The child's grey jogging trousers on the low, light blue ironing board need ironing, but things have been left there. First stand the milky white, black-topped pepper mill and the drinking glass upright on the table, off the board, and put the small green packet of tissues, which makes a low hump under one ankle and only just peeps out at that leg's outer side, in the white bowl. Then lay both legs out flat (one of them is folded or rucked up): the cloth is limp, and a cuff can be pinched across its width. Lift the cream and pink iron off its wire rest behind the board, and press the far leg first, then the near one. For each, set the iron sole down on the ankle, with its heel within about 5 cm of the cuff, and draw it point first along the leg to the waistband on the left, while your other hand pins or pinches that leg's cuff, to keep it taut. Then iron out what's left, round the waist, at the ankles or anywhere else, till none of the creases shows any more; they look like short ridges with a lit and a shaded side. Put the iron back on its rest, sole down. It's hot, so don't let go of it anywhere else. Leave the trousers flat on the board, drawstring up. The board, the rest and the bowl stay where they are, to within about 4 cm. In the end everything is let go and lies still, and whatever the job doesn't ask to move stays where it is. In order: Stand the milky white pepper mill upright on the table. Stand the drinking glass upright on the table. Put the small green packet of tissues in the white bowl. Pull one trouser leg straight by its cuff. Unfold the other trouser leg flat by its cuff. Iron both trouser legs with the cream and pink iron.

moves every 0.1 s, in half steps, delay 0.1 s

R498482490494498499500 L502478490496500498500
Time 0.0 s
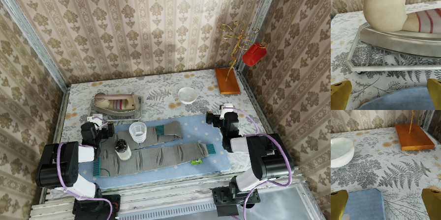C555 R566711392499540592600503500093 L409718381490546588600506507093

R495462482487498499500 L506458483491500496500
R491424467479496497500 L511416470485502493500
R485386465476494496500 L513384466483502490500
R475378454468492494500 L523376460477500487500
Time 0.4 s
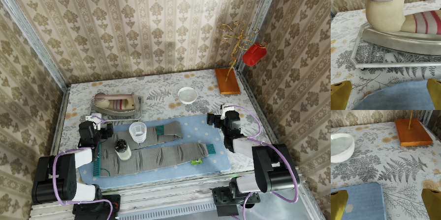C555 R566705389499546589600503500093 L410711378491549586600506507093

R471400438455490493500 L535394448467502485500
R462434419444492492500 L550422437456502487500
R458450409438496492500 L565432433453500488500
R450452403440500493500 L573432434454498490500
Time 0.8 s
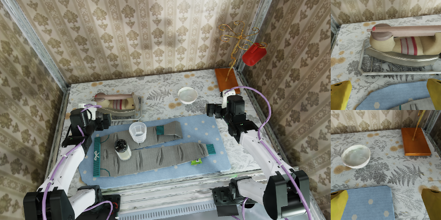C555 R557683383492559580600502508093 L417686374497558582600501503093

R450444401446506493500 L569424435459492494500
R451448403447510491500 L562420436463488499500
R455456405448512490500 L558424440462486501500
R459456407448514488500 L554430443461484504500
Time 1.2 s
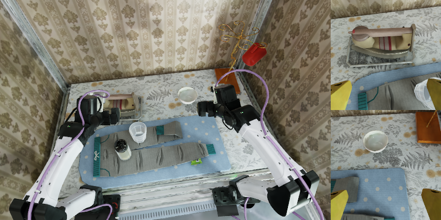C555 R545671373489573568599503512093 L431672369502567574600498499093

R463450407450516489500 L552430442463484505500
R474454416457516487500 L540436446466484507500
R486462424462516487500 L527446446471482507500
R509484441471514487500 L500474456476482509500
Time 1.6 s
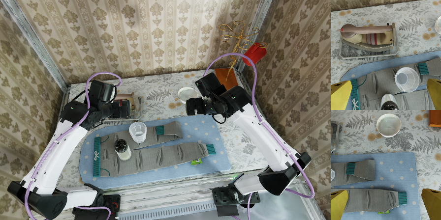C555 R532660363490586550599504512093 L446656364503577563600496499093

R523496458482514487500 L485494465482484510500
R531504470488512488500 L475506473489488510500
R524500480495508491500 L479502484494490508500
R518496489499506493500 L484494491499492506500
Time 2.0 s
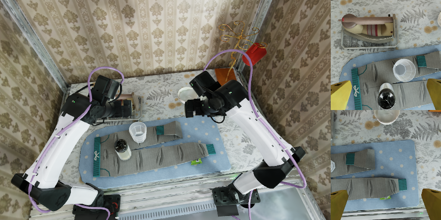C555 R533660358494590543600502508093 L446657360500582558600498503093

R517494492501504494500 L487492494500494504500
R513492495501504494500 L490492498503496503500
R510492498 L496492500
R504492500 L497496501
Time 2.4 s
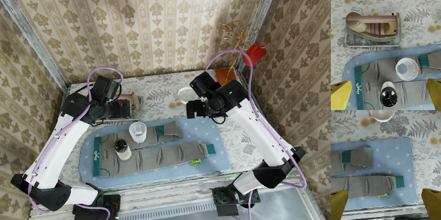C555 R534660357498590543600500506093 L444656359497582557600500506093

hold
hold
hold
hold
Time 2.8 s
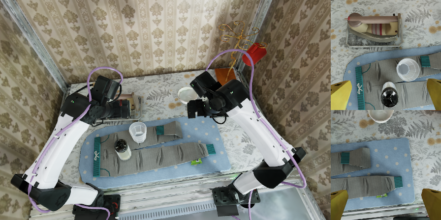C555 R535659357499590543600499505093 L444656359496582558600501506093

hold
hold
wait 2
R473516501503486503500 L500510491500504500500
R447534500505470504500 L499520482500508500500
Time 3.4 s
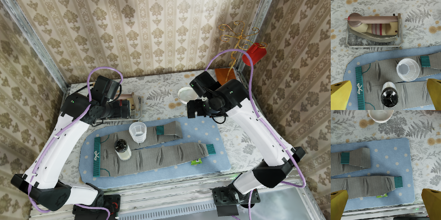C555 R535659357499590543600499506093 L444656359496582558600501506093

R451532502505472504500 L499520482500508500500
R439534503507466508500 L500528476501514498500
R430528505511460514500 L505532474502518496500
R436526502509464513500 L508534477502518496500
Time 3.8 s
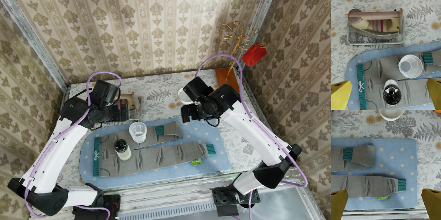C555 R528666357495590543598497517093 L442659356496582557600502504093

R429526503509458515500 L510536474502520495500
R421526504510456518500 L512542473502524495500
R431522502509460515500 L513538475502522495500
R424526499509456515500 L514538473502524495500
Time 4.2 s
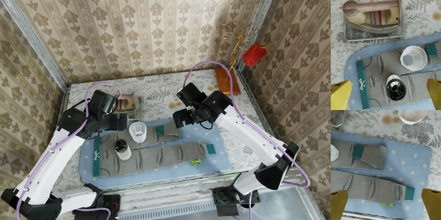C555 R520672358486589543594498534093 L441665351499583556600503498093

R416526502511454518500 L517540472503526493500
R429524501509460515500 L517540477501524494500
R423528500509456515500 L517540472501526494500
R415530503510452516500 L517542472503526493500
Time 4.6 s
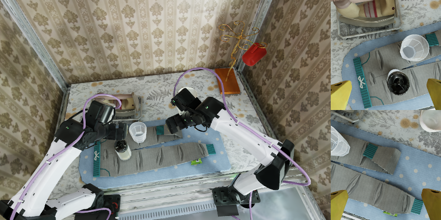C555 R511677357476588542587500549093 L441671346503583556599503490093

R425532501507458514500 L515540476501522494500
R419542501506456511500 L513542471501524494500
R411544502507452514500 L515544472503526493500
R423538500506458511500 L513544475501524494500
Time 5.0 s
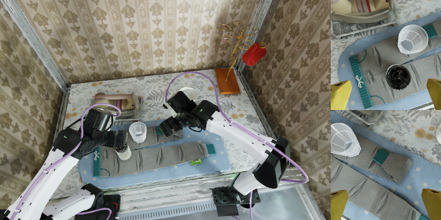C555 R503681358467585540578501563093 L441676341508583555598502482093

R418542498505454513500 L515544472501524494500
R413542498507450514500 L517544472502526495500
R425534497507456514500 L515542476501522494500
R424538494505456513500 L513538475501522494500
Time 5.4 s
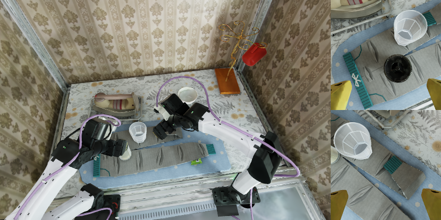C555 R493688359458584535565501576093 L440683336513583554596503473093

R428534494507458514500 L515532481501522494500
R428532494507458514500 L514538478501520494500
R442528492505464513500 L514532484501518494500
R449524490504468511500 L514524489501514494500
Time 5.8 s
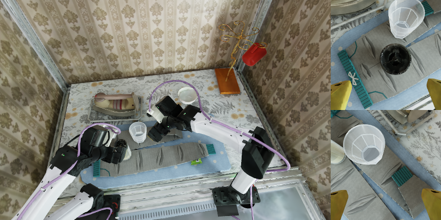C555 R485693359452582530553500585093 L440687332516583553594503467093

R454520490504470511500 L514520493501512494500
R456520491502472510500 L513520495501512494500
R458518490501474512500 L513522495501512494500
R462512492501476512500 L513518495501510494500
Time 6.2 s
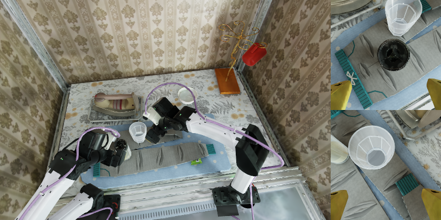C555 R480697359449582525544500590093 L440689330518583553593503463093

R462506492503478512500 L513516495501510494500
R464508492501478512500 L513516495501510494500
R462508492501478512500 L513518495501510494500
R468504494501482512500 L512518497501510494500
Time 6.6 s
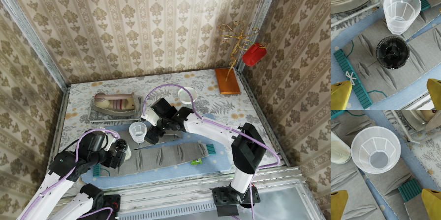C555 R478698359447581523540500592093 L440689330519583553593503462093

R472498494501484512500 L513514499501508494500
R474492495501486512500 L513512499501508494500
R476492494501488512500 L513512499501506494500
R476492494501488512500 L513512499501506494500
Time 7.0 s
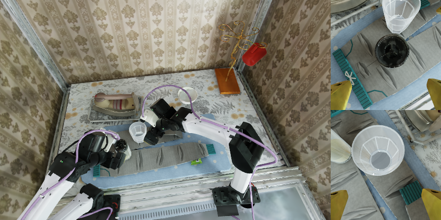C555 R477700358446582522538500593093 L440690329520583552592503461093

R476492496501488512500 L511508500501506494500
R480494495500490509500 L510502502501504494500
R486498496499492506500 L505500502
R493500497
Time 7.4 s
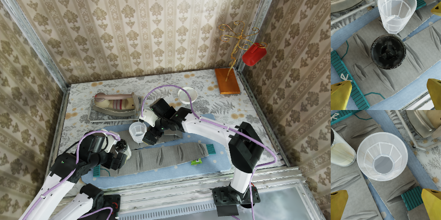C555 R475699358442579520533501594093 L442691329523582552591500459093

hold
hold
hold
R504502502
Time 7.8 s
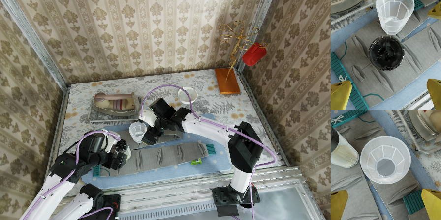C555 R474698358441578519532501595093 L442691329524582552591499459093

R504502502
R504502502
R504502500
R504502500
R504502502
R504502502
R504502500
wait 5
L504520511
L509538519
L514554533
L520552542
L519532540
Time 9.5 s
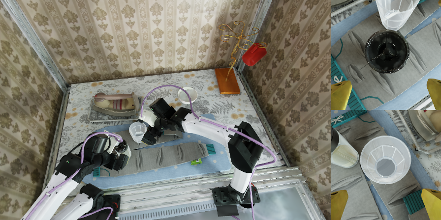C555 R474698358441578519532501595093 L442699331523584550591500459093

L519524540507502499500
L519518540508502497500
L518524537505502498500
L515520529
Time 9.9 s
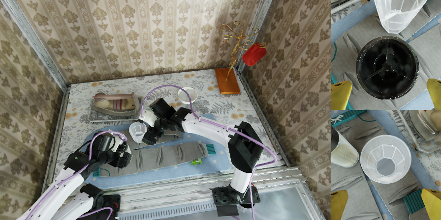C555 R474698358441578519532501595093 L444705335523584550591500459093

L514514526
L513510525507500499500
L512512523
L511514520
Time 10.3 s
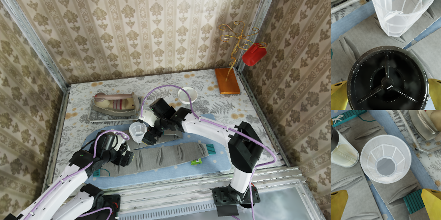C555 R474698358441578519532501595093 L445707338523583551591500459093

L509514519
L509512519
L508510517
L507506514
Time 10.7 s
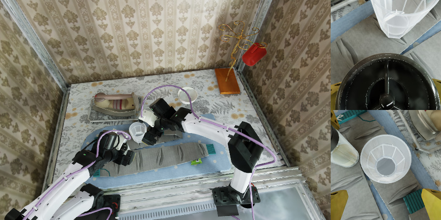C555 R474699358441579519532501595093 L446710339523583551591500459093

L506502511
L506502507
L504502506
L504502506
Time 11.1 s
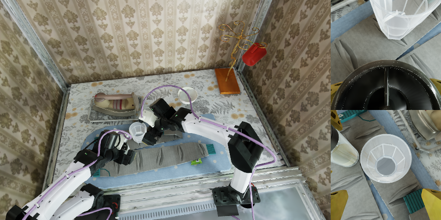C555 R474699357441579519532501595093 L447711340523583551591500459093

L502502505
L503502503
hold
hold
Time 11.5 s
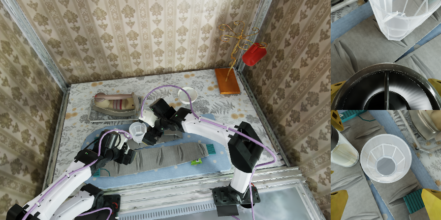C555 R474699357441579519532501595093 L447711341523583551591500459093

hold
hold
L498500499500500500460
L498500499500500500460
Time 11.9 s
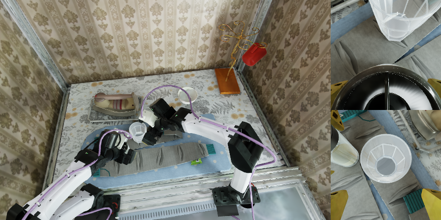C555 R474699357441579519532501595093 L447711341523583551591500459084

L500500500500500500477
L501500498498500499491
L500500500498500499491
L501500498498502499491
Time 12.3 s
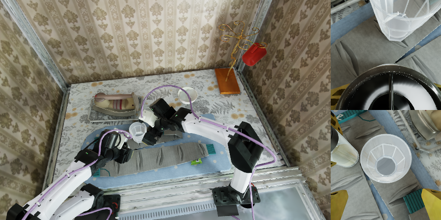C555 R474699357441579519532501595093 L447711341523583552591500459061

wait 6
L501476498
L500452500
L486428507500494500490
L473406521503486497490
L471412526506484496490
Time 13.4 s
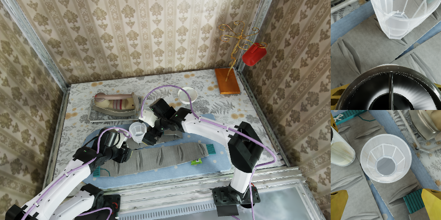C555 R474699357441579519532501595093 L445707341522584550592500460061

L453440531505478498490
L440468535503472499490
L435478537502470501490
L435474543505470498490
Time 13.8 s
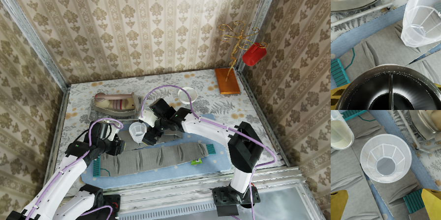C555 R474699357441579519532501595093 L437701345514585551596500473061

L433466551510470498490
L434462554512470499490
L432462557515470500490
L430460563518470499490
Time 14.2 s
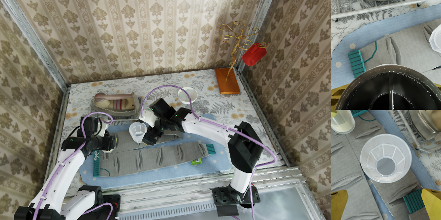C555 R474699357441579519532501595093 L424703349503587549600500493061

L421458568520468500490
R491500505 L418456570522470501490
R482500510 L417456572523472502490
R474500514 L415456571523472504490
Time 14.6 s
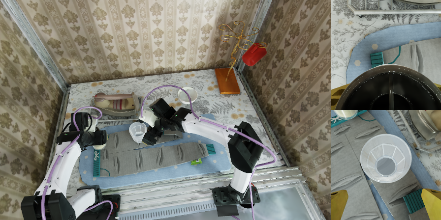C555 R474699357441579519532501595093 L412704353495588548600500509061

R474500514 L442456561521482503490
R467512516 L440456561520482505490
R463526514 L430456558522480505490
R458534516 L409460560520474505490
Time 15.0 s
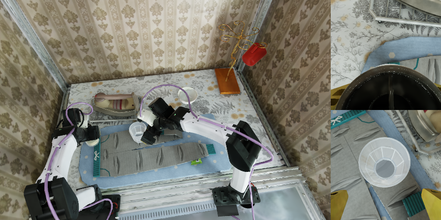C555 R472700359442579518532502595093 L401704358489588547597500522061

R458524514 L430460554519482506490
R454518519504502506500 L431460556519484506490
R449512521505502509500 L424458556521482507490
R441518524505502509500 L407460561521478507490
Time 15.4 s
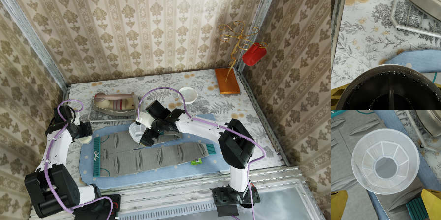C555 R470706359444581517532502595093 L391705362484588546595500533061

R449514521505502509500 L423460553520482509490
R451518522505502509500 L425466554518482508490
R449518521505502509500 L421472554517480510490
R446522522503502508500 L414476555517478510490
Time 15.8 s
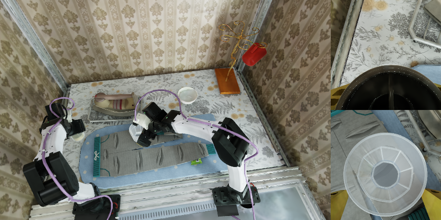C555 R467709360444581518532501595093 L382706365480587545592500540061

R452516518503500508500 L421496548517478510490
R462504516503500508500 L442504542517484510490
R469494515505502509500 L455508537517486510490
R469490515505502509500 L464502530516488509490
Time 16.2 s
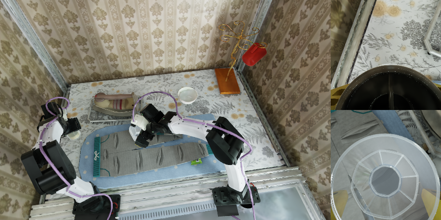C555 R464713361444581518532501595093 L374711369477586545589500546061

R470492513503502508500 L471508520514488508490
R471494511503500508500 L476512515512490508490
R476496509502500505500 L476514513510490507490
R485500504 L476510513510490507490
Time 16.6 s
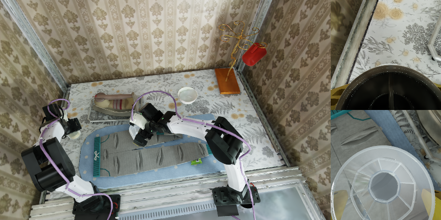C555 R462712362442579519532501595093 L373714370476586546589499547061

R493502501 L478506514510490507490
L478496514510490507490
L478498514510492507490
L479502512510492507490
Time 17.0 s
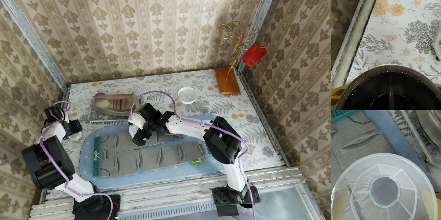C555 R461712363441579519532501595093 L373717370476585546588499547061

L480506511508492506490
L480504511508492506490
L481502507506492505490
L484502506505492504490
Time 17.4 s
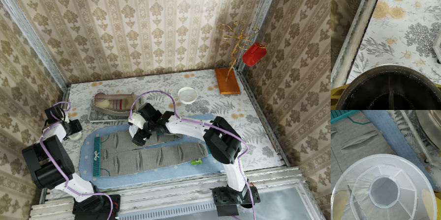C555 R460712363441578519532501595093 L372717371475584548588499547061

L485502504503492503490
L486502502503492503490
L486502502503492503490
L486502502503492503490
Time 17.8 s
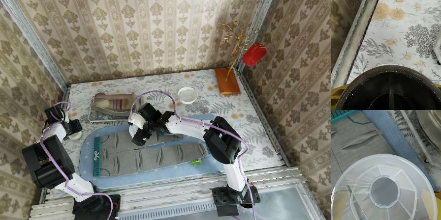C555 R460712363441578519532501595093 L372717372475584549588499547061

L487502499501492503490
L492502499
L495502498
L497502497
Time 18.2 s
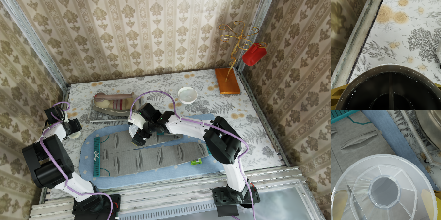C555 R460712363441578519532501595093 L371717372473583549587499549061

L497502497
L497502497
R502500501500500500479 L497502497499500502534
R502500501500500500479 L499502497499500502534
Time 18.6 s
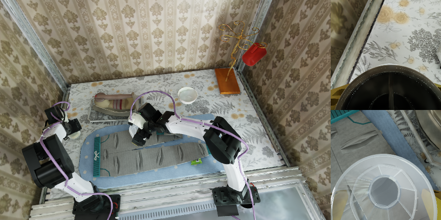C555 R460712363441578519532501595088 L370717372472583549587499550066

R502500501500500500489 L502502496498500499522
R502500501500500500491 L505502498
R502500501500500500491 L505502498
R502500501500500500491 L505502498
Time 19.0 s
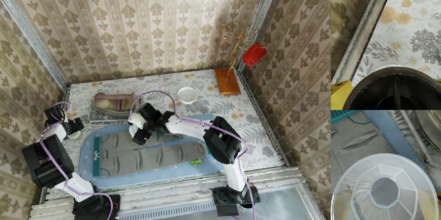C555 R460712363441579519532501595082 L369717372471582549586501551092

L505502498
L505502498
L509482491
L515464482
L521438472
L522412470
L516414479507502503500
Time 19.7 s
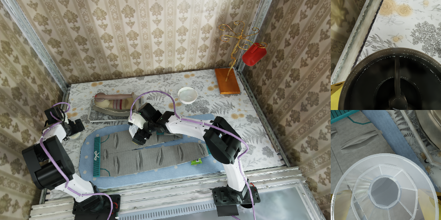C555 R460712363441579519532501595082 L371716369473585546586501551092

L514416484507502503500
L514428484
L514428484
L512428488505502502500
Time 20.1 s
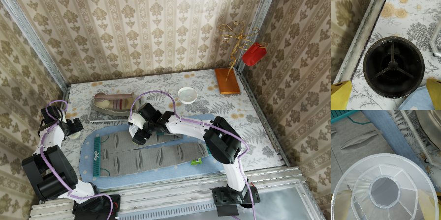C555 R460712363441579519532501595082 L374708365472585546586501551092

L510432492507502503500
L508440493505502502500
L507444494505502502500
L506444496507502503500
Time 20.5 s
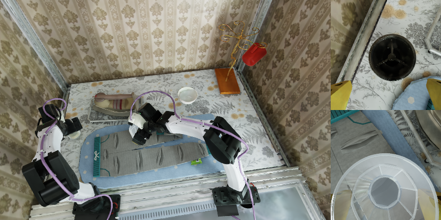C555 R460712363441579519532501595082 L375704363473585545586501551092

L506442496507502503500
L506442496509502504500
L505444498509502504500
L504450500509502504500
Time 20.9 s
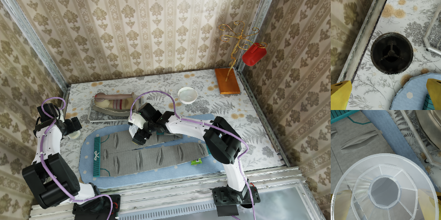C555 R460712363441579519532501595082 L375702362473585545586501551092

L503454503509502504500
L502456505509502504500
L501456507509502504500
L501460507509502504500
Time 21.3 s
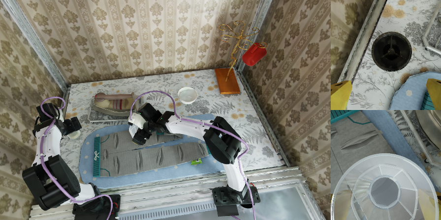C555 R460712363441579519532501595082 L376700361472585546586501551092

L503476503505502502500
L504494502
L504504500
L502504501
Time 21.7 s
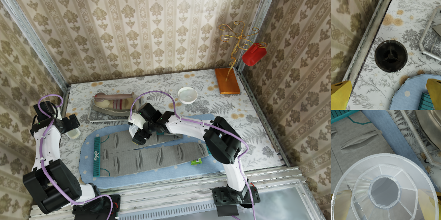C555 R460712363441579519532501595082 L375695362471583548586501551092

L500504500
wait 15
R500478500
R500454500
R500420500
R499386502
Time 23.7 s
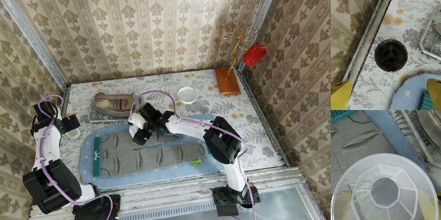C555 R461712362442580518532502595082 L375695362471583548586501551092

R524370511505506504490
R551368514506514507490
R582400513504518506490
R597422519504524506490
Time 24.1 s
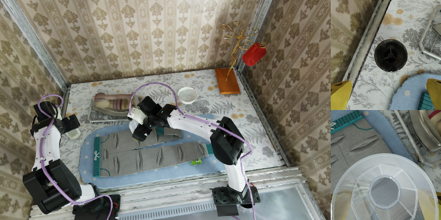C555 R464700363444580519534502594082 L375695362471583548586501551092

R600452521502524505490
R597470518501526503490
R591474517503524503490
R587466517504524506490
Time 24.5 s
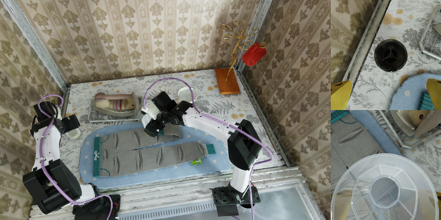C555 R482697366448582526546501589082 L375695362471583548586501551092

R585458521507524510490
R586452523508524510490
R584456523508524510490
R583458524508524510490
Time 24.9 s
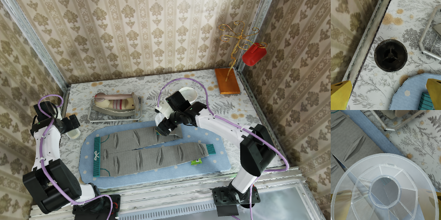C555 R495697368451582530555502584082 L375695362471583548586501551092

R581462524508524510490
R581464524509522509490
R581464524509522509490
R582464522509522509490
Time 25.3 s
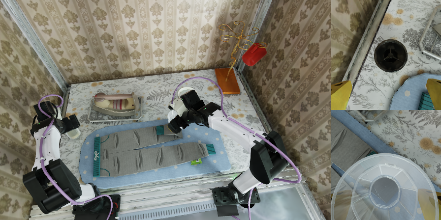C555 R509696371456582537565501576082 L375696362471583548586501551092

R581464519510520507490
R583468516508520506490
R583470511508520506490
R582474508506518505490
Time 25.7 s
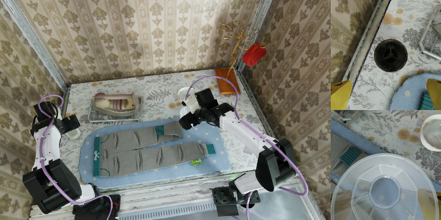C555 R524695374461581544575501566082 L375696362471583548586501551092

R581476499506518505490
R580478497506518505490
R578480492506518505490
R578480487506520505490
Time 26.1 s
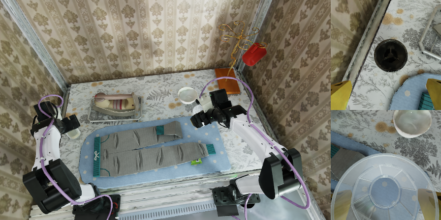C555 R539695376468580550584500554082 L375696362471583548586501551092

R577480484506522505490
R576482482505522504490
R575484479505524504490
R576486477505526504490
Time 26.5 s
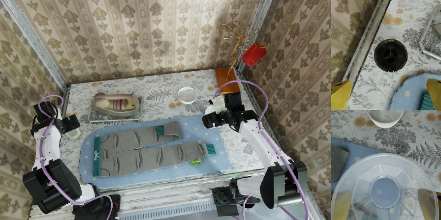C555 R555695374477580556592499538082 L375696362471583548586501551092

R575490475505526504490
R578490474505528504490
R578490474505528504490
R575490475505528504490
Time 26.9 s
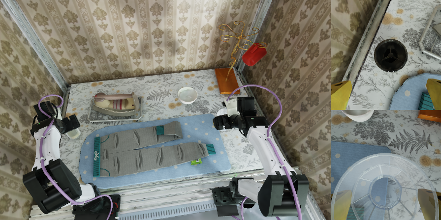C555 R568696371486580558597499524082 L375696362471583548586501551092

R572490476505528502490
R574490476505528502490
R572490476505526502490
R575490475507528503490
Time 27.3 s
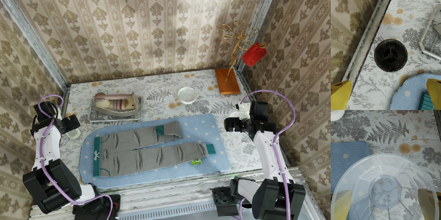C555 R582697367497580560600499506082 L375696362471583548586501551092

R574492476507526503490
R569492478507524503490
R569494483508524501490
R568500485508522501490
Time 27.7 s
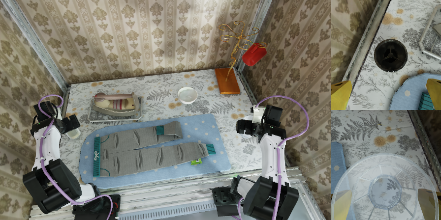C555 R596698362509581558599500486082 L375696362471583548586501551092

R562502489509520500490
R551522499512514499490
R539542507512508499490
R525536513512502499490
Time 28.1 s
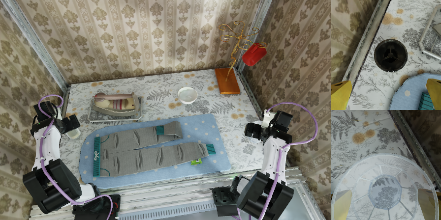C555 R606705357517582555596500471082 L375696362471583548586501551092

R515530520512498497490
R511518529518496495490
R508518530519494493490
R506510527515494496490
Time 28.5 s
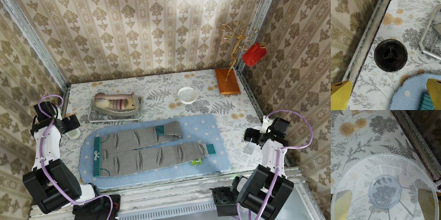C555 R607713356517582554595501469082 L375696362471583548586501551092

R506502527515494496490
R507498527516494494490
R506502525515494496490
R504504521512494497490
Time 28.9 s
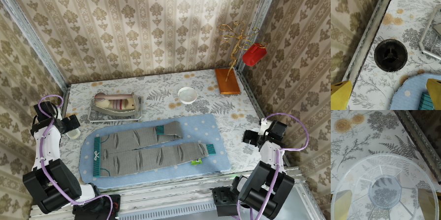C555 R608718356518582555595500469082 L375696362471583548586501551092

R503500523512494497490
R504498521512494497490
R501504518509494500490
R498508514506496501490
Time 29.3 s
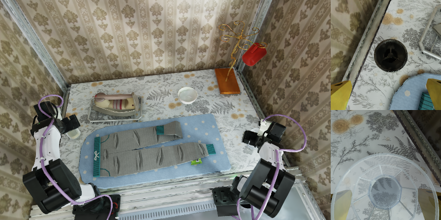C555 R609719358519579558595499469082 L375696362471583548586501551092

R495508511505496502490
R493508506503496503490
R490508502502496505490
R490508502502496505490
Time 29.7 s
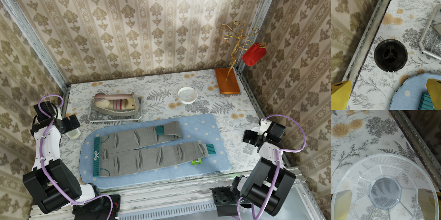C555 R610719359520578559595498469082 L375696362471583548586501551092

R488508501500496504490
R488508501500496504490
R489510500500496504490
R492508499500496504490
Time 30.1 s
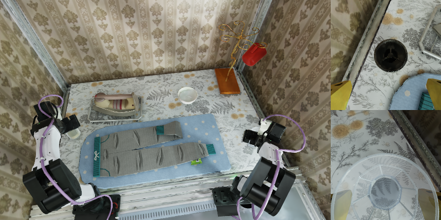C555 R610719359520577560595498470082 L375696362471583548586501551092

R493508497
R491508496498498505490
R494508493
R494508493
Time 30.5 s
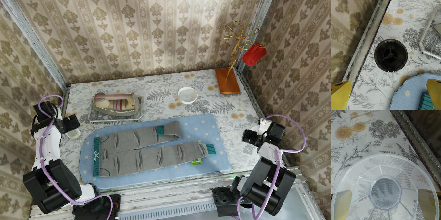C555 R609719360519577561596500471082 L375696362471583548586501551092

R495508491
R494508493
R496508494
R498504495497500501514
R501500498498500499512
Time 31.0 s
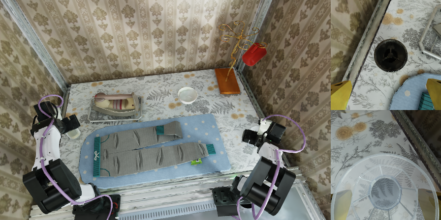C555 R609719360518577562596500471083 L375696362471583548586501551092

R504496502501500498510
R515474516509502491500
R523460526515502487500
R527456528516502485500
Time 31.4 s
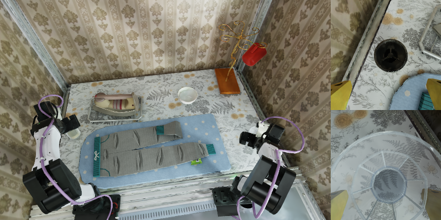C555 R607723357515580558596503472093 L375696362471583548586501551092

R528452530518502484500
R531450534519502482500
R529438528519502482500
R529428524518502484500
R524400506516502485500
R519374491515502487500
R513350482512500488500
R503350473509498491500
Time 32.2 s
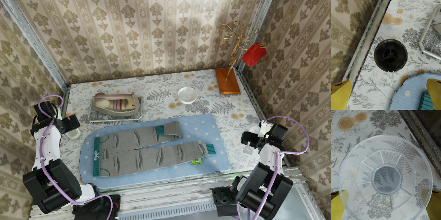C555 R607715355516580558595503470093 L375696362471583548586501551092

R474382466498492495500
R447414463491488496500
R440436468491486496500
R434452477489484495500
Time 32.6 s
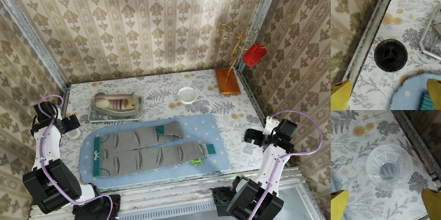C555 R602702349512582557596504473093 L375696362471583548586501551092

R436458482489488491500
R434460486490488489500
R465458491498498486500
R471456491502502486500
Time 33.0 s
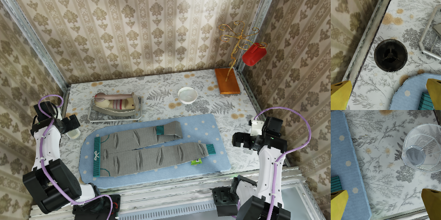C555 R587702345500588547599506489093 L375696362471583548586501551092

R465458495502502486500
R444458497499496487500
R470454504506502487500
R473456501508506488500
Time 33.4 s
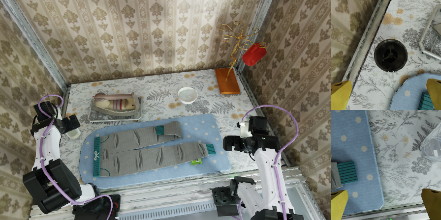C555 R575703341497592539600505498093 L375696362471583548586501551092

R467462500507506490500
R444464497507498490500
R466460507510506492500
R471464507512508492500
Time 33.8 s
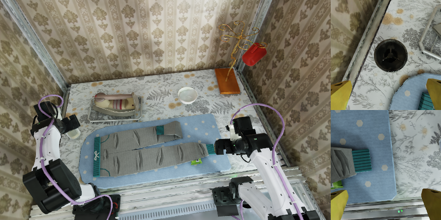C555 R566704337495594533600503506093 L375696362471583548586501551092

R462466507514508493500
R440472501513498495500
R460468511515504496500
R462470511517508497500
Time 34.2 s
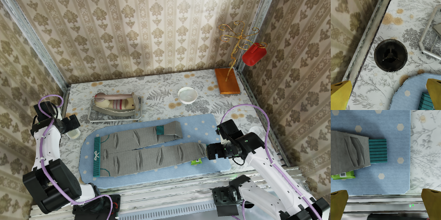C555 R555706332495596527599501515093 L375696362471583548586501551092

R455472508518506499500
R432476500518498499500
R453472512519504502500
R455478517519508502500
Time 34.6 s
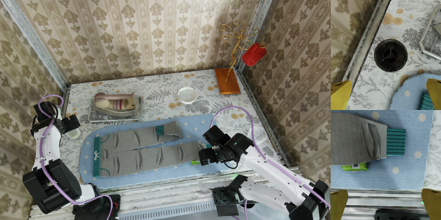C555 R547708326496597522598499522093 L375696362471583548586501551092

R453482521520508505500
R443484518519504506500
R444484523520504509500
R452482529520506509500
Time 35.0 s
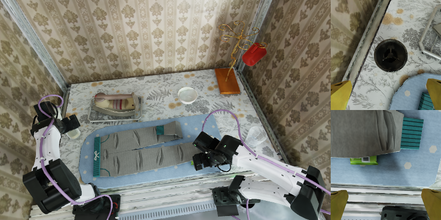C555 R542711323499598520597497523093 L375696362471583548586501551092

R458482529520508509500
R464484532520508509500
R466484531520508509500
R468484532519506511500
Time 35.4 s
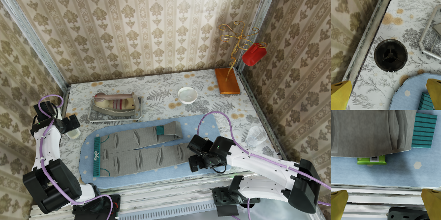C555 R539713323499598519597497522093 L375696362471583548586501551092

R471486531518506508500
R472488529516504507500
R471492524515504507500
R475488526516504507500
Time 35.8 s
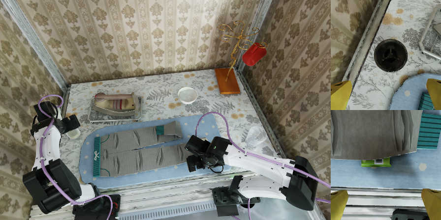C555 R537714323499598518598497521093 L375696362471583548586501551092

R478484525518504508500
R482482525518504508500
R485482524516504507500
R486480527516504507500
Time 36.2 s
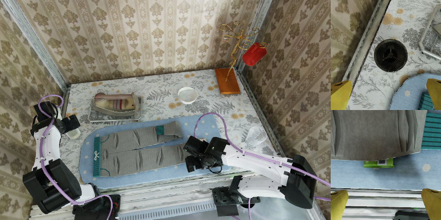C555 R536715323499598518598497521093 L375696362471583548586501551092

R486480527516504507500
R487480525516502507500
R489482519513502506500
R492484514511502505500
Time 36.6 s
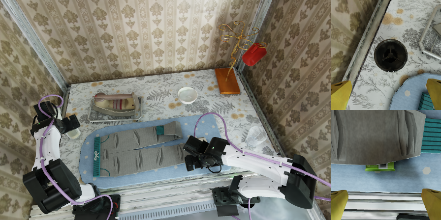C555 R535714324498598522598498520093 L375696362471583548586501551092

R493486510507500503500
R495488506
R496492505
R495492502
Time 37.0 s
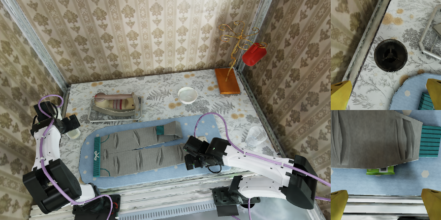C555 R535713326497597525598498519093 L375696362471583548586501551092

R497494501
hold
hold
hold
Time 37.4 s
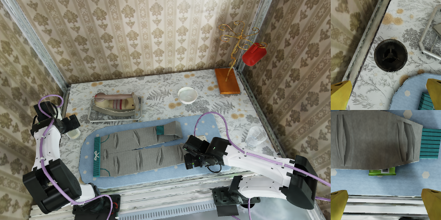C555 R534712326496596526598499519093 L375696362471583548586501551092

hold
R498520499494500499484
R496540500490500498484
R494558499486500498491
R495572496482500496500
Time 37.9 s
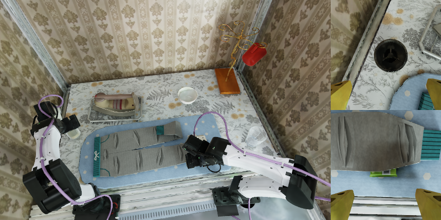C555 R533713327496596526598499519077 L375696362471583548586501551092

R500572491482500496500
R500562491484498497500
R498552495486498498500
R500548496486498498500
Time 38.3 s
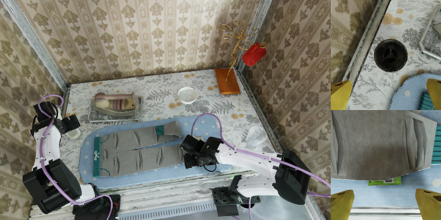C555 R532720328497597522598499518077 L375696362471583548586501551092

R503548493486498498500
R505542489486498498500
R507538490486498496500
R507534494488498497500
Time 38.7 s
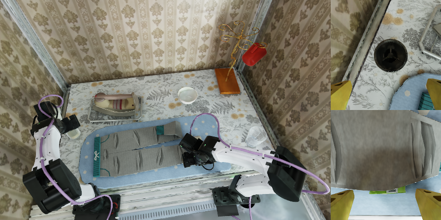C555 R531723330497598520598499518077 L375696362471583548586501551092

R507532499488498497500
R505528498490498498500
R506526492490496498500
R507522490490496498500
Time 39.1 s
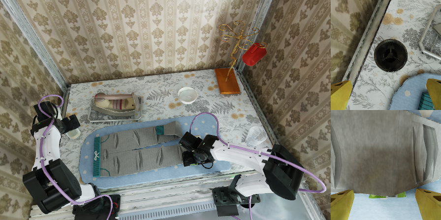C555 R531724331497598519598499518077 L375696362471583548586501551092

R507522490490498498500
R507522490490498498500
R507522490490500498500
R505522489493498497500
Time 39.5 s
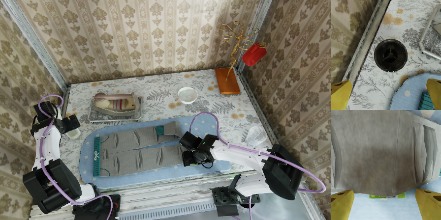C555 R531724331497598518598500518077 L375696362471583548586501551092

R505520489493498497500
R507520490493498497500
R505516489493498497460
R505512489493498497460
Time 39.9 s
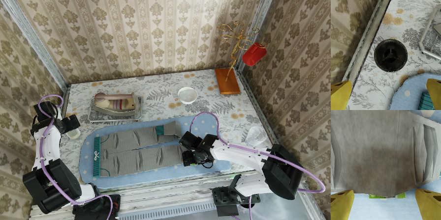C555 R531724331497598518598500518068 L375696362471583548586501551092

R503512493495498498474
R510512493496500494494
R511512494496500494500
R513510495497500492500
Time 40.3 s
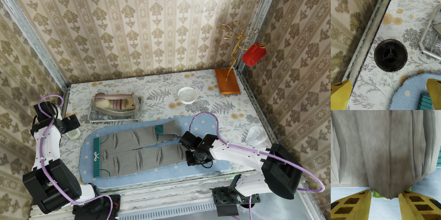C555 R530725331495599516598502519034 L375696362471583548586501551092

R514510493497500492500
R513510495498500495500
R513508495
R513508495498500495500
R513508495498500495535
R513508495498500495535
R513508495498500495519
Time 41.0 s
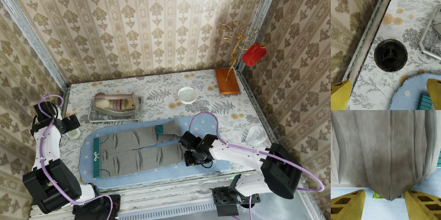C555 R530725331495599516598502519058 L375696362471583548586501551092

R511504496
hold
R499496502
R497496501
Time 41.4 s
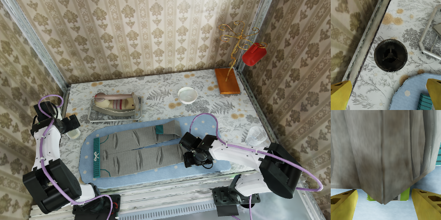C555 R532727330498599515598500519068 L375696362471583548586501551092

R497496501
R497496507
R494496513
R493496515
R492496514
R488492512
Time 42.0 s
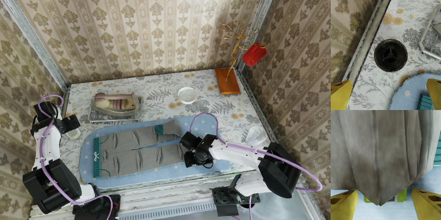C555 R533727330499599514598498519068 L375696362471583548586501551092

R486492511
R486492511
R486490511
R486490511
R487492509
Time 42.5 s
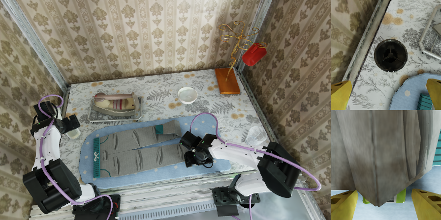C555 R533727331499599514598498519068 L375696362471583548586501551092

R488494508
R491498505
R495498502
R496500500
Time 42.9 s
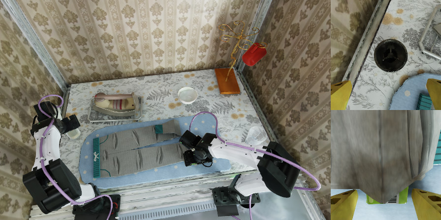C555 R532726331499599515598498519068 L375696362471583548586501551092

R497500501502500501464
R497500501502500501464
R497500501500500500481
R497500501499500502494
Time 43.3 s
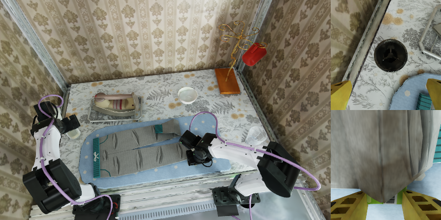C555 R532726332499599515598498519039 L375696362471583548586501551092

R498500499499500502494
R497500501499500502494
R498500499500500500504
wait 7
R501498483
R506494463
R512488444
R520484428496502500500
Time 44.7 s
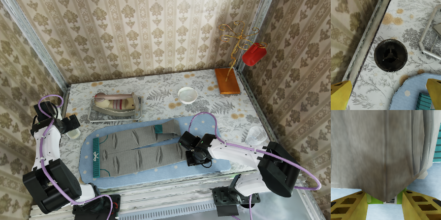C555 R529725330496599517598500520039 L375696362471583548586501551092

R535476422489504495500
R546472418482506487500
R548450432482506485500
R541424448486506487500
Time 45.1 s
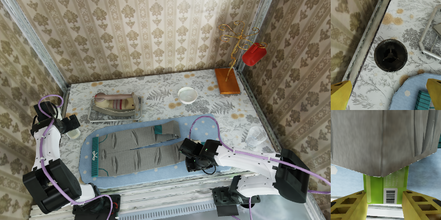C555 R530720322494599516598502521039 L375696362471583548586501551092

R530400476493504492500
R530394492496502494500
R535428520498500490500
R539460546497498488500
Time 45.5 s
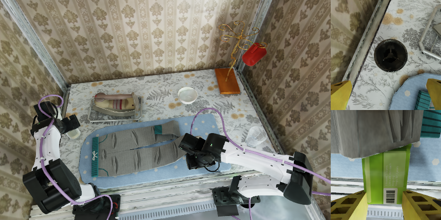C555 R529704321492598516598505519039 L375696362471583548586501551092

R538486557498496486500
R528500565497490488500
R515504568500486491500
R507504576502484496500
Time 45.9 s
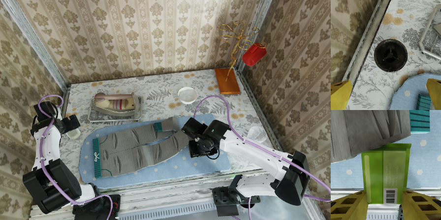C555 R532701332497599516599501515039 L375696362471583548586501551092

R498504582504484500500
R493504589507484503500
R489502592507484503500
R487502591509486504500
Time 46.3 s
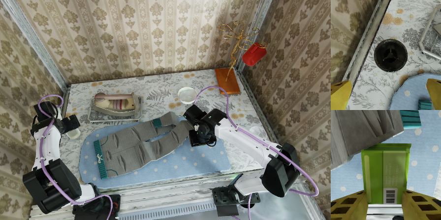C555 R534702347499598517598498518039 L375696362471583548586501551092

R487502593508486506500
R487502593508486506500
R487504591506486505500
R488506589505486504500
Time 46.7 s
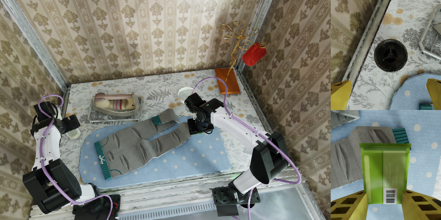C555 R533702361497598521598498520039 L375696362471583548586501551092

R489506587505486504500
R489506587505488504500
R489506587505488504500
R489506587505488504500
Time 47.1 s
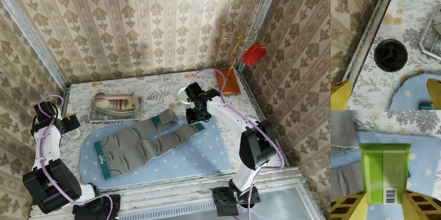C555 R532703376496597524597498522039 L375696362471583548586501551092

R492508586505488504500
R492510586505488504500
R492510586505488504500
R490510585503488503500
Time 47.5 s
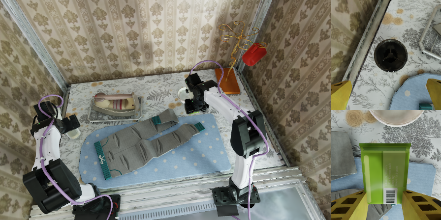C555 R531704391494596528597499525039 L375696362471583548586501551092

R490510585503488503500
R493512584503490503500
R496516577499490502500
R498520573497490501500
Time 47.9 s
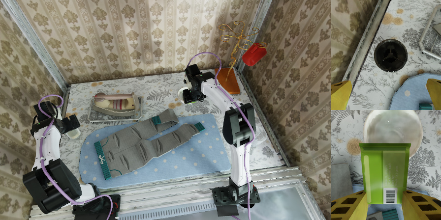C555 R529703410492594534596499527039 L375696362471583548586501551092

R498522572496490500500
R499540561493490501500
R499554546491490500500
R501558522489490500500
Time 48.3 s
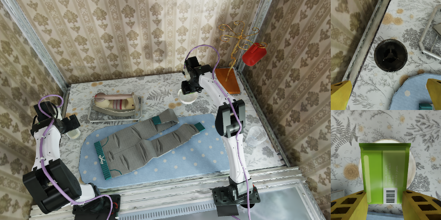C555 R528704424490592538596498528039 L375696362471583548586501551092

R500562504487492499500
R498558495489492500500
R498552495493494501500
R498548495495494502500
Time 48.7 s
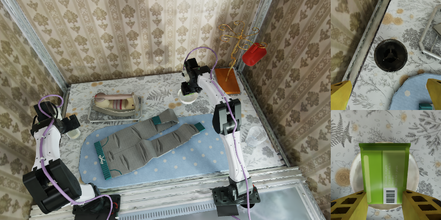C555 R528711426491593536595498530039 L375696362471583548586501551092

R498552495493496501500
R497542497495496502500
R496538500497496503500
R497546497495496502500
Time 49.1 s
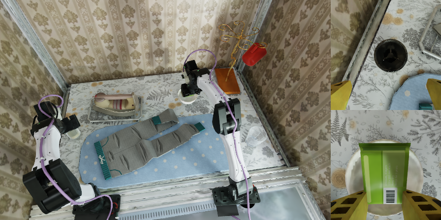C555 R528714426491593535595498530039 L375696362471583548586501551092

R498552495493496501500
R499552493493496501500
R498548495495496502500
R499544493493496501500
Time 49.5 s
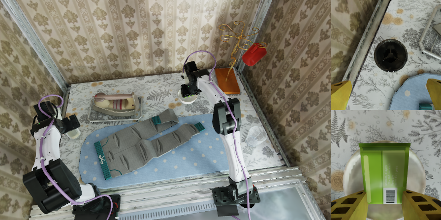C555 R528716427491593536595498530039 L375696362471583548586501551092

R499538493493496501500
R499532493495496502500
R499532493495496502500
R500532491493496501500
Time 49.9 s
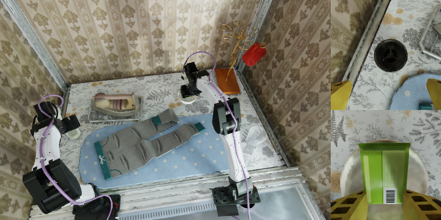C555 R528718427491593536595498530038 L375696362471583548586501551092

R500526491493496501500
R500516496495496502500
R502512496
R502508496
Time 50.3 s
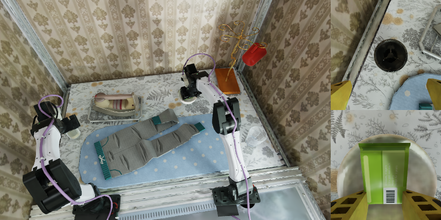C555 R528720426489594534595500532038 L375696362471583548586501551092

R502506496
R499504497
hold
hold
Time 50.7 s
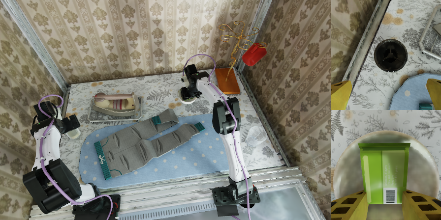C555 R528721426489594533595500532038 L375696362471583548586501551092

hold
hold
R500498500500500500515
R500498500500500500515
R500498500500500500510
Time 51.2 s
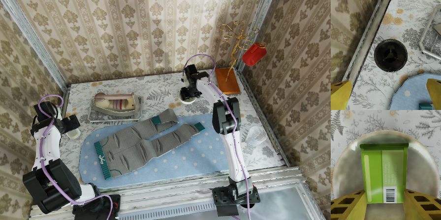C555 R528721426489594533595500532047 L375696362471583548586501551092

hold
hold
hold
hold
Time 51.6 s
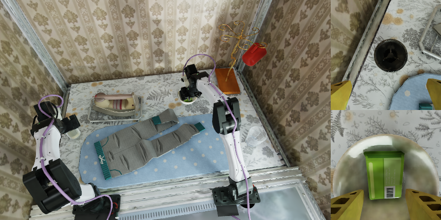C555 R528721426489594533595500532052 L375696362471583548586501551092

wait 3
R501478492 L510498493500512500500
R503456488 L520498485500524500500
R508430477500494500500 L530496476498534499500
R510408469503488499500 L537494466498542499500
R510412474504488500500 L535492472499534497500
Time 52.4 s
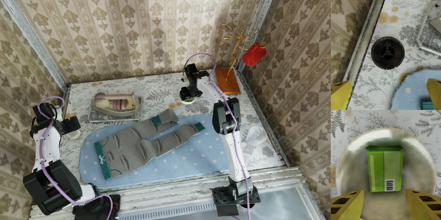C555 R529720424489595530594500533052 L377696361475583550590501543092

R514402469510476502500 L540496470497538497500
R518402464511464505500 L546502466495542496500
R522414457511452505500 L551502459495548496500
R523428458511448505500 L555500457495552496500
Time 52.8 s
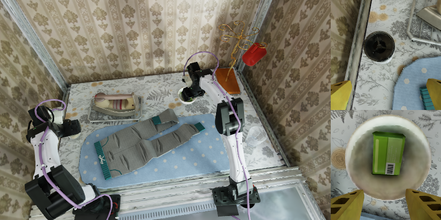C555 R531714419487596526590501544052 L380694358484583554596501527092

R520444456509444504500 L557500457497554497500
R513454456509442504500 L559502456495554496500
R512454455509442504500 L559504456495554496500
R513452451509442504500 L562504455496554494500
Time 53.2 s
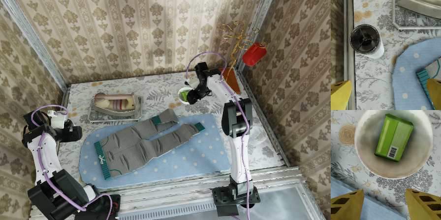C555 R536712412479596520574503567052 L386694352497584554600502502092

R513446451511442505500 L562504455496554494500
R516446450511442505500 L562502455498554495500
R517448448511440505500 L564502456498554495500
R516452446508440506500 L562500455499554493500
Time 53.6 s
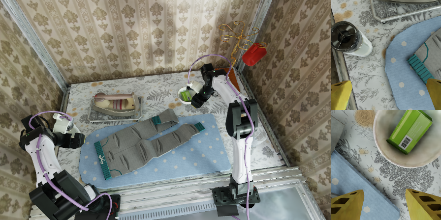C555 R538711407474595515557502582052 L390695348508585552598502482092

R515456443506440505500 L562502455499554493500
R514458440506440505500 L562500455499554493500
R515460437505440504500 L562502455500554491500
R516458435505442504500 L562502455500554491500
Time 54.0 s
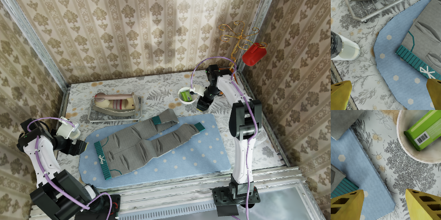C555 R542710401470595508532503595052 L396696344519586548591503459092

R518456436505442504500 L562504455498552490500
R519458434504442506500 L562506455498552490500
R517458433504442506500 L562508455497552488500
R518460431502442505500 L563510454495552487500
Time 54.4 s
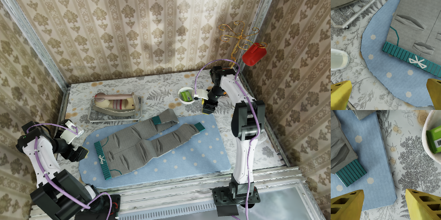C555 R546709395468595498502502600052 L401697339528586542576506436092

R510462443502458505500 L555508461494538484500
R509462445502460505500 L554506463494536484500
R509462445502464505500 L552506462494532484500
R509462445500464504500 L552506462492532483500
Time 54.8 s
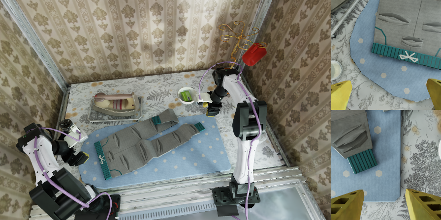C555 R548708391469595493484502599052 L404698336533587536565506425092

R508464453500474504500 L549506465492524483500
R506464457500478504500 L548506467490520482500
R508464458501480503500 L548506467490520482500
R509464456499478502500 L548506467490520482500
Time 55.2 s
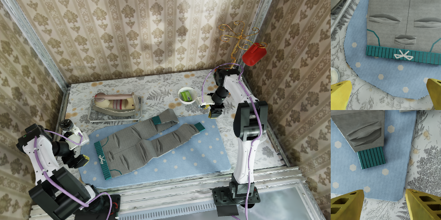C555 R549708388469594489470502595052 L406698334536587533557507418092

R511464452499478502500 L549506465489520482500
R512466453499478502500 L549506465489520482500
R510466458499484502500 L545506468489516482500
R508468464498490499500 L540504470488510483500
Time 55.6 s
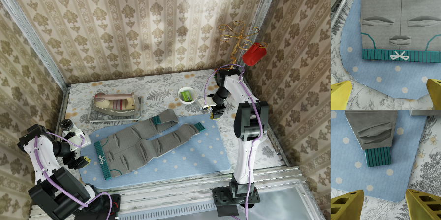C555 R550707385469594486461501592052 L408699333539587530550508414092

R506468468 L537502471488506483500
R505468469 L537502473488504483500
R505468469 L535502472488504483500
R504468471 L535502472488504483500
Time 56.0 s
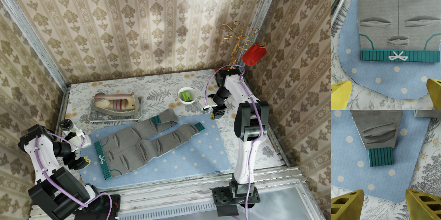C555 R550707384469594484458501591052 L408699332540587529548507413092

R505472474 L531500475490504484500
R504482482 L525498483491502487500
R503498488 L518498490494500489500
R502506496 L511498496497500492500
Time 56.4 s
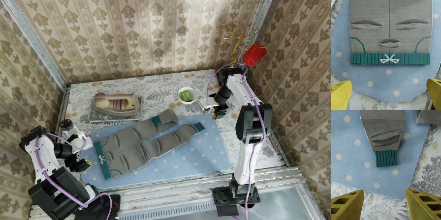C555 R551702381469594485458501591052 L412699330545586525547501412092

R502508501 L505498498
R501504503
R500504504
R500504504
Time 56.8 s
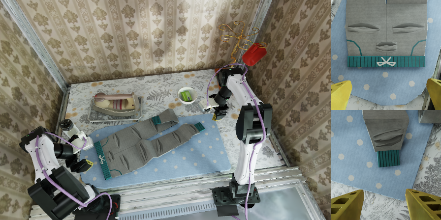C555 R551703381470594484458502591052 L413699329547585523547498412092

R500504504
R498504504
R498504504
R500504504
R500504504
R498502504
R498504504
R500504504
R500502504
R498502504
R498502504
R500502504
R493518501503498499526 L513520510498500505500
R485532500503496497526 L527538519495500511500
R475550497504494495514 L540558529494500517500
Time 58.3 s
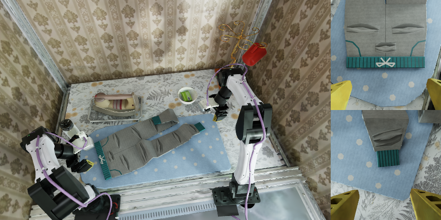C555 R551704381470594484458502591078 L416702329549585520544496410092

R469556495505494494500 L535562540496494524500
R471542500507494494500 L512548541499490526500
R472540503510496493500 L507550547501486527500
R476540505510498492500 L506552551503484528500
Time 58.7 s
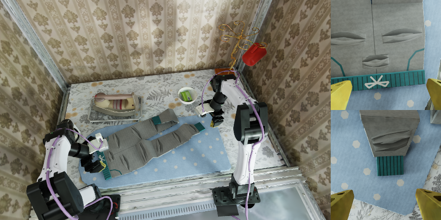C555 R547712379473595482453503588078 L425709331546588513540493409092

R479536502508500493500 L506546545504486526500
R479536502507500494500 L494546541505486522500
R481536503509500495500 L484546541507484519500
R485536500506502496500 L483544534507488514500
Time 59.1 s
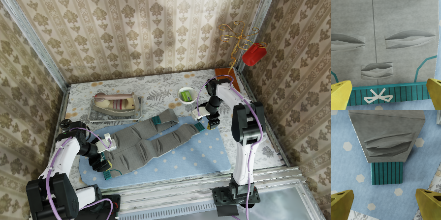C555 R544718379477596484451503587078 L428717333539591512542494409092

R486534498 L484536530508490512500
R486528502 L483524532510492511500
R488526501 L484520530510494511500
R487524499 L484518526508496510500
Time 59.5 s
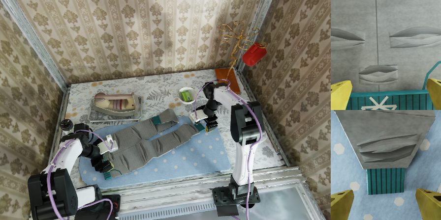C555 R543722378477596486451502587078 L428722334537592513544495411092

R490520498 L485514524507496510500
R492522494 L486514522507496510500
R494524495 L486516522507496510500
R494528493 L486520520507496510500
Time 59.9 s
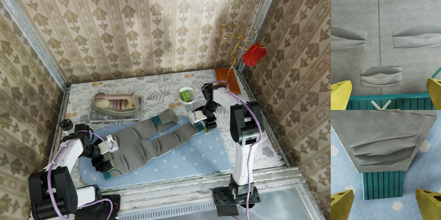C555 R542724379477596487451500587078 L428724335537592513545495411092

R494524495 L486518520507496510500
R494520495 L486512520507496510500
R494514495 L487510518505496509500
R494512493 L486510516505496509500
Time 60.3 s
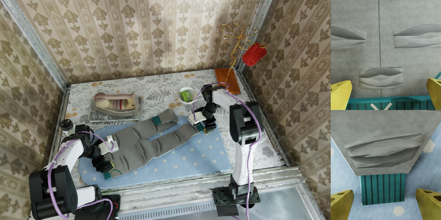C555 R542726379477597487451500587078 L428725335537592514545495411092

R494512493 L486510516505496509500
R497512492 L486510516505496509500
R496508494 L487510514503496508500
R499506497 L490508508501496507500
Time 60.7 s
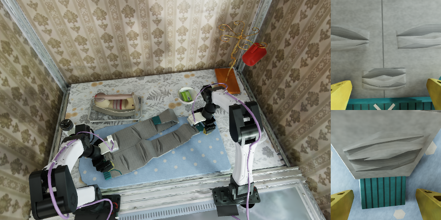C555 R541727378478597487452501587078 L428725336536592515545497411092

L491508505499496506500
L492506503499498506500
L493506501
L494506499
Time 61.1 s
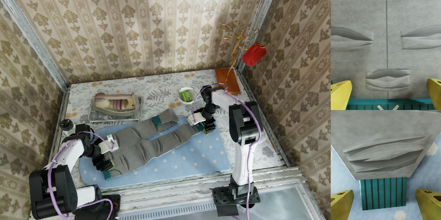C555 R541727378478597487452501588078 L427725337535592517545499411092

L494506499
L494506499
R500502500498500499467 L494506499
R500500500498500499467 L494506499
R502500495498500499482 L495506498
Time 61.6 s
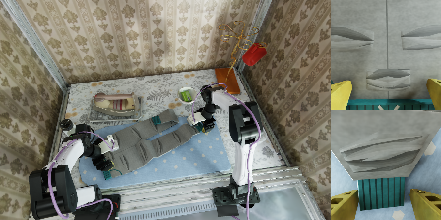C555 R541727379477597488452500588058 L427725337535592517545499411092

R501500494498500499493 L495506498
R501500494498500499493 L495506498
R501500494498500499493 L495506498
R501500494 L495506498
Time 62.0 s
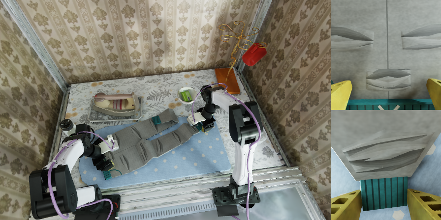C555 R541728379477597488452500588053 L427725337535592517545499411092

R501500494 L495506498
R501500494 L495506498
R501500494 L495506498
R509486491498502499490 L492504499498500504500
R515472487 L490502498498504504500
R525462478498506499490 L488502497498508504500
R534450469496510498490 L486502498498510504500
R542448451496514498490 L485500500498514504500
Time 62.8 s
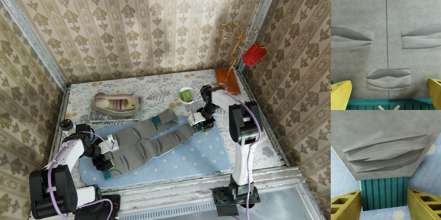C555 R541727378477597487453500588053 L427725337535592517544499410092

R550448439498516499490 L483498499498516504500
R550454428500518500490 L481498498498516504500
R548462427500514500490 L480500495498516504500
R540472426500510500490 L481502494498516504500
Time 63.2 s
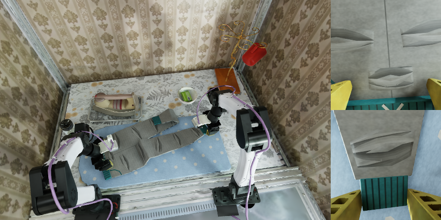C555 R548724371477597490464501593053 L426725338536592515539500408092

R533480427500510500490 L481500494498516505500
R527486426500510500490 L478502495498514505500
R522488427500510500490 L476502494497514507500
R519488434502510501490 L475502493497516507500
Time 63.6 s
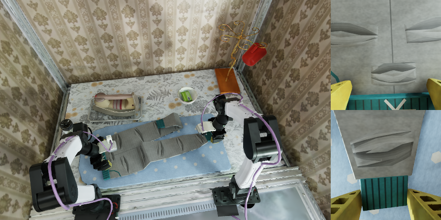C555 R552724359476597491472502596053 L426725338539591513533500406092

R516490439502508501490 L476502494496514509500
R515490452502506501490 L476502494496512509500
R511492461502504501490 L476502494496512509500
R510496467502504501490 L476502494497512507500
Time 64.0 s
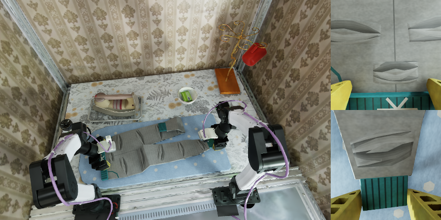C555 R553725353476597492477502597053 L425725338539591511529499404092

R509496471 L476502494497512507500
R508494477 L479502493499510508500
R508492482504502502490 L479502493497510507500
R507494484 L478502495499510508500
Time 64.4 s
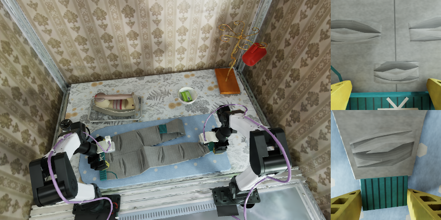C555 R554727349476597492479503598053 L424725338540591510526499403092

R508496482 L478502495499512508500
R506496483502502501490 L478502495498512510500
R506496483 L478502495498512510500
R507496484 L478502495498510510500
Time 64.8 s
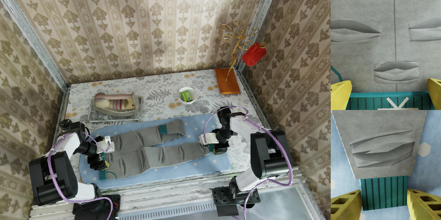C555 R554727348476597495480500598053 L424725338540591509525499403092

R507494484 L478502495498510510500
R506494483 L478502495498510510500
R507494484 L478502495498510510500
R507494484 L476502494498508510500
R506496483 L478502495498508510500
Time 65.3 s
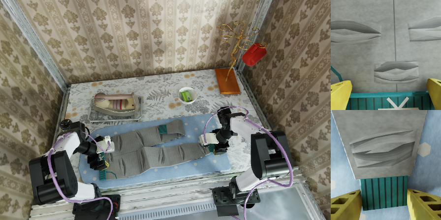C555 R554727348476597495480500598053 L424725338541591509524499403092

R504496486 L478502495498508510500
R503496488 L478502495498508510500
R501496492 L478502495498506510500
R501496494 L478502495498506510500
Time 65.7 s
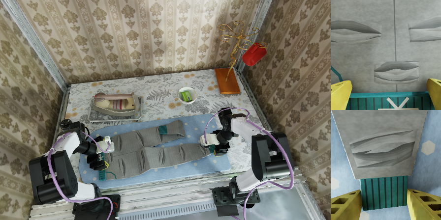C555 R555727347476597495481500598053 L424725337541591509523499403092

R500496496 L480502495498506510500
R500496500 L480502495498506510500
L480502495498506510500
L480502495498506510500
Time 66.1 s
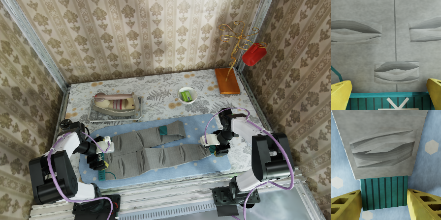C555 R555727346476597494481502598053 L424725337540591509523499403092

R498498504 L481502494498504510500
R498498504 L480502495498504510500
R498498504 L480502495498504510500
R498498504 L481502494498504510500
R498498504 L480502495498504510500
R498498504 L480502495498504510500
R498498504 L481502494498504510500
R498498504 L480502495498504510500
R498498504 L480502495498504510500
R498498504 L480502495498504510500
R503498503 L475500497498504510500
R506498505502496501490 L469500497498504510500
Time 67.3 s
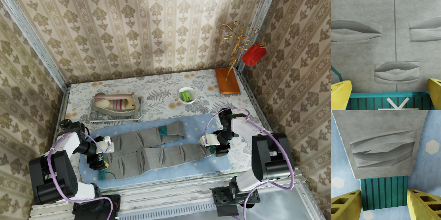C555 R555727346476597493481502598053 L424725337540591509522499403092

R506498505 L463498499498504510500
R508500506502494501490 L458498501498504510500
R506500507502494501490 L459498499497504512500
R505500509504492502490 L455498502497504512500
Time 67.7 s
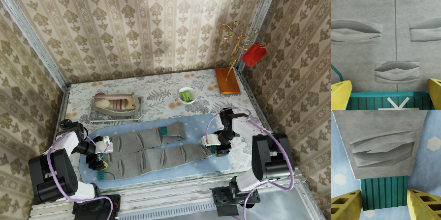C555 R556727346476597493481503598053 L423725337542590508521499402092

R507502510504492502490 L453498503498502514500
R505502509504492502490 L453498503498500514500
R505504509504492500490 L453498503499500517500
R505504509503492499490 L454498504498500519500
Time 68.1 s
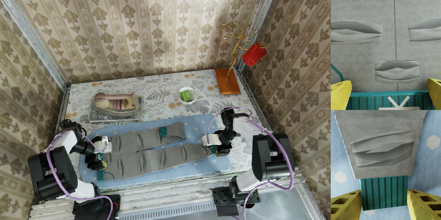C555 R557727346475597493481502598053 L422725337545589508520498402092

R505504509503492499490 L454500504498500519500
R505504509503492499490 L454500504498500519500
R505506509503492499490 L455500502498500519500
R504506506503492499490 L454500504498500519500
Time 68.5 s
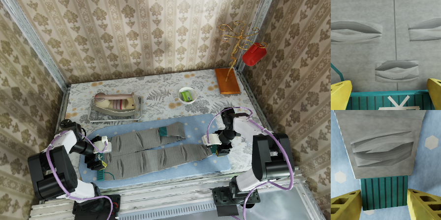C555 R557726346474596493481502598053 L422725337545589507520498402092

R504506506503492499490 L454500504498500519500
R505506504503492497490 L456500504498500519500
R505504504503494497490 L457500503500500520500
R503504503503494497490 L456500504499500522500
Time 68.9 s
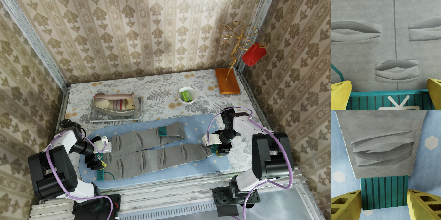C555 R557727346474596492480502598053 L422725337545589507520498402092

R503502503503494497490 L456500504499500522500
R503502503503494499490 L456500504500500520500
R503502503 L456500504500500520500
L456500504500500520500
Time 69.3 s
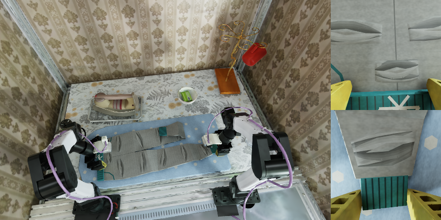C555 R557727347474596493480502598053 L422725337545589507520498402092

L456500504499500522500
L456500504499500522500
L456500504500500520500
R502500496 L456500504500500520500
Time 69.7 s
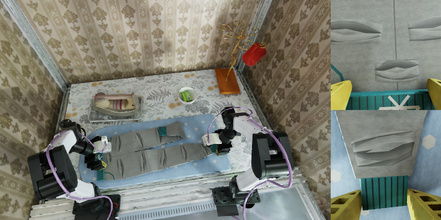C555 R557727347474596494479501598053 L422725337545589507520498402092

R502500495 L456500504500500520500
R502500495 L456500504500500520500
R503500493499502497490 L456500504500500520500
R503500493499504497490 L456500504500500520500
R504500491499508497490 L456500504500500520500
R504500491499510497490 L456500504499500522500
R504500491499510497490 L456500504500500520500
R504500491499510497490 L456500504500500520500
R504500491499510497490 L456500504500500520500
R504500491499510497490 L456500504500500520500
R504502491496510498490 L456500504500500520500
R504502491496510498490 L456500504500500520500
R502502490495510498490 L456500504500500520500
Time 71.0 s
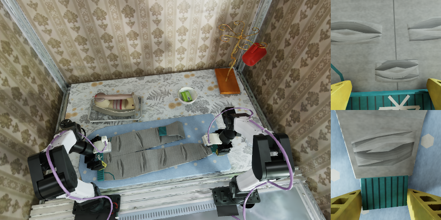C555 R557727348474596496479499598053 L422725337545589507520497402092

R501502492495510498490 L456500504500500520500
R501502492494510499490 L456500504500500520500
R501502492494508499490 L456500504500500520500
R501502492494508499490 L456500504500500520500
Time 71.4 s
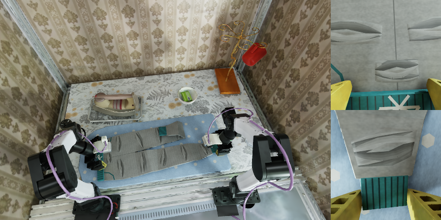C555 R557727347474597496479499598053 L422725337545589507520497402092

R501502494494508499490 L456500504500500520500
R501500494496508500490 L456500504500500520500
R501500494496506500490 L456500504500500520500
R500500496496506500490 L457500503500500520500
R502500496496506500490 L456500504500500520500
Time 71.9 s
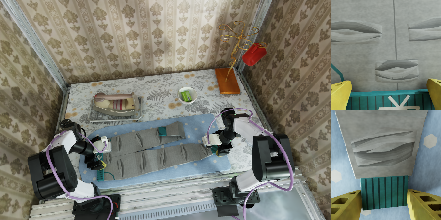C555 R557727347475597495480499598053 L422725337545589507520498402092

R501500498497506501490 L456500504500500520500
L456500504499500522500
L458500505500500520500
L458500505500500520500
R502500501498504499514 L458500505500500520500
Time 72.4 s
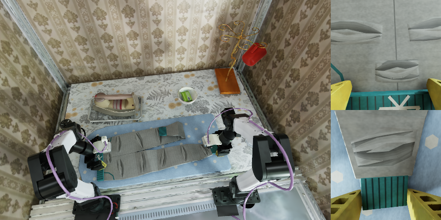C555 R557727346474597495480500598053 L422725337545589507520498402092

R502500501498504499514 L458500505500500520500
R498500504500502500511 L459500503500500520500
R488498512506496507500 L458500505500500520500
R488498512506494507500 L458500505500500520500
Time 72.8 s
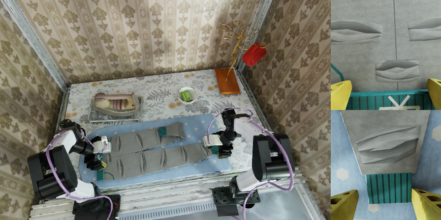C555 R559727345477597492485504599066 L422725337545589507520498402092

R488498512506494505500 L459500503500500520500
R483478512506494505500 L459500503500500520500
R477458512506494505500 L459500503500500520500
R451448506507492508500 L458500505500500520500
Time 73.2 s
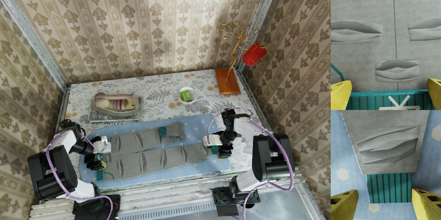C555 R559727344478597491486505599067 L422725337545589507520498402092

R424440507510490507500 L459500503500500520500
R423448511513490510500 L461500504498498519500
R415458514512492512500 L461500504498498519500
R407466517514494513500 L461500504498498519500
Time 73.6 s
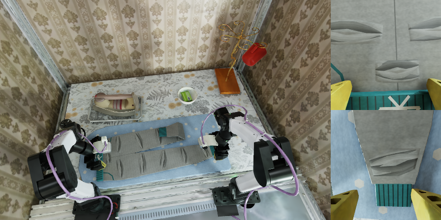C555 R553722341481597488484509598067 L422725337544589507519498402092

R401466519516492514500 L461500504498498519500
R391466519518492515500 L461500504498498519500
R387466521519496517500 L461500504498498519500
R390466525519496517500 L461500504498498519500
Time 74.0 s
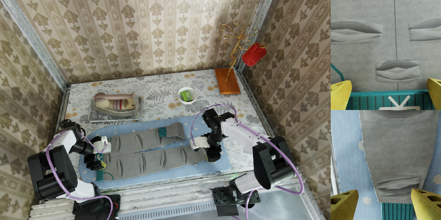C555 R541720337484598487483510598067 L422725337544589507519498402092

R393484528518496519500 L461500504498498519500
R396502532518496519500 L461500504498498519500
R412522535517494521500 L461500504498498519500
R426530537517494521500 L461500504498498519500
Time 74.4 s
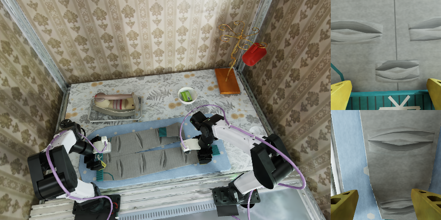C555 R533721335485598487484510598067 L422725337544589507519498402092

R441530537517494521500 L461500504498498519500
R449530530515492520500 L461500504498498519500
R450528528515488520500 L461500504498498519500
R451530526513488519500 L461500504498498519500
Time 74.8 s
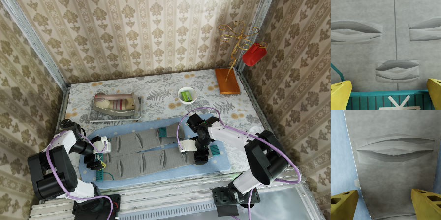C555 R531725337484598489487509599067 L422725337544589507519498402092

R450524523513486519500 L461500504498498519500
R450518523513486519500 L461500504498498519500
R447494524513486519500 L461500504498498519500
R445470524513486519500 L461500504498498519500
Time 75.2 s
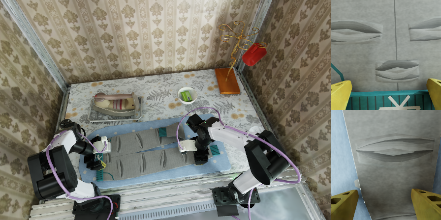C555 R531725337484598489487509599067 L422725337544589507519498402092

R419450518512486521500 L461500504498498519500
R394430516513486525500 L461500504498498519500
R372436510512488527500 L461500504498498519500
R369456502508490526500 L461500504498498519500
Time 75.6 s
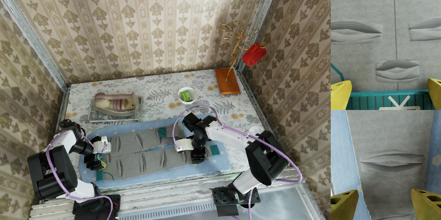C555 R525720337483598492485506599067 L422725337544589507519498402092

R371478494505492524500 L461500504498498519500
R366486495504494526500 L461500504498498519500
R358482499507496529500 L461500504498498519500
R348476506509496535500 L461500504498498519500
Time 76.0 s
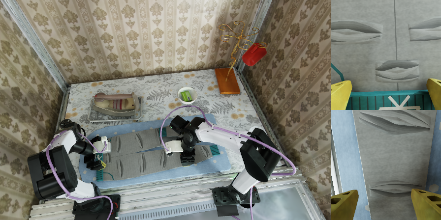C555 R514719333483598490485508599067 L422725337544589507519498402092

R341474507510494537500 L461500504498498519500
R342474505508494536500 L461500504498498519500
R341474503508492536500 L461500504498498519500
R342486499508492536500 L461500504498498519500
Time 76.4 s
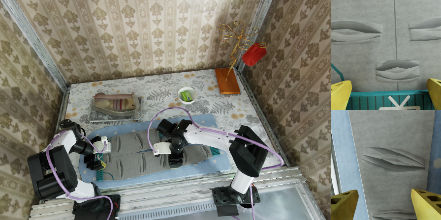C555 R500720331480598491486507599067 L422725337544589507519498402092

R343498497508492536500 L461500504498498519500
R369512498507492534500 L461500504498498519500
R391518503508490532500 L461500504498498519500
R412514511508490532500 L461500504498498519500
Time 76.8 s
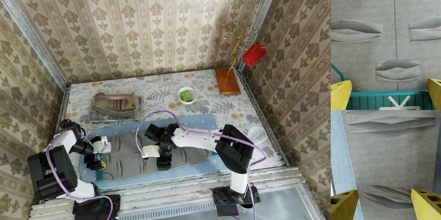C555 R488724329478597491488507599067 L422725337544589507519498402092

R421512510508488530500 L461500504498498519500
R429520507507488527500 L461500504498498519500
R437530502506486525500 L461500504498498519500
R443526500505486522500 L461500504498498519500
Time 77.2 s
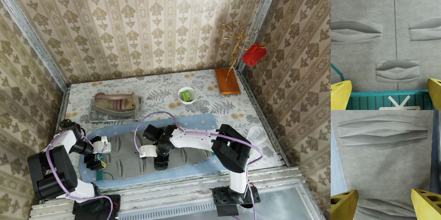C555 R485725331474596493489505599067 L422725337544589507519498402092

R445522499504486521500 L461500504498498519500
R449498501504486520500 L461500504498498519500
R452476505503486519500 L461500504498498519500
R456448515503486517500 L461500504498498519500
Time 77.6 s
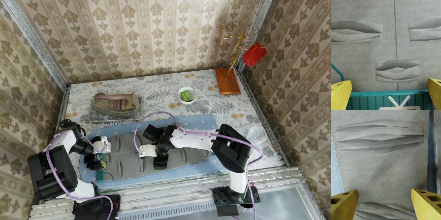C555 R484725331472596494489503599067 L422725337544589507519498402092

R455418526505486518500 L461500504498498519500
R462412551507488519500 L461500504498498519500
R474422567508490517500 L461500504498498519500
R486438570507490514500 L461500504498498519500
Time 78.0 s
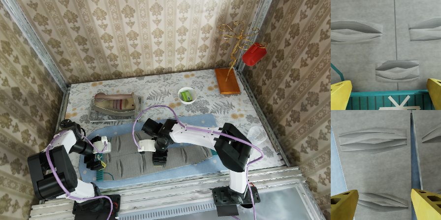C555 R484718336473596494492504600067 L422725337544589507519498402092

R490452570508488510500 L461500504498498519500
R489462574509488509500 L461500504498498519500
R490470581512488508500 L461500504498498519500
R492472586512488508500 L461500504498498519500
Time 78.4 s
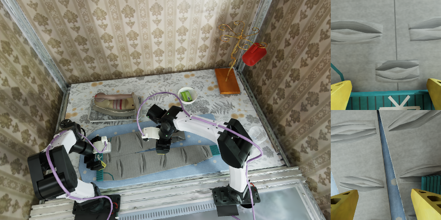C555 R489712347475597496497503600067 L422725337544589507519498402092

R491472584511488509500 L461500504498498519500
R484472574511486509500 L461500504498498519500
R478476563513486510500 L461500504498498519500
R469482543512482512500 L461500504498498519500
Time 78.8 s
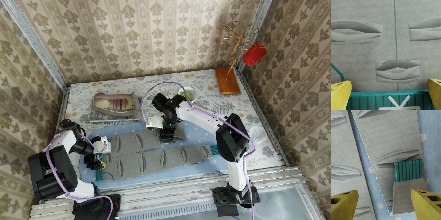C555 R494709359479598499502502600067 L422725337544589507519498402092

R467484538509482513500 L461500504498498519500
R467484540511484514500 L461500504498498519500
R465482543511484514500 L461500504498498519500
R466482542513484515500 L461500504498498519500
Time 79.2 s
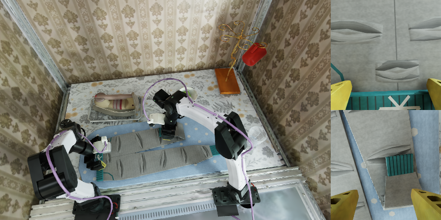C555 R496708362481598499503501600067 L422725337544589507519498402092

R463482538510484516500 L461500504498498519500
R462484536510484516500 L461500504498498519500
R461484537510484516500 L461500504498498519500
R461486537512484517500 L461500504498498519500
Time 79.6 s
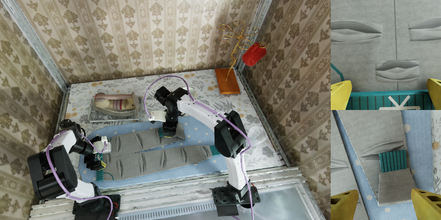C555 R498707365482598500504501600067 L422725337544589507519498402092

R459486532512484517500 L461500504498498519500
R457488527512484517500 L461500504498498519500
R454488525512482517500 L461500504498498519500
R454488525512482517500 L461500504498498519500
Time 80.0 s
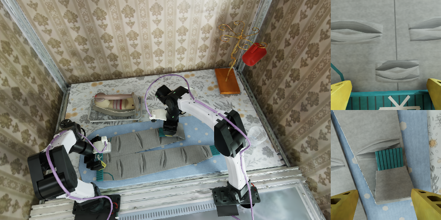C555 R498707367483599500505501600067 L422725337544589507519498402092

R452488524512482517500 L461500504498498519500
R452488524511482518500 L461500504498498519500
R456488520510484516500 L461500504498498519500
R463492514507488514500 L461500504498498519500
R469492510505492513500 L461500504498498519500
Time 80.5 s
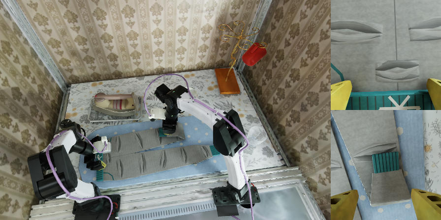C555 R496707369481598502500498600067 L422725337544589507519498402092

R478494505502496510500 L461500504498498519500
R487496501501498507500 L461500504498498519500
R492498499 L461500504498498519500
L461500504498498519500
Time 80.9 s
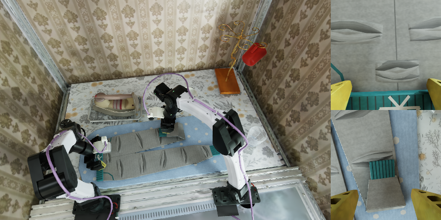C555 R493706370476597503498496600067 L422725337544589507519498402092

L461500504498498519500
R502502496 L461500504498498519500
R502502496 L461500504498498519500
R503502497 L461500504498498519500
R503502497 L461500504498498519500
R503502497 L461500504498498519500
R503502497 L461500504498498519500
R503502497 L461500504498498519500
R503502497 L461500504498498519500
R503502497 L461500504498498519500
R503502497 L461500504498498519500
L461500504498498519500
L461500504498498519500
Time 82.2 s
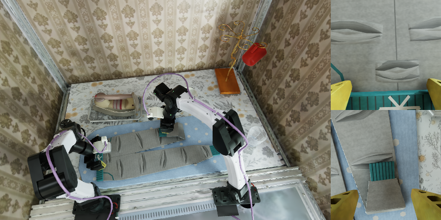C555 R493706370476597503497496600067 L422725337544589507519498402092

L461500504498498519500
L461500504498498519500
L461500504498498519500
R496514498500500489510 L461500504498498519500
R492532499500498480510 L461500504498498519500
R485554500501496470505 L461500504498498519500
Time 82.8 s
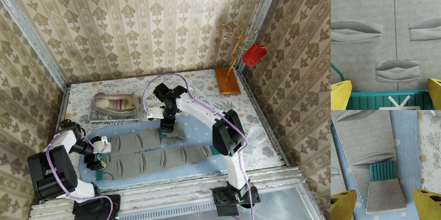C555 R493707369476597503497496600074 L422725337544589507519498402092

R487568505502496461500 L461500504498498519500
R499552508502500466500 L461500504498498519500
R510544507503502469500 L461500504498498519500
R515532511504504471500 L461500504498498519500
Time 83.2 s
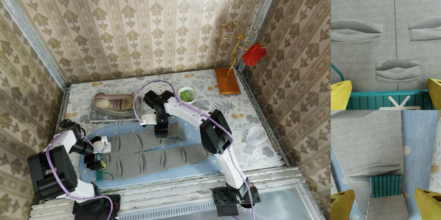C555 R488717368490599501491498600076 L422725337544589507519498402092

R512530512505504474500 L461500504498498519500
R511534509503504475500 L461500504498498519500
R515532505501504478500 L461500504498498519500
R515526507502504481500 L461500504498498519500
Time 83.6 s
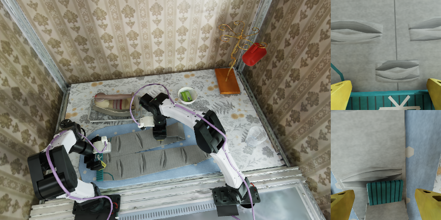C555 R487721369497600503492497600076 L422725337544589507519498402092

R515522507502504481500 L461500504498498519500
R514518508503502484500 L461500504498498519500
R513520506502502486500 L461500504498498519500
R515522505501502487500 L461500504498498519500
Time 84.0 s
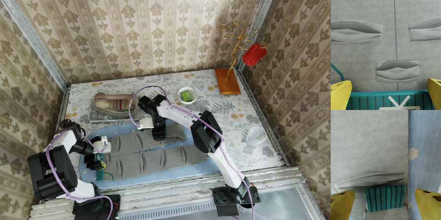C555 R487723369501600503492497600076 L422725337544589507519498402092

R515522507501502487500 L461500504498498519500
R515522507500502489500 L461500504498498519500
R514520504500502489500 L461500504498498519500
R513518506500502489500 L461500504498498519500
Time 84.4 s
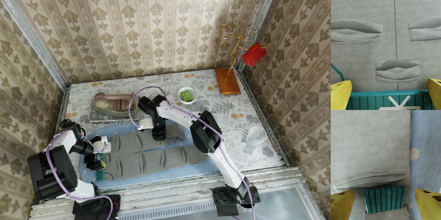C555 R487724369502600503492497600076 L422725337544589507519498402092

R513518506500502489500 L461500504498498519500
R513516506500502489500 L461500504498498519500
R511512505500502491500 L461500504498498519500
R509504504501502494500 L461500504498498519500
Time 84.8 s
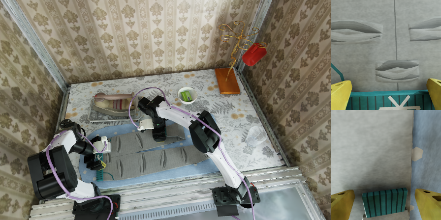C555 R488726369504600503492497600076 L422725337544589507519498402092

R507504503 L461500504498498519500
R507504503 L461500504498498519500
R507504503 L461500504498498519500
R505504502 L461500504498498519500
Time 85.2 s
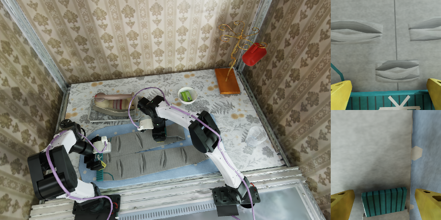C555 R488726369505600503493497600076 L422725337544589507519498402092

R505504502 L461500504498498519500
R504504500 L461500504498498519500
R504504500 L461500504498498519500
R504504500 L461500504498498519500
R504504500 L461500504498498519500
R503504499 L461500504498498519500
R503504499 L461500504498498519500
R503504499 L461500504498498519500
R503504499 L461500504498498519500
R503504499 L461500504498498519500
R503502499500500500470 L461500504498498519500
R503498499500500500470 L461500504498498519500
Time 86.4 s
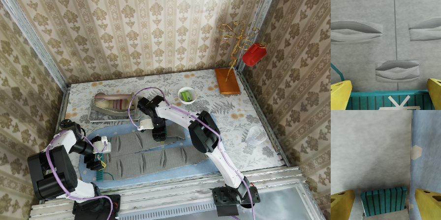C555 R488726369506600503493497600069 L422725337544589507519498402092

R500498500500500500484 L461500504498498519500
R497498501499500502494 L461500504499498517500
R497498501499500502494 L461500504499498517500
R497498501499500502494 L461500504498498519500
R497498501499500502504 L461500504498498519500
L461500504499498517500
L461500504499498517500
L461500504498498519500
L461500504499498517500
R500480500498498510509 L461500504499498517500
R504462502497496516500 L461500504498498519500
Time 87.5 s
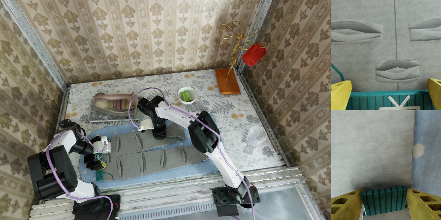C555 R489726369507600503492497600053 L422725337544589507519498402093

R508442501495494526500 L461500504498498519500
R514422502493492534500 L461500504499498517500
R524402506493490545500 L461500504499498517500
R524382511498492554500 L461500504499498517500
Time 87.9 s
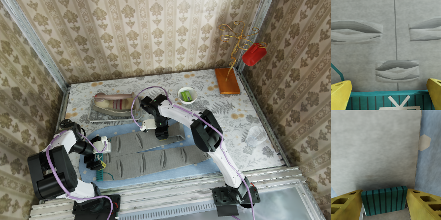C555 R492725368503600498490503599054 L422725337544589507519498402093

R528372517501492562500 L461500504498498519500
R529368524505492566500 L461500504498498519500
R534380526507490567500 L461500504499498517500
R546394530511490564500 L463500505499498517500
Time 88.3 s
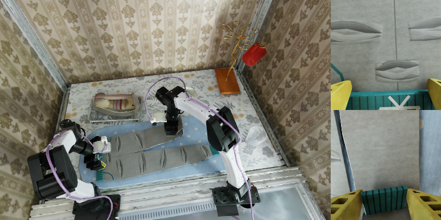C555 R499713367482598488487510599054 L421725337544589507520498402093

R562408532512492560500 L463500503499500517500
R576414536514494557500 L463500503499500517500
R573424533514494557500 L463500503499500517500
R563434522514490557500 L463500503499500517500
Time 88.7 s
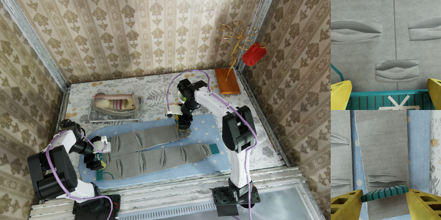C555 R512707372460591486486510599054 L421725337544590507520498402093

R557452515515486555500 L466500502499500517500
R554462511516484553500 L468500503500502515500
R553474509517484549500 L470500504500502515500
R554486507518484543500 L470500504500502515500
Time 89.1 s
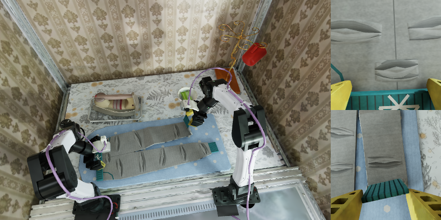C555 R524705376442580485485508599054 L420725337543590507521498402093

R549500503516484538500 L470500504500502515500
R542512499513484534500 L470500504500502515500
R532518497512484532500 L470500504500502515500
R528522495510486526500 L471500502500502515500
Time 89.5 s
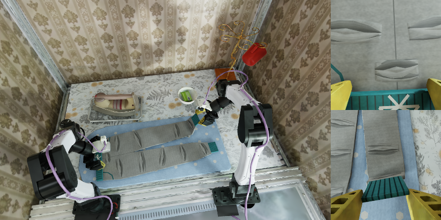C555 R536707378432572487484503599054 L420725337543590507521498402093

R522524495511484518500 L471500502500502515500
R515524491512484517500 L472500503501502513500
R506518487511484514500 L472500503501502513500
R506514487510486511500 L472500505501502513500
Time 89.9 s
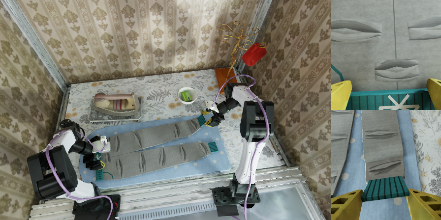C555 R544713380429570487483501599054 L420725337543590507521497402093

R504512486509488509500 L472500503501502513500
R508512488508490506500 L472500503501502513500
R508512488508492506500 L472500503501502513500
R508512488507494503500 L472500503501502513500
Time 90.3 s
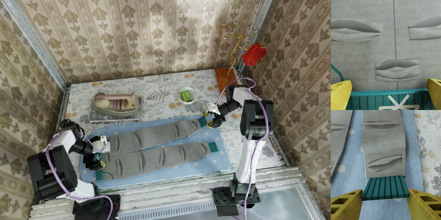C555 R546717381429569487480498598054 L420725337543590507521498402093

R509512489507494503500 L472500503501502513500
R510510492506494501500 L472500503501502513500
R508504493508496501500 L472500503501502513500
R509504495508496501500 L472500503501502513500
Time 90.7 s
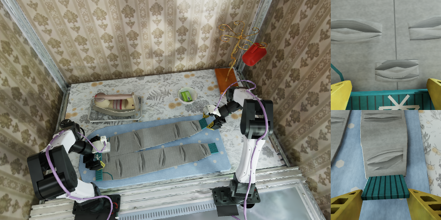C555 R547721380429569486479498598054 L420725337542590507521498402093

R511504496509496500500 L472500503501502513500
R511502496509496500500 L474500504501502513500
R512506497509496500500 L474500504501500513500
R514508498509498500500 L474500504501500513500
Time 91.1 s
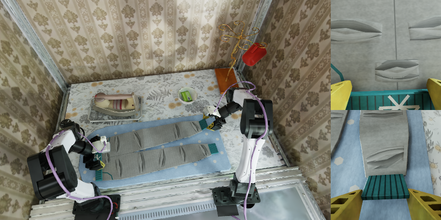C555 R548722380430570486478498598054 L420725337542590507520498402093

R516508498509498500500 L474500504501500513500
R516504498509498500500 L474500504501500513500
R514502498507498499500 L474500504501500513500
R512500499507500499500 L474500504501500513500
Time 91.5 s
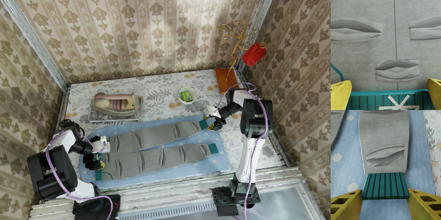C555 R548724380430570486478497597054 L420725337542590507520498402093

R510498498507500499500 L474500504501500513500
R508496497 L474500504501500513500
R508494497 L474500504501500513500
R506492496 L474500504501500513500
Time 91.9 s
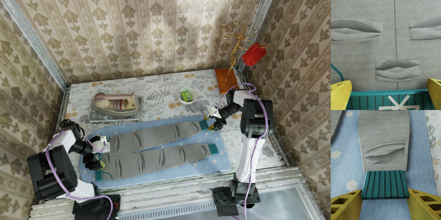C555 R549725380431571486477496597054 L420725337542590507520498402093

R503490497 L474500504501500513500
R502486501 L474500504501500513500
R501484503 L474500504499500513500
R500482504 L474500504499500513500
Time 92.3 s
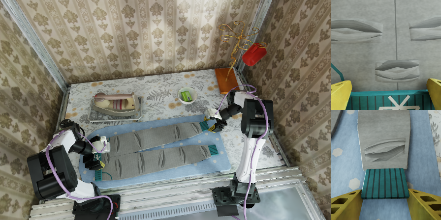C555 R550726379430570486478497597054 L420725337542591507520498402093

R500484504 L474500504499500513500
R500488504 L474500504500500511500
R499492506 L474500504499500513500
R499496506 L476500505499500513500
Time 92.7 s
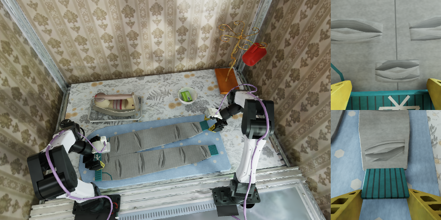C555 R550724379431571487478496597054 L420725337542591507520498402093

R499496506 L474500504499500513500
R500496504 L474500504499500513500
R500496504 L474500504499500513500
R500496504 L474500504499500513500
R500498504 L474500504499500513500
R500498504 L474500504499500513500
R500498504 L474500504499500513500
R500498504 L474500504499500513500
R500498504 L474500504499500513500
R500498504 L474500504499500513500
R500498504500500500515 L485494504499500513500
R500498504500500500515 L494490504500500511500
R503478503499500502509 L500480504500498511500
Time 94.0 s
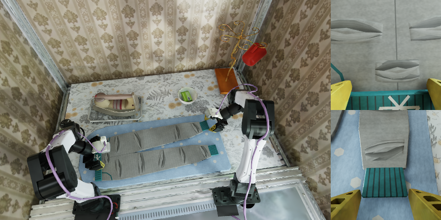C555 R551724380431572488477494597064 L420725337542591507520498402093

R501458498 L505470504500498511500
R499446493484512502500 L504446506500496509500
R496442485470524499500 L503422508502498505500
R489452475458534496500 L504404520506500501500
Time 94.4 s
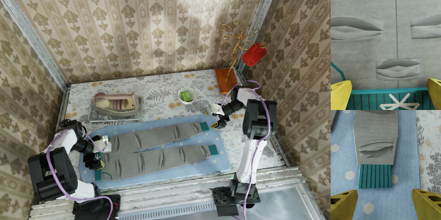C555 R553719384432573493479490597068 L419723338535593506520498402093

R484464473449542497500 L511398525508502497500
R482476472447544496500 L516406533509506495500
R481480474445546495500 L519412541509508495500
R482488477455534497500 L519434526505506494500
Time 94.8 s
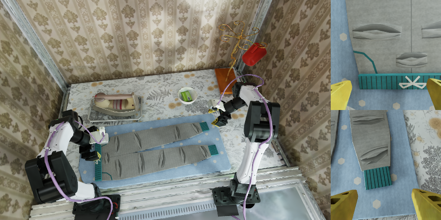C555 R553713383434575495496504600068 L417711345532594512519506402093

R479488478455534497500 L519442531503508493500
R477488479456536495500 L517442536503508493500
R474488480461530498500 L518448532503508493500
R474484480462532496500 L518442539507508494500
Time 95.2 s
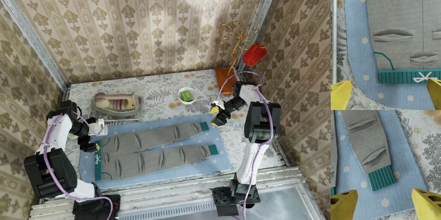C555 R553711383435576494513518598068 L416704353531594516516511402093

R474486480460536497500 L519440540507510494500
R478490481464528497500 L518446532505508494500
R476490480461530498500 L517442541509510495500
R476490480458534496500 L517442541509510495500
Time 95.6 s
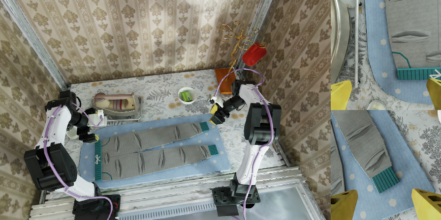C555 R552709382437577495528529592068 L416697362530593520513517402093

R478492481464528497500 L518450532507510494500
R476488480462532496500 L517450541507510494500
R476484480460536495500 L516450547507512494500
R477486483466528498500 L518456539505512494500
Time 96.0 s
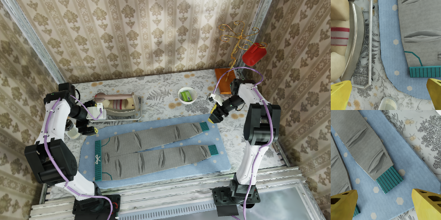C555 R552708382438579495540537584068 L415692369529593524511521403093

R477486483464530497500 L518458548507512494500
R477488483460534495500 L519460550505512494500
R478492481464528497500 L520464542505512494500
R476490480462530496500 L520472548503510493500
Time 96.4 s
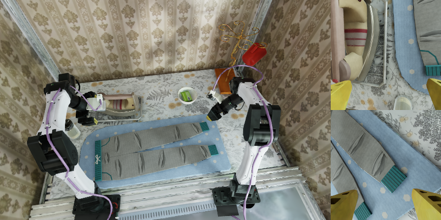C555 R551706382440580494552545572068 L414688379529592527509525404093

R476488480460534495500 L520476553501510494500
R478490481467528496500 L519474546502510495500
R478488481465530495500 L520482548501508494500
R480488480465532495500 L519486541499506493500
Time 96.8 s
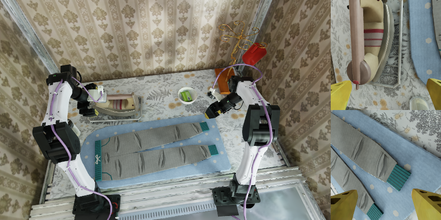C555 R550705382441581493563551559068 L414687389529592528507527404093

R480488482467528496500 L518484543499506493500
R480490482467528496500 L520490538499506493500
R480490482469526497500 L521492527497506492500
R480494482469524497500 L522488523497504492500
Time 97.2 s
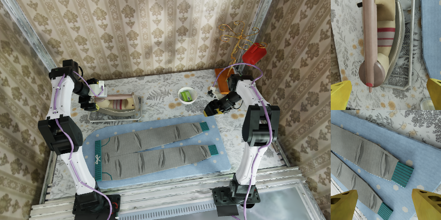C555 R549703382443582493572554544068 L413687399529591528506528404093

R480496482473520497500 L521488521497504492500
R480496482475516497500 L521488512495504491500
R480498482475516497500 L522488505495504491500
R480496482475518497500 L523490504495504491500
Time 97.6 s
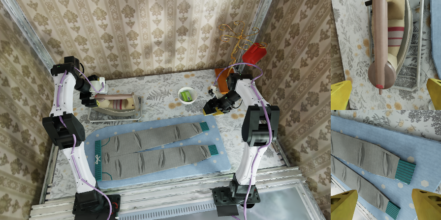C555 R549702381444582492576555535068 L412687403529591529505528404093

R481498483473518497500 L523490504495504491500
R481498483473520497500 L524490506497504492500
R481496485475518497500 L524492504495504491500
R481502483477514498500 L525492498495504491500
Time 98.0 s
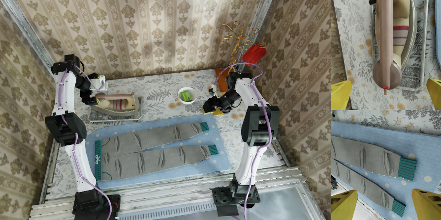C555 R548700381445583491579556525068 L412687406529591529505528404093

R481504483480508500500 L525490494495502491500
R483506484482506501500 L524490487495502491500
R482506485484504502500 L524488487497502492500
R482506485487502501500 L525488489497504492500
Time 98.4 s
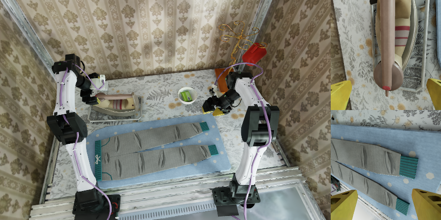C555 R548700381445583491581556520068 L412688407529591528506528404093

R485506489488500501500 L525488489497504492500
R491508491490500502500 L522488490499504493500
R495508496493502501500 L518490495499502493500
R498510499 L512492499501502494500
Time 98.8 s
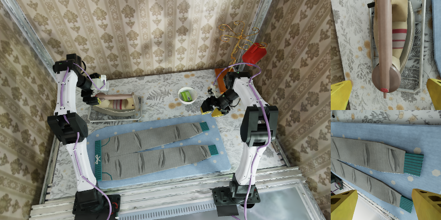C555 R546699379445583488581556518068 L414687406530592526505526404093

R498512499 L507492499
R497510501 L505496502
R498508499
R498504499
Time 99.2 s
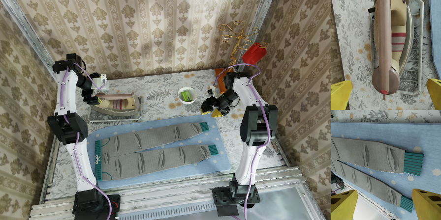C555 R546700379445583487581556516068 L415686405532591526505526404093

hold
hold
hold
hold
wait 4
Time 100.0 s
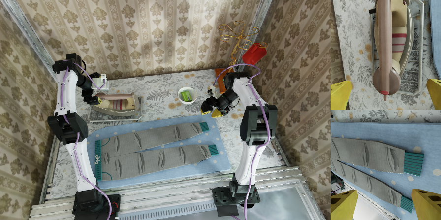C555 R546700379445582487581557516068 L415686405533591526505526404093

hold
hold
hold
hold
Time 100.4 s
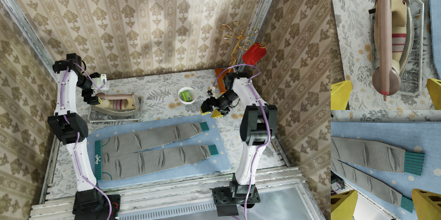C555 R546701379445582486581557515068 L415686405533591526505526404093

hold
R502522501502500501460 L515514505500500500476
R504542502502498501460 L532526512502500501476
R506564501502498501460 L549540518502500501486
R507574508506498501471 L557534526508498501500
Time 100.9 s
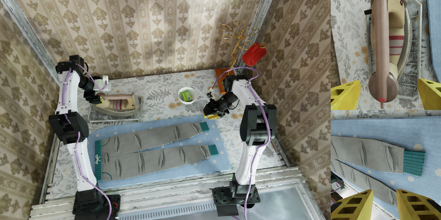C555 R546706377444582484581558514019 L420693405534592520504520402069

R510584511507498499481 L549518533516496503500
R511586514509498500500 L539506535520494505500
R510562518509496500500 L519482531522492505500
R509552519509496500500 L511478529522492505500
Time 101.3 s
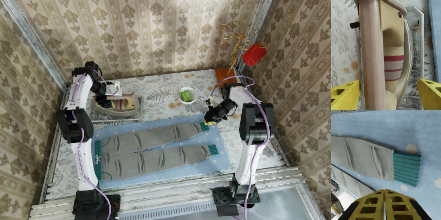C555 R546718376444581483580558513000 L429703408536592518502519402069

R511546520511496500500 L506482527519492506500
R511538514509498500500 L500482520516494507500
R509534509 L503488519515494507500
R510526511 L502492516515494507500
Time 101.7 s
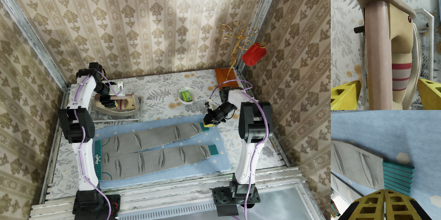C555 R546723377444582484580558515000 L431705410535591522504522402069

R510522511 L500496515513494506500
R509520509 L498488514513496506500
R510518507 L497480516515496507500
R511518505 L498484514513496506500
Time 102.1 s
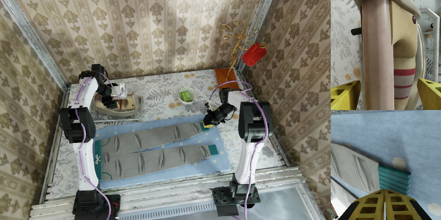C555 R546725377444582486580557516000 L432708411535591523504523403069

R511520505 L499490513510496507500
R510520502 L499494513510496507500
R509520504 L499498513508496506500
R509520504 L496498509508496506500
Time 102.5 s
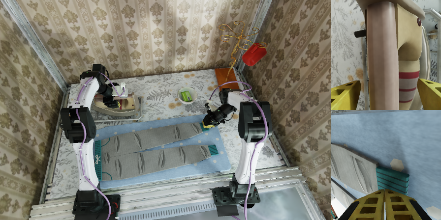C555 R546726377444582486580558516000 L433708412535591524504524403069

R511520505 L492496507506496505500
R511520505 L493496506506496505500
R512520503 L491494505506496505500
R512520503 L491494505506496505500
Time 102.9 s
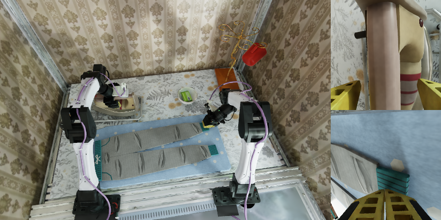C555 R546726377444581486580558516000 L433709413535590524504525403069

R511520505 L491494505506496505500
R511520505 L493488506506496505500
R512518503 L495480506507496503500
R512518503501498494500 L498476505507498503500
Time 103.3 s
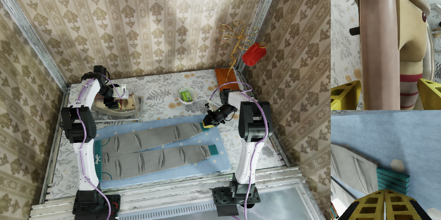C555 R546726378442580486579560516000 L432711413533591525504525403069

R512520503501498494500 L499478502
R512520503501498494500 L500484500
R512520503501498494500 L501494498
R512518503499498493500
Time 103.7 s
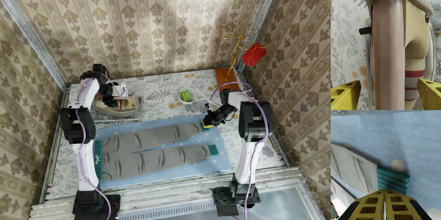C555 R546726378442580486578560516000 L432707414532591528505528404069

R512520503499498493500 L501506498
R512518503499498493500 L501504498
R512518503500498491500
R512520503500498491500
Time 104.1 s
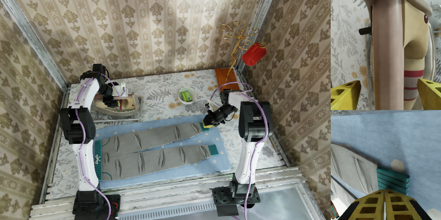C555 R546726378441580486578560516000 L432707413532591528505528404069

R512518503500498491500
R512520503500498491500
R512518503500498491500
R512518503500498491500
R512518503500498491500
R512518503500498491500 L500502500498500499460
R512520503500498491500 L500504500498500499460
R512518503500498491500 L500502500498500499460
R512518503500498491500 L500502500498500499470
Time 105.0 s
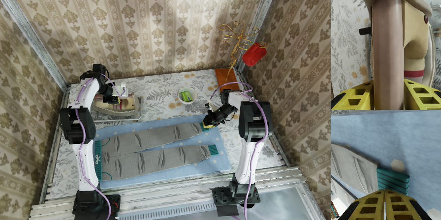C555 R546726378441580486578560516000 L432707414532591528505528404028

R512518503500498491500 L500502500498500499476
R512518503500498491500 L500502500498500499476
R512518503500498491500 L500504500498500499476
R512518503500498491500
R512520503500498491500
R512520503500498491500
R512520503500498491500
R512518503500498491500
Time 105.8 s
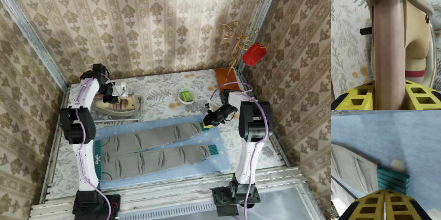C555 R546726378441580486578560516000 L432707414532590528505528404025

R512518503500498491500
R512518503500498491500
R512518503500498491500 L504486506505500498490
R512518503500498491500 L505470513511502496490
R512520503500498491500 L509448519518502495490
R512520503500498491500 L510426526522502495490
R512518503500498491500 L511410525522502495490
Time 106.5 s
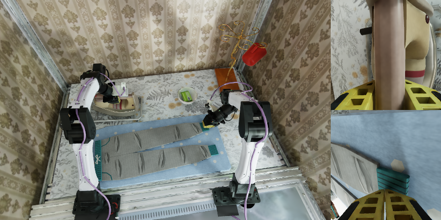C555 R546726378441580486578560516000 L432707413532591527505527404025

R512518503500498491500 L511396525522502495490
R512518503500498491500 L511402529525502494490
R512520503500498491500 L512412527527502494490
R512518503500498491500 L511430525525502494490
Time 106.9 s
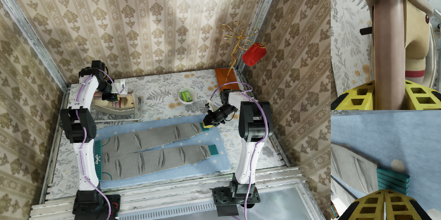C555 R546726378441580486578560516000 L432703414532591527505527404025

R512520503500498491500 L511438520522502495490
R512518503500498491500 L512436523523502493490
R512518503500498491500 L511436525525502494490
R512518503500498491500 L510438526525502494490
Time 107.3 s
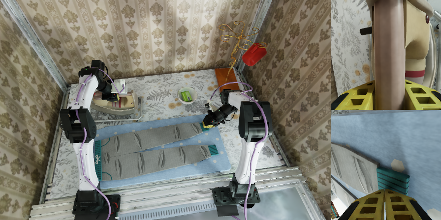C555 R546726378441580486578560516000 L432702413532591527505526404025

R512520503500498491500 L511438525525502494490
R512520503500498491500 L509440524522502495490
R512520503500498491500 L507444519520502496490
R512518503500498491500 L505448513517502497490
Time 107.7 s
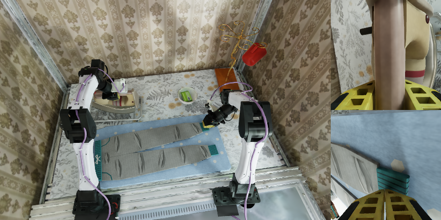C555 R546726378441580486578560516000 L433701415534589530505530405025

R512518503500498491500 L503458508513502499490
R512518503500498491500 L502474505509500500490
R512520503500498491500 L500492504
R512518503500498491500 L498506504
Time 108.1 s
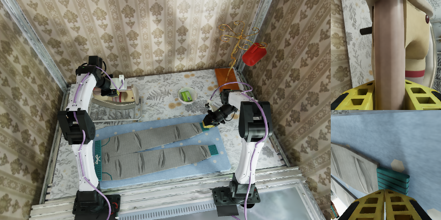C555 R546726378441580486578560516000 L433694416535587536505537407025

R512518503500498491500 L499514502
R512518503500498491500 L499514502
R512518503500498491500 L499514502
R512520503500498491500 L521516483495498502490
R512520503500498491500 L543516467493496501490
R512518503500498491500 L564516450490494502490
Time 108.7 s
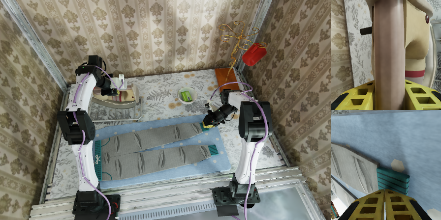C555 R546726378441580486578560516000 L435694416535586537505537407025

R512520503500498491500 L574510437489494504490
R512518503500498491500 L572500438493490506490
R512518503500498491500 L540498461498490505490
R512518503500498491500 L528502467497486507490
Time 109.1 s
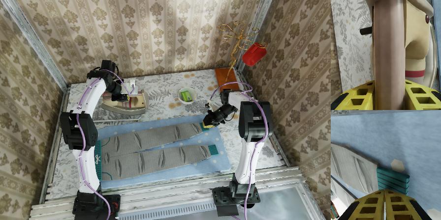C555 R546726378441580486578560516000 L449695407537588531504532405025

R512518503500498491500 L530510467496484509490
R512518503500498491500 L537520457492482512490
R512520503500498491500 L526522461492486512490
R512520503500498491500 L539518458494488508490
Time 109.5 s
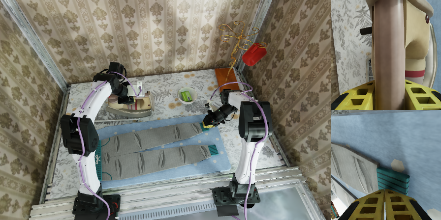C555 R546726378441580486578560516000 L459694400535588531508531405025

R512520503500498491500 L541516462494486508490
R512518503500498491500 L545516459496484509490
R512520503500498491500 L530514472498486510490
R512518503500498491500 L533516471498486510490
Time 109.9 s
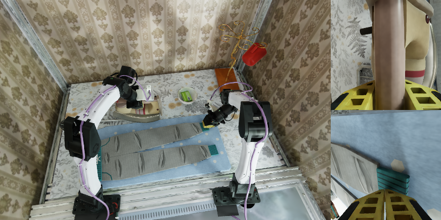C555 R546726378441580486578560516000 L468694395535589530509529405025

R512518503500498491500 L535516472498484510490
R512518503500498491500 L543520469499482513490
R512520503500498491500 L529520476499484513490
R512518503500498491500 L534518474500484511490
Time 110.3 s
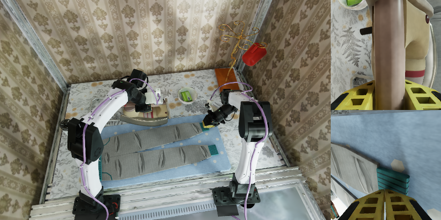C555 R546726378441580486578560516000 L479694390534589529511527404025

R512518503500498491500 L536518479501482512490
R512518503500498491500 L543518478502480514490
R512518503500498491500 L526518486503484512490
R512518503500498491500 L534518487501484512490
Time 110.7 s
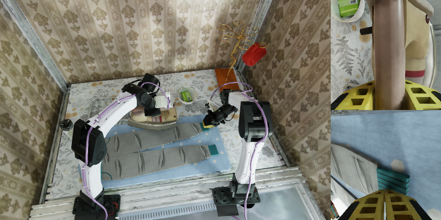C555 R546726378441580486578560516000 L489694384533590529513526404025

R512518503500498491500 L538520493503482512490
R512520503500498491500 L548520495505480513490
R512518503500498491500 L535522505505484513490
R512518503500498491500 L543532502502484514490
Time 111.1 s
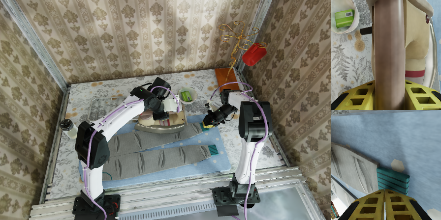C555 R546726378441580486578560516000 L499692378534589530516526405025

R512518503500498491500 L540548505501482518490
R512518503500498491500 L537556506500482520490
R512518503500498491500 L531558503499482522490
R512518503500498491500 L514554508497484521490
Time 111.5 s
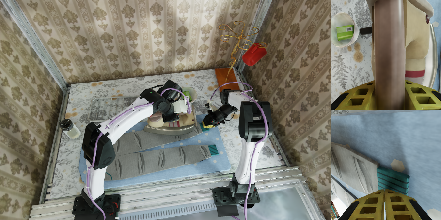C555 R546726378441580486578560516000 L509691375535588531518527405025

R512518503500498491500 L505548513500484520490
R512520503500498491500 L498546519502484521490
R512518503500498491500 L495546520504484521490
R512518503500498491500 L499548517504486521490
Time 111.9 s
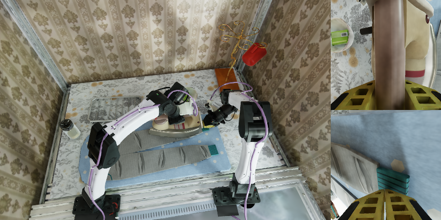C555 R546726378441580486578560516000 L515691373535588531520525405025

R512518503500498491500 L498550514504488521490
R512518503500498491500 L498550514502488521490
R512518503500498491500 L497550516504488521490
R512520503500498491500 L496550518504488521490
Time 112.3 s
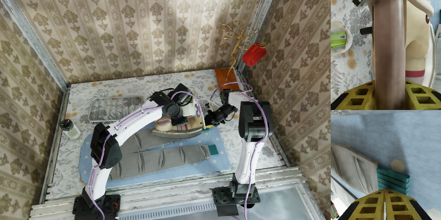C555 R546726378441580486578560516000 L517692371535589531521525405025

R512518503500498491500 L490548522504488521490
R512518503500498491500 L485548524504488521490
R512518503500498491500 L480548524504488521490
R512518503500498491500 L478548525504490521490
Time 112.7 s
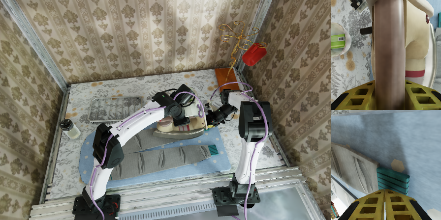C555 R546726378441580486578560516000 L519692371535589531521524405025

R512518503500498491500 L480548526505490522490
R512520503500498491500 L480548526505490522490
R512520503500498491500 L480546524504490521490
R512520503500498491500 L479534517503492517490
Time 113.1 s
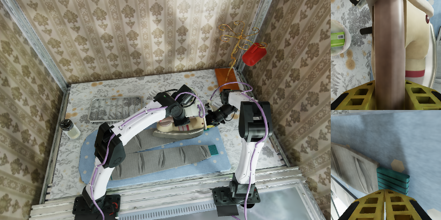C555 R546726378441580486578560516000 L519695372531590531522525406025

R512518503500498491500 L482514510504494511490
R512518503500498491500 L488496508506496507490
R512520503500498491500 L491490505
R512520503500498491500 L495490502
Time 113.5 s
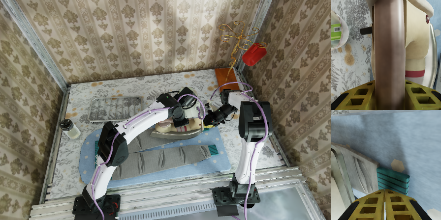C555 R546726378441580486578560516000 L517699374525591533523527407025

R512518503500498491500 L498492499
R512518503500498491500 L499492497
R512520503500498491500 L501492498
R512520503500498491500 L501492498
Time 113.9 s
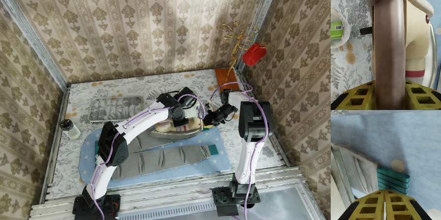C555 R546726378441580486578560516000 L516699374523591533523528407025

R512518503500498491500 L501492498
R512518503500498491500 L501494498
R512518503500498491500 L501496498
R512518503500498491500 L501496498
R512520503500498491500 L509510500
R512520503500498491500 L516524503
R512520503500498491500 L518536504
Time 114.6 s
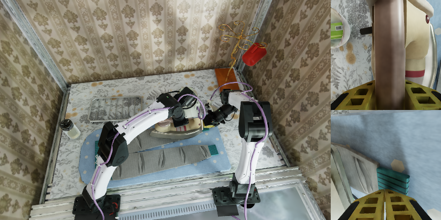C555 R546726378441580486578560516000 L517698374524591533523528407025

R512518503500498491500 L519548506
R512520503500498491500 L513558506497500501490
R512520503500498491500 L504568502494500504490
R512518503500498491500 L494578495489500510490
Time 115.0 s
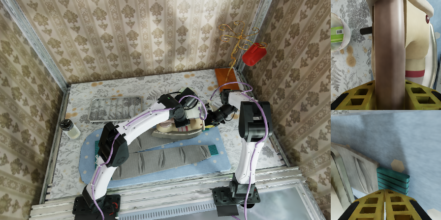C555 R546726378441580486578560516000 L519698374525590534523529407025

R512518503500498491500 L489582491485500513490
R512520503500498491500 L485584489484500515490
R512520503500498491500 L481588485482500516490
R512520503500498491500 L477592479481500518490
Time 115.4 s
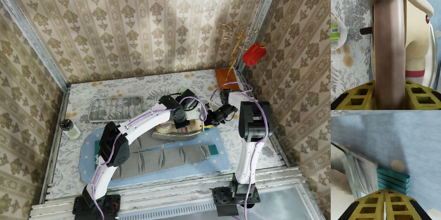C555 R546726378441580486578560516000 L518701373524591533522528407025

R512518503500498491500 L473594477478500519490
R512518503500498491500 L471590476478500519490
R512520503500498491500 L470584478480500520490
R512520503500498491500 L461584476479498521490
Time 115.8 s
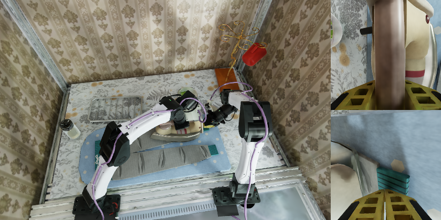C555 R546726378441580486578560516000 L518704373522592532522527406025

R512520503500498491500 L451586473479498523490
R512520503500498491500 L433586468479498523490
R512518503500498491500 L419586461478498525490
R512518503500498491500 L401586453476500524490
R512518503500498491500 L384582450474500528490
R512520503500498491500 L390578452473500530490
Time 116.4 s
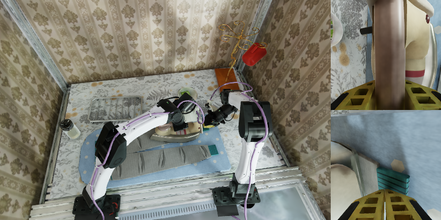C555 R546726378441580486578560516000 L515704371525591534523528407025

R512518503500498491500 L384578450471500531490
R512520503500498491500 L384576446472502529490
R512518503500498491500 L372576438472502529490
R512520503500498491500 L389576445472502527490
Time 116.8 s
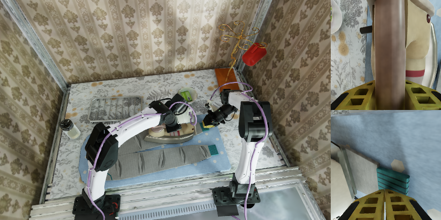C555 R546726378441580486578560516000 L507704370524591534524528407025

R512520503500498491500 L390576446472502527490
R512518503500498491500 L393574445471504524490
R512518503500498491500 L382574440472504523490
R512518503500498491500 L375572437472502523490
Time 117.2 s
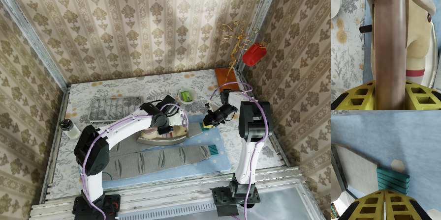C555 R546726378441580486578560516000 L498704368522592533524528407025

R512520503500498491500 L377572438472502523490
R512518503500498491500 L384570437473504521490
R512518503500498491500 L388568436472506518490
R512520503500498491500 L388568436472506518490
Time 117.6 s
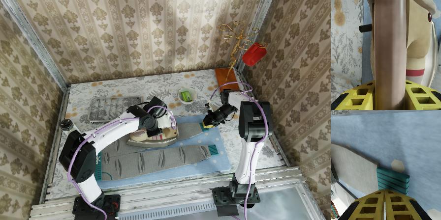C555 R546726378441580486578561516000 L485704365521592533525528407025

R512518503500498491500 L391566435473506516490
R512520503500498491500 L394566434473506516490
R512520503500498491500 L396566433474506514490
R512518503500498491500 L398564434474506514490
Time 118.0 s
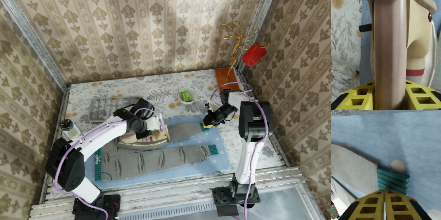C555 R546726378441580486578561516000 L473704362520592533525527407025

R512518503500498491500 L399562432473506512490
R512520503500498491500 L407562434473506512490
R512520503500498491500 L416560434474508510490
R512520503500498491500 L438554443477508507490
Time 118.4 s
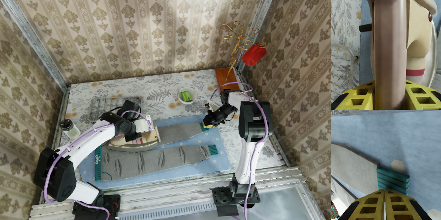C555 R546726378441580486578561516000 L462704359520592533527528408025

R512518503500498491500 L456546452479510504490
R512518503500498491500 L477538463484512502490
R512518503500498491500 L491530472487512499490
R512518503500498491500 L500522480493510497490
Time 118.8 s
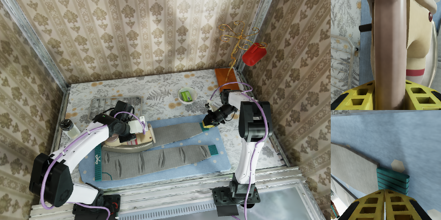C555 R546726378441580486578561516000 L457704358519592533526528408025

R512518503500498491500 L506516487497510492490
R512518503500498491500 L510506492498508490490
R512518503500498491500 L516496498500508489490
R512518503500498491500 L521478498500508489490
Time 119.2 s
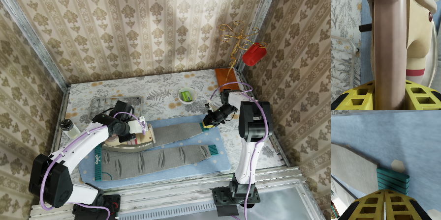C555 R546726378441580486578561516000 L457703359520592534524529407025

R512518503500498491500 L526460501499508488490
R512518503500498491500 L523460502499506488490
R512518503500498491500 L522472501499506488490
R512518503500498491500 L519494493495506491490
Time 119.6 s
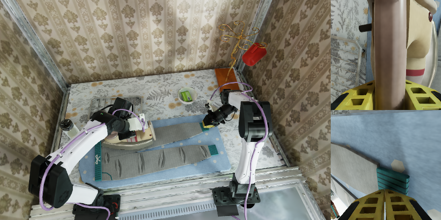C555 R546726378441580486578561516000 L458697361521591537525532408025

R512518503500498491500 L514508484493506492490
R512518503500498491500 L515508487493506492490
R512518503500498491500 L516506490494506493490
R512518503500498491500 L515506491494506493490
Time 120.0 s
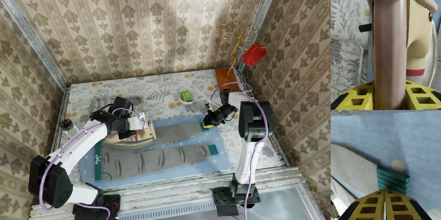C555 R546726378441579486578561516000 L458698360522591535524530408025

R512518503500498491500 L510506493496504494490
R512518503500498491500 L507506494497504497490
R512518503500498491500 L503506497
R512518503500498491500 L501506498
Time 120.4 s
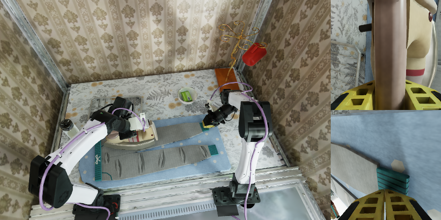C555 R546726378441579486578561516000 L459698359525591534524528407025

R512518503500498491500 L498506499
R512520503500498491500 L498506499
R512498503500498491500 L524506491
R512476503500498491500 L549506485
R514454489500498491500 L573506478
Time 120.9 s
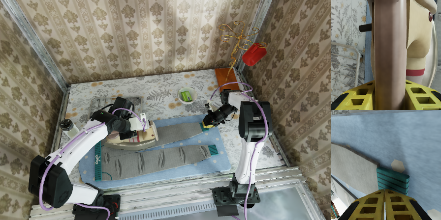C555 R546726378441580486578561516000 L461698358526591533522528407025

R518432475500498491500 L583504482499496502490
R516424470501498492500 L563504498500490504490
R519424449505498494500 L559500511502486505490
R524436427505498494500 L556492517506484505490
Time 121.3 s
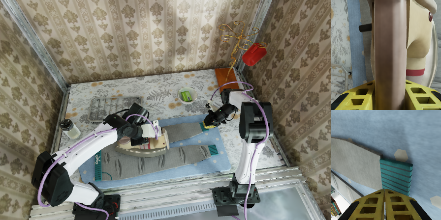C555 R547722375442580484579560515000 L475699350529592527515524404025

R526454409502500495500 L559488516508484506490
R526466404501498494500 L566490510506486505490
R525470406502498495500 L567494506505486504490
R524470412505498494500 L563498506504486506490
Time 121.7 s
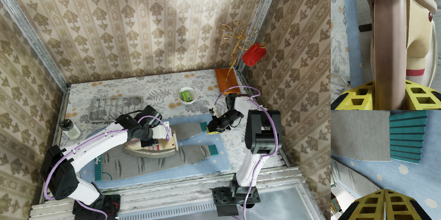C555 R549718362442580485579560515000 L486698349528592528515525404025

R528480414505498494500 L564498505506484507490
R530490415505498494500 L567498502505484509490
R528496427505496494500 L557498506505486509490
R527512455505496494500 L559498505505486509490
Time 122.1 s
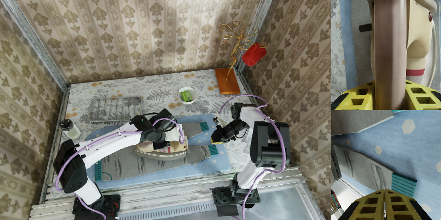C555 R552718348442580485579560514000 L499698346528592528515524404025

R525526483507496494500 L560500503505486509490
R524530495507496494500 L550500505506486511490
R520528500507496494500 L552502502507486510490
R514522502505496494500 L545502503507486510490
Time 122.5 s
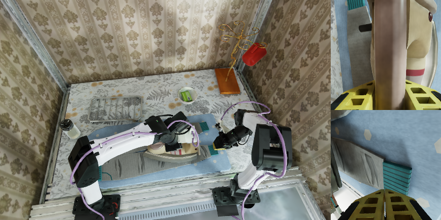C555 R555723344442580485579560515000 L512698342529592526514523404025

R510516502505496494500 L539502507508486512490
R510510502505498494500 L531502510508486512490
R511508500502498495500 L521502512508486510490
R509508500502498495500 L511504514508486510490
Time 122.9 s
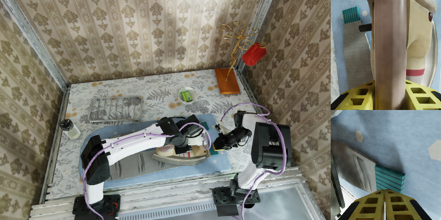C555 R555725344442581486579559516000 L521698340528592526514523404025

R509508500501498494500 L506504516508486512490
R510506498 L505504518508488512490
R508508497 L507504519510488511490
R508508497 L506504516510490511490
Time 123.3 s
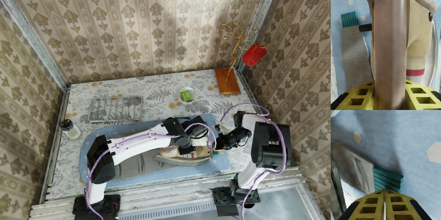C555 R555726344442581486579559516000 L523698339527593526515522404025

R508510497 L505504513508490510490
R510512498 L504504515508490510490
R508512497 L496504518509490509490
R508512497 L492504518509488509490
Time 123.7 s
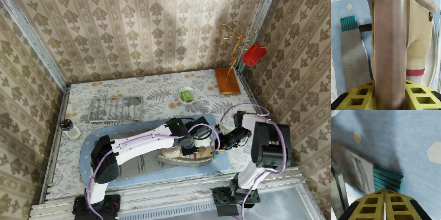C555 R555726344442580486579559516000 L526697339527593525515522404025

R510512498 L489506519508488510490
R508512497 L489504519510490511490
R508512497 L489504519510490511490
R510512498501498494500 L490504522511490509490
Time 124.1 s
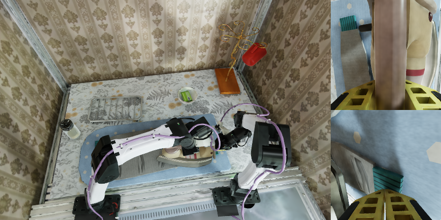C555 R555726344442580486579559516000 L526698339526593526515522404025

R510512498501498494500 L491504520509490509490
R508512497501498494500 L491504516508492506490
R508512497501498494500 L492500512506496505490
R510512498501498494500 L495498506
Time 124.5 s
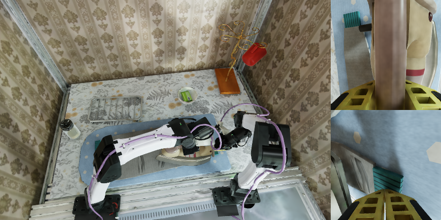C555 R555726344442580486579559516000 L525698340523593529518526405025

R510512498501498494500 L497500503
R508512497501498494500
R508512497501498494500
R508512497501498494500
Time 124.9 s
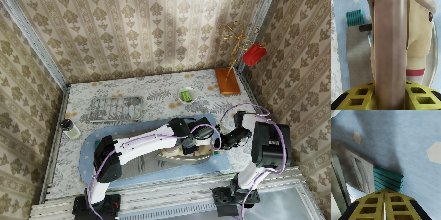C555 R555726344442580486579560516000 L525698341522593531518527406025

R510512498501498494500 L504516500
R510512498501498494500 L511532500
R508512497501498494500 L513544501
R508512497501498494500 L513554501
R508512497501498494500 L503554497497500501490
R510512498501498494500 L494552493495500506490
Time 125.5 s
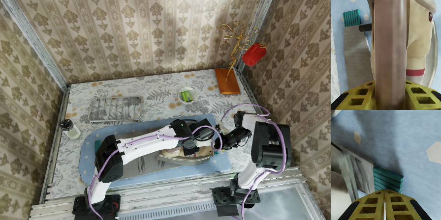C555 R555726344442580486579560516000 L526702341521593531518527405025

R510512498501498494500 L489550491492500507490
R508512497501498494500 L484550486491502509490
R508512497501496494500 L479554484490502513490
R510512498501496494500 L474562480486502516490
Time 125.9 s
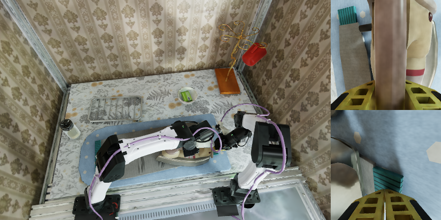C555 R555726344442580486579560516000 L526704341520593530518527405025

R510512498501498494500 L469568477485502519490
R510512498501498494500 L463572475484502521490
R510512498501498492500 L459572475483502523490
R508512497501498492500 L453574472482502525490
R510512498501498492500 L439574470483500528490
R510512498501498492500 L425574466482500529490
R510512498501498492500 L405574463482500529490
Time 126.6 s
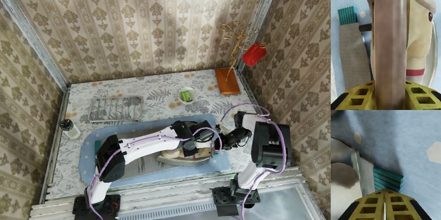C555 R555726344441580487578560516000 L525704341520593530518527405025

R510512498501498492500 L387572460482500529490
R510512498501498492500 L368568456480502530490
R512512499501498492500 L377568456478502534490
R512512499501498492500 L374566458478502534490
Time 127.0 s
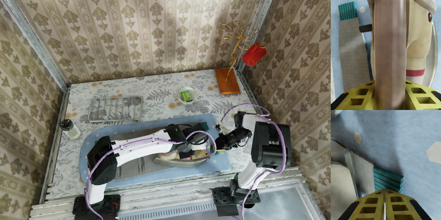C555 R555726344441580487578560516000 L521704339523592532519528406025

R512512499500498491500 L370566457478502534490
R510512498501498492500 L378566458478502534490
R510512498501498492500 L370564457477502536490
R512512499500498491500 L369564454478504534490
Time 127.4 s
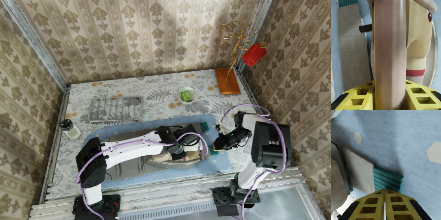C555 R555726344441580487578560516000 L514704338523592532520528406025

R510512498500498491500 L376564455476504533490
R512512499501498492500 L367562453476504533490
R512512497500498491500 L368562451476504533490
R512512497500498491500 L357560447477504531490
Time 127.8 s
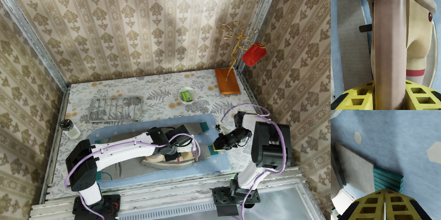C555 R555726344441580487578560516000 L506704337522592532520528406025

R510512498500496491500 L375560450476504533490
R510512498500496491500 L378560449477504531490
R512512499501498492500 L378558449476506529490
R512512499501498492500 L363558445476506529490
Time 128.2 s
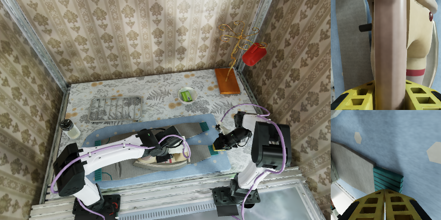C555 R555726344441580487578560516000 L497704336521592532520528406025

R512512499500498491500 L379558448476504529490
R511512496500496491500 L384558446476506529490
R511512496500496491500 L385556444475506526490
R512512499500498491500 L371556442475506526490
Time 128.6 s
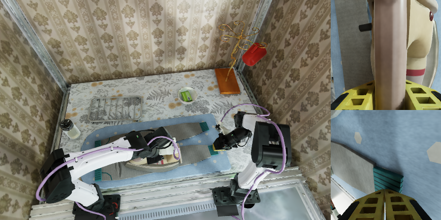C555 R555726344441580487578560516000 L488704334521592532520528406025

R512512499500498491500 L363556438475504526490
R512512497500498491500 L366556437475504526490
R512512497500498491500 L371554435476506524490
R512512497500498491500 L376554435474508523490
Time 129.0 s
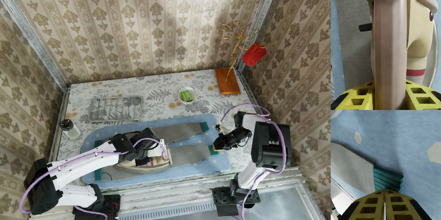C555 R555726344441580487578560516000 L476704332520592533521528407025

R512512497500496491500 L393550441476508520490
R512512497500496491500 L410546446477510516490
R511512496500496491500 L442540454482510511490
R510512498500496491500 L468532464484510506490
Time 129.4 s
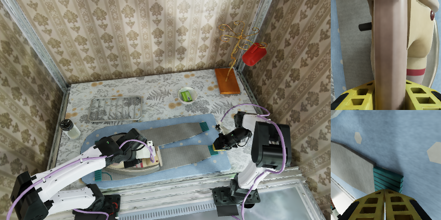C555 R555726344441580487578560516000 L464704330519593532521528407025

R512512497500498491500 L486526474488510501490
R512512497500498491500 L496518480492510499490
R512512497500498491500 L502508486495510496490
R510512498500496491500 L509498491496508494490
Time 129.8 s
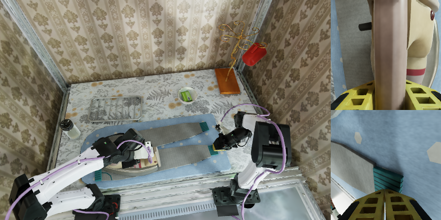C555 R555726344441580487578561516000 L464704330519593532521528406025

R511512496500496491500 L515478491496508494490
R512512497500498491500 L519458493496508494490
R512512497500498491500 L518460495497508492490
R512512497500498491500 L518474495497506492490
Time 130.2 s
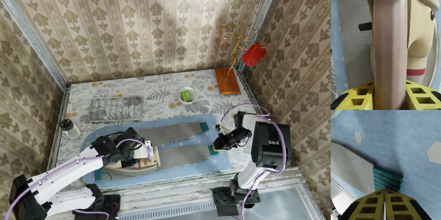C555 R555726344441580487578561516000 L464701330519593533520529406025

R511512496500496491500 L513496491495506496490
R511512496500496491500 L508506486493506497490
R512512497500498491500 L509504489493506497490
R512512497500498491500 L510504492495506496490
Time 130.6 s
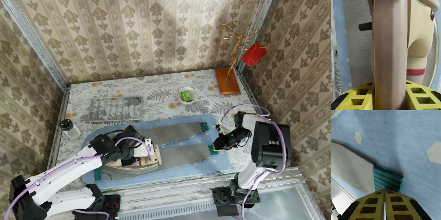C555 R555726344441580487578561516000 L464699331520592533520529406025

R512512497500498491500 L510502492495506496490
R511512496500496491500 L510502493495506496490
R511512496500496491500 L508502497497504497490
R512512499500496491500 L505502498
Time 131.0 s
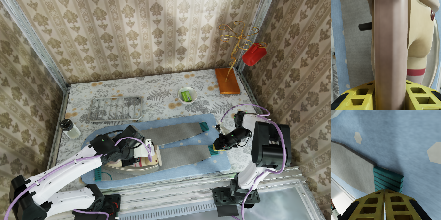C555 R555726344441580487578561516000 L465699330521593531519527406025

R512512497500498491500
R512512497500498491500
R512512497500498491500
R512512497500496491500 L499500526
R511512496500496491500 L497500551502496501490
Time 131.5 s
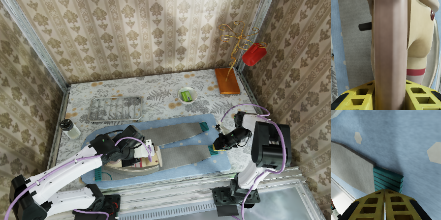C555 R555726344441580487578561516000 L466699329522593530518526405025

R510512498500496491500 L496502577502494501490
R512512497500498491500 L498498598506494501490
R512512497500498491500 L505492581510498498490
R512512497500498491500 L507502553511502496490
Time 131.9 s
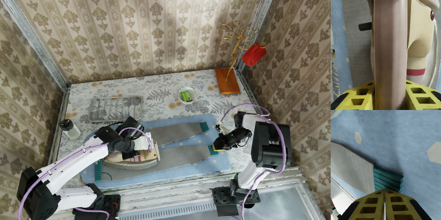C555 R555726344441580487578561516000 L463702339517595528521524405025

R511512496500496491500 L503518523507504494490
R512512499500496491500 L496526505
R512512499500496491500 L492538494497502501490
R512512497500498491500 L483540484491500505490
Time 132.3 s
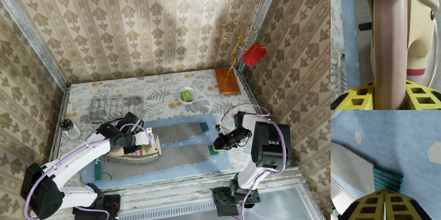C555 R555726344441580487578561516000 L464703344519593531520528406025

R512512497500498491500 L481536478489500506490
R512512497500498491500 L478538475485500509490
R512512497500496491500 L473546468482500511490
R511512496500496491500 L469550462481500513490
R511512496500496491500 L464554458478500514490
R512512497500498491500 L458554457477498516490
R512512497500498491500 L453554454477498516490
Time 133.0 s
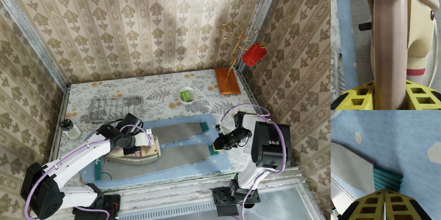C555 R555726344441580487578561516000 L464704344519593531520527406025

R512512497500498491500 L449554453477498516490
R510512498500496491500 L443556450477498518490
R511512496500496491500 L444552453479498517490
R512512497500498491500 L447548456480496515490
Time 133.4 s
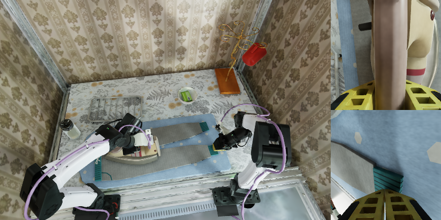C555 R555726344441580487578561516000 L463704344520593530518527405025

R512512497500498491500 L455540464483494512490
R512512497500498491500 L464534473487494509490
R511512496500496491500 L472526479490494507490
R511512496500496491500 L479520484494494504490
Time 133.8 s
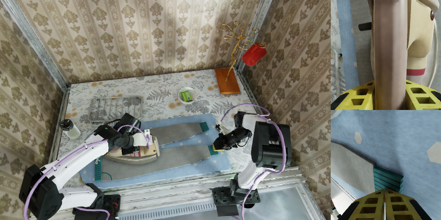C555 R555726344441580487578561516000 L462704344520593531518527405025

R511512496500496491500 L484508491497494501490
R512512497500498491500 L489498495500494500490
R512512497500498491500 L495478498
R512512497500498491500 L499458497
R512512497500496491500 L499458497
R512512497500496491500 L498468499
R511512496500496491500 L495488496
R510512498500496491500 L492498490497496503490
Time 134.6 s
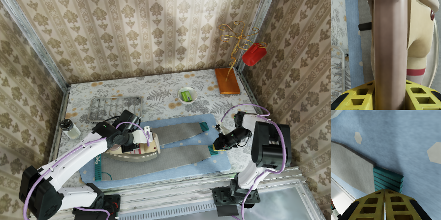C555 R555726344441580487578561516000 L463699345521592532519528406025

R512512497500498491500 L493498492
R512512497500498491500 L494496493
R512512497500498491500 L495496496
R511512496500496491500 L496494498
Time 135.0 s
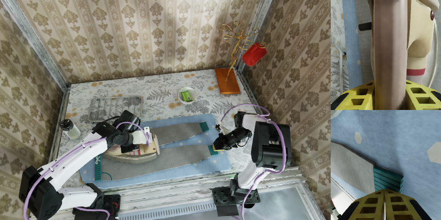C555 R555726344441580487578561516000 L462700343520593530519526405025

R512512497500496491500 L497492501
R512512497500498491500 L498492504
R512512497500498491500 L498494504
R511512496500496491500 L499496502
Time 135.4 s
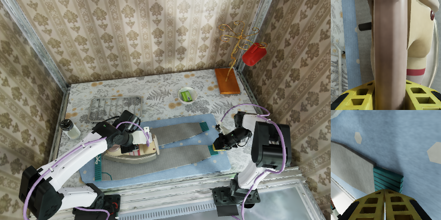C555 R555726344441580487578561516000 L462700343519593530520526406025

R510512498500496491500
R511498496500496491500 L491494520
R512484497500498491500 L482488540
R512468499500498491500 L475484565
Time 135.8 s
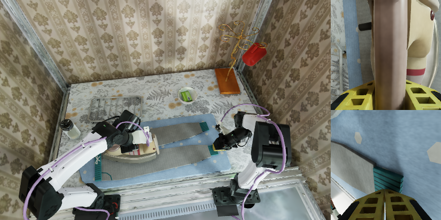C555 R555726344441580487578561516000 L461698345519593531521527406025

R512452499500498491500 L469488583
R510440498501498492500 L474496578498508499490
R504424502504498491500 L476506573495514498490
R498418499506500492500 L479508572495516496490
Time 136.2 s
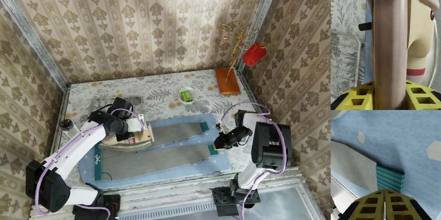C555 R555722345442580487579560516000 L454695358516593534525530408025

R494416499506502492500 L482510573494518495490
R484418497506504492500 L481512575495520496490
R477418498508508493500 L481516577496520494490
R475418502510510493500 L480518572496520494490
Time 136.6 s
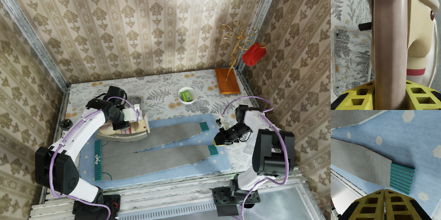C555 R553714346443582490579558519000 L449695370516593533523529407025

R473416506512512492500 L479520572494522493490
R469416510512514492500 L480520574494522493490
R469418510514514493500 L482520573495522491490
R471418511514516493500 L481522571495522491490
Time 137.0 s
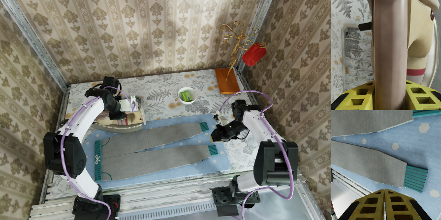C555 R548705348444583496581555521000 L444696383517593532519529406025

R473418512514518493500 L480522568493520490490
R474420514517516492500 L480524563493520490490
R474420514519516493500 L480524563493520490490
R478424514519516493500 L481524557492520490490
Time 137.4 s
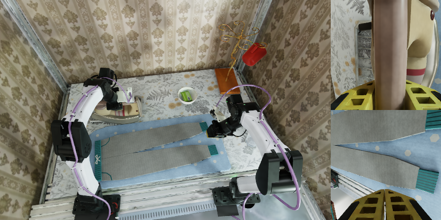C555 R542696349446584503583553520000 L438697399518593532514530406025

R484428517519516493500 L485522548492518490490
R488434517519516493500 L491522535492518490490
R496446514516514494500 L500520511490516489490
R499450513516512494500 L505520504488514488490
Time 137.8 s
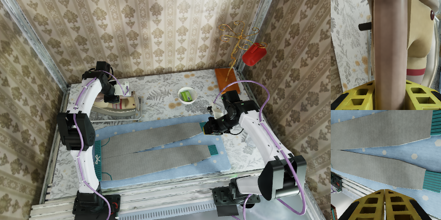C555 R538692350447585507584551518000 L434698408518593533510531406025

R499450513518510495500 L505520502488514488490
R499448513520508496500 L504520506491512487490
R499448513519508497500 L501522507492510488490
R499448513519508497500 L498522504491510487490
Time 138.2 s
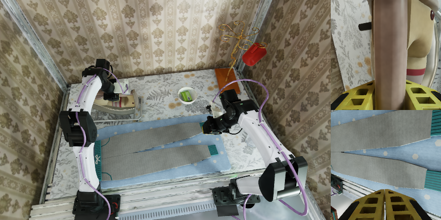C555 R537690350449585509585549517000 L433699411519593531507530405025

R499448513519508497500 L500522504491510487490
R499448513521506498500 L502520505491510487490
R499448513521506498500 L503520503491510487490
R501452512521506498500 L506520496491510487490
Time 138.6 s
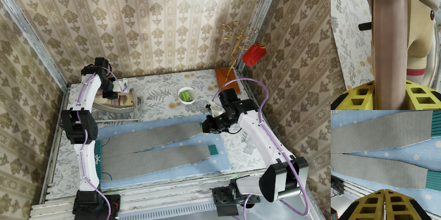C555 R537689351449586510586549516000 L431699414519593531507530405025

R501452512519506497500 L509520491491508487490
R503454512519506497500 L511520485491508487490
R503456512519506497500 L510520487491508487490
R504458511518504499500 L509520489491508487490
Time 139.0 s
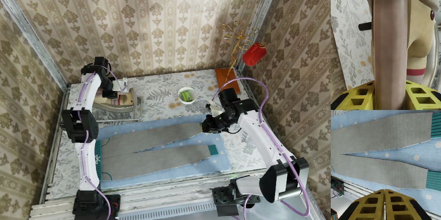C555 R536688351450586511586549516000 L431699415519593530506530405025

R504458511518504499500 L511518490492508488490
R503462508516504498500 L511518490492506488490
R502476505512502499500 L509512491495504491490
R501494503 L508508493497504492490
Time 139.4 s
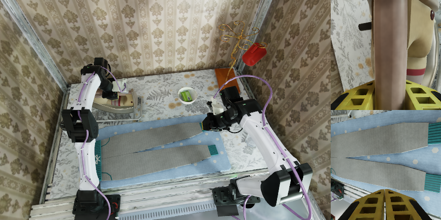C555 R536683352450585518586547518000 L431700414522593528505528404025

R502504501 L508508493496502494490
R501504503 L505508494
R499504502 L502508495
R499504502 L501510494
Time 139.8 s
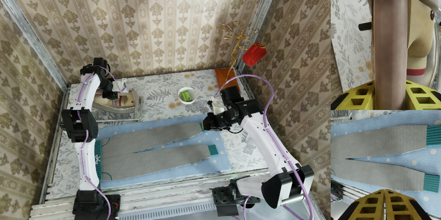C555 R537682352451585519587546518000 L432700414526593528504528404025

L498510495
L498508495
L499504497
hold
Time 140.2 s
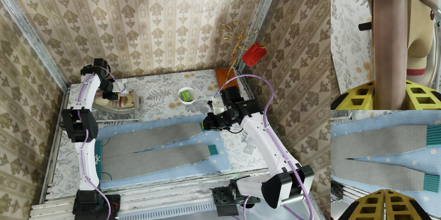C555 R537682352451585519587546518000 L432701413526593526504526404025

hold
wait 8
L499512502
L497520503
L496522505
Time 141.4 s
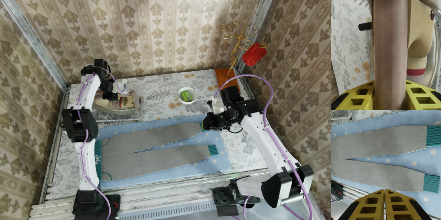C555 R537683352451585519587546518000 L432703413526593525504524403025

L497514512
L496506518510500502490
L497504521511500500490
L497502516508500501490
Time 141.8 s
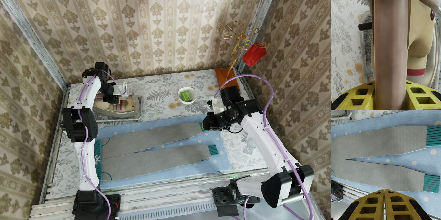C555 R537683352451585519587546518000 L432707412526594523505523403025

L499504508505500502490
L498506505
L498510504
L497514501
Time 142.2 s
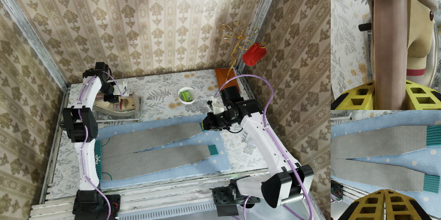C555 R537683352451585519587546518000 L432707414526593526505525403025

L496512498
L496510494
L496510494
L496510494
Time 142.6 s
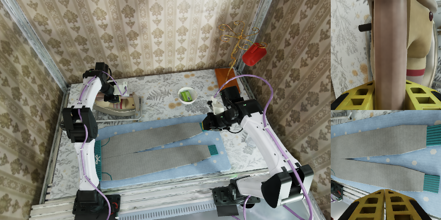C555 R537683352451585519587546518000 L432708414526593527505527404025

L496510494
L496510494
L496510494
L495510496
L495510496
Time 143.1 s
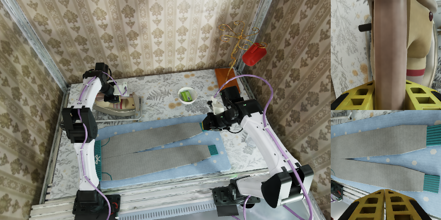C555 R537683352451585519587546518000 L432708414526592528505527404025

L495510496
L495510496
L495510496
L495510496
L495508496
L497508497
L497508497
L497508497
L497508497
L497508497
L497508497
L497508497
L497508497
L497508497
L497508497
L499506497
L503498499501502498534
L508490501503502497534
L514480504505504494528
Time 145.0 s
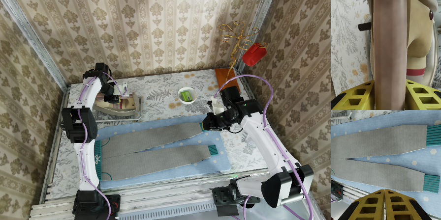C555 R537683352451585519587546518000 L432708414525593527505527404043

L523466508509506491500
L514446502509504489500
L508424497509504489500
L499398487509504489500
L494374480511504490500
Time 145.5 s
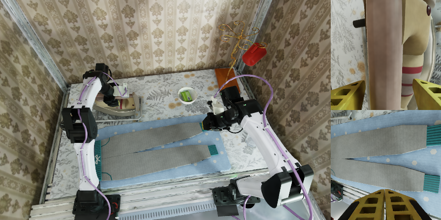C555 R537683352451585519587546518000 L431708413524594526504526403057

L481360460512502492500
L474350440514502493500
L487370450514502493500
L492380455516504494500
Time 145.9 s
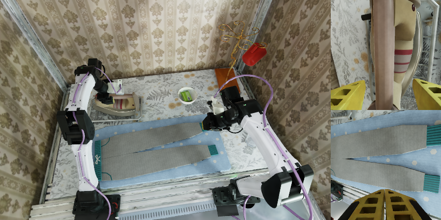C555 R537683352451585519587546518000 L425694408523593528505528404057

L497402459514504493500
L501426470511504494500
L503436479510504492500
L509448484510504493500
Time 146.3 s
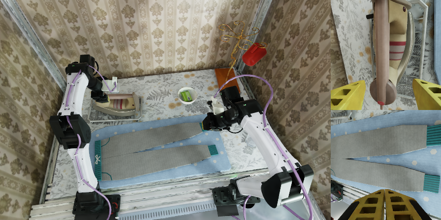C555 R537683352451585519587546518000 L423687405522593530505530405057

L512454488508504493500
L513454491510504492500
L512452492510504492500
L511454494510502492500
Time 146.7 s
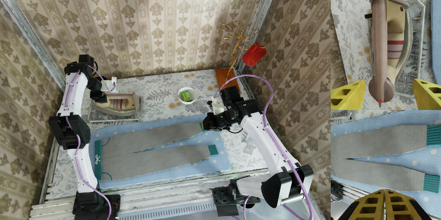C555 R537683352451585519587546518000 L423687404522593530504529404057

L513462495509502491500
L511474500508502493500
L507486503504502495500
L504496506
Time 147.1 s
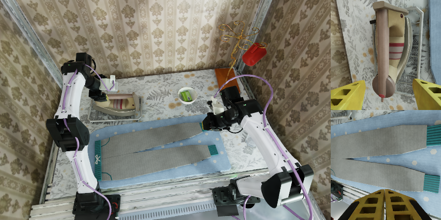C555 R537683352451585519587546518000 L425681402525591533504533406057

L500500504
L498506504
L499510502
L499510502
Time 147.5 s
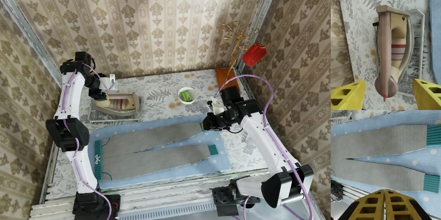C555 R537683352451585519587546518000 L425680403526590534504534406057

L499510502
L499510502
L499510502
L499510502
L499508502
L499508502
L499508502
L499508502
L499508502
L499508502
L499508502
L499506502
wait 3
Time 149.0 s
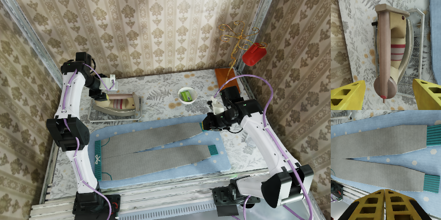C555 R537683352451585519587546518000 L425681403526591533504533406057

hold
hold
hold
hold
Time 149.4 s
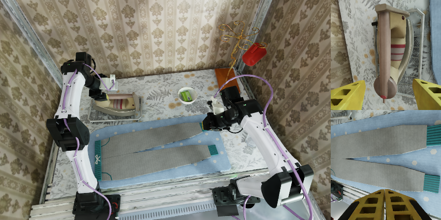C555 R537683352451585519587546518000 L425681403526591533504533406057

hold
hold
hold
hold
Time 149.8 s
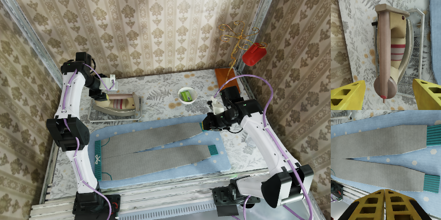C555 R537683352451585519587546518000 L425681403526591533504533406057

done
